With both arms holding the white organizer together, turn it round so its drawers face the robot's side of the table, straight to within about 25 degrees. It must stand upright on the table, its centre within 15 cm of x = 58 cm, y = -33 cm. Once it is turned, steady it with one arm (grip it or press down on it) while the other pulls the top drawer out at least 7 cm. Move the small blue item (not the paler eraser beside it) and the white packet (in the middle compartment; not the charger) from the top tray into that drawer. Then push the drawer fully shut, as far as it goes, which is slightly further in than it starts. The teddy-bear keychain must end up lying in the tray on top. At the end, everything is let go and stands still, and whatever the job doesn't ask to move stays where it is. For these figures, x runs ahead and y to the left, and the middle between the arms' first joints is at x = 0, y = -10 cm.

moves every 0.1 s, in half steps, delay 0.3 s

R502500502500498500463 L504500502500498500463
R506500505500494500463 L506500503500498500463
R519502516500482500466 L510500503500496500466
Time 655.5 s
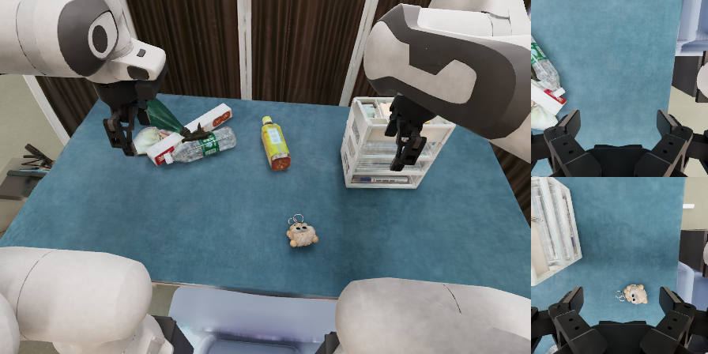C551 R565612357500600503488503401085e554529236 L438614365500600499494499400085e430528248

R533504529500470498475 L514500505500494500475
R548506544500458498483 L531502511500490500484
R557510556500450498492 L545502516502484498493
R553514558500450498500 L571504528502476498500
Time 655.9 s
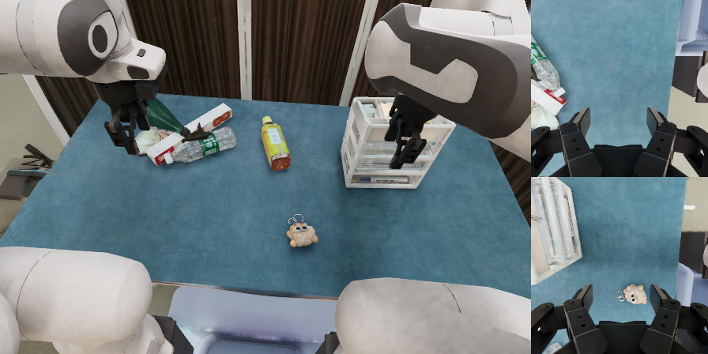C551 R567611357500600503494503400056e554529238 L438614365500600499494499400055e430528248

R549514558500452498500 L589506537502470496500
R543514555500456496500 L600508542500468496500
R538512551500458496500 L604510546500466496500
R538510549500460496500 L606512547500464496500
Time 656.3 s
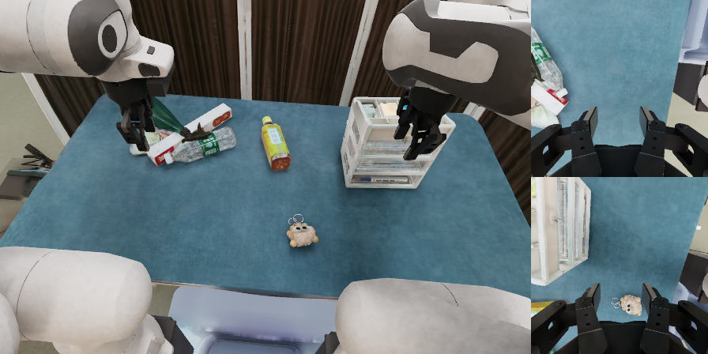C551 R575612363499600504516504401048e557526243 L444614367500600502504502400048e431528249

R538510549500460496500 L606512549500462494500
R529508540500470498500 L579512538498472494500
R531510540500470498500 L579510538498472494500
R534510541500466498500 L583510539500470494500
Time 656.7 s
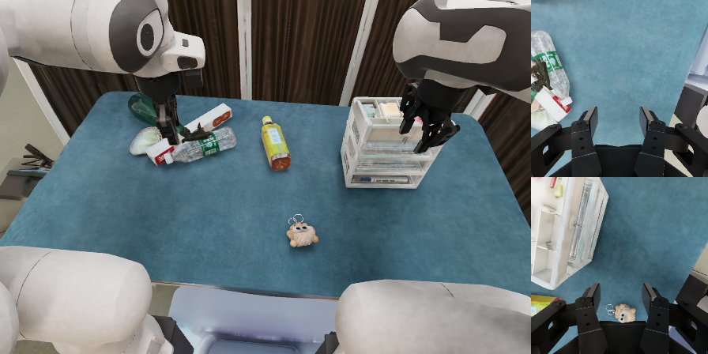C551 R580613368500600504534504406048e559524249 L458614372501600504520503402048e433526255

R538510545500462496500 L596510542500466494500
R531510538500470496500 L579510534500474496500
R531510540500470496500 L583510535500474496500
R534510541500468496500 L585510539500470494500
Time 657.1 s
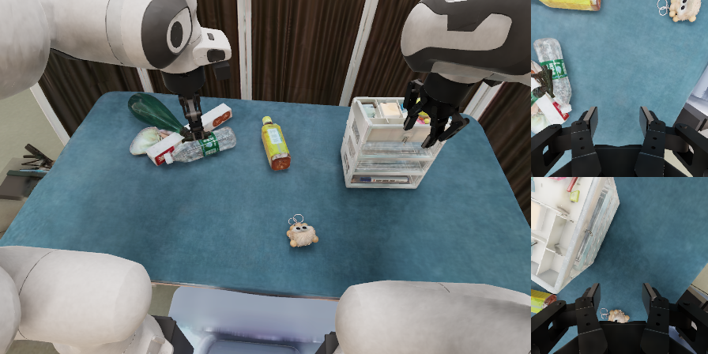C551 R584613372500600505548504412048e561523254 L468614377502600505533504406048e435524261

R538510545500464496500 L596510544500466494500
R531510540500472498500 L577510536498474494500
R533510539500470498500 L581512537498472494500
R534510543500468496500 L584512541500470494500
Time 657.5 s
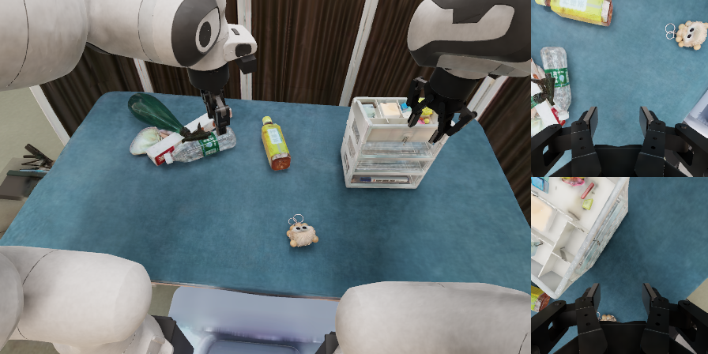C551 R589613376500600505559504420048e562522259 L479614380502600507545505411048e438522267

R538510547502464496500 L592512547500464494500
R529510540502472498500 L574510540500474496500
R531510540500470498500 L576512542500472496500
R534510541500468498500 L576512546500470498500
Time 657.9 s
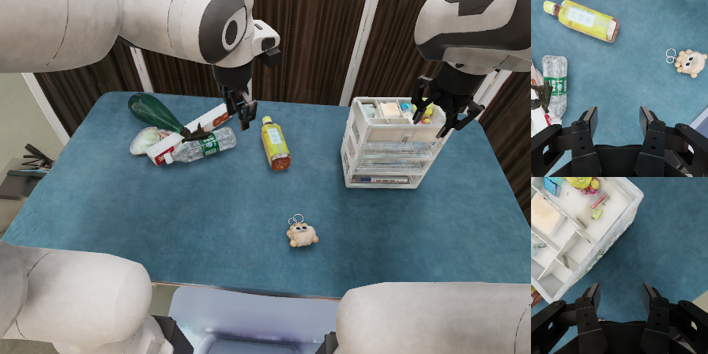C551 R593614380500600505570503429048e564521264 L491615384503600508557504418048e440521274

R536510545502464498500 L584512551502466498500
R527510540502472498500 L570510542500474500500
R528510542502472500500 L574512544500474498500
R528510544500468500500 L578512548502472498500
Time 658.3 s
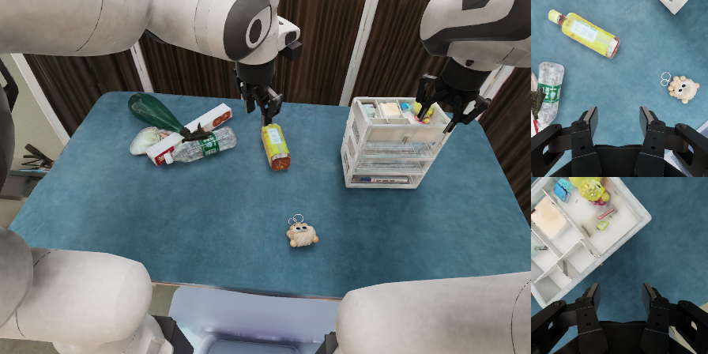C551 R598614383501600505580502440048e564521269 L502615388504600509568504427048e442521282

R534510547502464500500 L589512553502468498500
R528510542502472500500 L572512544502474498500
R528512544502472500500 L578512544500474498500
R528512544500470500500 L584512545500470496500
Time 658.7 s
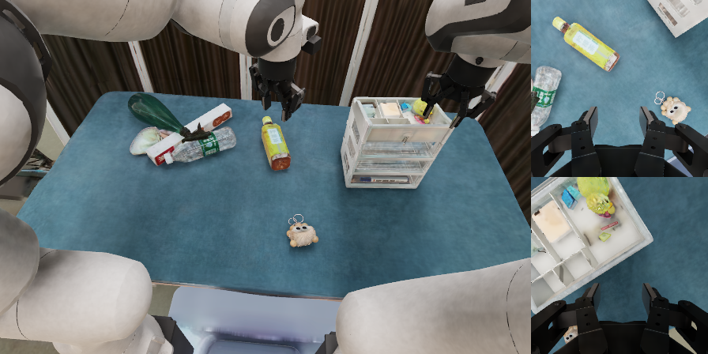C551 R602615387502600505588501452048e565521274 L512615392504599511577504436048e443522290

R532512548502466500500 L594512548502468496500
R528510542502472502500 L579512538500476498500
R530510544502472500500 L583514537498474498500
R532510546502470500500 L587514539498472498500
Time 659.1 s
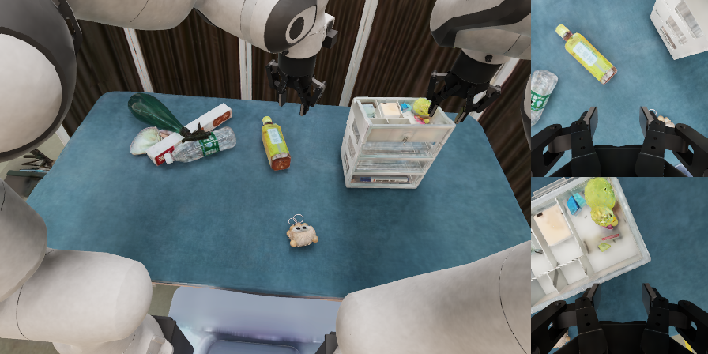C551 R607615391502600506593501464048e565521279 L522615397503599513585504448048e445523300

R534510549502464500500 L596512542498466498500
R528510542502472500500 L577510534498474498500
R527512540500474500500 L579512536498474500500
R527512540500474500500 L580512542498470500500
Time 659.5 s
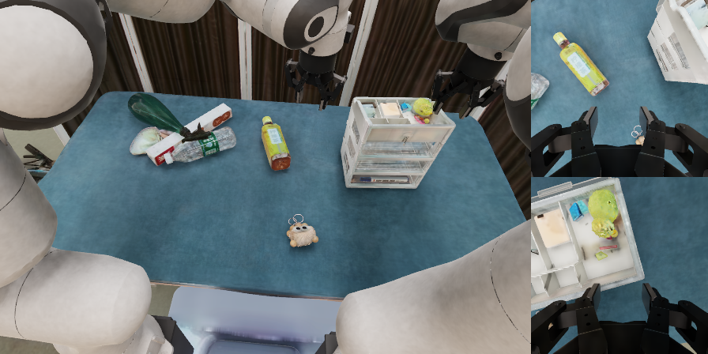C551 R611616395501600506598501478048e565522284 L533616401504599515591503459048e448526309

R529510540502472500500 L590512547500466500500
R523510534500478500500 L573512538498474500500
R518508527500484500500 L575514538498474500500
R512508521500490500500 L571514538498474500500
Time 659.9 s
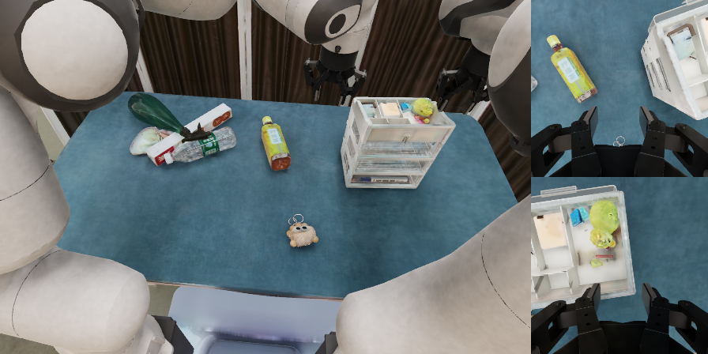C551 R615616399501600507600500490048e566523289 L544616405503599516596501472048e452531318

R509506517500492502500 L570512540500474502500
R507506513500494502500 L565510539500476502500
R507506511 L555512532500480502500
R507506509 L546510528500482502500
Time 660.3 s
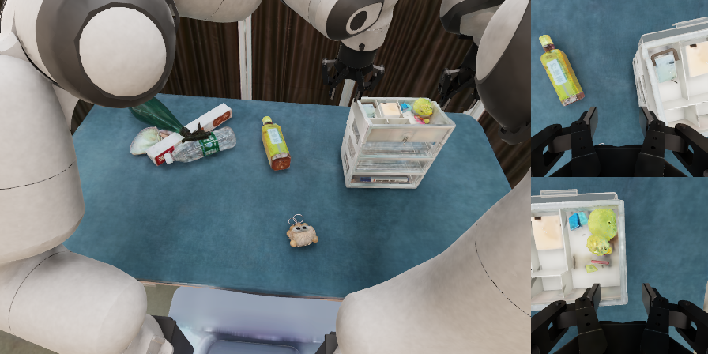C551 R617617401501600507600499496048e565523292 L553616409503599516599500483048e458537325

R505506510 L536510527500484502500
R505506510 L532508523502486502500
R505506508 L528506522502488502500
R505504508 L524506518502490504500
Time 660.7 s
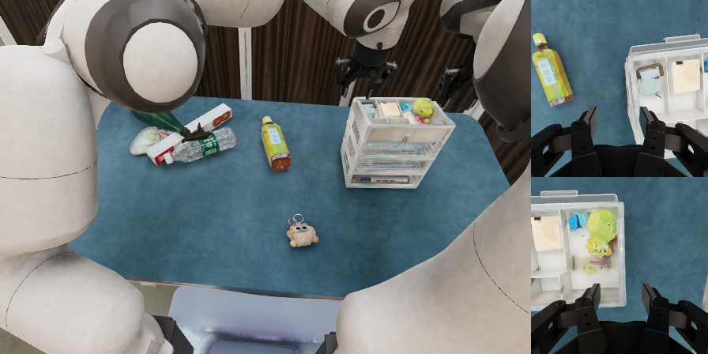C551 R617617401501600507600499497048e565523293 L560617411502599516600499491048e463542329

R502504504 L521506516500492504500
L519506516500492504500
L519506514500492504500
L517508515502492504500
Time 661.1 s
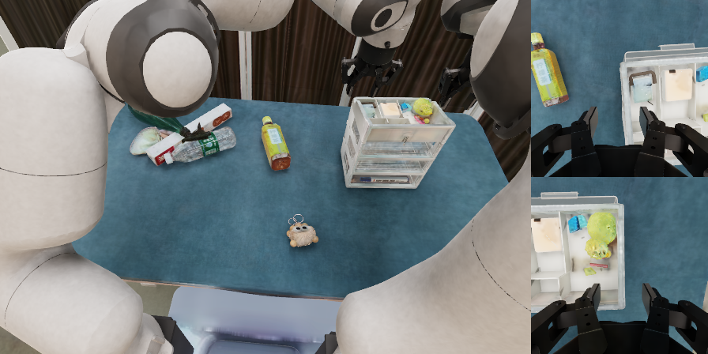C551 R618618402500600507600500498048e566524294 L563617413502599516600499495048e466545330

L513508513502494504500
L511508511502494504500
L507506509
L505506510
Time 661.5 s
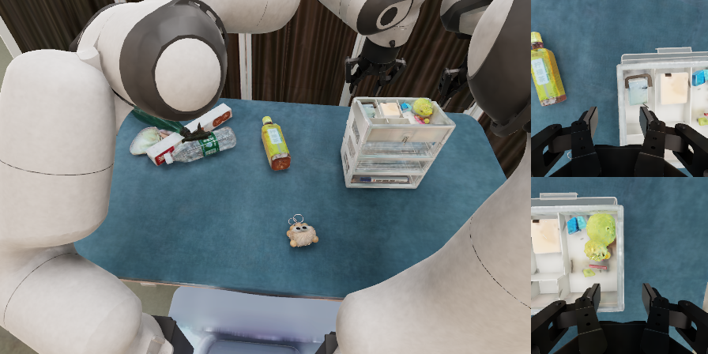C551 R618618403501600507600500498048e565524295 L565617414502599516600499497048e468547331

L503506508
L503506508
L504506506
L504504504
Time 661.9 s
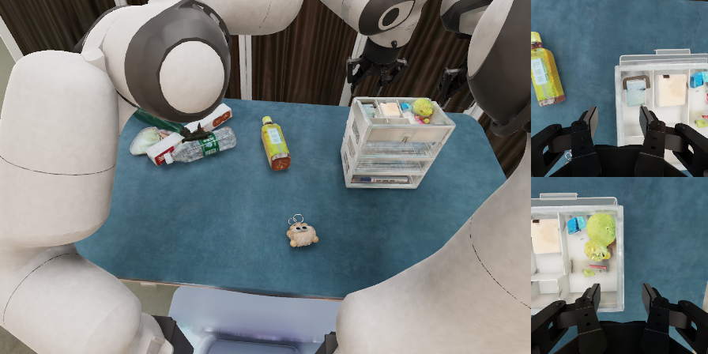C551 R618618403501600507600500498048e565524295 L566617414501599517600499498048e469548332

L502502504
hold
hold
hold
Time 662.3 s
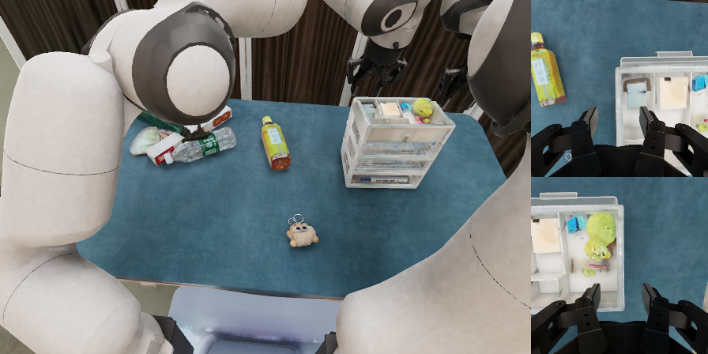C551 R618618403500600507600500498048e565524295 L566618415499599517600501499048e470549332

hold
hold
hold
hold
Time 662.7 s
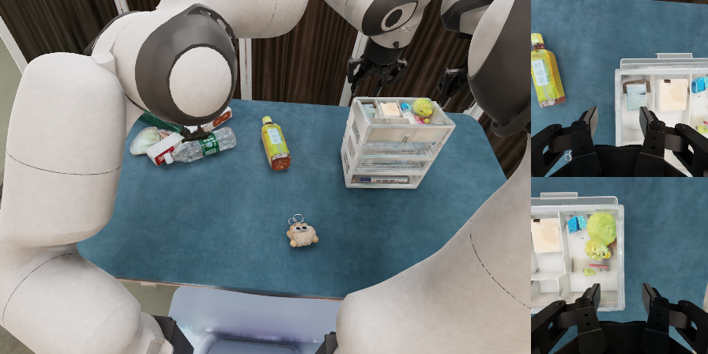C551 R617617403500600507600500498048e565524295 L566618415499598517600501499048e470549332

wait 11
R500512502502500500486 L498512498500502500486
R502526504502498500486 L498526500500500500486
R502540506502498500489 L498540504500500500489
R505546510 L501546508
R507548515 L503546514
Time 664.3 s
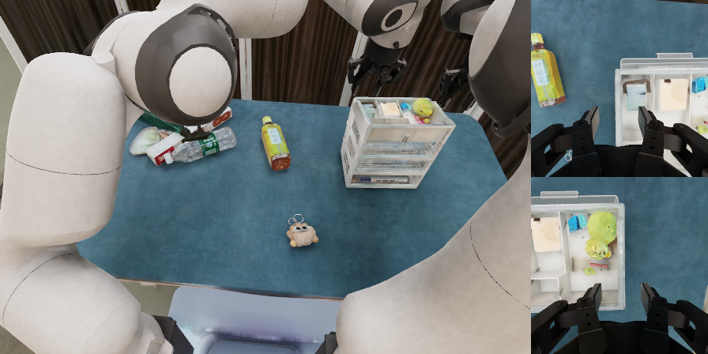C551 R617618402500600506600500498037e566524295 L566619415499599517600501499036e470549333

R509544517 L507542515
R510536519 L509534515
R510530519 L509530515
R510528519 L509526515504498496500
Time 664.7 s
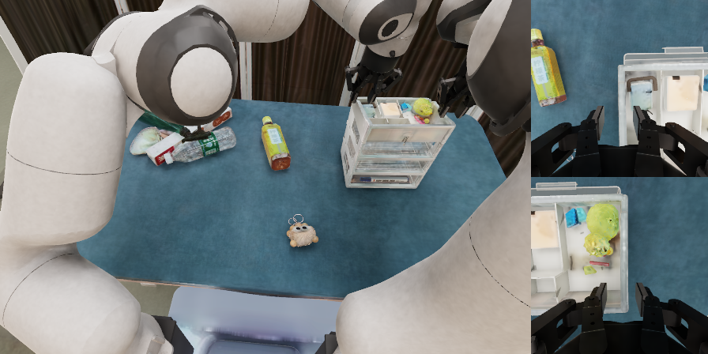C551 R616624401499600505600501498034e565524296 L565624414498599516600503499034e470550333

R510528519 L509526515504498496500
R510530519 L509528515504498496500
R510528519 L509526515504496496500
R509522517 L509522515504496496500
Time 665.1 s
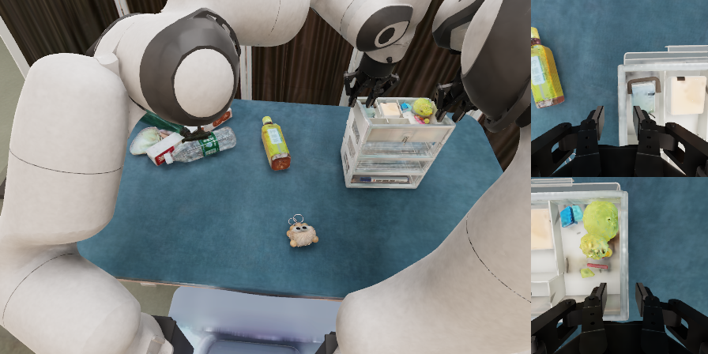C551 R617627401499600505600501498034e565525297 L565627415498599516600502499034e470551334

R509516517 L509516513504496496500
R507512517 L511512513504498496500
R507510517 L511510513504498496500
R507510517504496498466 L509508511502498496466
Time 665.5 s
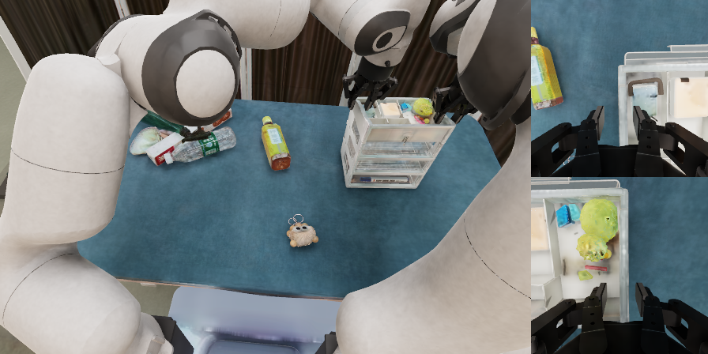C551 R617629401499600505600501498034e565525298 L565629415498599516600502499034e471551334

R507510513502498498466 L505508508502498498466
R507508509502498498469 L502504504500498498469
R505504508500500500478 L502500502500500500478
R502498506500500500486 L500498500500500500487
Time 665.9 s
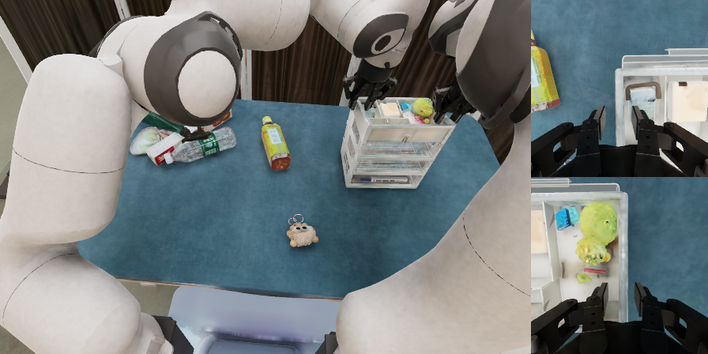C551 R617630403500600507600500499022e565525299 L566630416499599517600501500022e471552334

R500498504500500500489 L500498500500500500489
R500498504500500500489 L500498500500500500489
R500498504500500500489 L500498500500500500489
R500498504
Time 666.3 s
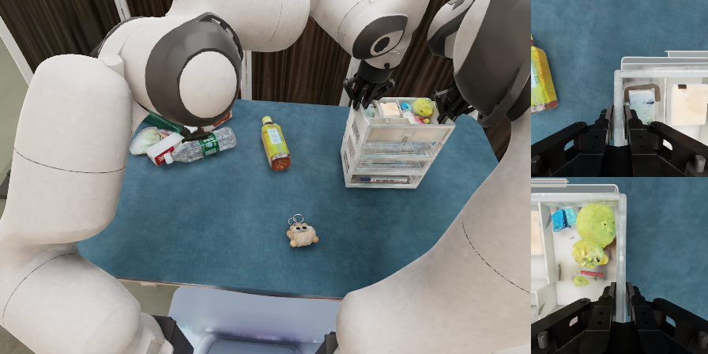C551 R618630403500600507600500500011e565525300 L566631417500599517600500501011e471552335

R500498504
R500498504
R500498504
R500498504
R500498504
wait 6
R500490502 L500490500
R500480500 L500480500
R489466487500514500490 L497466508500514500490
R478452472500526500490 L493452515500526500490
R462450453500542500490 L490452523498542500490
R449450436500552498490 L488454525498554500490
R442458425502560498490 L490466521496560500490
R437466417502562498490 L493476517494564500490
R435472417502564496490 L501484514494564498490
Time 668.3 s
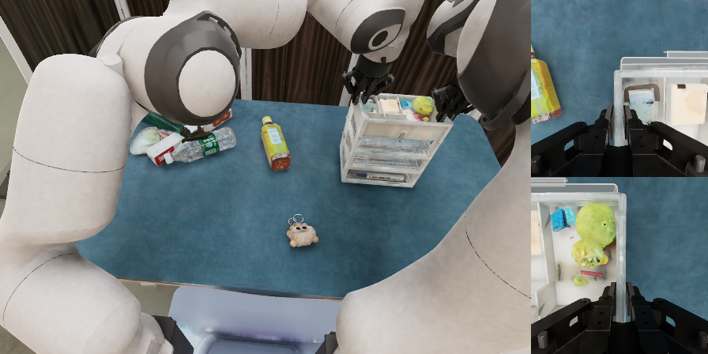C551 R614628401500600506599501487011e565524296 L565627421502598519599501487012e470552335

R435476419502564496490 L507488511494564498490
R434476425504564496490 L511490511494564498490
R432476429504564496490 L515490511494566497490
R430476433503564494490 L519490508494566497490
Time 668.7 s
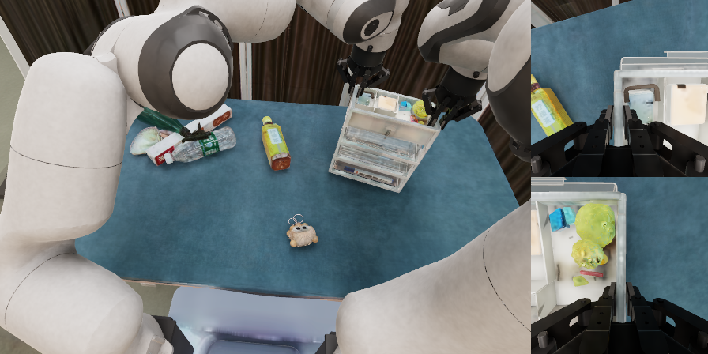C551 R604627392501600504591501459011e565522285 L563625425505598518592503460012e468553337

R429476438503564494490 L522490504494566497490
R431476441503562494490 L524490500494562497490
R433476445503560494490 L526488494492560497490
R444476450503552494490 L527488490492554497490
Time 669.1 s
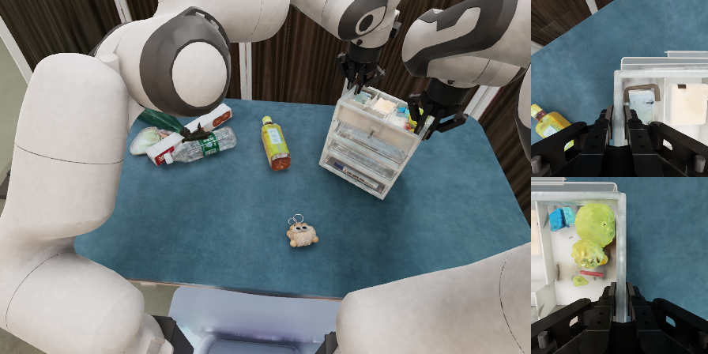C551 R593627385502600503576501435011e564521275 L563625429509598516576504435012e467555340

R450474456503546492490 L525488486490548497490
R457474461503542492490 L525488484490544497490
R459476463503540492490 L525488482490542497490
R459476467503538492490 L523488482490540497490
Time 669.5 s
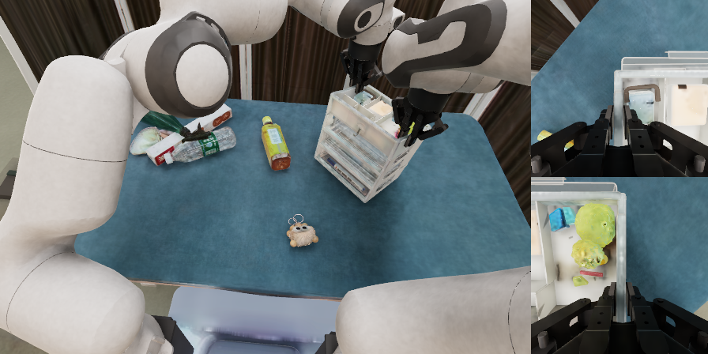C551 R583627380503600502557500417011e562521269 L565625430512598514557504418012e468558342

R459476469503538492490 L522488480490540497490
R459476469503538494490 L522488478490540497490
R460478471503540494490 L522486476492540497490
R458478471503540494490 L522486474492540497490
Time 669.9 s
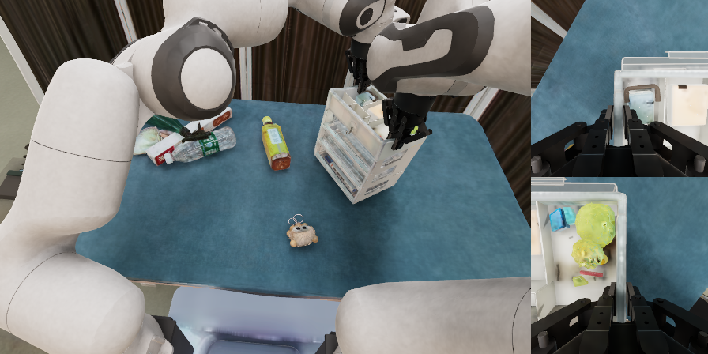C551 R575626378504600501541500409011e560521266 L568625430514598511542504409012e469561344

R458478473502540494490 L522486474492542497490
R458478475502540496490 L522486472490542499490
R458478477502540496490 L524486470490542499490
R460478479502540494490 L523486468492542499490
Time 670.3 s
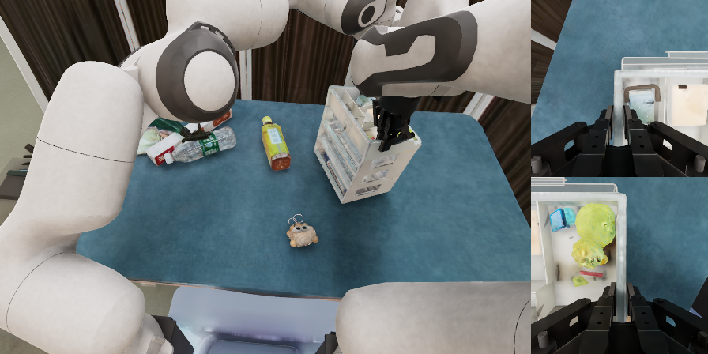C551 R568626376505600500524499403011e559521264 L569626429515598508525504403012e470564344

R460480479502540494490 L525486466492542497490
R462482481502540494490 L523488466492540497490
R464486483502538494490 L521490466492538497490
R479486484502528494490 L518490470492530497490
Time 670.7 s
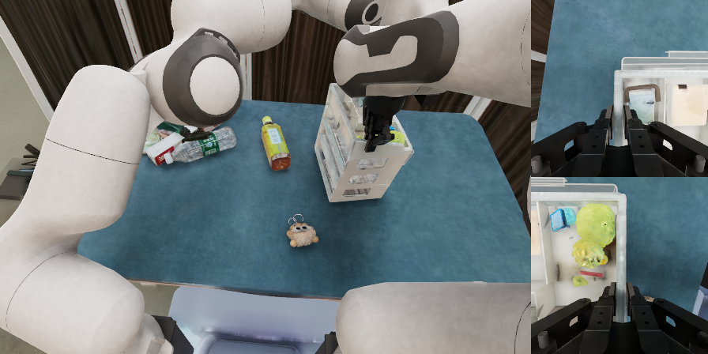C551 R560626376504600499506499400011e557521264 L571626427515599504507503400012e472566345

R491494485502520494490 L516496477492522497490
R501500486502514494490 L512504481492514497490
R505500488502510494490 L511502483494510497490
R507504487502506494490 L509504485494508497490
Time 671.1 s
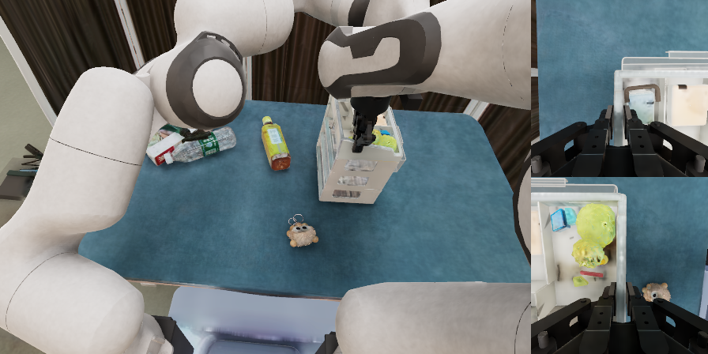C551 R554626375504600499493499400011e556521264 L573626425515599502493503400012e473567345

R509504489503506494490 L507502489494508497490
R509508491503506494490 L507504489496506494490
R509510491503504494490 L507504491496506494490
R509510491503504494490 L507504491496506494490
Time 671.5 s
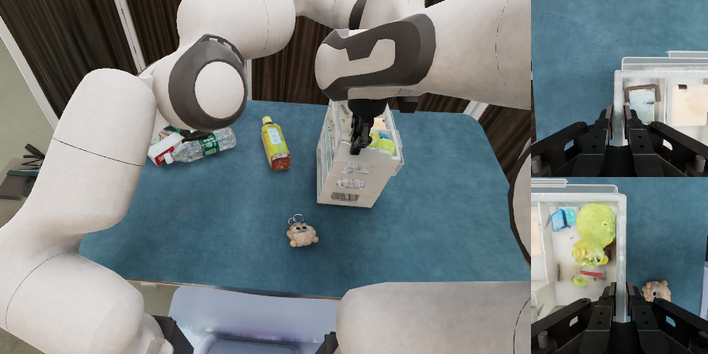C551 R554628375504600497491498400011e556521265 L573629424515599500492501400012e473568345

R509512491505504494490 L507506491498506494490
R509510491505504494490 L507504491498506494490
R511508491503504494490 L507504491496506494490
R511506491503504494490 L507504489496504496490
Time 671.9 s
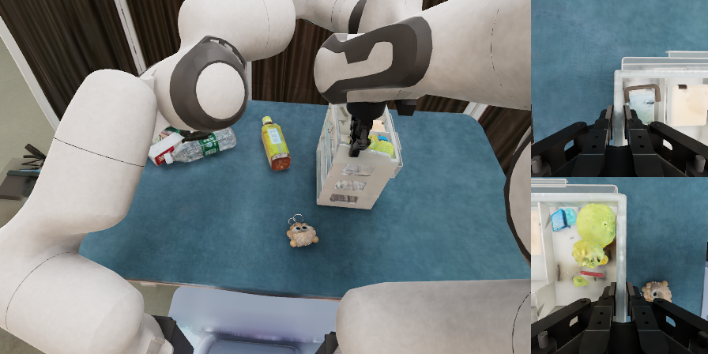C551 R554629375505600497490498401011e556521266 L573630424515599500491501400011e473569345

R511506489503504494490 L507504489496504496490
R511506489503504494490 L507504489496504496490
R511506491503504494490 L507504489496504496490
R511506489503502494490 L505504490496504496490
R511506489502502494490 L505504490496504496490
R511506489 L503504490
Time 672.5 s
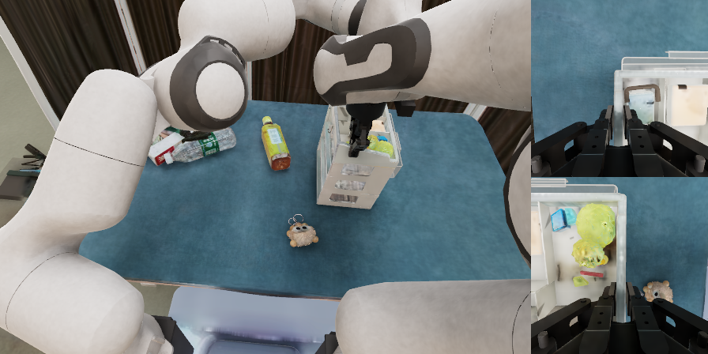C551 R554630375505600498489499401011e556521266 L574630424515599500490501400011e473569345

R511504489 L501504492
R511504489 L499504492
R509502491 L500504494
R500500500500500500490 L500500500500500500490
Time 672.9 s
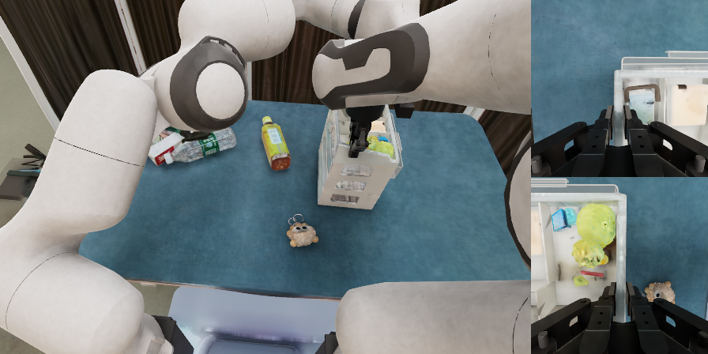C551 R554630375506600499489500401011e556521265 L574630424517599499489501401011e473569346

hold
hold
hold
R500500500500500500529 L500500500500500500529
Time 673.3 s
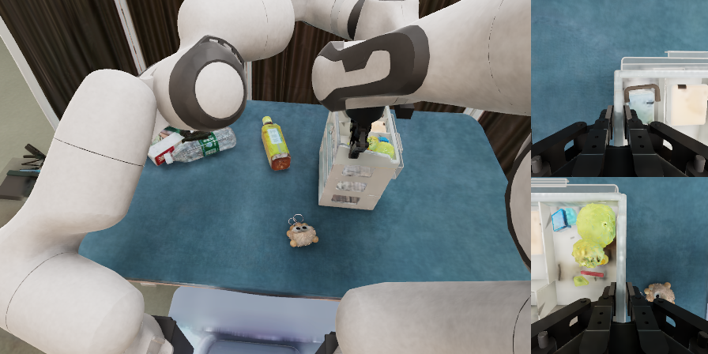C551 R554630375507600499489500401011e556521265 L574631424517598498489500401011e473569346

R500500500500500500529 L500500500500500500529
R500498500500500500528 L500500500500500500528
R496496500500500500520 L498498502500498500519
R494480500500500500512 L495482506502498500511
R492464501 L493464507
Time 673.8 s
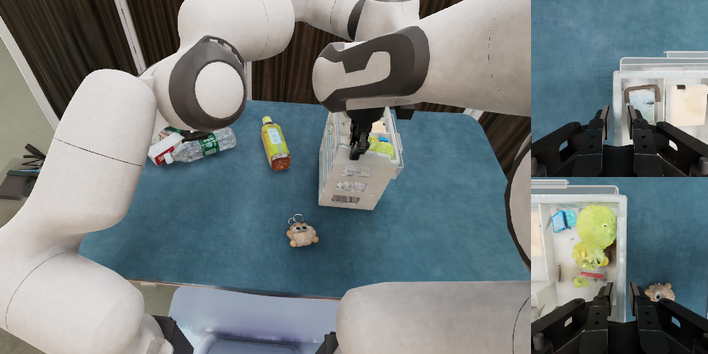C551 R555631374507600499488500401028e556521265 L575631423517598498488500401029e473569346

R497424506 L480424504
R501388508498500502500 L466386497
R526398520497500508500 L446394480500498504500
R549424532497498516500 L431418464500498506500
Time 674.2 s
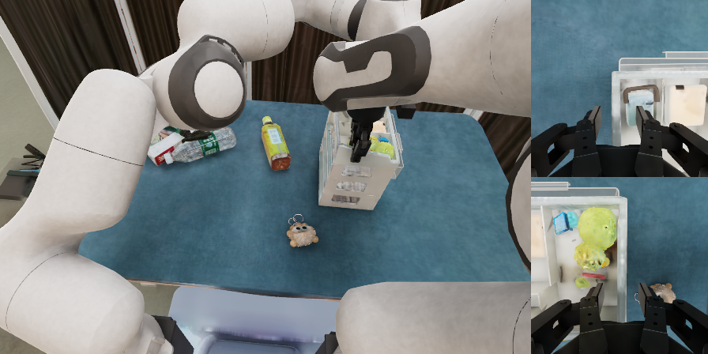C551 R555628375507600501488501401040e556521264 L575629423518598498488500401040e472567345

R570456540496498522500 L421452448501500508500
R557482531494496521500 L430482454501500510500
R553494540492496523500 L431496447503498510500
R546500550492494525500 L435502441505498508500
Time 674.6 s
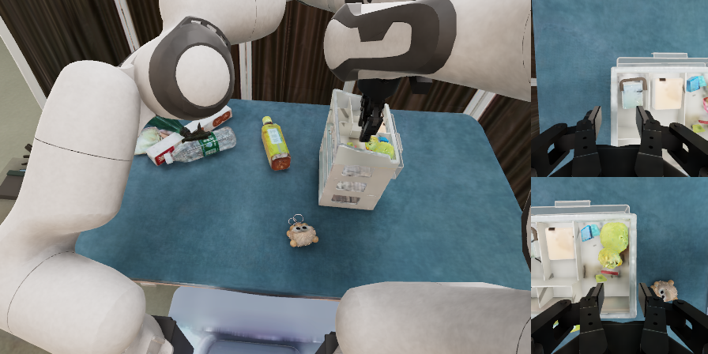C551 R560616380504600504487504401040e557521262 L569616420519598497489499401040e467560343

R551498562494494527500 L432500433505498508500
R541498555494494523500 L439498445505496508500
R537498565494494525500 L439496441507496507500
R532500574494494527500 L444496434507496507500
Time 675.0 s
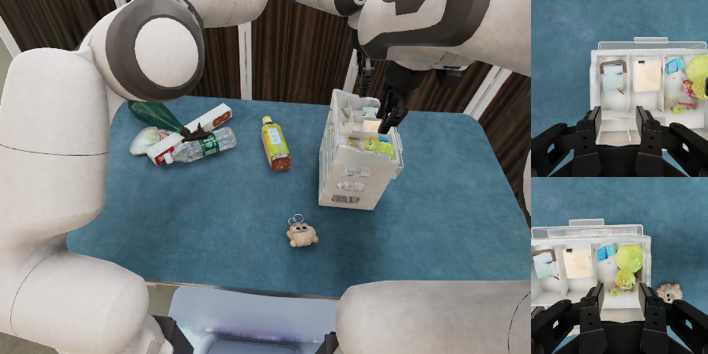C551 R570615385495600504486504401040e559521267 L563616413517599496487498401040e459550339

R531500586496492530500 L446496424506496505500
R526500572496492524500 L453496440506496505500
R517502579496492524500 L458498433506494505500
R507504586496492526500 L464500427507494507500
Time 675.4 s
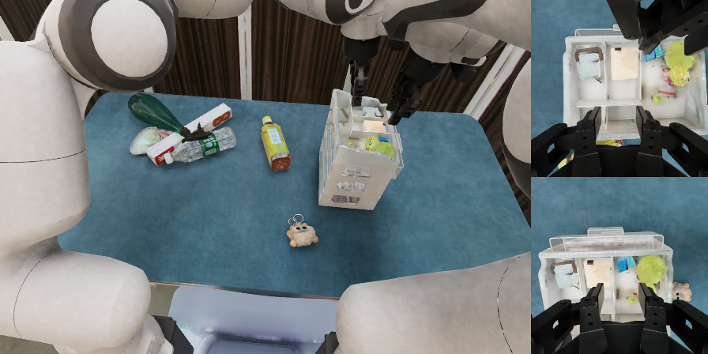C551 R577616394486599505485503401040e561521277 L557616403514599495486497401040e454541333

R500502596496492530500 L471502416506494505500
R499502582496492524500 L474500432506494505500
R494502579498492522500 L481498437508492505500
R488502569498492520500 L486496449508492505500
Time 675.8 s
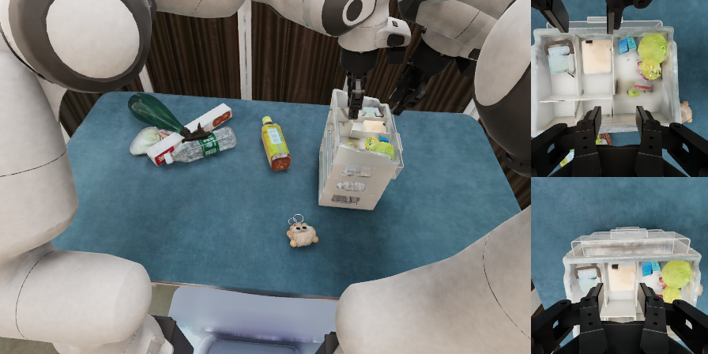C551 R580617404476597506485502401040e562522289 L554617392512599495485497401040e451535325

R481498564500492520500 L492496456508492503500
R482496556499492518500 L495496462506492502500
R484494549499492518500 L496496470506490502500
R483494542499490516500 L496496478506490502500
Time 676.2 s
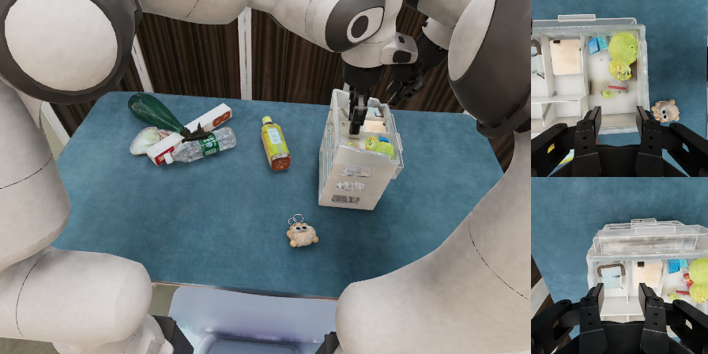C551 R581619413470595506484501401040e563525300 L553618382510599496485498401040e450531318

R485492535499490514500 L497494486506490502500
R483492532499490514500 L499494488504492500500
R480492530499492514500 L503492488504492500500
R480490528499492514500 L505492488504492500500
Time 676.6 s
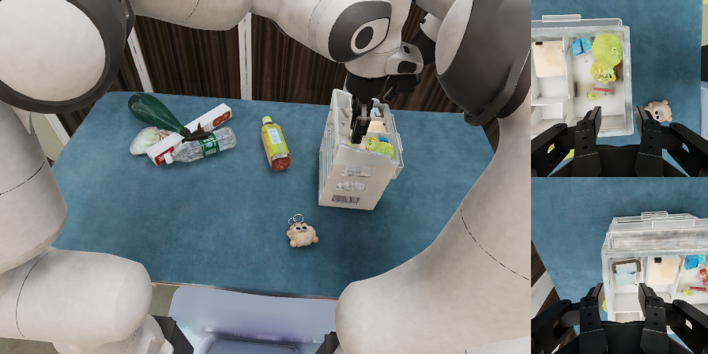C551 R580620419466594506485501401040e564527305 L553619377508600497485498401040e450529315

R480490526499492514500 L505492490506492500500
R482490522499492512500 L503492494506492500500
R483490515501490510500 L502490498506492500500
R483488511501490510500 L500490502504492500500
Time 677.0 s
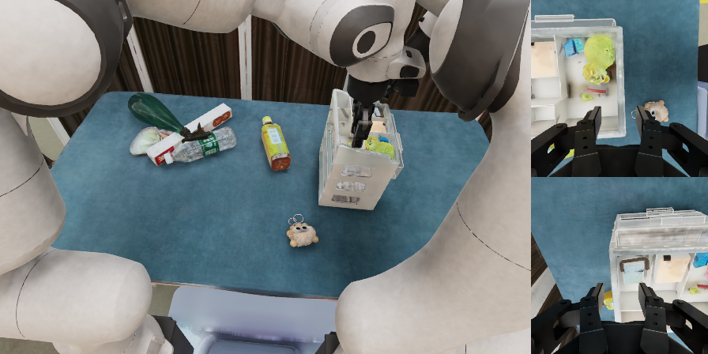C551 R580620421464593506484500401040e564529308 L554619375508600496485498401040e450529314

R483488509501490510500 L500490504504492498500
R483486509501492510500 L500490506504492498500
R483488507501492510500 L500490506504492498500
R487490507499494508500 L498490506504494500500
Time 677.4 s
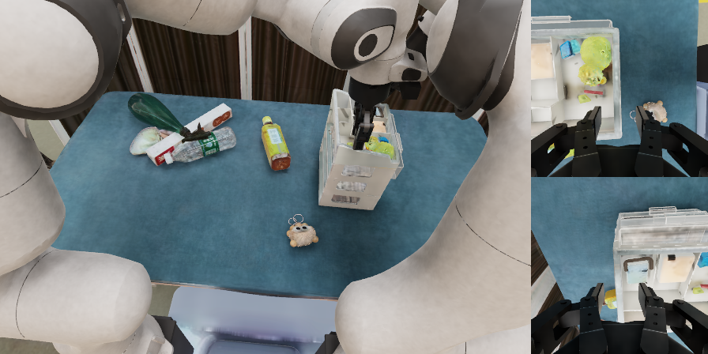C551 R580621422464593506485500401040e564529309 L554619374508600497485498401040e450528313

R492494505498494504500 L496494504504496500500
R496498504 L496496504
hold
hold
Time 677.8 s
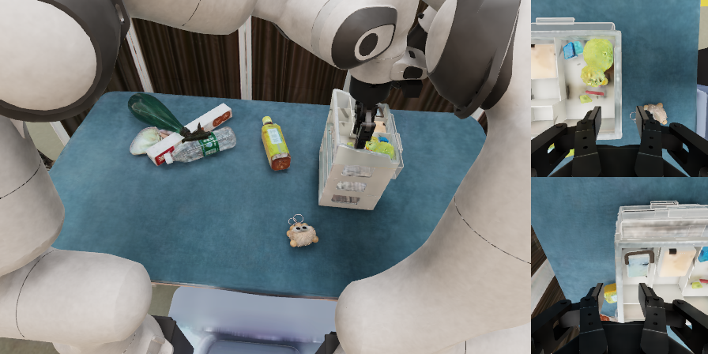C551 R578619423460592505488500401040e565530310 L554618374509600498488499401040e450528312

hold
L504502500
L504502500
hold
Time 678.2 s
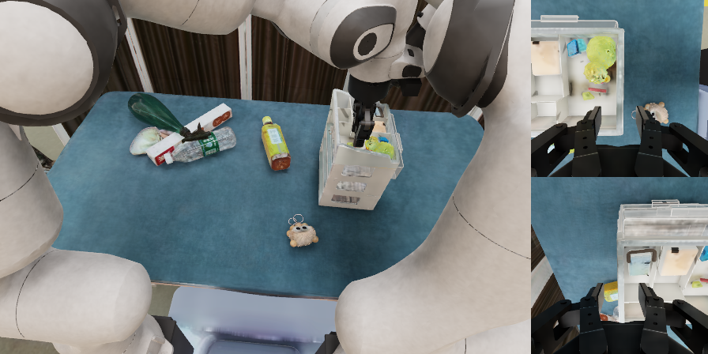C551 R578619424460592504489499401040e565530311 L553618375509600499488500401040e450527311

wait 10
R494512497500502500494 L502514500500500500494
R488524497500502500494 L504526500500500500494
R484536499500502500495 L504538500500500500495
R480542502 L502544500
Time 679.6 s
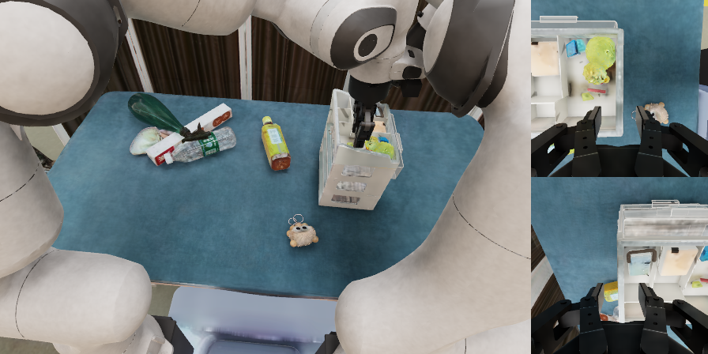C551 R578619424460592504489500401038e565530311 L554618374509600499488500401039e451528311

R483544507 L500544500
R485542511 L498538502
R489536513 L496528504
R491534513 L496522504504500504500
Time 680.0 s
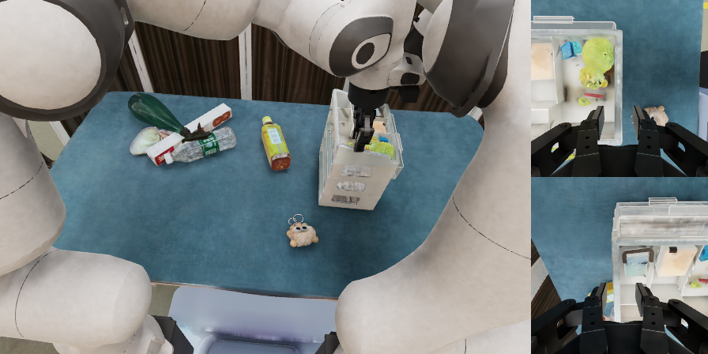C551 R575622422459591502489498401034e564531312 L555623374510599497488498401034e451529313

R491532515 L497520506504500504500
R491532515 L497522506506498503500
R489534515 L496524504506498503500
R491530515 L496520504504500504500
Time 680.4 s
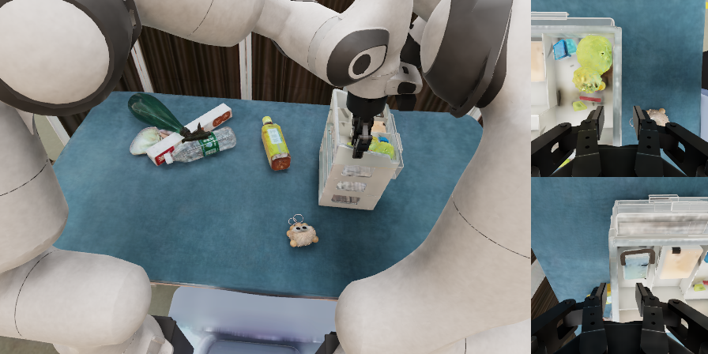C551 R574625422459591502489498401034e564531312 L555627374510599497488498401034e451530315

R495526514 L496514504
R497520514 L495508506
R499518514 L495504506506500502500
R499516514 L495502506506500502500
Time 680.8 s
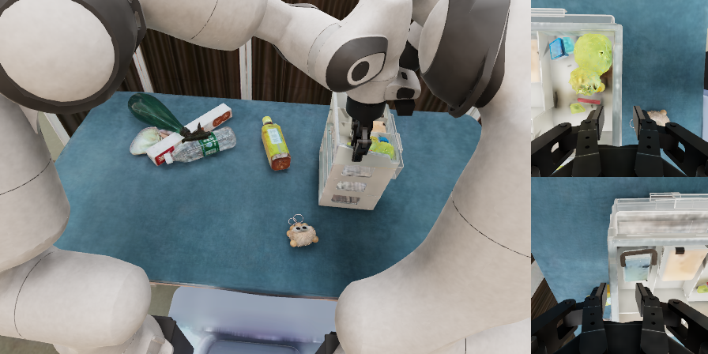C551 R573628422459591502489497401034e564531312 L555630373509599497489498401034e452530316

R499516514506500498466 L495500506506500503466
R499516512504500500466 L494500504504500504466
R499512508502500500469 L496500502504500502469
R500506504502500500478 L496500500502500502478
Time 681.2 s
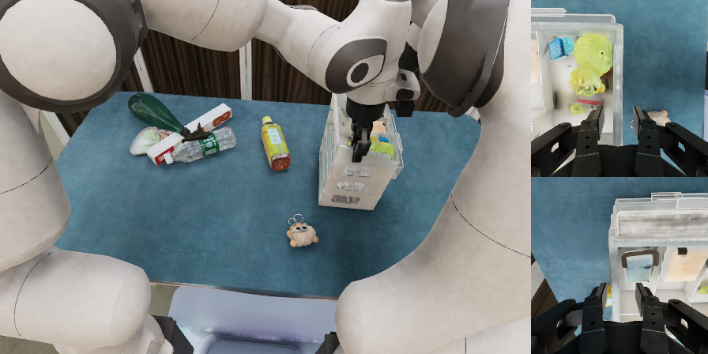C551 R573628423460591504488499401031e564531313 L555630374509600498489499401031e452530316

R502504496498498500487 L496500500502500500487
R502504496498500500488 L496500502500500500489
R502504496498502500488 L496500502500500500489
R502504496498502500488 L496500502500500500489
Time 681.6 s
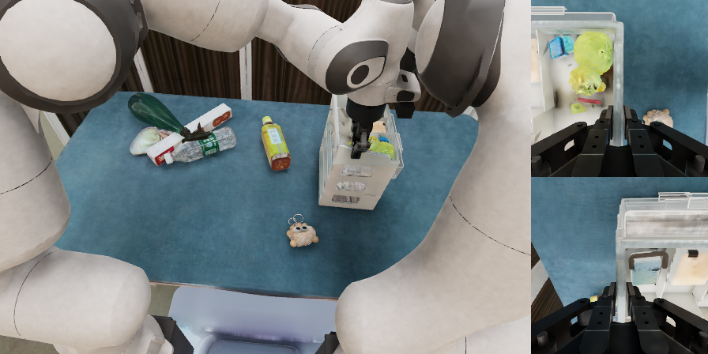C551 R572629424460591505489501401012e564531313 L555630374509600499488500401011e452530316

R502504496 L496500502
R502504496 L496500502
R502504496 L496500502
R502504496 L496500502
R502504496 L496500502
R502504496 L496500502
R502504496 L496500502
R502504496 L496500502
R502504496 L496500502
R502504496 L496500502
R502504496 L496500502
R502504496 L496500502
R502492498 L498490502
R502482500 L500482500
R512468503498512500490 L491466511500510500490
R522452504498524500490 L482452522500522500490
R537450507498540500490 L471450537500538500490
R543448507500550500490 L466446547500544500490
R549450506502554500490 L468448553498548498490
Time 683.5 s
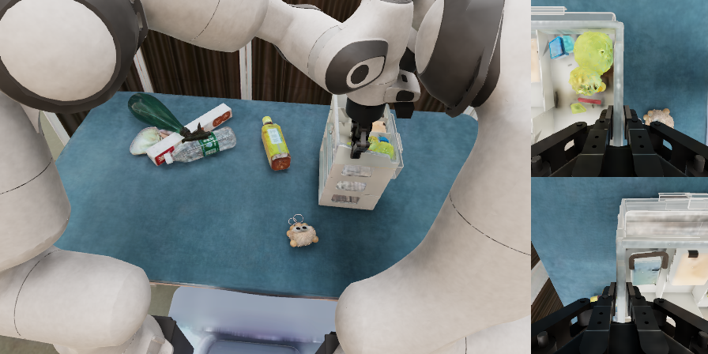C551 R574629425460591506486500401012e564531313 L554630375508600499484500401011e452530316

R552456500502558500490 L472452554498550498490
R554460494504558498490 L478456554496552498490
R555466491504560498490 L482460556496552498490
R555468489504560496490 L487462561494552498490
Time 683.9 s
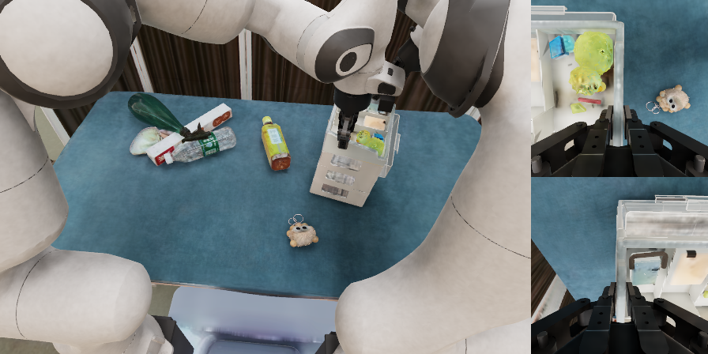C551 R578627426461591513463498407012e564530311 L547628383507600499460502408011e450530318

R555468489506562496490 L489464567496554500490
R553468490506562496490 L492466573496554500490
R551468490506562496490 L494466577496554500490
R547468488506560496490 L498466574496552500490
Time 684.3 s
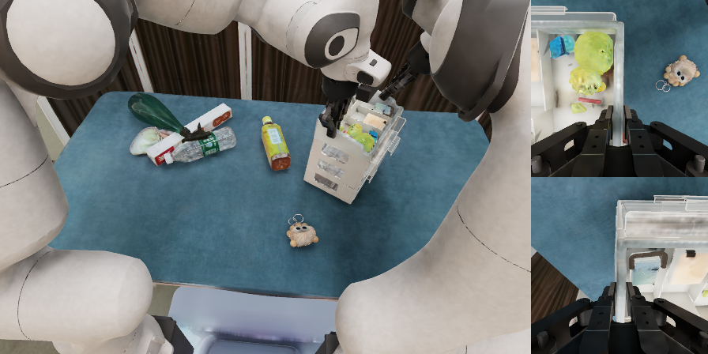C551 R584627424466592521440496420012e564528306 L543627391507600496437501422011e448532322

R543468488506556496490 L502466570496548500490
R539468489505552494490 L505466564496544500490
R537466489505548494490 L509466559496540498490
R535466489505544494490 L511466557496538498490
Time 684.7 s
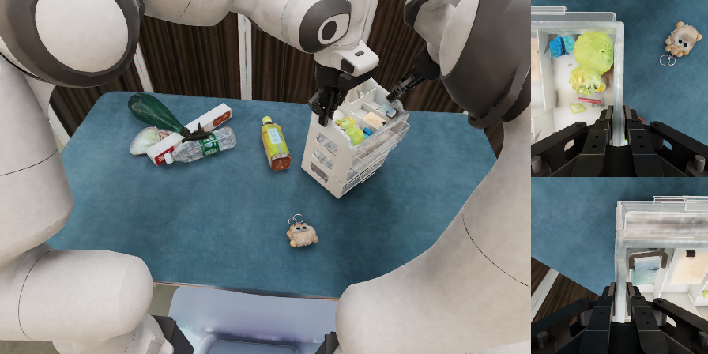C551 R588627422473592529421496439012e563526301 L540627401505600495419501442011e447536329

R533466489505544494490 L513466557496536500490
R533468489505544494490 L517466557496536500490
R531468489505544494490 L517468557496536500490
R529468490505542494490 L519468557496536500490
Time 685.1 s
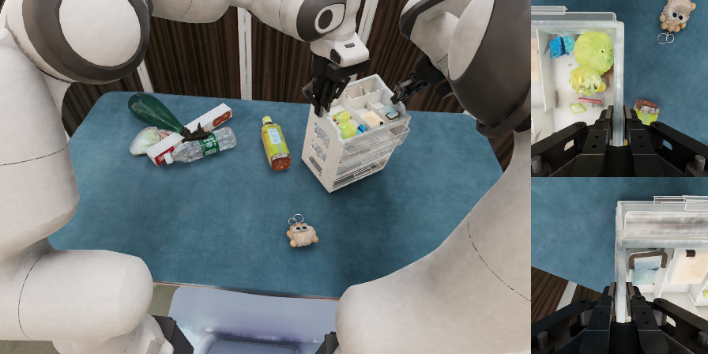C551 R591627420480592534410496456012e563524297 L539627408504600494409501459011e448541335

R527468488505542494490 L519468557496536500490
R525466490505542494490 L519468559496536500490
R523466490506542496490 L519468559496536500490
R519466490508542495490 L519470559496536498490
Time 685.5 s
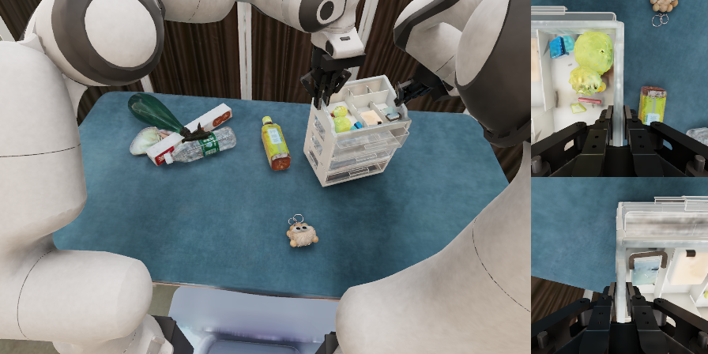C551 R592627417487592536404497473012e563523294 L540627415502600493403500475011e450546340

R517466491508542495490 L519470559496536498490
R515470491508540495490 L519476557496534498490
R513474491508538495490 L518478553496532500490
R514474495508528495490 L515478539496522500490
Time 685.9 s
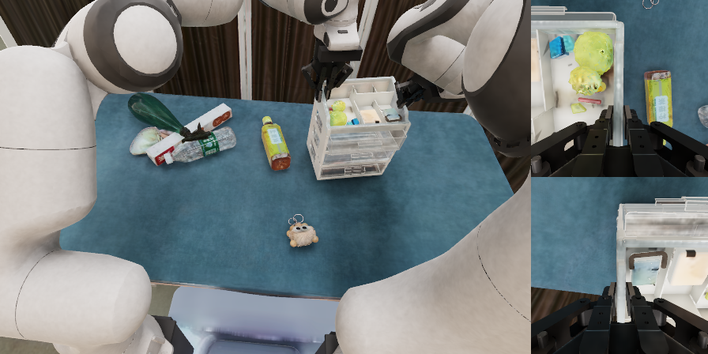C551 R593627415495593537400498491012e562523291 L541627423500600493400500493011e454553344

R514480499508518495490 L514486525494512498490
R516484501508512495490 L511490515494506498490
R514486505508508495490 L509492511
R515488507508506495490 L507494509
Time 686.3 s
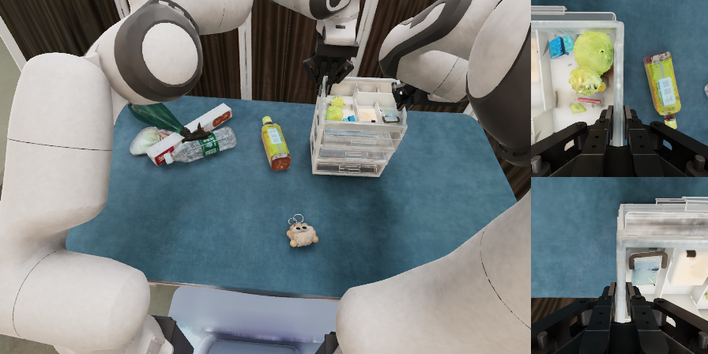C551 R593628413500593537400498505011e562522289 L542628428498600493400499507011e458559347

R513488509508504495490 L505494510
R515492509508504495490 L505498508
R515498509508504495490 L505502508
R515502509506504496490 L507506507
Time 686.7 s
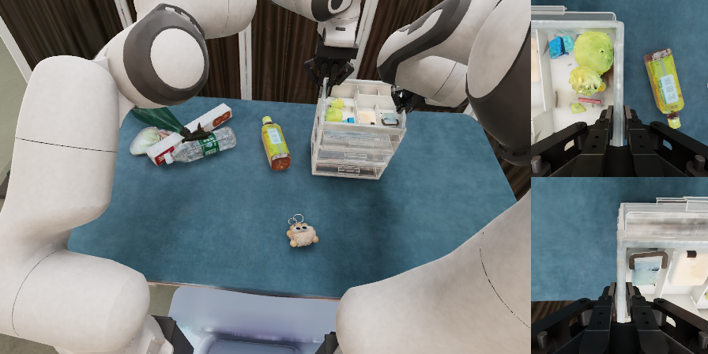C551 R593629413501593537400498506011e562522289 L543630428498600493400499509011e460561348

R517502507506504498490 L506506505
R517502507504504498490 L508504505
R517502507504504498490 L508504505
R517502507504504498490 L508504505
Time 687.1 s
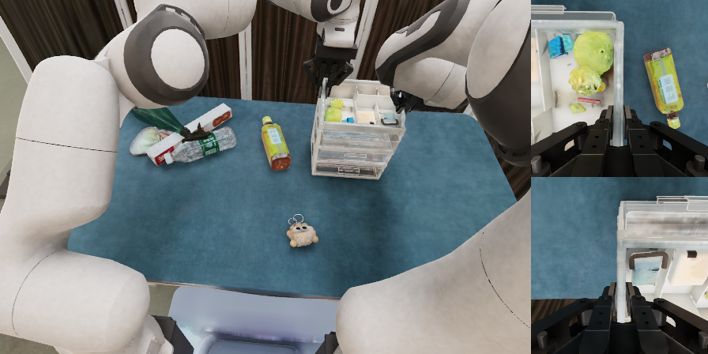C551 R593629413501592538400499506011e562522289 L543630429498600493400499509011e460561348

R517502507504504498490 L508504505
R517502507504504498490 L508504505
R517502507504504498490 L508504505
R516502505504504498490 L506504503
R516502505 L506504503
R514502505 L504504502
R512502503 L502504502
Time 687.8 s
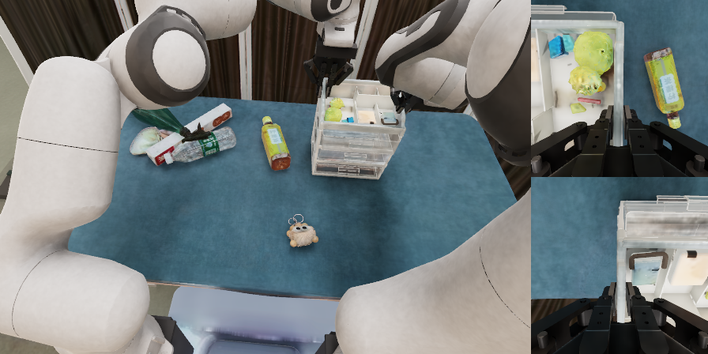C551 R593629413502592539400499507011e562522290 L543630429498600492400499509011e460562348

R510502501
R508502501
R508502501 L498504498
R508502499 L498504498
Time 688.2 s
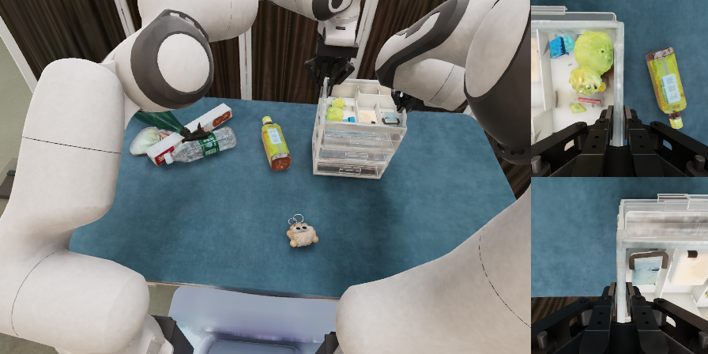C551 R594629414502592540400500507011e562522290 L544630429499600491400500509011e461563349

R500500498500502500524 L494504498
R494500495500502500524 L492506497
R494500495500502500524 L492506497
R488492501502500498516 L492506495
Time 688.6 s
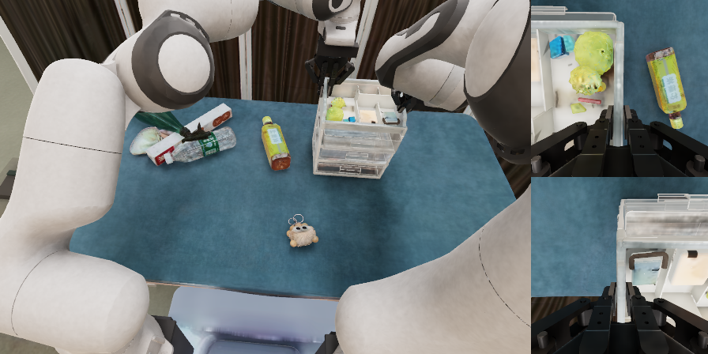C551 R594629414503592540400500507012e562522290 L544630429499600491400500508011e461563349

R482470499500498498508 L494506495
R477454492498496498500 L494506495
R467436471492494499524 L494506495
R460422447488494501524 L494506495
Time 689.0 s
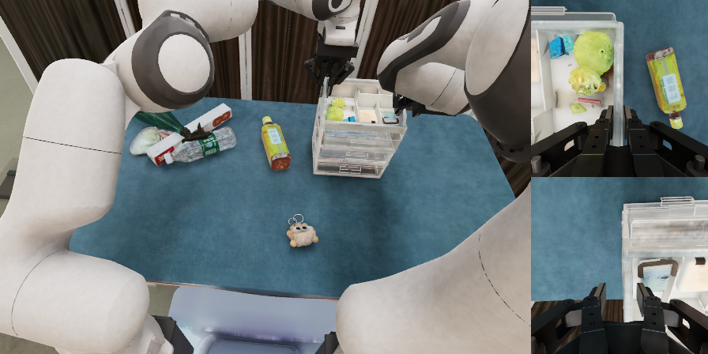C551 R596631412503592540401499510036e562522289 L544630430499600491400500508011e461564349

R454414432486494501521 L494506495
R443436420486496501538 L494506495
R433462411486496501530 L494506495
R424488406486496499522 L494506495
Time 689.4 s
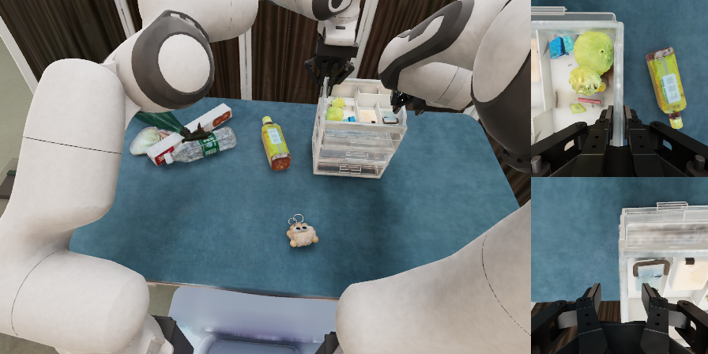C551 R593626409503593536400500510055e562522285 L544630430499600491400500508011e461564349

R435496423488496499514 L494506495
R432506431488496499506 L494506495
R429510440488496499500 L494506495
R421518440486496497500 L494506495
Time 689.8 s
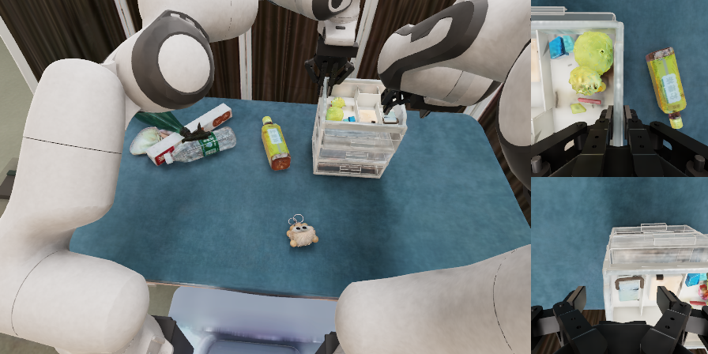C551 R585625399502595531400499510084e560521275 L544630430499600491400500508011e461564349

R434510451490496497500 L494506495
R435520461490496497500 L494506495
R439526471490496497500 L494506495
R442528479490496497500 L494506495
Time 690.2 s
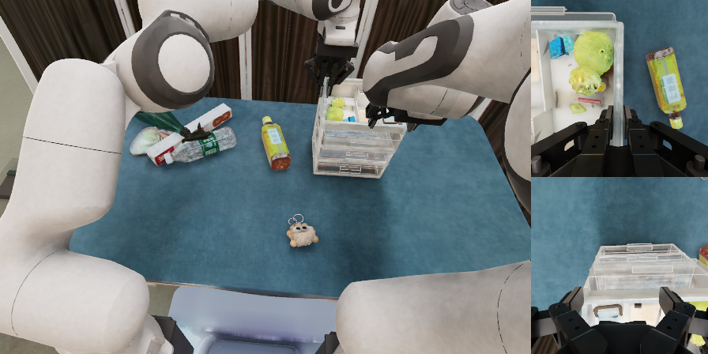C551 R576630392501597526400498509084e559520272 L544630430499600491400500508011e461564349

R451532494492496497500 L494506495
R464530507496496496500 L494506495
R475528516 L494506495
R482524520 L494506495
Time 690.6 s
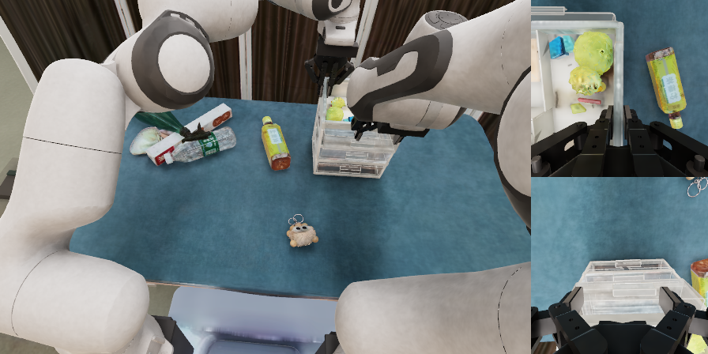C551 R569636388500598521400498510084e558520273 L544630430499600491400500508011e461564349

R483514517502496496500 L494506495
R484508519502496496500 L494506495
R484502519502496496500 L494506495
R484502521502494496500 L494506495
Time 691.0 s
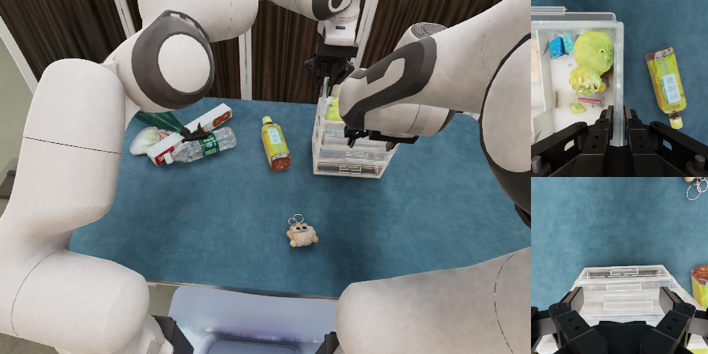C551 R568642389500598520401498510084e558521277 L544630430499600491400500508011e461564349

R484502521502494496500 L494506495
R484502523502494496500 L494506495
R484498523502494496500 L494506495
R484492521502494496500 L494506495
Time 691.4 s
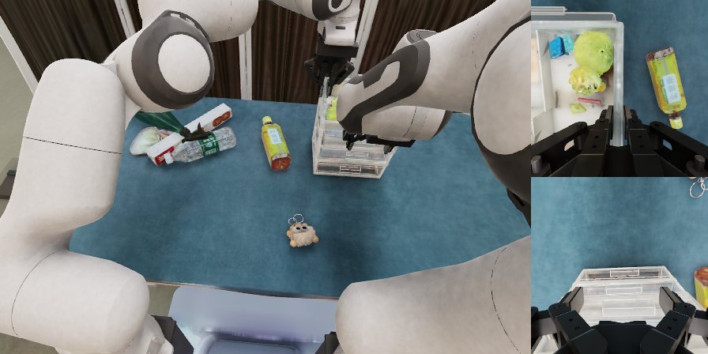C551 R568645390500598520401498510084e558521280 L544630430499600491400500508011e461564349

R484488521502494498500 L494506495
R486484519502494498500 L494506495
R486482519502494498500 L494506495
R485482517502494498500 L494506495
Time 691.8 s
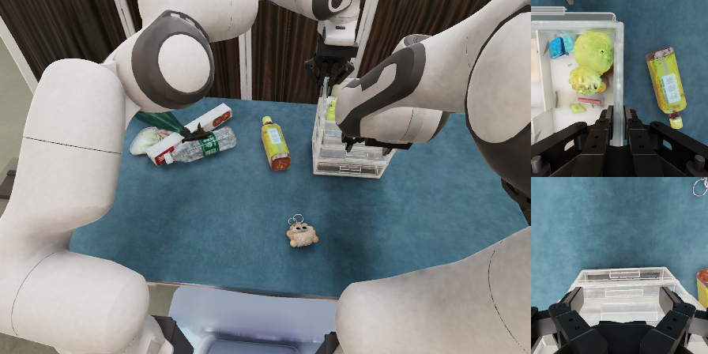C551 R568647390501598519401499510084e558521282 L544630430499600491400500508011e461564349

R487486515 L494506495
R491490509 L494506495
R498496502 L494506495
L494506495
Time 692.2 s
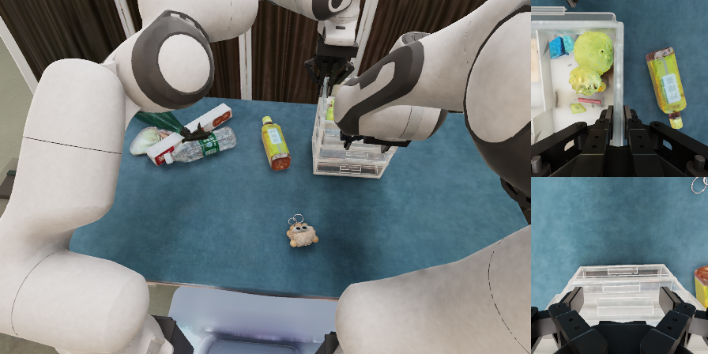C551 R567645392501598521400499508084e558521282 L544630430499600491400500508011e461564349

R503502494 L494506495
R503502494 L494506495
R502500496 L494506495
L494506495
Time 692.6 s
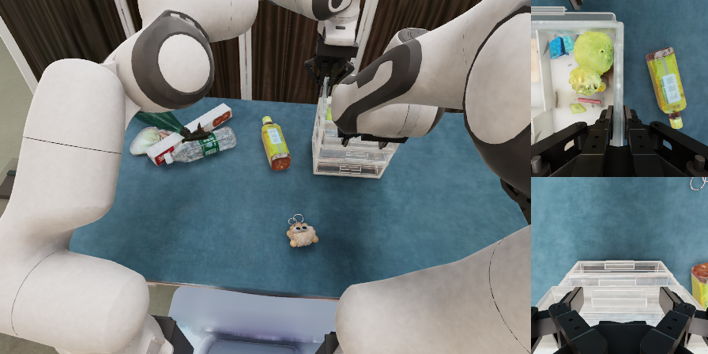C551 R566644393501598521400500507084e558521282 L544630430499600491400500508011e461564349

L494506495
L494506495
L494506495
L494506495
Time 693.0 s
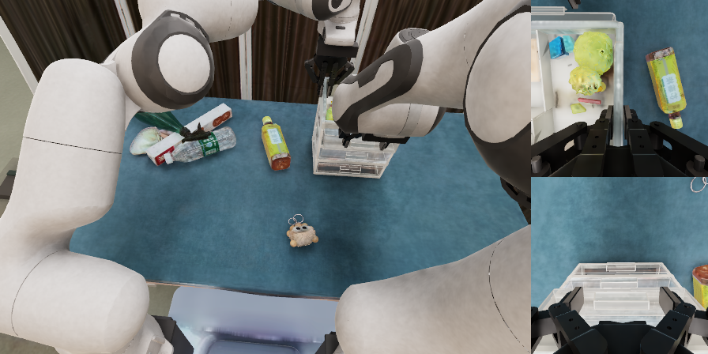C551 R566644393501598520400500508084e558521282 L544630430499600491400500508011e461564349

R500500498500500500460 L494506495
R500500498500500500460 L494506495
R500500498500500500460 L494506495
R500500498500500500460 L494506495
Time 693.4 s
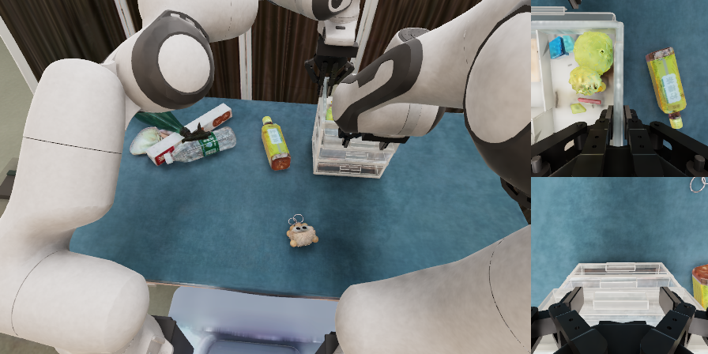C551 R566644393501598520400499508082e558521282 L544630430499600491400500508011e461564349

R500500498500500500460 L494506495
R500500498500500500460 L494506495
R500500498500500500460 L494506495
R500500498500502500460 L494506495
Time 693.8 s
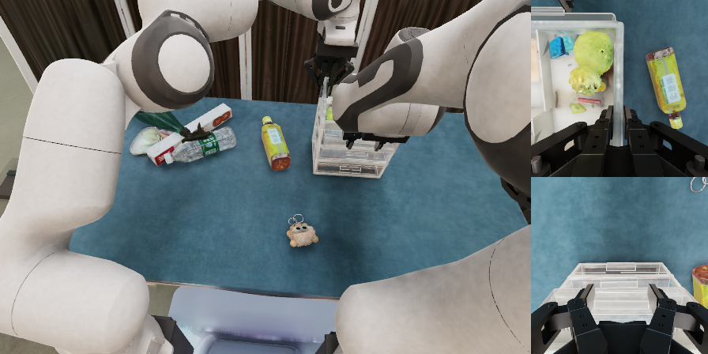C551 R566644393501598520400500507059e558521282 L544630430499600491400500508011e461564349

L494506495
L494506495
L494506495
L494506495
R499500488 L494506495
R498500478 L494506495
R496500448 L494506495
R493500418 L494506495
R494500422 L494506495
R495500410 L494506495
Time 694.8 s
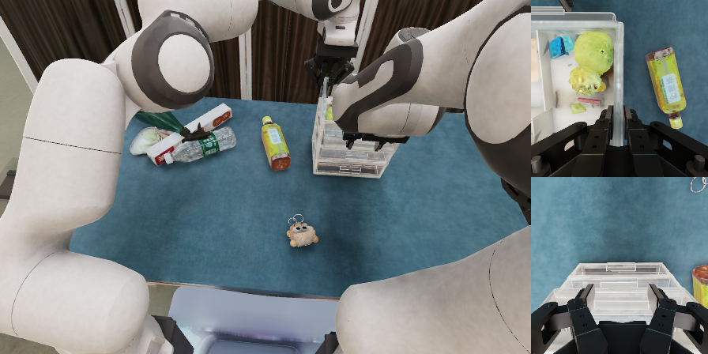C551 R566644392501598520400500508059e558521280 L543630430499600491400500508011e461564349

R494500408 L494506495
R495500418 L494506495
R496500422 L494506495
R496500430 L494506495
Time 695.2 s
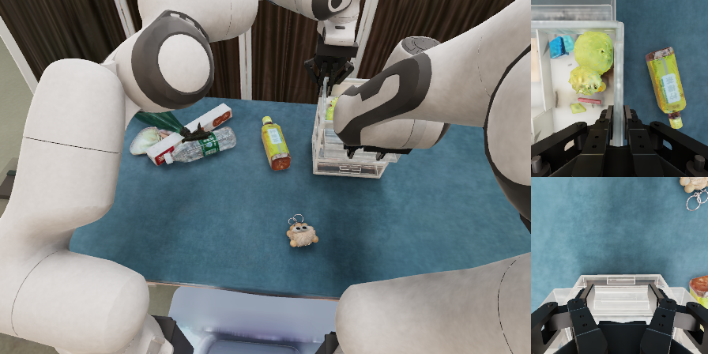C551 R565644382501598520400500508059e558521272 L543630430499600491400500508011e461564349

R497500438 L494506495
R498498446 L494506495
R496498454 L494506495
R497498460 L494506495
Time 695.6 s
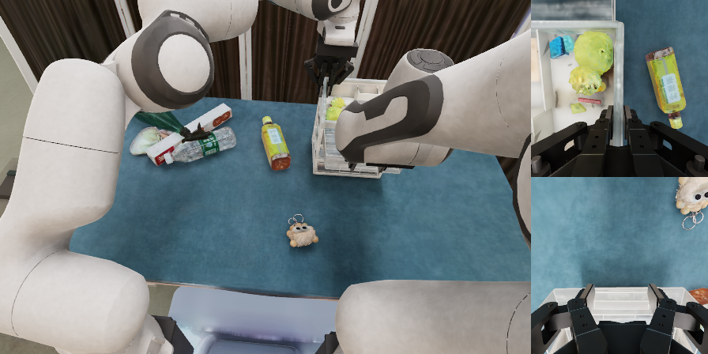C551 R565644373501598520400500508059e557521263 L543630430499600491400500508011e461564349

R498498470 L494506495
R498498474 L494506495
R498498474 L494506495
R498498474 L494506495
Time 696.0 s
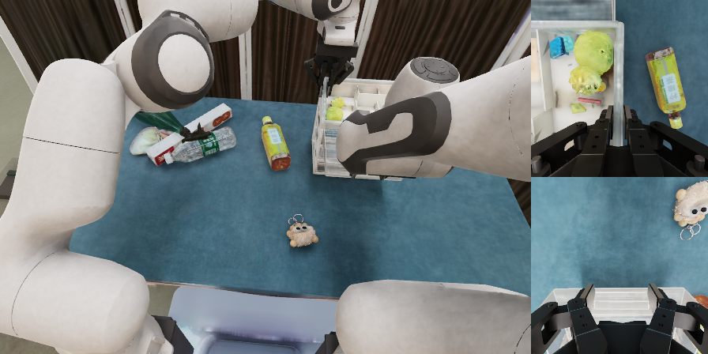C551 R564644368501598520400500508059e557522257 L543630430499600491400500508011e461564349

R498498476 L494506495
R498498480 L494506495
R499498486 L494506495
R499498490 L494506495
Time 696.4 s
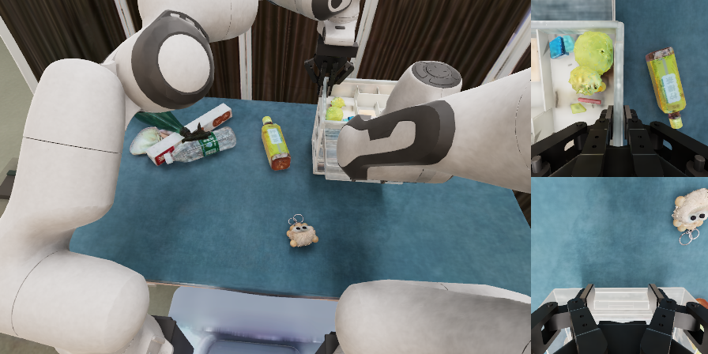C551 R564644366501598520400500508059e557523254 L543630430499600491400500508011e461564349

R499498492 L494506495
R500498494 L494506495
R500498494 L494506495
L494506495
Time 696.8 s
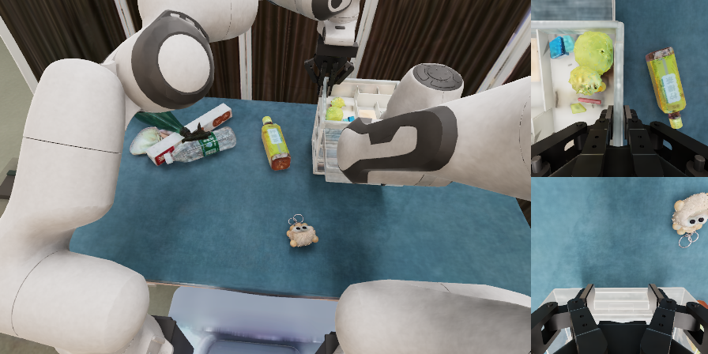C551 R564644365501598520400500508059e556523252 L543630430499600491400500508011e461564349

L494506495
L494506495
L496506494
R502498504 L496506494
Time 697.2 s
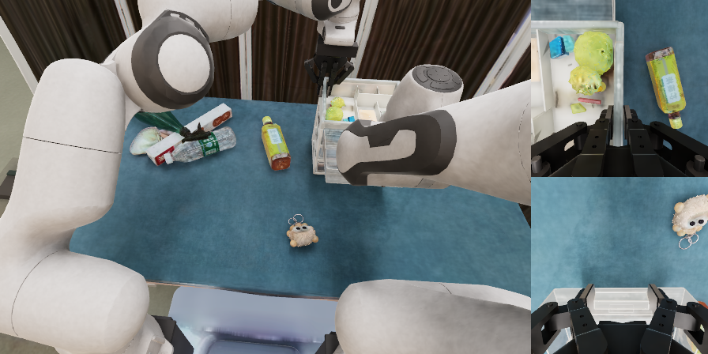C551 R564644364502598520400500508059e556523251 L543630430499600491400500508011e461564349

R502498504 L496506494
R502498504 L496506494
R502498504 L496506494
R502498504 L496506494
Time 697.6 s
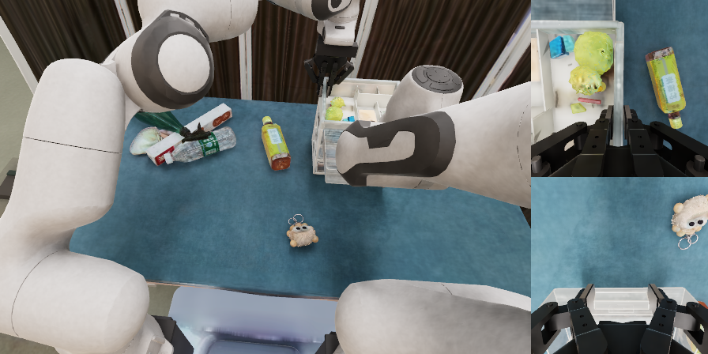C551 R564644363501598520400500508059e556523251 L543630430499600491400500508011e461564349

R502498504 L496506494
R502498504 L496506494
R502498504 L496506494
R502498504 L496506494
R502498504 L496506494
R502498504 L496506494
R502498504 L496506494
R502498504 L496506494
R502500502500500500517 L498502496500500500525
R500500500500500500517 L500500500500500500525
R500500500500500500517 L500498500500500500525
R498502498500496498512 L502494500500500498516
R491494491498484496500 L504474498502500498508
R487484485496474496500 L506458496
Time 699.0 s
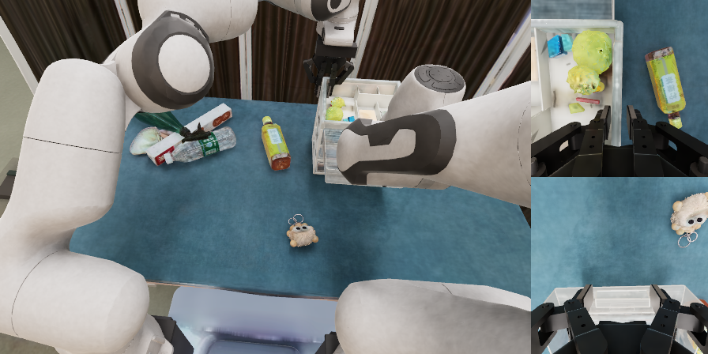C551 R565643364501598521401499511072e555523251 L543631430499600491400500508029e461564349

R487470483496464494500 L503428492
R487460483496458494500 L499402486
R489460483496458494500 L498394478
R489462487496458494500 L482410451
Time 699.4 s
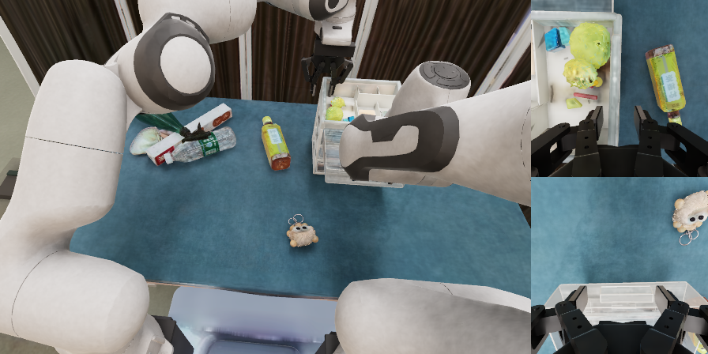C551 R565641364501598520400499506076e555524249 L542630432500600491400501506036e461564349

R491464491493458493500 L466434429502504500500
R492466495493456493500 L446460408502502500500
R494468502493456493500 L427480396504500502500
R495470508493456493500 L414494385506498503500
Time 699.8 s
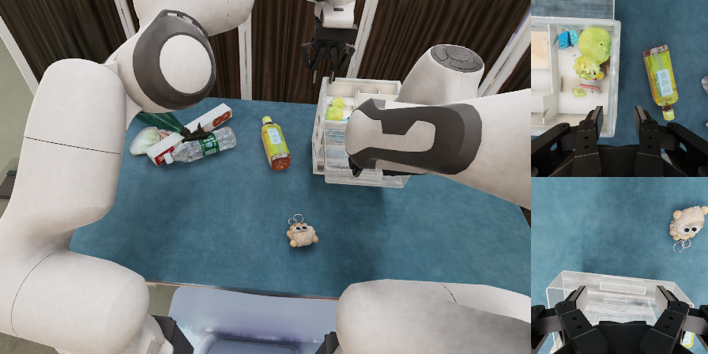C551 R565635364498598520400500491076e557526244 L541619432502600492400502505036e459560347

R497474512493456493500 L408504377507498507500
R497484508493464493500 L423508396507498509500
R497490514491464493466 L425514392509496509500
R496494520491462493466 L431516389509496507500
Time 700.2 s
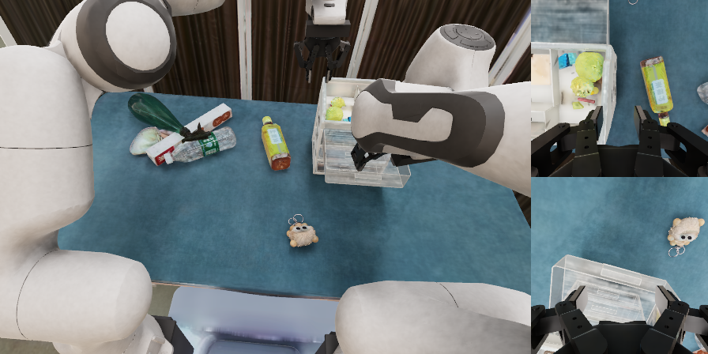C551 R564629365497598518403501476076e559526242 L535616423506600493400506505036e449548341

R496494528491460491469 L428518380508496505500
R498500522491466491477 L434516401507496507500
R498504526491466491486 L432518399509498509500
R498506528489464491495 L431522395511498507500
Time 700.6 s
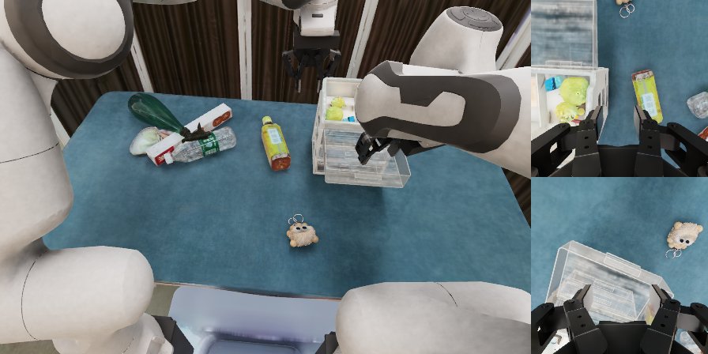C551 R564625368495598518407502463056e560526244 L529617413506600494400506503036e443537331

R499506532489460491500 L432526385511498507500
R498508524491466493500 L436526405509498509500
R498510528491466491500 L434528403511498511500
R498512530491464491500 L437528399511496509500
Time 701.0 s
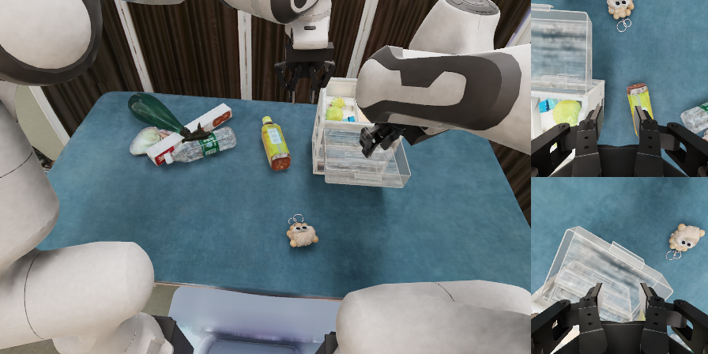C551 R564623372495599516412503452042e561524249 L525617402508600496400508501036e441529318

R497512534491460491500 L439532391511496507500
R498512526491466491500 L439530413511496509500
R498516530491466491500 L439530413513496509500
R497518534491464491500 L444530410515496509500
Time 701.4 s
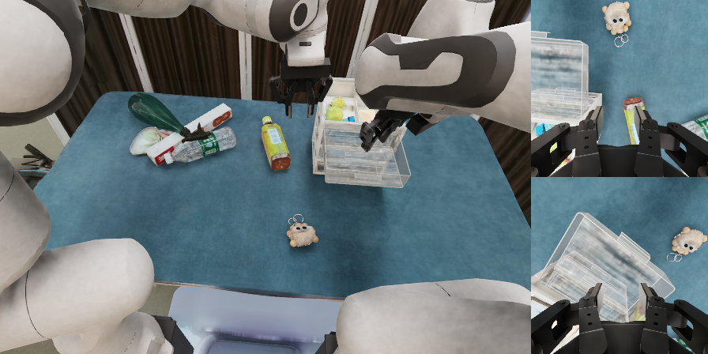C551 R564623376495599514419504442042e562523254 L523618389508600497400508500036e444524302

R495518539489460491500 L449532398513494507500
R496518530491468493500 L451528420513496507500
R497518534491466493500 L451530418514494505500
R495518537491464493500 L455532417514494505500
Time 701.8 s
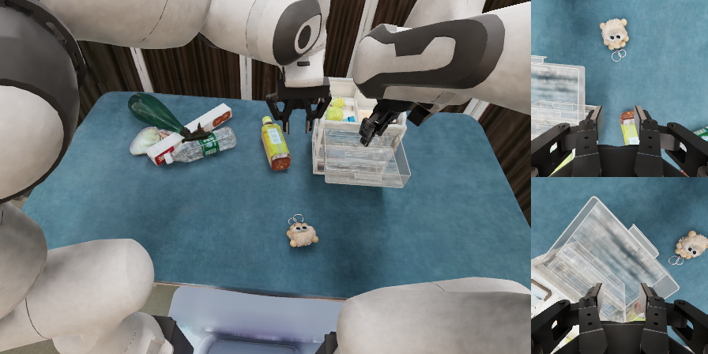C551 R563623381495599512427505432042e563522260 L521620378507600499400507499036e448522286

R493518541491460493500 L458538407512492503500
R492516531491468493500 L456534427510494503500
R491518533492466495500 L458544431512492503540
R491518535492464495500 L463554435514490503540
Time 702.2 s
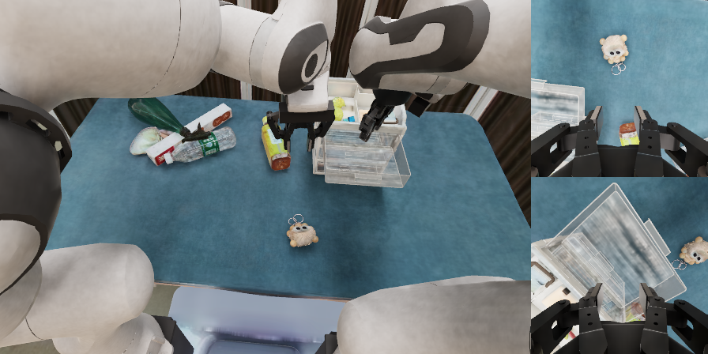C551 R564623386495599510436505424042e563521267 L521622366506600502400506498036e450523273

R489518541490460495500 L468566428512488501540
R490520545490460495500 L474584432512486501537
R490520549489458493500 L479596442514486501529
R490522549491458493500 L482604451514486503520
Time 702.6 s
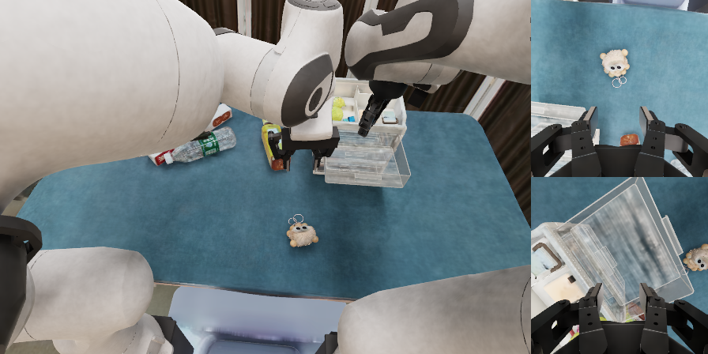C551 R563624391496600508446505416042e562521274 L522626356507600505400507498056e450525263

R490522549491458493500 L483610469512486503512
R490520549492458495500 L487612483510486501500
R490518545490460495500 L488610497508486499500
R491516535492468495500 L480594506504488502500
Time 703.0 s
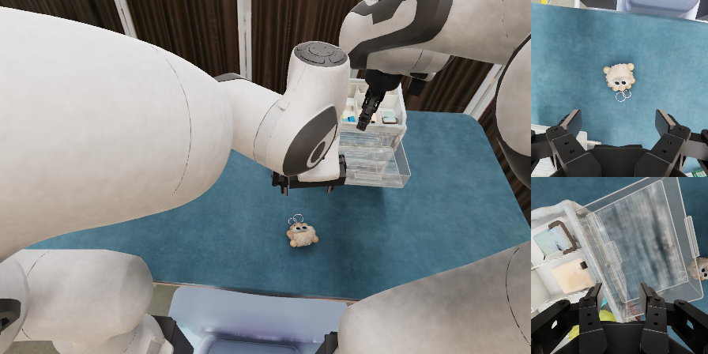C551 R563625398497600506460505408042e560521281 L526637347507599510400508496085e450526261

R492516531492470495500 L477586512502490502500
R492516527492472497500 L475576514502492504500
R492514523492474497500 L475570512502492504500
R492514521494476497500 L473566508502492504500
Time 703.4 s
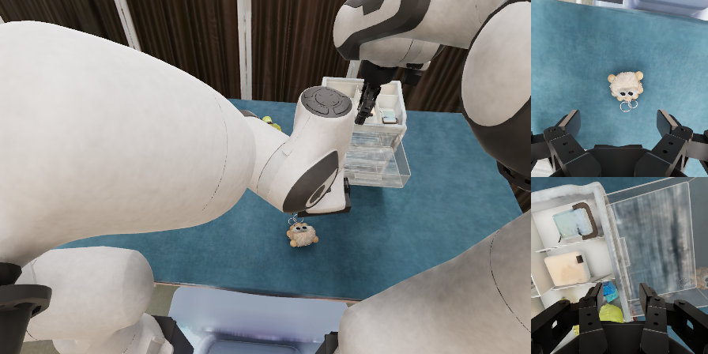C551 R562626403498600504473503404042e559522288 L530648345509599513401510493085e453525266

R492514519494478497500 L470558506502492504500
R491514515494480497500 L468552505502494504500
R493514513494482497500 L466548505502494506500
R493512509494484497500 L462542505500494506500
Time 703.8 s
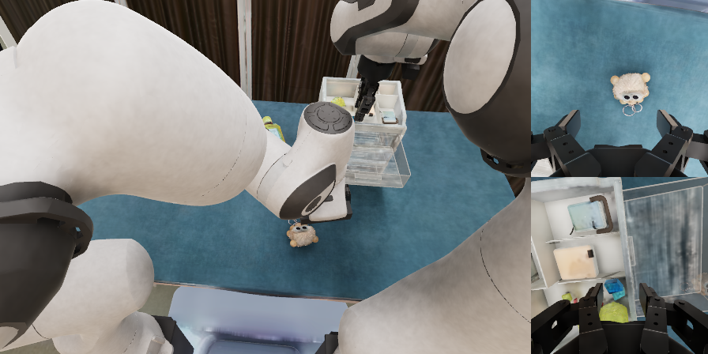C551 R562626407498600503480503402042e558523292 L532654346510598515401511491085e456525274

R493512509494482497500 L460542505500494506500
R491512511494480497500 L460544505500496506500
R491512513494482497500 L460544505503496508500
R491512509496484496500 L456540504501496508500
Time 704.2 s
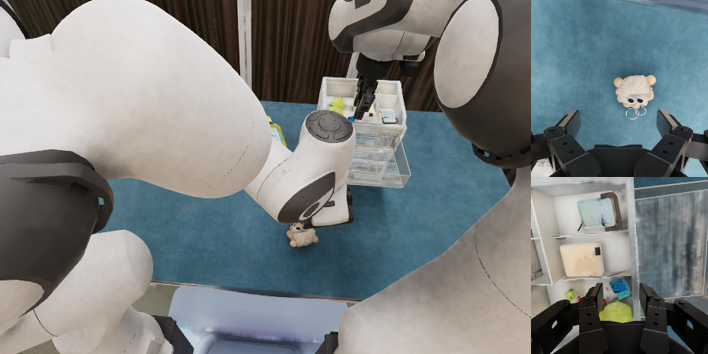C551 R562627408499600502484502401042e557523294 L533656346510598515401512491085e458525278

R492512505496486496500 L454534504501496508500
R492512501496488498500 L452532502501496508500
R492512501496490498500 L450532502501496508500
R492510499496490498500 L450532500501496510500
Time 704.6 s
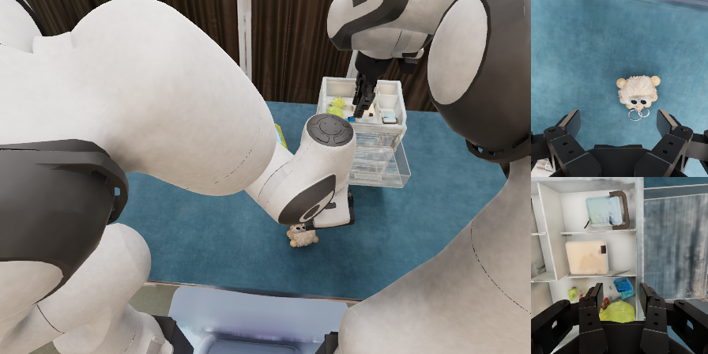C551 R562627410499600502487502401042e557524296 L534658346511598516401513491085e459525280

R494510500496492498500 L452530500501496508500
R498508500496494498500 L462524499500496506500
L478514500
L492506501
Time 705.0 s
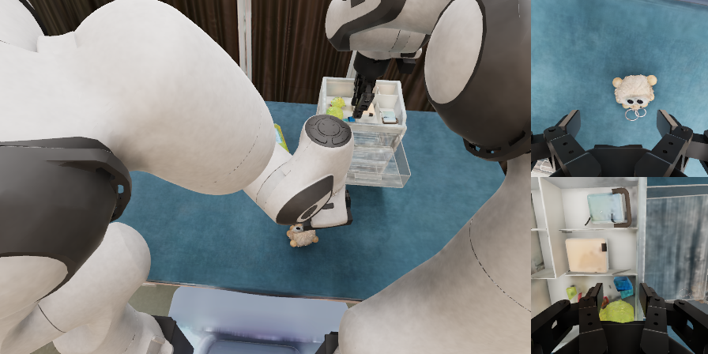C551 R561628410499600501491501400042e557524297 L531660347509598515401510490085e459525280

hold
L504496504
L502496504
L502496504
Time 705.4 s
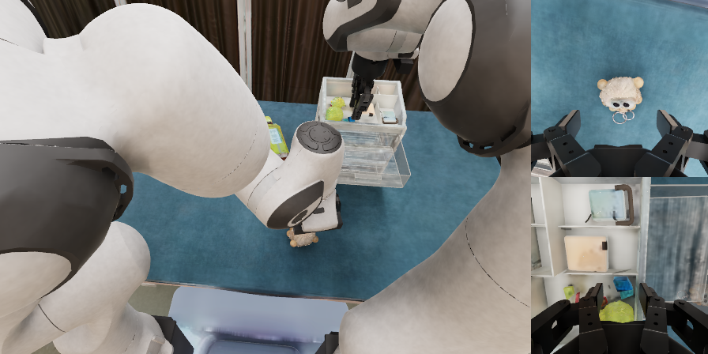C551 R561629410500600499492499400042e556524298 L528662346507599515401509488085e459525280

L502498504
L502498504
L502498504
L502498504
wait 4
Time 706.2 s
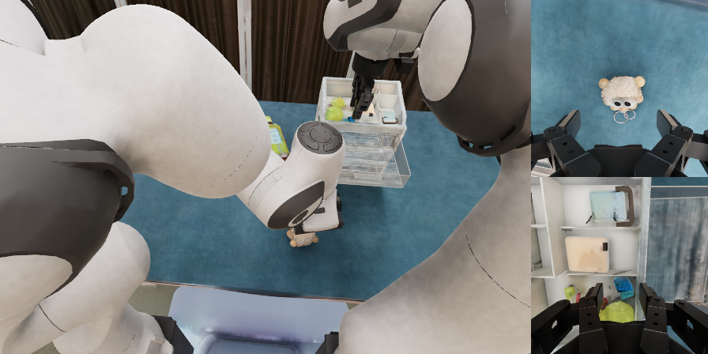C551 R561628410500600499492499400042e556524298 L528662347507598516401509489085e459525280

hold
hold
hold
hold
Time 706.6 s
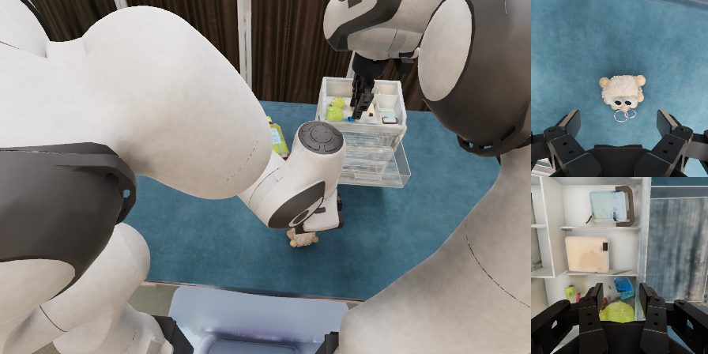C551 R561628410500600499492499400042e556524298 L528662347507598516401509489085e459525280

R498504502502500500460
R497512506502500500460
R497518506502500500463
R497524506502500500471
R497524506502500500480
R497528508502500500489
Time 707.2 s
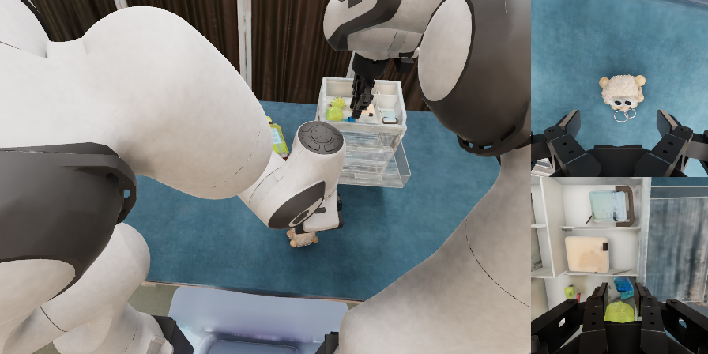C551 R561629410500600499492499400022e556524298 L528662347507598516401509489085e460525280

R497530510
R497530512
R497530514
R497524514
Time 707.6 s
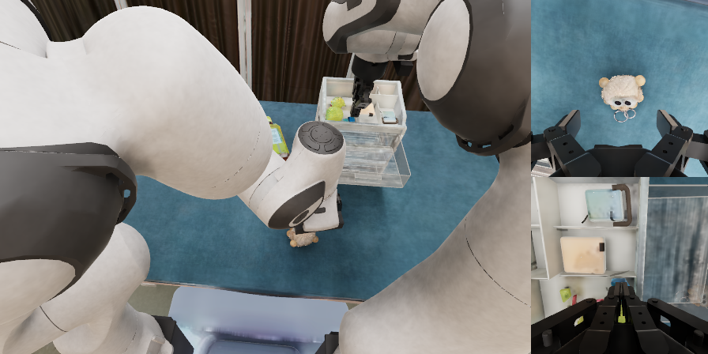C551 R561630409500600498492498400002e556524298 L528662347507598516401509489085e460525280

R495520514
R495516514
R495514514
R495514514
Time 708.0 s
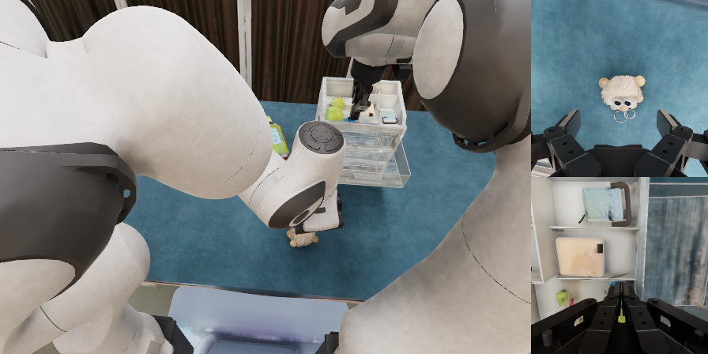C551 R561632409500600497492497400002e556525299 L528662347507598516401509489085e460525280

R495514514
R497512512
R497512508
R498512504
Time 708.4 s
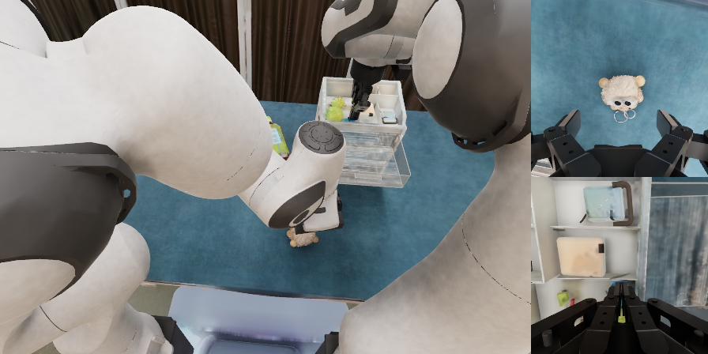C551 R561632410501600499493499400002e556525299 L528662347507598516401509489085e460525280

R498512502
R498512502
R499510512
R500510520
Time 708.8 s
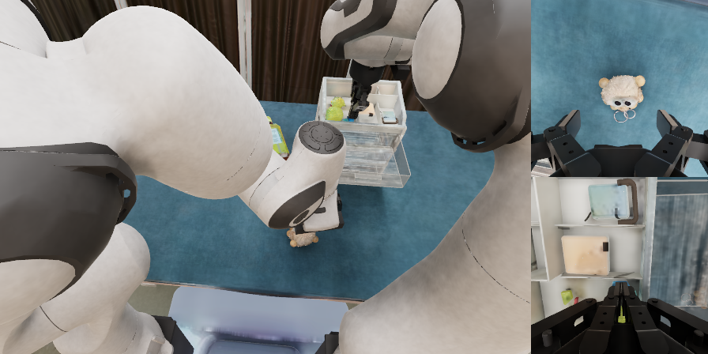C551 R560633411500600500492500400002e556525300 L528662347507598516401509489085e460525280

R500510530
R501512540
R502512546
R504512550
R504512550
R506512550
R505512536
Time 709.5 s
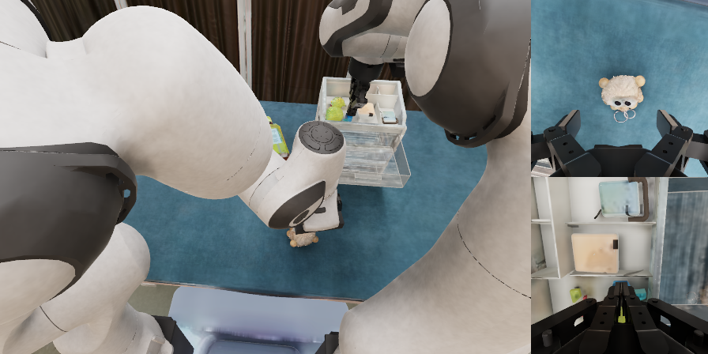C551 R560633415500600501492501400002e555526303 L528662347507598516401509488085e460525280

R506512524
R507512513494500500498
R507512507494500500498
R506498503494500500498
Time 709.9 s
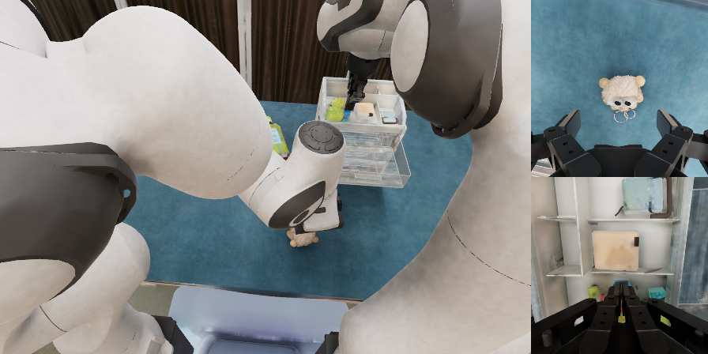C551 R560633420500600503492503400002e554527306 L528662347507598516401509488085e460525280

R506486503494500500498
R506484503494500500498
R506482503494500500498
R506482502492500501498
R506484500492500501498
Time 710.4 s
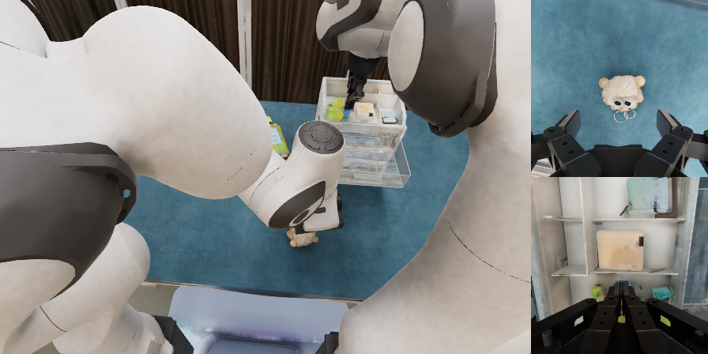C551 R560633421500600503492503400002e554528307 L528662347507598516401509488085e460525280

R505486494492500501540
R505488490494500500540
R505490490494500500539
R505492490494500500530
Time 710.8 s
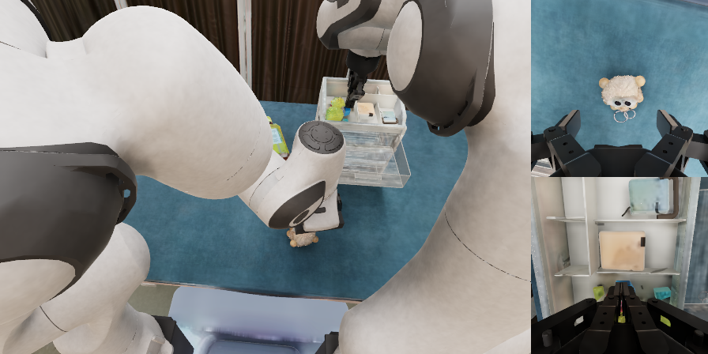C551 R560632421500600502492502400004e554528307 L528662347507598516401509488085e460525280

R505496490494500500522
R505498490494500500514
R505498490494500500506
R505494490
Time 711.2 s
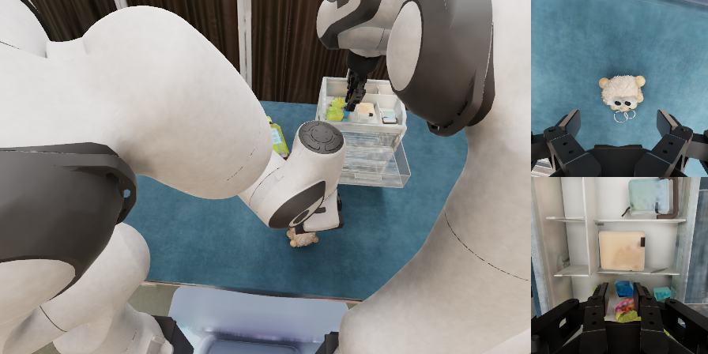C551 R560632421500600502492502400037e554528307 L528662347507598516401509488085e460525280

R505492492
R505490492
R505490492
R503488494
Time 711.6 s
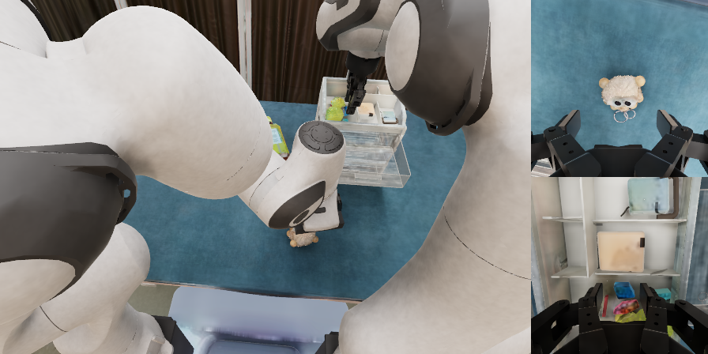C551 R560633421501600502492502400043e554528308 L528662347507598516401509488085e460525280

R502488498
R500490500
R498494500
hold
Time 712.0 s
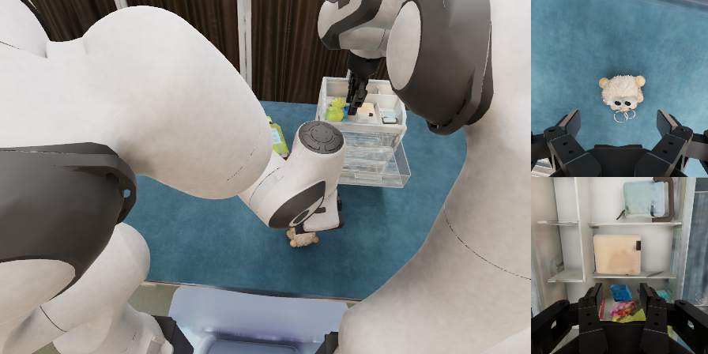C551 R561633420500600500491500400043e554528308 L528662347507598516401509488085e460525280

hold
hold
hold
hold
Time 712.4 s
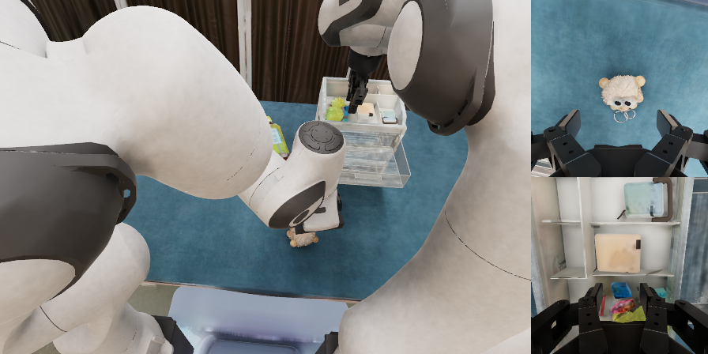C551 R560632420500600500492500400043e554528308 L528662347507598516401509488085e460525280

R500508500
R498512502
R496518504
R496518504
R496524504
R498528504
R498528504
R500524506
R499518508
R499514508
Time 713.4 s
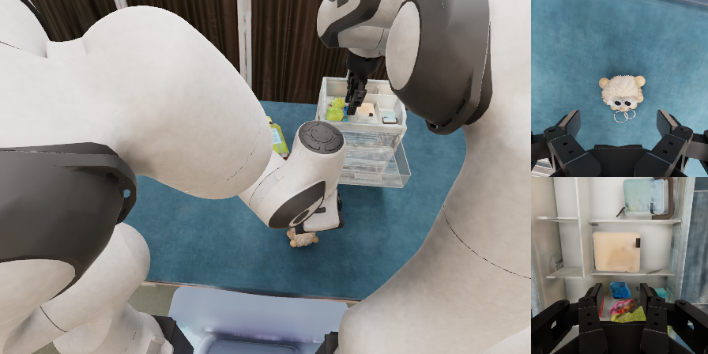C551 R560634420500600498492498400043e554528308 L528662347507598516401509488085e460525280

R499512510
R499512510504500500460
R499512510504500500460
R498510506504500500460
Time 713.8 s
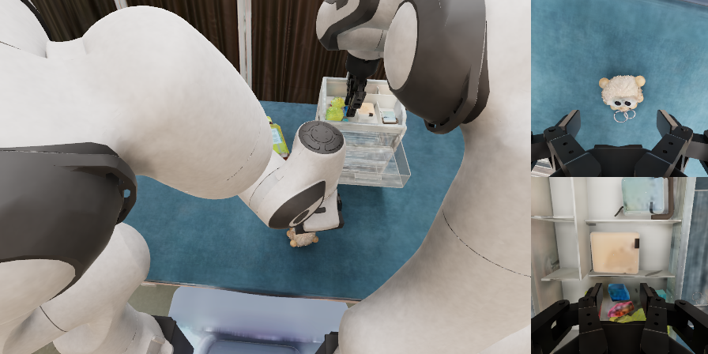C551 R560635419500600498492498400043e554529309 L528662347507598516401509488085e460525280

R500508504502500500469
R500502502502500502477
R500502500500500502479
R500502500500500502479
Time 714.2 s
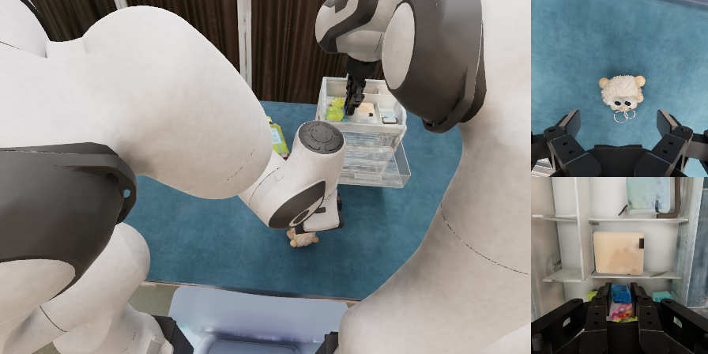C551 R560636421501600499492500400021e554529309 L528662347507598516401509488085e459525280

R500502498500500500479
hold
hold
hold
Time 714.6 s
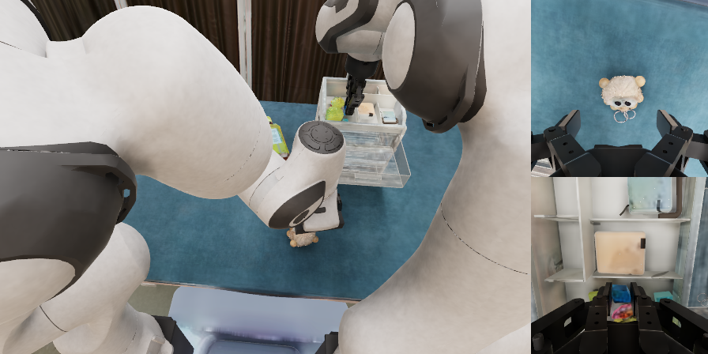C551 R560636421500600500492500400021e554529309 L528662347507598516401509488085e459525280

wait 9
R500484500
R502466500
R498434478
R496402456
R494408426
R493426396
R492452376
R493474392496504496490
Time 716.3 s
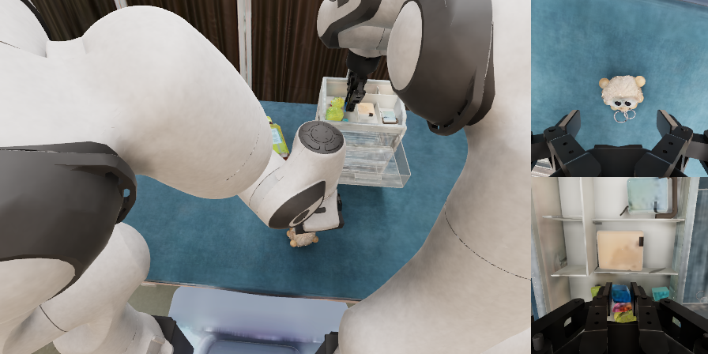C551 R560629419499600501493501400021e555527305 L528662347507598516401509488085e459525280

R491484392496504496490
R491490394498504496490
R491492388498504496490
R493490410500504496490
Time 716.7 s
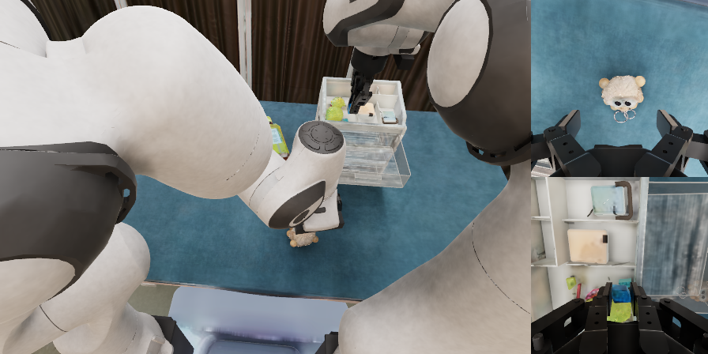C551 R558625406498600501494500400021e557523293 L528662347507598516401509488085e459525280

R491508418502504496490
R490528427504504496490
R488548425502506494490
R491538441502506494490
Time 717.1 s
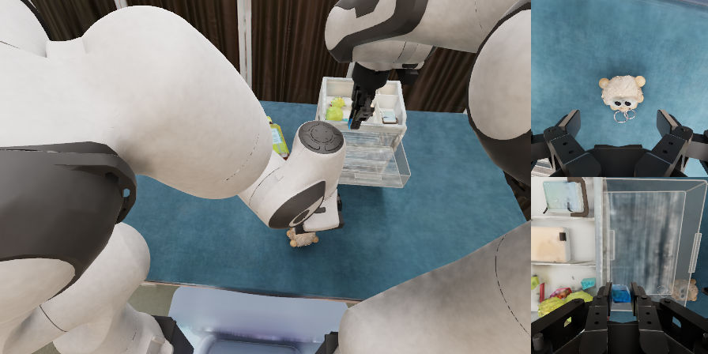C551 R557626394498600499494499400021e559521283 L528662347507598516401509488085e459525280

R491544459502504494490
R492544477504504496490
R493546487502504496490
R493544491502504496490
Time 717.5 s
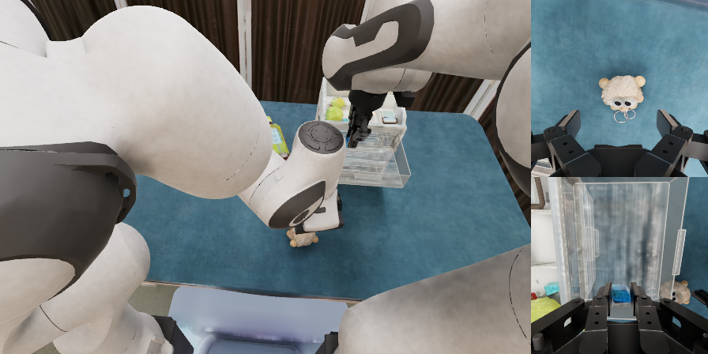C551 R555635385498600499494499400021e560521279 L528662347507598516401509488085e459525280

R494540497500504496490
R494528500500504496490
R494524502500506496490
R492518505500506496490
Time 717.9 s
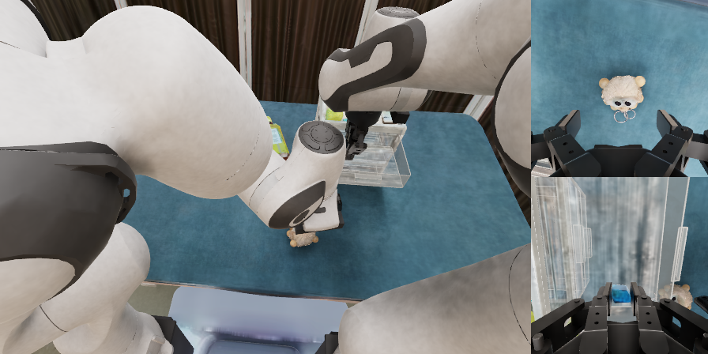C551 R554642383498600500494500400021e560521279 L528662347507598516401509488085e459525280

R492518505500506496490
R492516505
R492518505
R492518505
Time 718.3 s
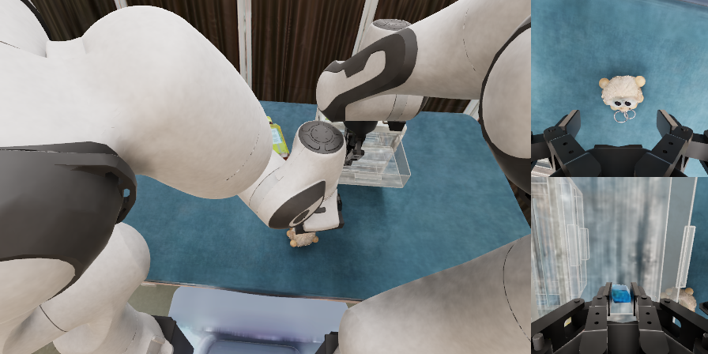C551 R554646383499600500494500400021e559521282 L528662347507598516401509488085e459525280

R492512505
R492506505
R492500505
R492498505
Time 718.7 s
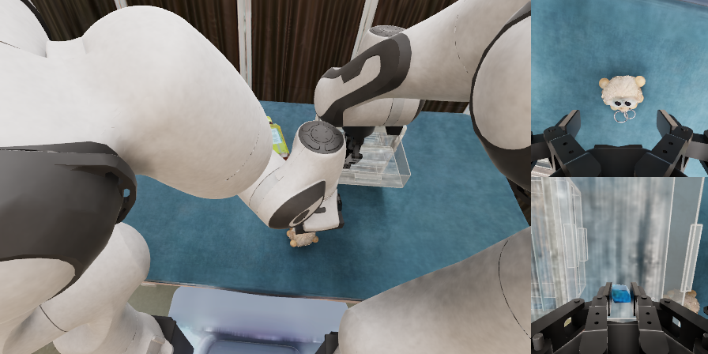C551 R554648383499600500494500400021e559521284 L528662347507598516401509488085e459525280

R494496504
R498496504
R502496506
R504496506
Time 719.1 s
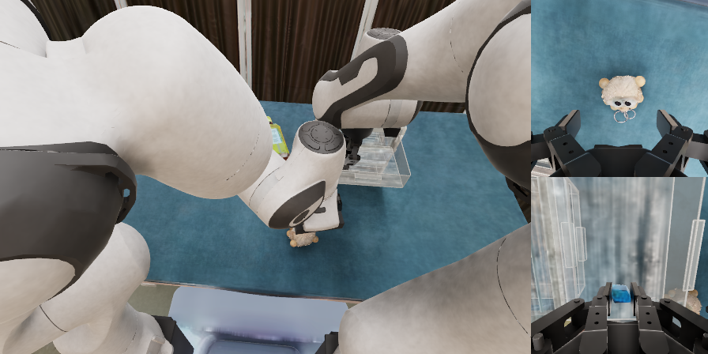C551 R553649383500600500492500400021e558521284 L528662347507598516401509488085e459525280

R506498503
R506500502
R504500500
R504502500
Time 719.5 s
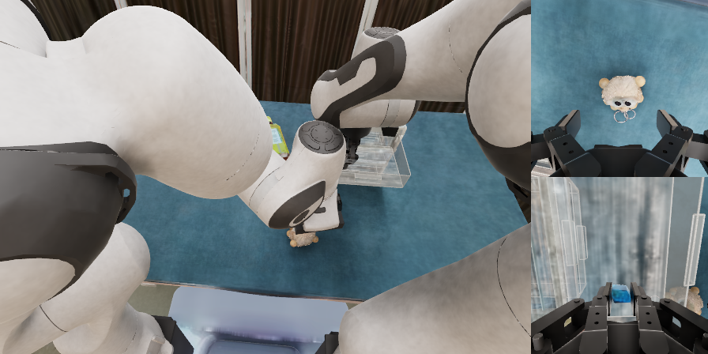C551 R553648383500600500491500400021e558521284 L528662347507598516401509488085e459525280

hold
hold
hold
hold
hold
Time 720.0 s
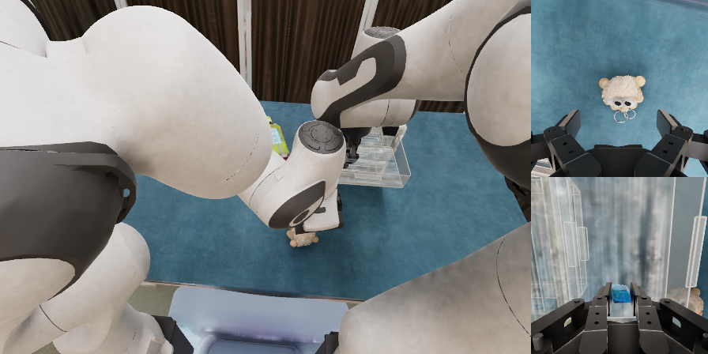C551 R553649384500600500491500400021e558521285 L528662347507598516401509488085e459525280

hold
R500498498500498500514
R500500500500498500513
R500500498500498500513
R500500498500498500507
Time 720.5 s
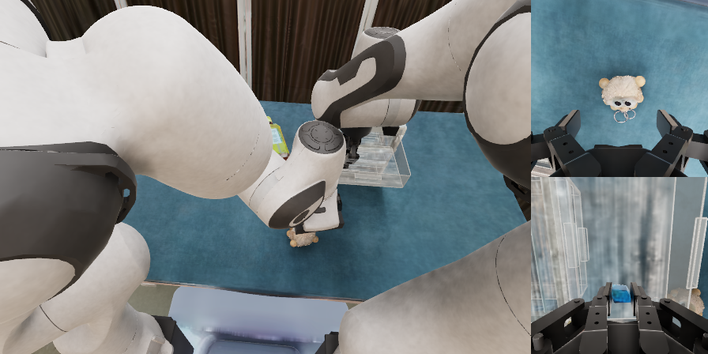C551 R553649384501600500491500400021e558521285 L528662347507598516401509488085e459525280

R500486498
R500474498
R500434498
R500398498
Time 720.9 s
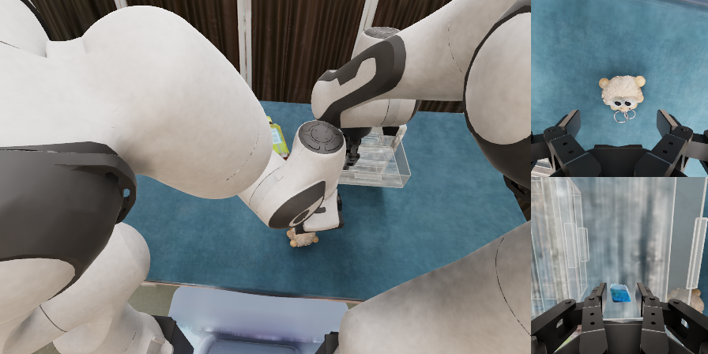C551 R554649384501600500492500400034e558521284 L528662347507598516401509488085e459525280

R509370509502500502540
R516358521506500502540
R533396539508502501540
R549438556508502501534
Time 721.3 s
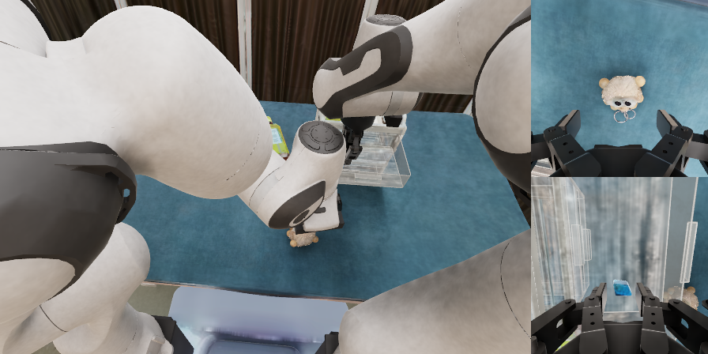C551 R554639385501600499493499400036e559521281 L528662347507598516401509488085e459525280

R560478565504500500526
R564504573502498500518
R563514581502498500509
R557516586
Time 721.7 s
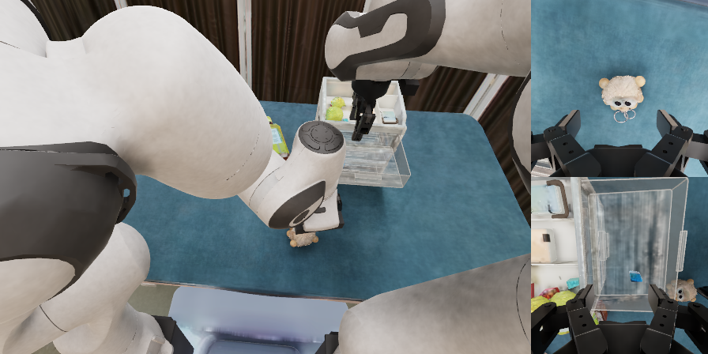C551 R559625392500600505491505401069e561521278 L528662347507598516401509488085e459525280

R538512567
R527520560504498504500
R520526553506496503500
R516528547506496503500
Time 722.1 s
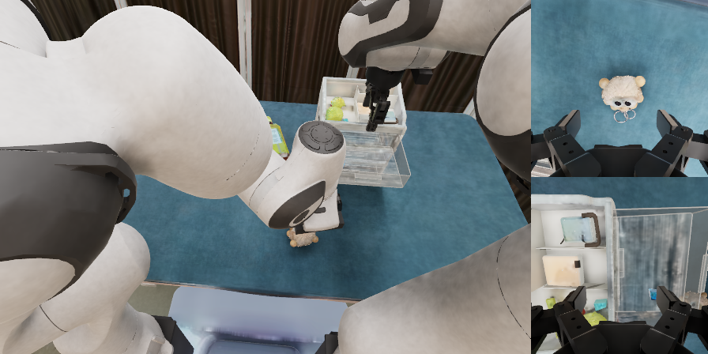C551 R568626401502600504491504401079e560522286 L528662347507598516401509488085e459525280

R513530537506498503500
R508532529504498506500
R504528524504498506500
R504526520506498505500
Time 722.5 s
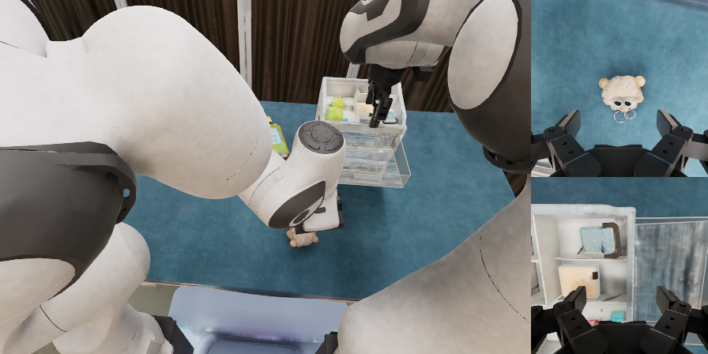C551 R570630406503600504492505400079e559523292 L528662347507598516401509488085e459525280

R503518518506498505500
R501516516506500505500
R501516516506500505500
R501518516506500505500
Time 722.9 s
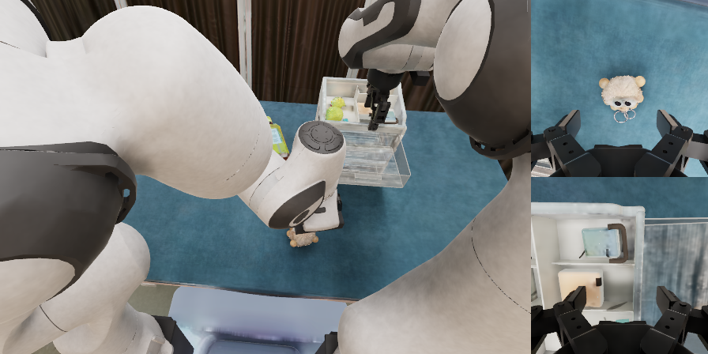C551 R571633408503600504492504400079e558524296 L528662347507598516401509488085e459525280

R501518516506498503500
R503514514506498503500
R501510512506498505500
R501506510506498505500
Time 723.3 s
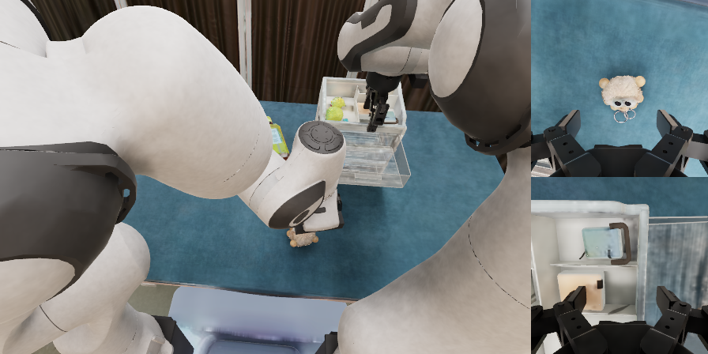C551 R571635408503600504492504400079e558524297 L528662347507598516401509488085e459525280

R501504510506500505500
R501502510506500505500
R501502510506500505500
R503504508504498504500
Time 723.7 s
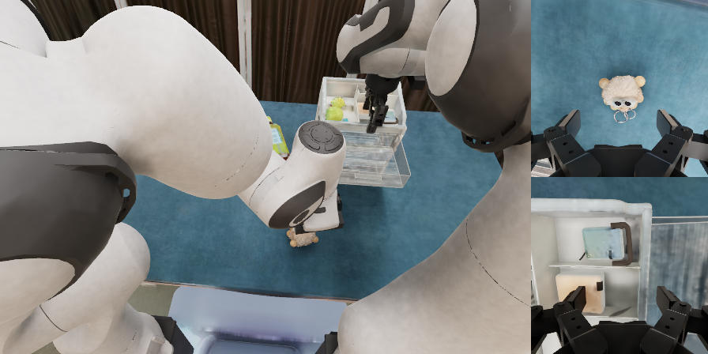C551 R571636408503600504492504400079e558524298 L528662347507598516401509488085e459525280

R500504504
R498504500
R496502498
R496502496
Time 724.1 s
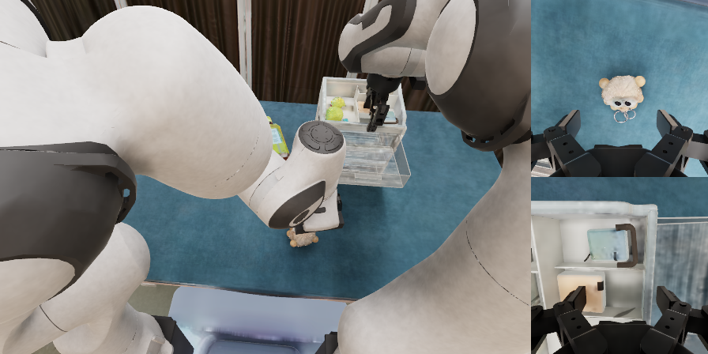C551 R572636410501600506492506401079e558524298 L528662347507598516401509488085e459525280

R496500496
R498500496
hold
hold
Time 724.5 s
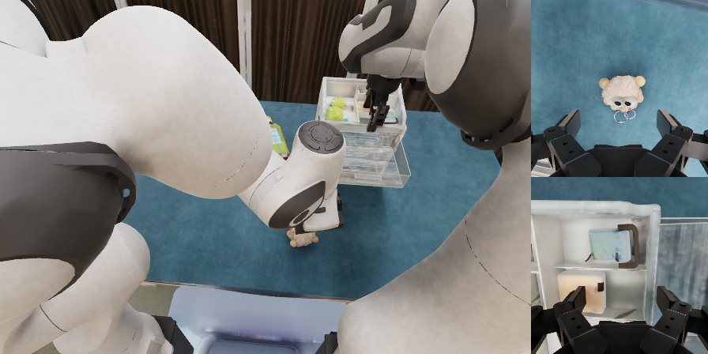C551 R571637410501600507492507401079e558524298 L528662347507598516401509488085e459525280

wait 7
R500500498
R500502498
R500500498
R500498496
R500496494500502500490
R501494492500502500490
R501492490500502500486
R501496488498502500494
R501494488498500498489
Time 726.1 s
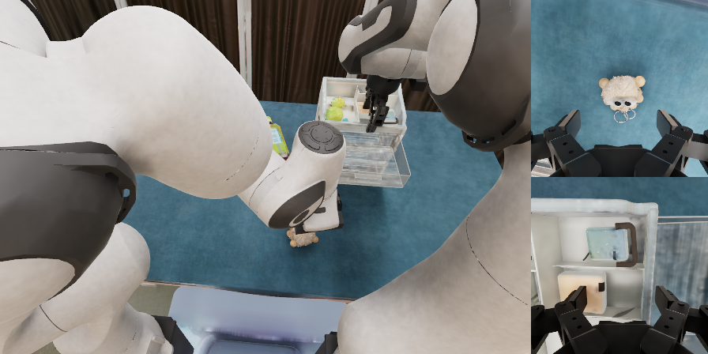C551 R571636410500600507492507401068e558524297 L528662347507598516401509488085e459525280

R501496486498500498494
R501496488498500498490
R503496488498500498495
R503498492498500498495
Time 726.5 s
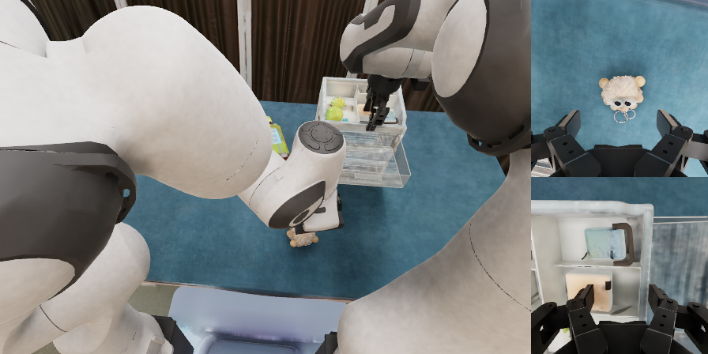C551 R571635409500600508492508401056e558524296 L528662347507598516401509488085e459525280

R503498492
R503500494
R504500496
R504500496
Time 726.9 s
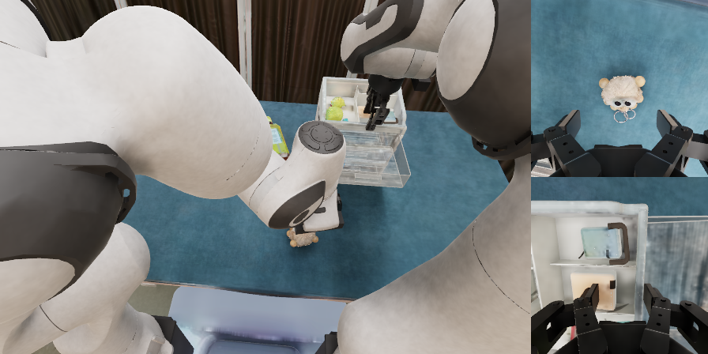C551 R571635408500600508492508401050e559523295 L528662347507598516401509488085e459525280

R504500498
R504500498
R504500498
R504500498
R504500498
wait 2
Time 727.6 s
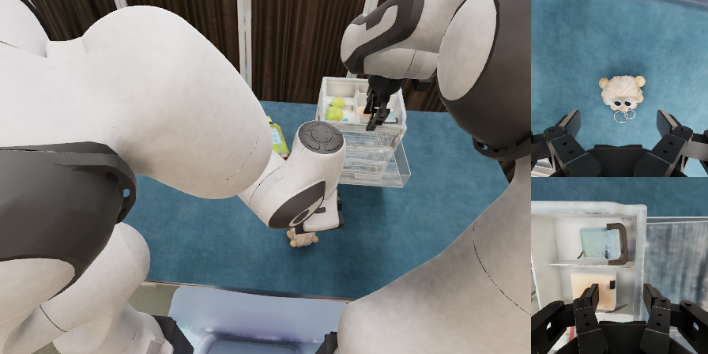C551 R571635407500600508493508401050e559523295 L528662347507598516401509488085e459525280

hold
hold
hold
hold
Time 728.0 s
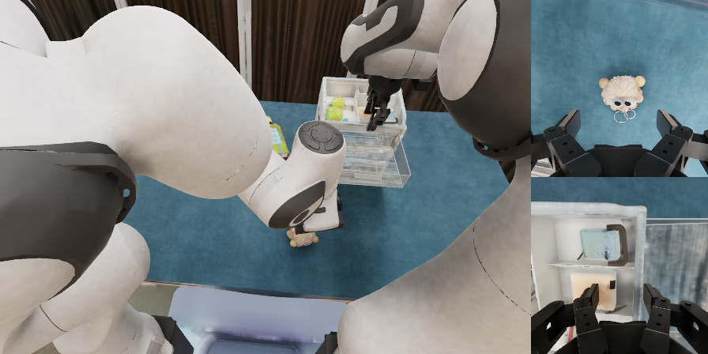C551 R571635407501600507493507400050e559523295 L528662347507598516401509488085e459525280

hold
hold
R500492502
R500486502
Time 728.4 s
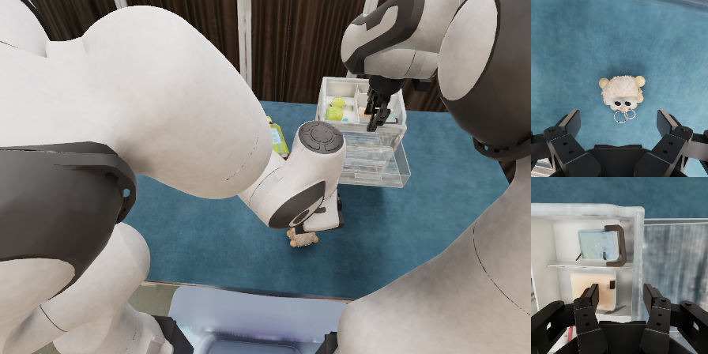C551 R571635407501600507492507401050e559523294 L528662347507598516401509488085e459525280

R500476504
R500470504500500500500
R499466510498500500506
R499466516498500500506
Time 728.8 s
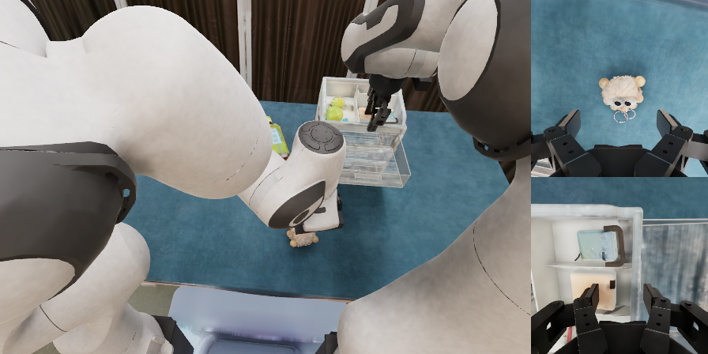C551 R571634406501600506492506400050e559523294 L528662347507598516401509488085e459525280

R500474530496500500505
R499482542
R499490540
R500500546498500500500
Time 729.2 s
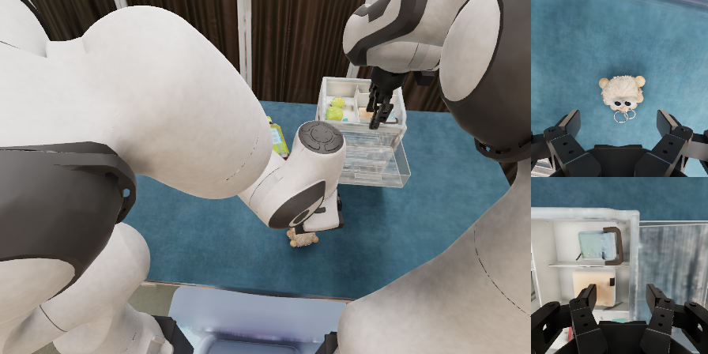C551 R572631406501600503492503400056e559523295 L528662347507598516401509488085e459525280

R500504544496500502500
R498504544
R497502540
R493504539
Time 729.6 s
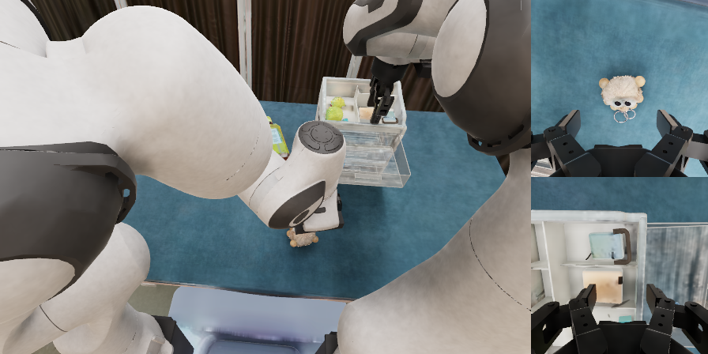C551 R572630409502600501492501400057e558524297 L528662347507598516401509488085e459525280

R493506535
R490504531
R490508527
R490510523
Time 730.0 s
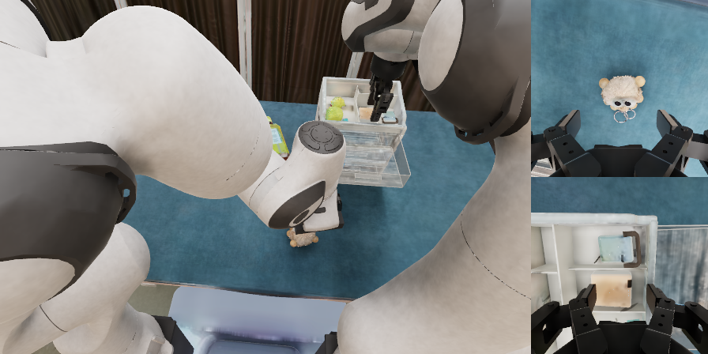C551 R573631412502600499491499400057e558525301 L528662347507598516401509488085e459525280

R490508521
R490504521502498506500
R490500523504498506500
R490500523504498506500
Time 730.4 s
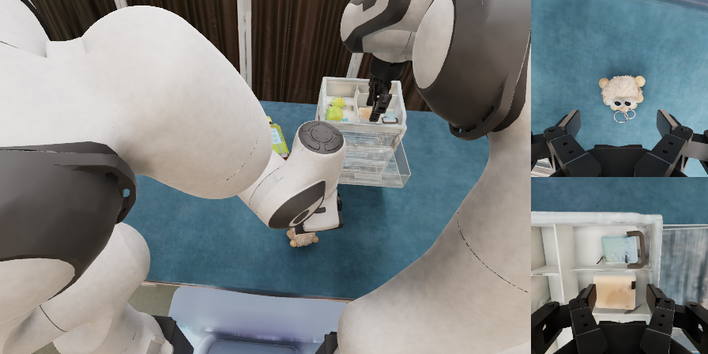C551 R573632413502600498491498400057e557526303 L528662347507598516401509488085e459525280

R490500523504498506500
R490500523504498506500
R494500521504498504500
R495500514
R499500510
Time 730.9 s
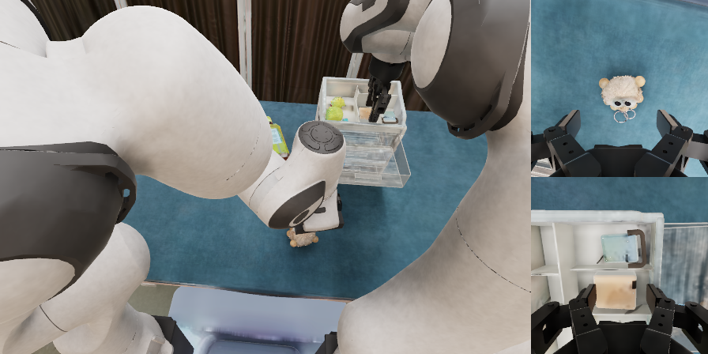C551 R572632414501600498490499400057e557526303 L528662347507598516401509488085e459525280

R500500506
hold
hold
hold
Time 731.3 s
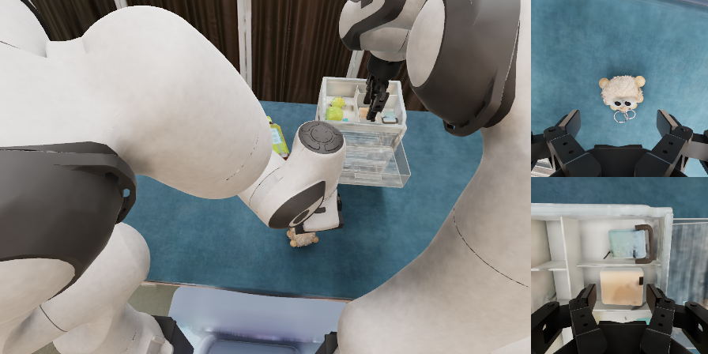C551 R572632415500600499491499400057e557527305 L528662347507598516401509488085e459525280

hold
hold
R500502496
R500502496
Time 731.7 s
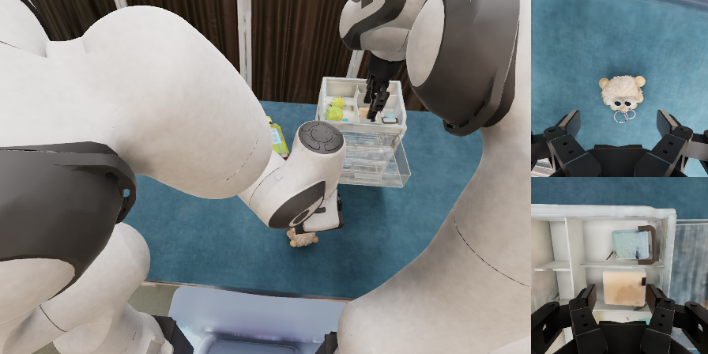C551 R572632416500600500492500400057e557527305 L528662347507598516401509488085e459525280

R500502496
R500502496
R500502496
hold
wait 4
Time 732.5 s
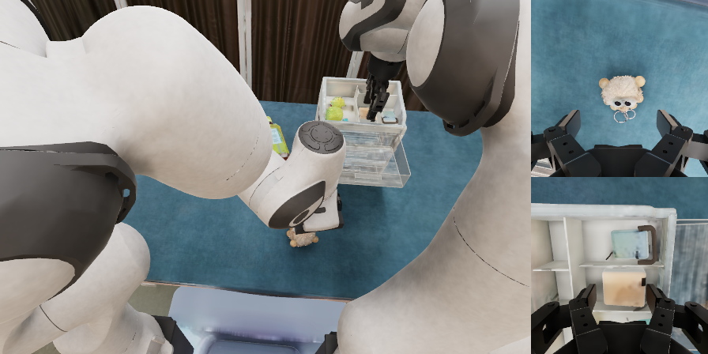C551 R572633416500600500492500400057e557527305 L528662347507598516401509488085e459525280

R500504498
R500508498
R500510498
R498514498
R498516500
R498516500
R500516500
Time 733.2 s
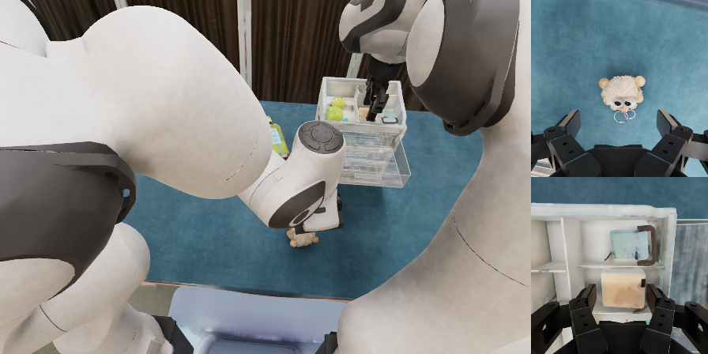C551 R572634415500600500492500400057e557527305 L528662347507598516401509488085e459525280

R500512500498500500494
R500508502498500500494
R500506504498500500494
R500506504
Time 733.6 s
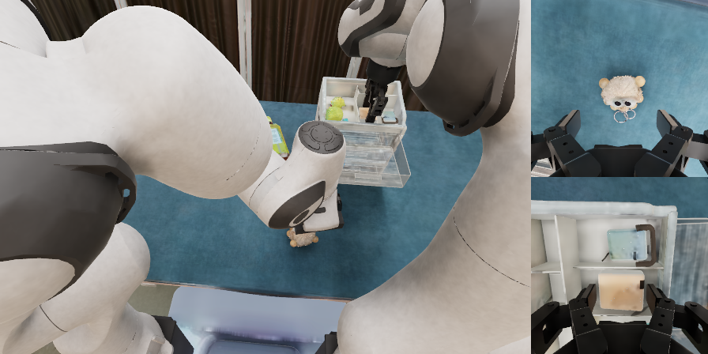C551 R572635415500600500492500400057e557527305 L528662347507598516401509488085e459525280

R500504504
R500504504
R500502504500500500460
R500500506500500500460
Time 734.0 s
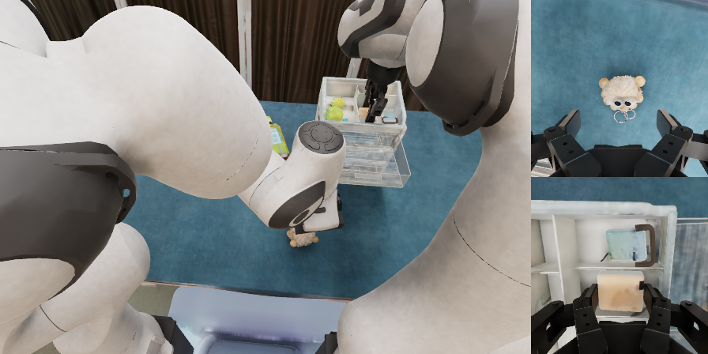C551 R572636415500600500492500400051e557527305 L528662347507598516401509488085e459525280

R500498506500500500460
R500498504500500500460
R500500502500500500463
R500500502500500500463
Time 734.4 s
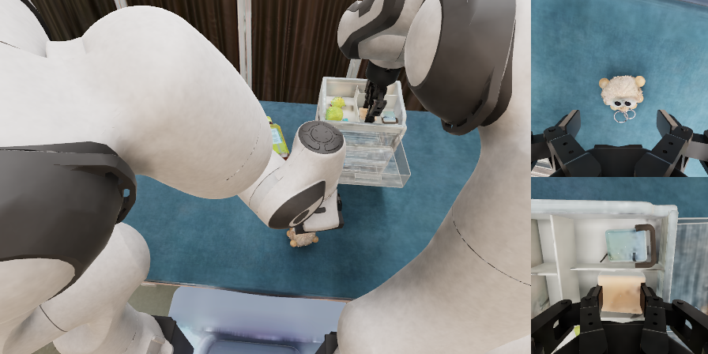C551 R572636415500600500492500400037e557527305 L528662347507598516401509488085e459525280

R500498500500500500463
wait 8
R500480500 L498506498
R500462500 L498514498
R500444496500512500490 L498520496
R501430490498526500490 L498524498
R500434476498542500490 L496534500
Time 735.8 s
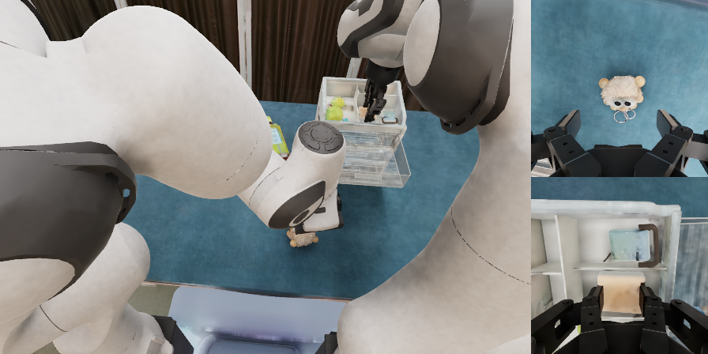C551 R572635416501600500492500400037e557527305 L528662347507598516401509489085e460525280

R501442464498554500490 L496544504502498500500
R502460448496558498490 L495552506
R503474436496560498490 L493556509
R504488421496562496490 L493558511
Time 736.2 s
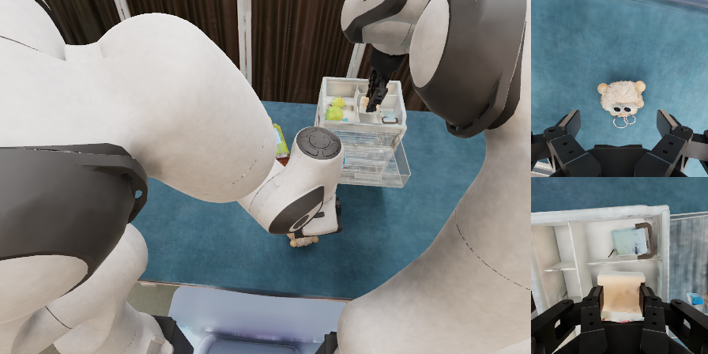C551 R572627416499600501478501403037e558526302 L528666345508599515401510489085e462526281

R505496411496562496490 L497558512
R504500407498562496490 L501558514
R502500405498562496490 L505558516
R502500407500560496490 L507550515
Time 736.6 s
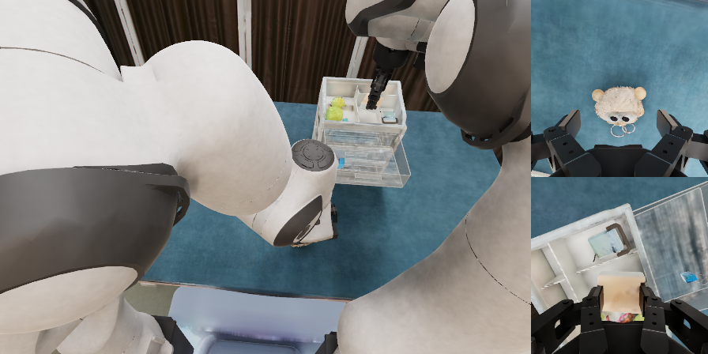C551 R571624411499600500451500413037e559524296 L527673345509598516401510488085e468529282

R503500409500560496490 L509544513
R503502413502560496490 L509538511
R501506416502562496490 L511534509
R500512424504562496490 L509528507
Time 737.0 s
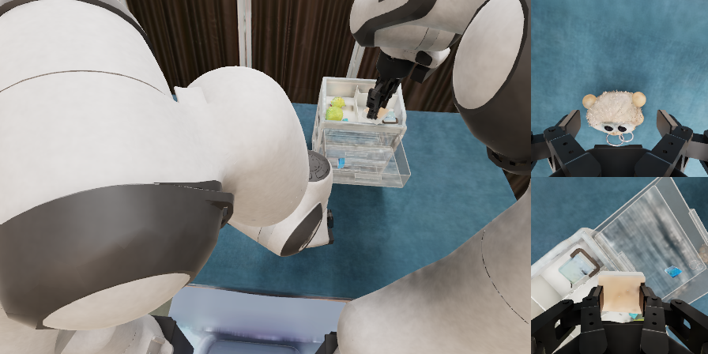C551 R572624400499600498428498430037e560522288 L527679347508598516401510488085e474532283

R500520432504560496490 L506522505
R501528440504560496490 L506516503
R502534448503560494490 L506514503
R500542456503560494490 L506514502498498502460
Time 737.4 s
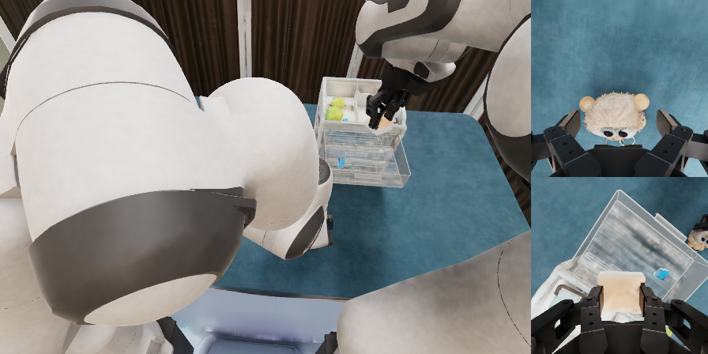C551 R572625391498600498411497454037e561521281 L527681348508598517401510488085e477534284

R499548464503560494490 L506514502498498502460
R500556472503560494490 L504512502498498502460
R500562478503562494490 L504510500498498502460
R501566484502544496490 L500508500498498502460
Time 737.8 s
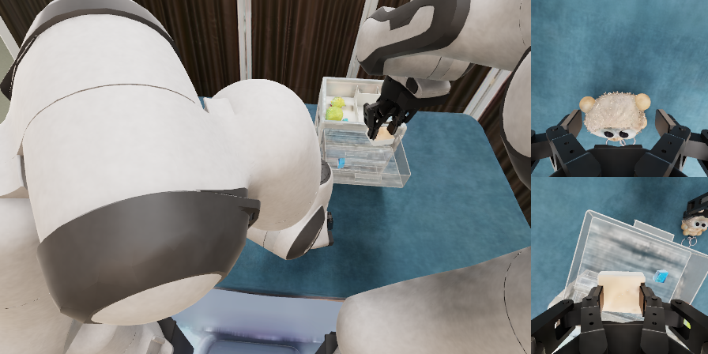C551 R572629386498600498402497481037e561521277 L528682348508598517401510488073e478534284

R501566490502528496490 L498506498498498502460
R502564494502516496490 L494508498498498502460
R500556496502510496490 L494508498498498502460
R498544496502508498490 L494508497498498502460
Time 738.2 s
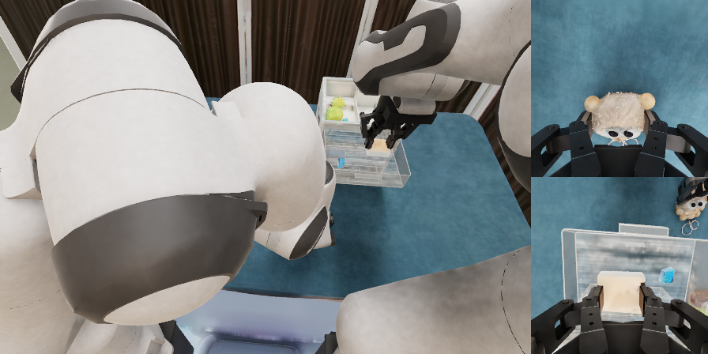C551 R572637384498600499400498503037e561521278 L529682348508598517401510488051e479535284

R498536496502506498490 L494508497
R496532496502506498490 L494508497
R496530496502506498490 L494508497
R496530494502506498490 L494508497
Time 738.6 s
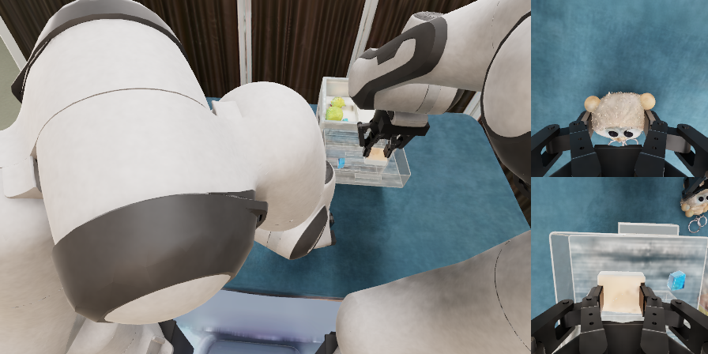C551 R572643384499600499400499506037e560521282 L529682348508598517401510487051e479535284

R496532494 L494508497
R496530494 L494508497
R496524494 L494506497
R496518496 L494506497
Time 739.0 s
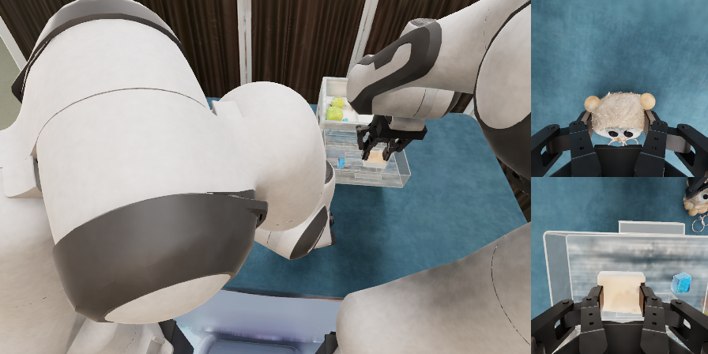C551 R572646384500600499400500506037e560521284 L529682348508598517401510487051e479535284

R494512497 L494508497
R494510497 L494508497
R494510497 L494508497
R494510497 L494506497
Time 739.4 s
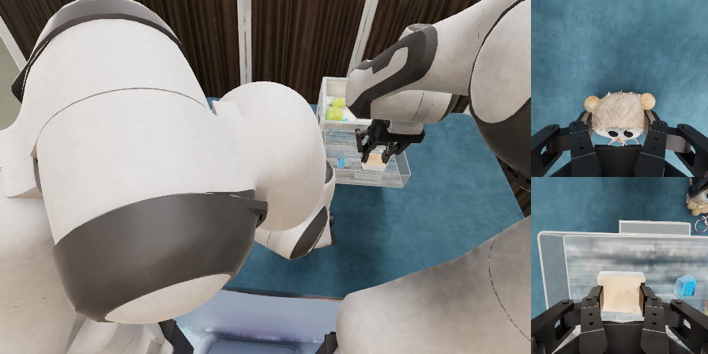C551 R572648384500600498400500506037e560521285 L529682348508598517401510487051e479535285

R496510494 L494506497
R498508494 L494506497
R498504496 L494506497
L494506497
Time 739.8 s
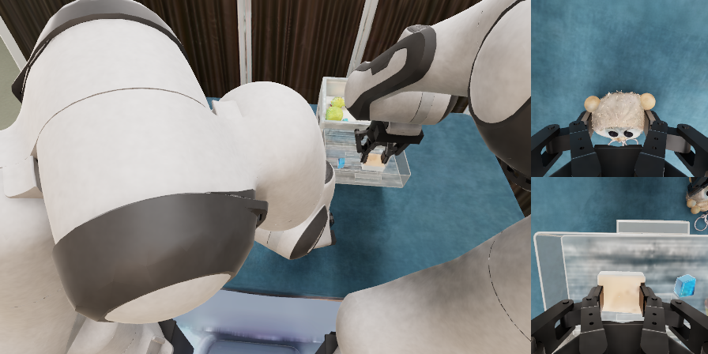C551 R572648384500600499400500508037e560521285 L529682348508598517401510487051e479535285

L494506497
L494506497
L494508497
L494508497
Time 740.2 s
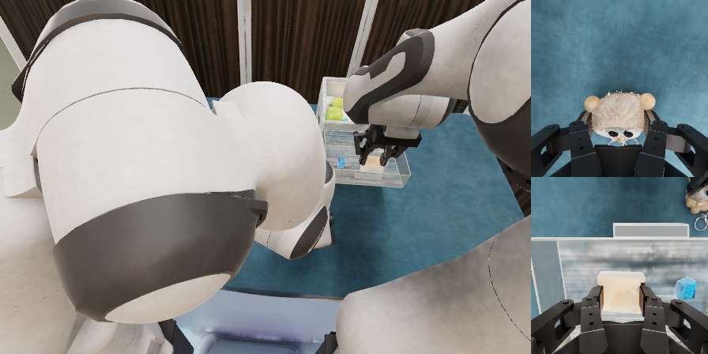C551 R572649383500600499400500508037e560521285 L529682348508598517401510487051e479535284

L494506497
L494506497
L494506497
L494506497
L494506497
L494506497
L494506497
L494506497
R500498500500500500521 L496490496
R500500500500500500521 L498474496
R502502500500500500521 L495444492
R502502500500500500515 L493418487
R502502500500500500507 L494412476
L489406461492500499490
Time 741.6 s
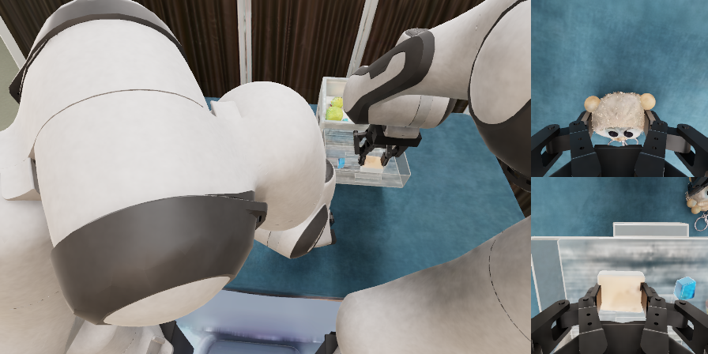C551 R572649383500600500400500508051e560521285 L529680349507598518401509488051e477534283

L482416451490500499490
L474436450486498499490
L473450446484498499490
L474474450484498499490
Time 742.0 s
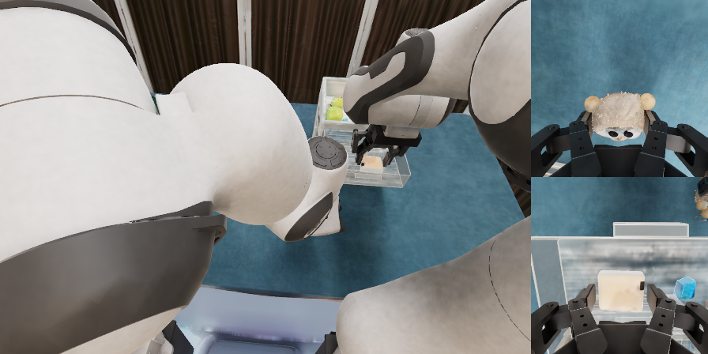C551 R572649383500600500400500508058e560521285 L531666352506597522401508490051e469530277

R502492500 L474464452486500501490
R502484500 L474450456486502503490
R502476500502500500500 L474436458488504503490
R502436496506500500500 L472410474490506505490
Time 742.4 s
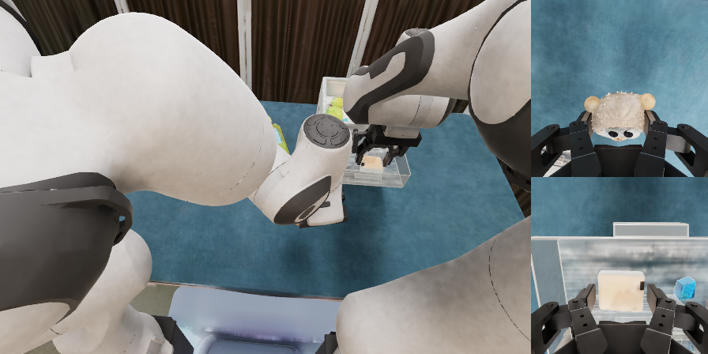C551 R572649383500600500400500508058e560521285 L530656349508598519401510489051e458525274

R500400494510500499500 L471386488493508507490
R493396464512500501472 L469386509493508507490
R484406433512502501472 L468394523493508507490
R479430411510502501474 L466416527492506505490
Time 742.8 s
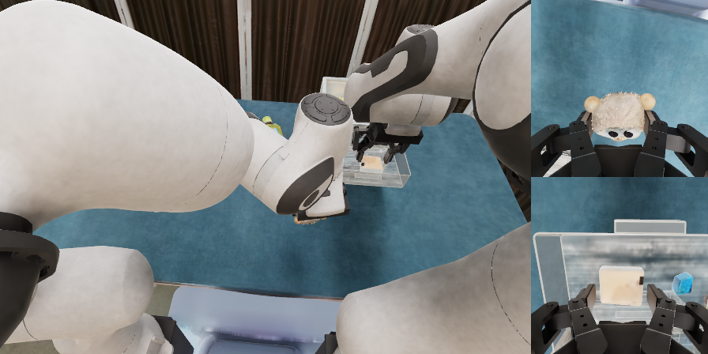C551 R572644385501600503400501507058e560521280 L528645345507599514401508491051e451525266

R473462392508502499483 L465438537488506505490
R470484382508502499492 L464454545488506505490
R470498376508502499500 L462462555487506507490
R480500403 L467480543489506507490
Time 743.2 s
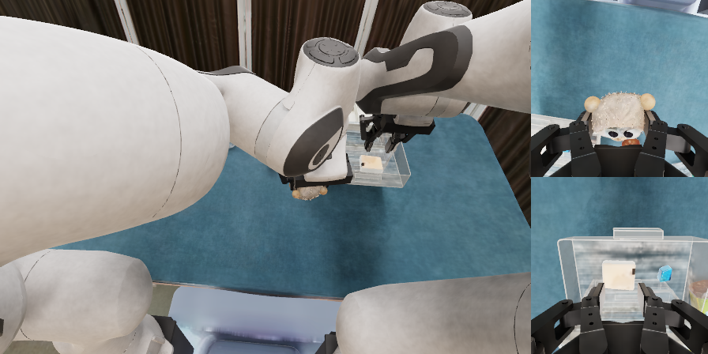C551 R570632379500599511400500508030e561521264 L525628351506599514400507494051e448526258

R483522415508502497500 L468486555489506507490
R486540427510502497500 L469492565487506507490
R484558429512502497500 L466492575487506509490
R491560463510502497500 L465492587485506507490
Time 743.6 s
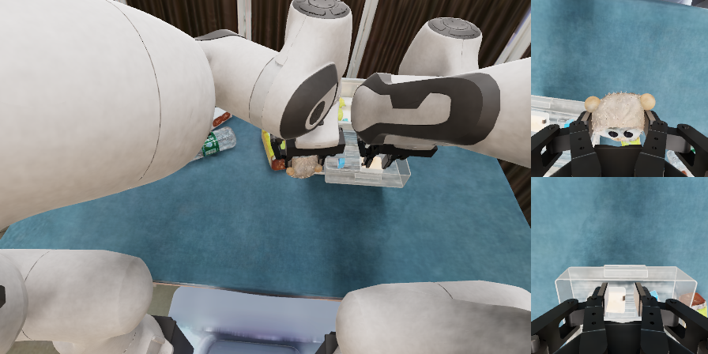C551 R565632365500599514400499507030e561525248 L522620358507599512400507497051e448525260

R498554496508502497500 L468494593485506507490
R504546526506502498500 L469496591485506507490
R508532551 L470498593485506507490
R511526565 L470498593484506505490
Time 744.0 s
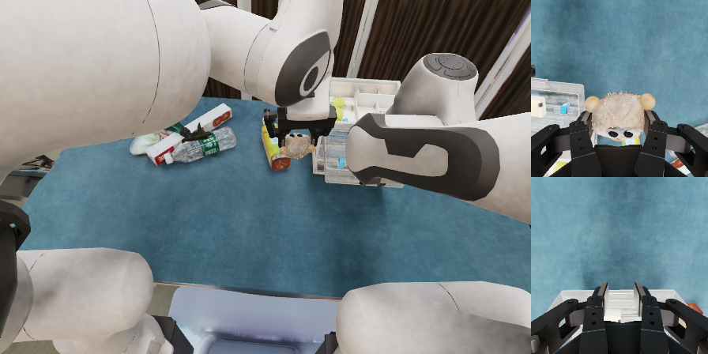C551 R563640359500598519400499507030e560527242 L518615369505599511400505499051e448524268

R512518575 L470500593484506505490
R511512583 L470500595484506505490
R509510588 L470500595485506507490
R505510588 L471502593485506507490
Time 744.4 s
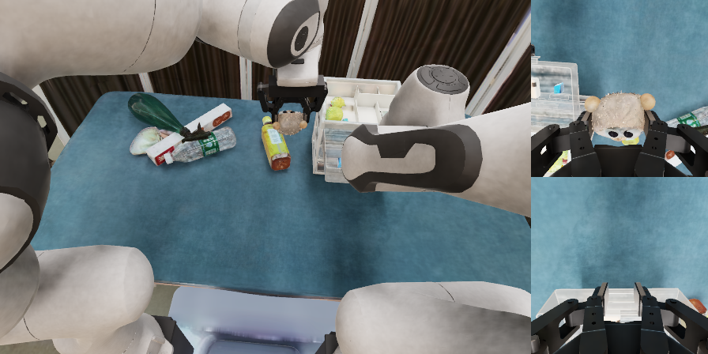C551 R564642365501598522400499508030e560524250 L515611383504599509400504502051e447522279

R504512592 L472502595485506507490
R502512592 L471506593485506507490
R499512586 L473510585487506507490
R500512568 L479518564488504505490
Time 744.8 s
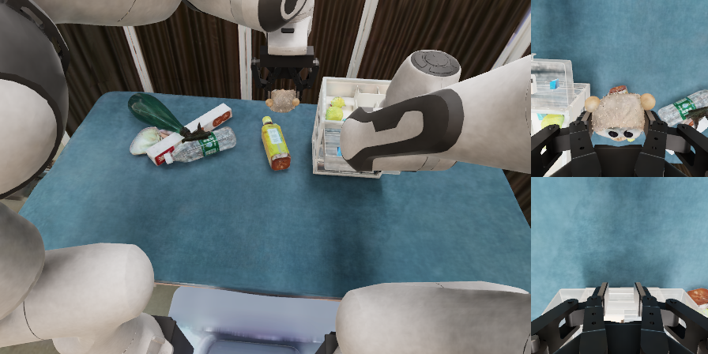C551 R566642375502598521400501508030e560521262 L512606395503600507400503504051e445522292

R499512560 L482524548488504505490
R498510554 L485528533489502507490
R498510550 L482528526491502509490
R498508548 L482528524491502509490
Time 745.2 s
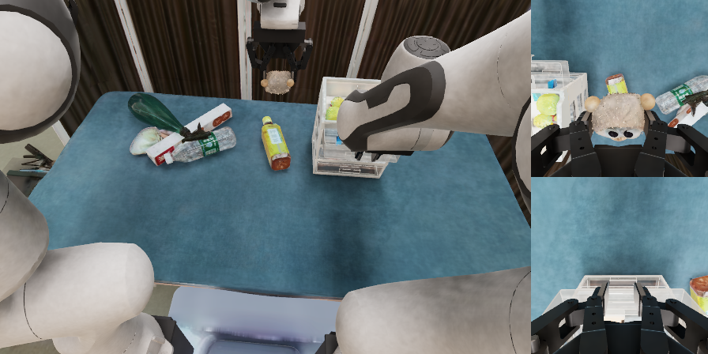C551 R566643384503598521400501509030e559521272 L510603405504600505400504506051e443523302

R497508542 L484530519493502509490
R497508538 L483532517493500509490
R497508532 L483534515493500509490
R496508530 L481534516493500509490
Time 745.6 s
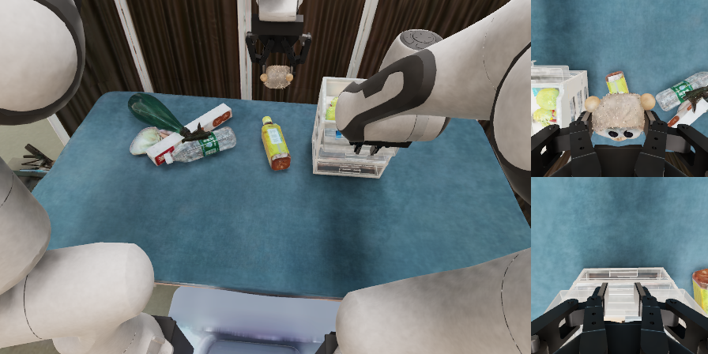C551 R567643389503598521400501509030e559521277 L510602408504600503400504507051e442524305

R496508530 L481534516493500509490
R496508528 L481534516493500509490
R496508522 L483534513493500509490
R495508516 L483536511493500509490
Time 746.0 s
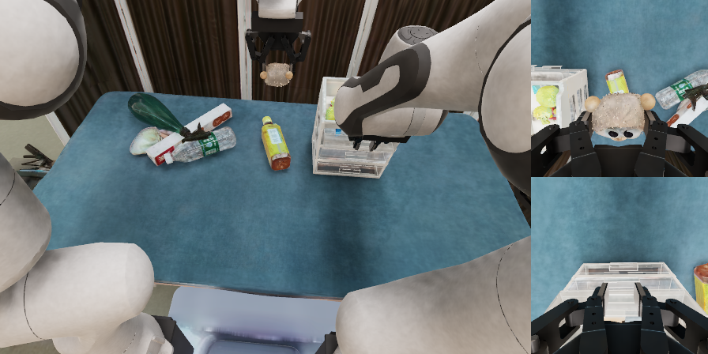C551 R567643392503598521400501510030e559521280 L509602409504600503400504508051e442524306

R495508512 L485536509493500509490
R495506510 L485536507493500509490
R495506510 L485536507493500509490
R497506510 L489532507493500507490
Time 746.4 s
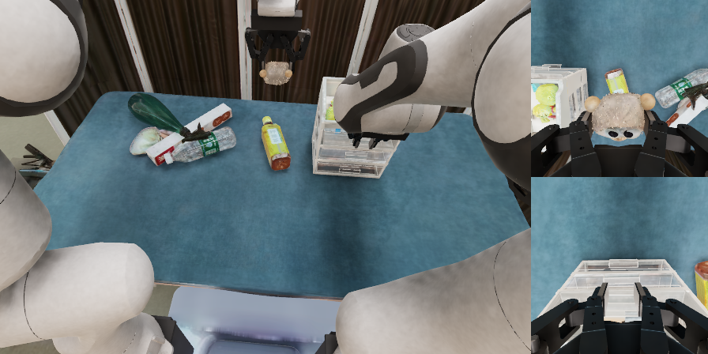C551 R567643394503598521400501510030e559521282 L509601410504600503400504508051e442525308

R497504506 L496524504494500504490
R498504504 L502512502
hold
L502492498
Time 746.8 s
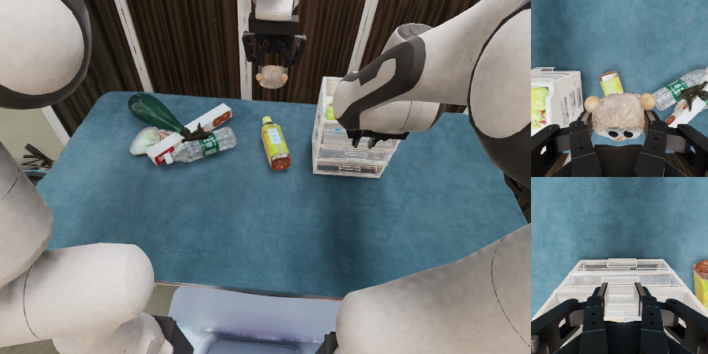C551 R567644395502598520400500509030e559521283 L507606411500600500400500509051e442526310

L500490498
L496492498
L496496496
L494500497
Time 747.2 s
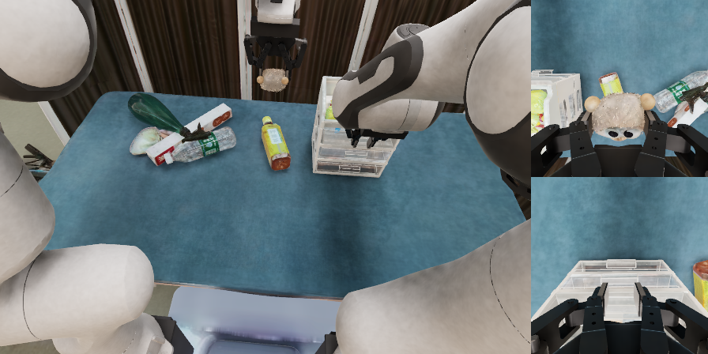C551 R566644395501598520400500508030e559521284 L508606411500600499400500509051e442526312

L494500497
L494500497
L494500497
L496500496
L496502496
L496502496
L498504496
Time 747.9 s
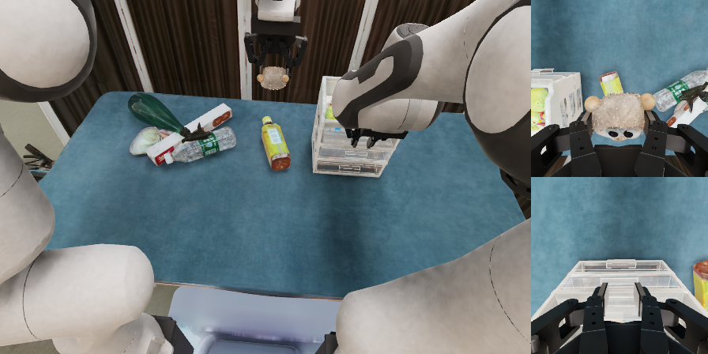C551 R566644395501598520400500508030e559521284 L508606411500600499400500508051e442526312

L498504498
hold
hold
hold
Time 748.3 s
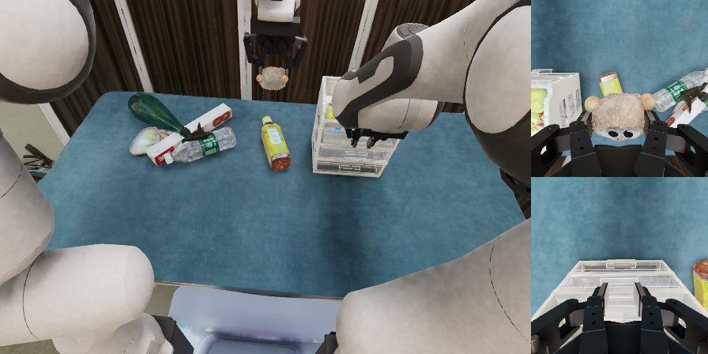C551 R566644395501598520400500508030e559521284 L507606411499600499400499508051e442526312

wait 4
L504500502
hold
hold
hold
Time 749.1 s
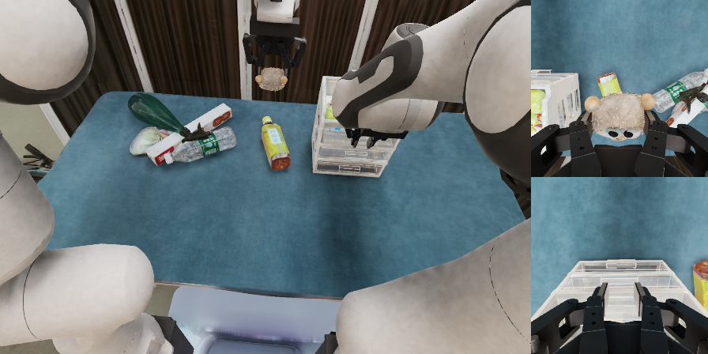C551 R566644395501598520400500508030e559521284 L507606411499600500400499508051e442526311

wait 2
R499496482 L506500500
R499494468 L508500499
R509484443 L524500500
R522474420 L540500501502500498490
R528464405 L552502502
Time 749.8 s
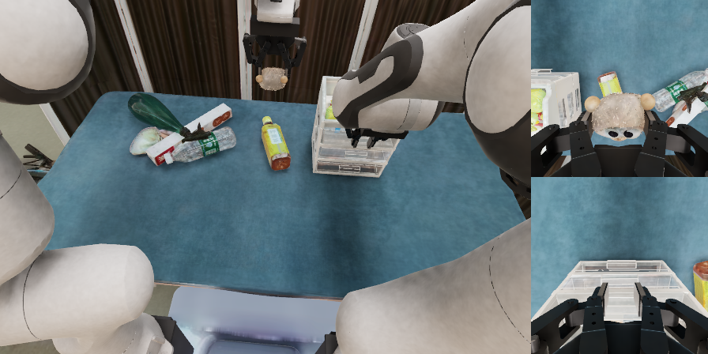C551 R566644395501598519400500508030e559521283 L507606411500600500400500508051e442526311

R545454408 L575504504
R557450413 L591506509
R566448420 L606506515500498498490
R553460439 L588506519
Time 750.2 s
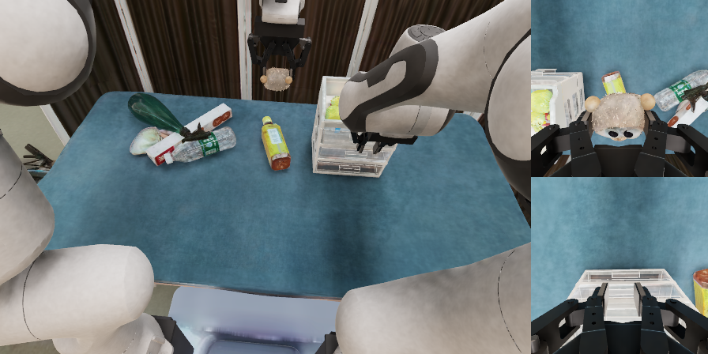C551 R570641386501598518400499509030e559521274 L511606409500600501400500509051e443527312

R552460444 L588508521
R550458444 L588508523498496496490
R557454441 L598506522
R546462450 L582506519
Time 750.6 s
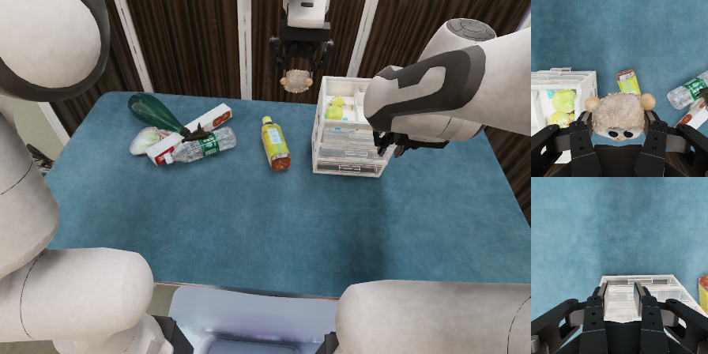C551 R579633378501598519400499509030e560521261 L524606409501600503400501509051e445529317

R539452457 L586506519
R531442461 L588508519496496500490
R529430463 L598508520
R524442474 L578508520
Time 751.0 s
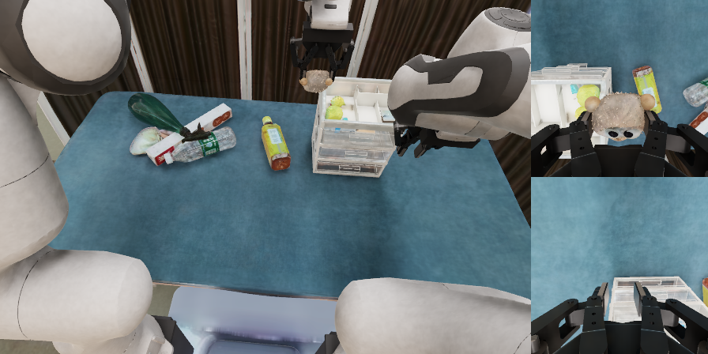C551 R586626372501598519400499509030e559523252 L535606410504600504400503509051e448533323

R518452480 L580510520496496502490
R515464485 L584512521
R513472489 L594512522498496502490
R511480491 L576512520
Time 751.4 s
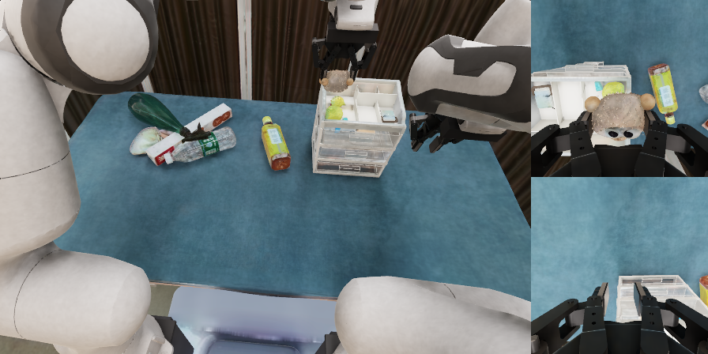C551 R589617368501598520400499509030e558525245 L547606410505600505401505510051e454538328

R511490493 L578522518498494502490
R509498493 L580530520498494502490
R510502495 L586534521498494502490
R510502495 L574560520496494504490
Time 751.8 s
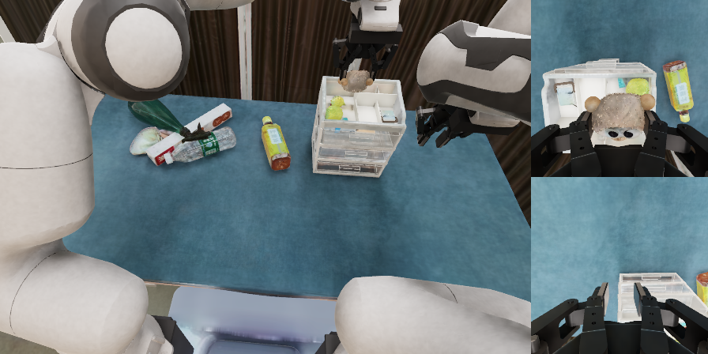C551 R590613368500598520400499508030e557526242 L559607410506600505401505510051e461544333

R510502495 L558582517495494506490
R508502495 L538594517493494509490
R504502498 L519572516493494507490
L512562521495494506490
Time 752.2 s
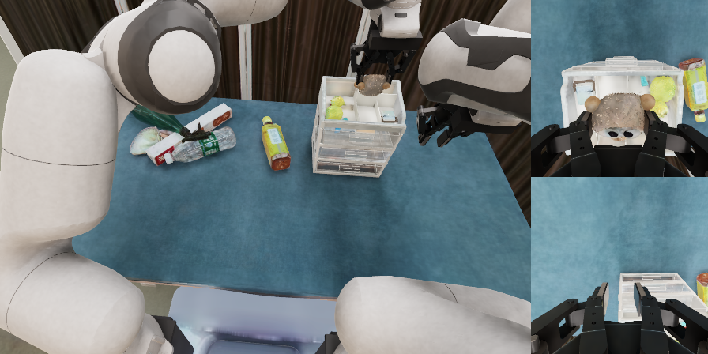C551 R591613367501598520400499508030e557527242 L569612411507600506401506510051e468551336

R496500500 L506550522497494506490
R494500500 L504538520498494506490
R494500500 L506538520500496506490
R496500500 L506536520500496506490
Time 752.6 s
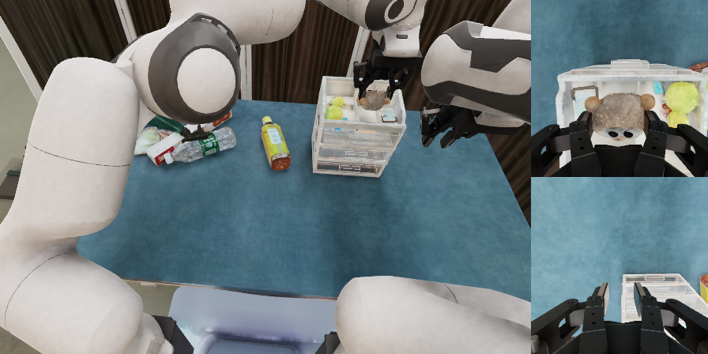C551 R592613367502598520400500508030e558527242 L571622412505600502401505509051e472558339

L508536519500496506490
L507532517500498506490
L507534517500498506490
L507536515498498506490
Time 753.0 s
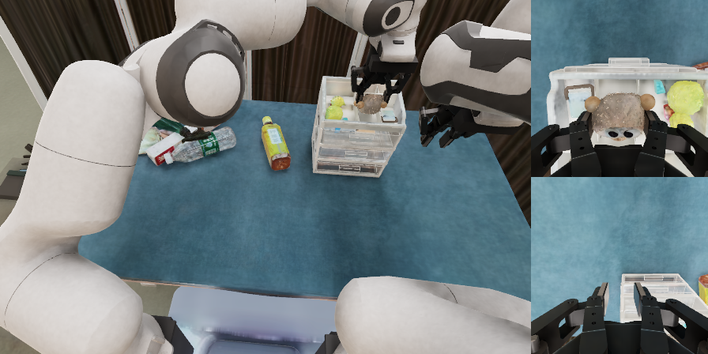C551 R591613367501598520400500508030e558527242 L571625414504600502400504508051e473560340

L505534518498498506490
L505534518498498506490
L503526514500498506490
L501522512500500506490
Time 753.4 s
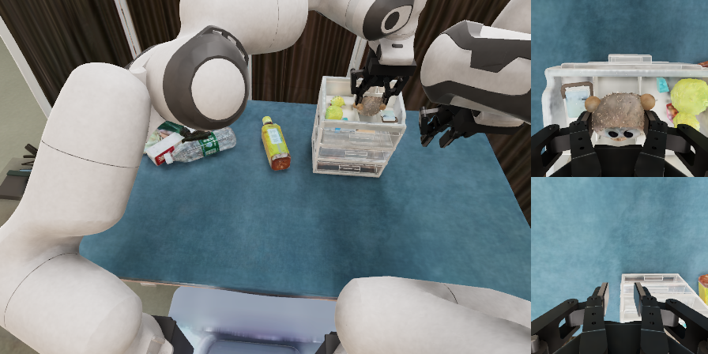C551 R591613367501598520400500508030e558527242 L572628415504600501400504508051e474562341

L499520510500500506490
L501520508500500506490
L501520508500500506490
L501520508500500506490
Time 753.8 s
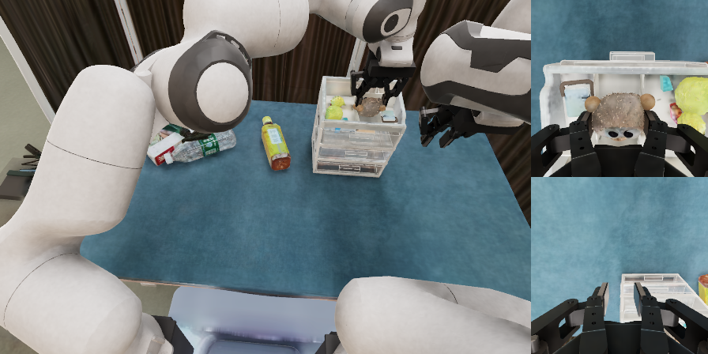C551 R591613367501598520400500508030e558527242 L572629415504600501400504507051e475564341

L499518508500500506490
L499518508
L499520508
L499520508
L499520508
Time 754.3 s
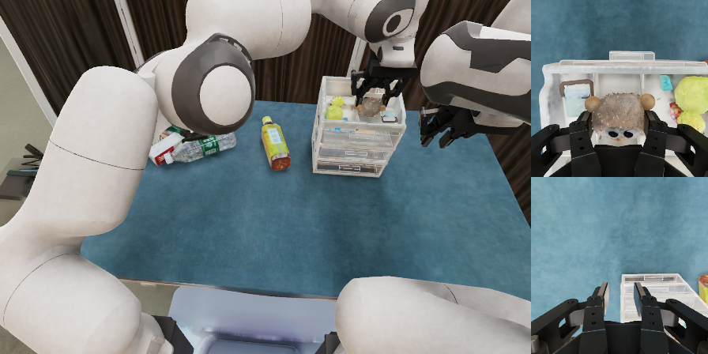C551 R591613367501598520400500508030e558527242 L572629415503600502400502508051e476564341

L498508504498500502523
L498498500498500502523
L498498500498500502523
L498496502500500502517
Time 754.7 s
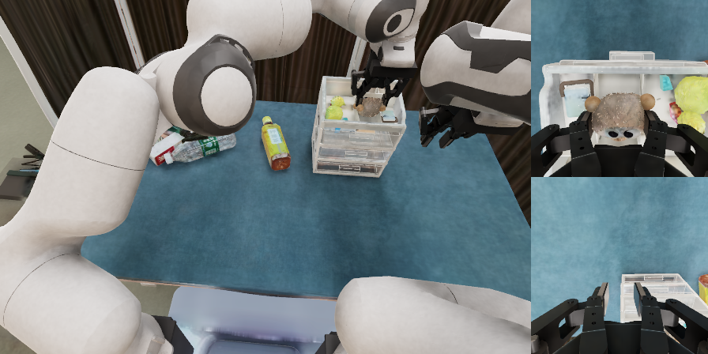C551 R591613367501598520400500508030e558527242 L572629415502600502400502508051e476565341

L500492504500500502509
L500490504
L500478504502500500500
L500466506
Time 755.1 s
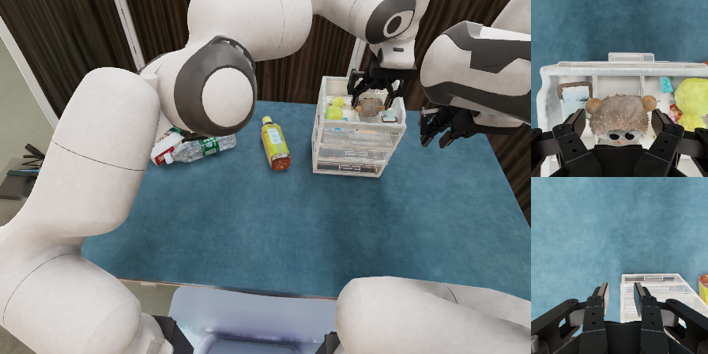C551 R591613367501598520400500508030e558527242 L572630415502600501400502508074e476565341

L496430504506500496500
L494398502507500493500
L479374494506500496500
L465358485
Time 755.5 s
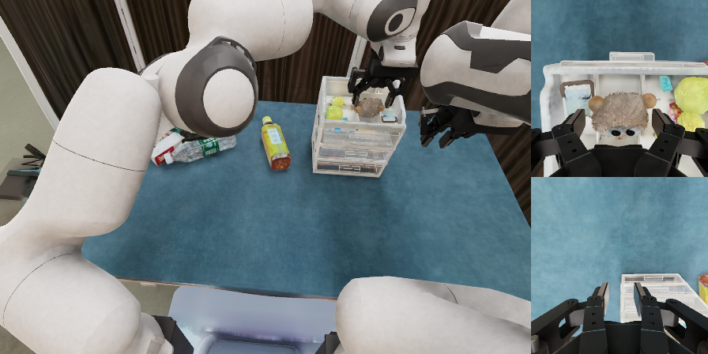C551 R591613367501598520400500508030e558527242 L573627416502600502400502507075e476564340

L462378479
L464406477494502500500
L476446480492502499500
L487476483492502499500
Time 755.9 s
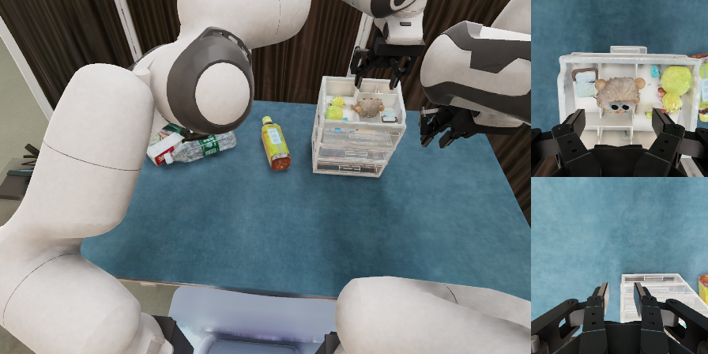C551 R591613367501598520400500508030e558527242 L570611417503600507400503507075e475560338

L495494486492502497500
L497498486492502497500
L497496486494502497500
L497496488494502497500
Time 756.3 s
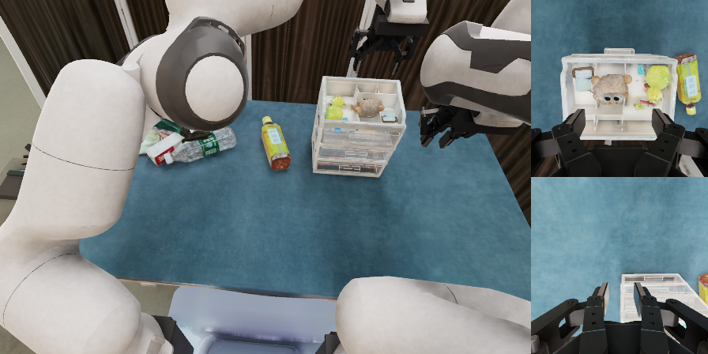C551 R591613367501598520400500508030e558527242 L567604416502600507400502507075e474557337

L495496490494502497500
L495496492
L495496492
L498498494
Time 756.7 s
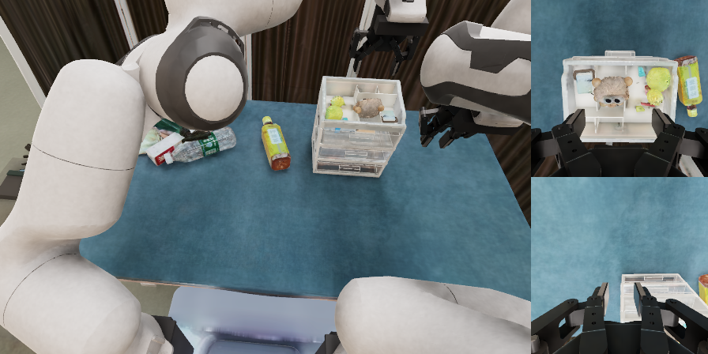C551 R591613367501598520400500508030e558527242 L568604415504600504400503507075e474557337

L498498494
L498498496
L498496498
L498496500
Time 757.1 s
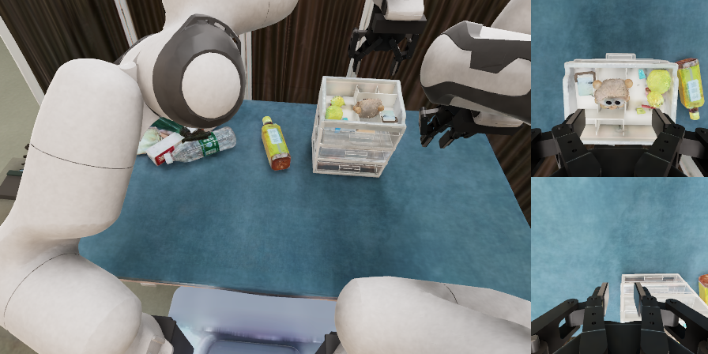C551 R591613367501598520400500508030e558527242 L567604414505600503400504508075e473557337

hold
hold
hold
hold
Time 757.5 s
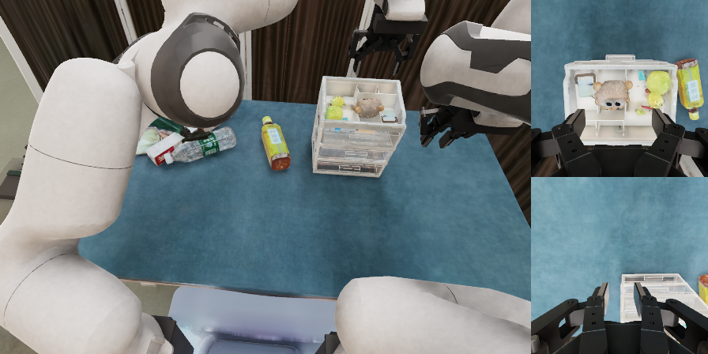C551 R591613367501598520400500508030e558527242 L567604414504600503400504508075e473556337

hold
hold
hold
hold
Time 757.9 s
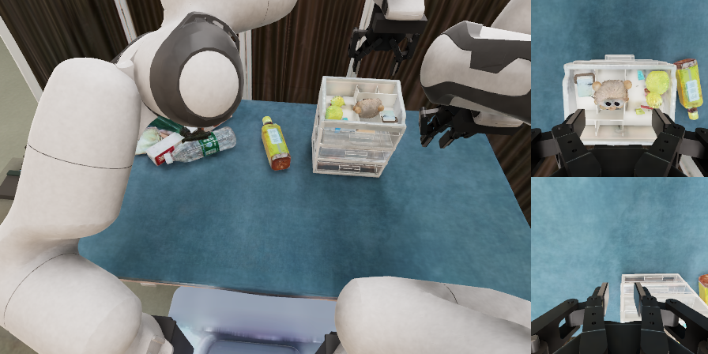C551 R591613367501598520400500508030e558527242 L567604414504600503400504508075e473556337

hold
hold
hold
hold
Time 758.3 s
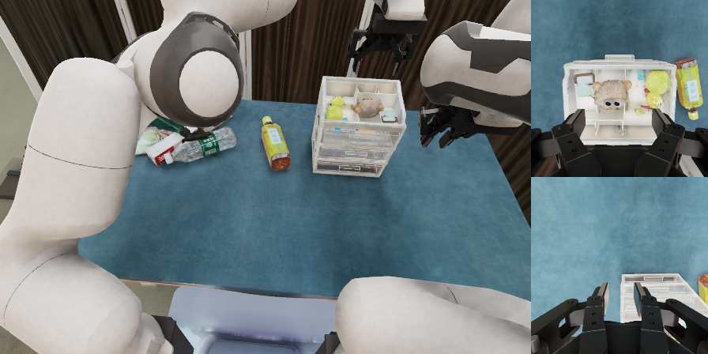C551 R591613367501598520400500508030e558527242 L567604414504600503400504508075e473556337

hold
hold
hold
hold
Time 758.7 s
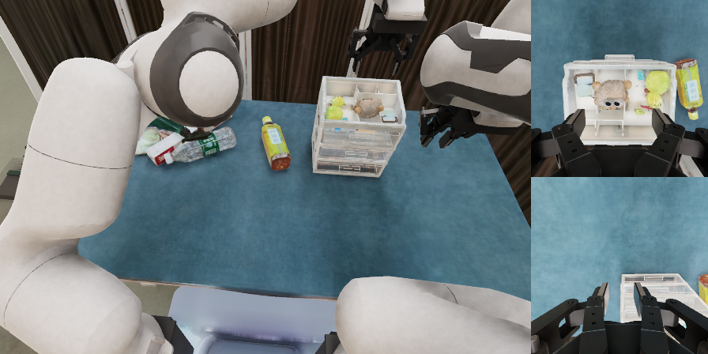C551 R591613367501598520400500508030e558527242 L567604414504600503400504508075e473556337

done
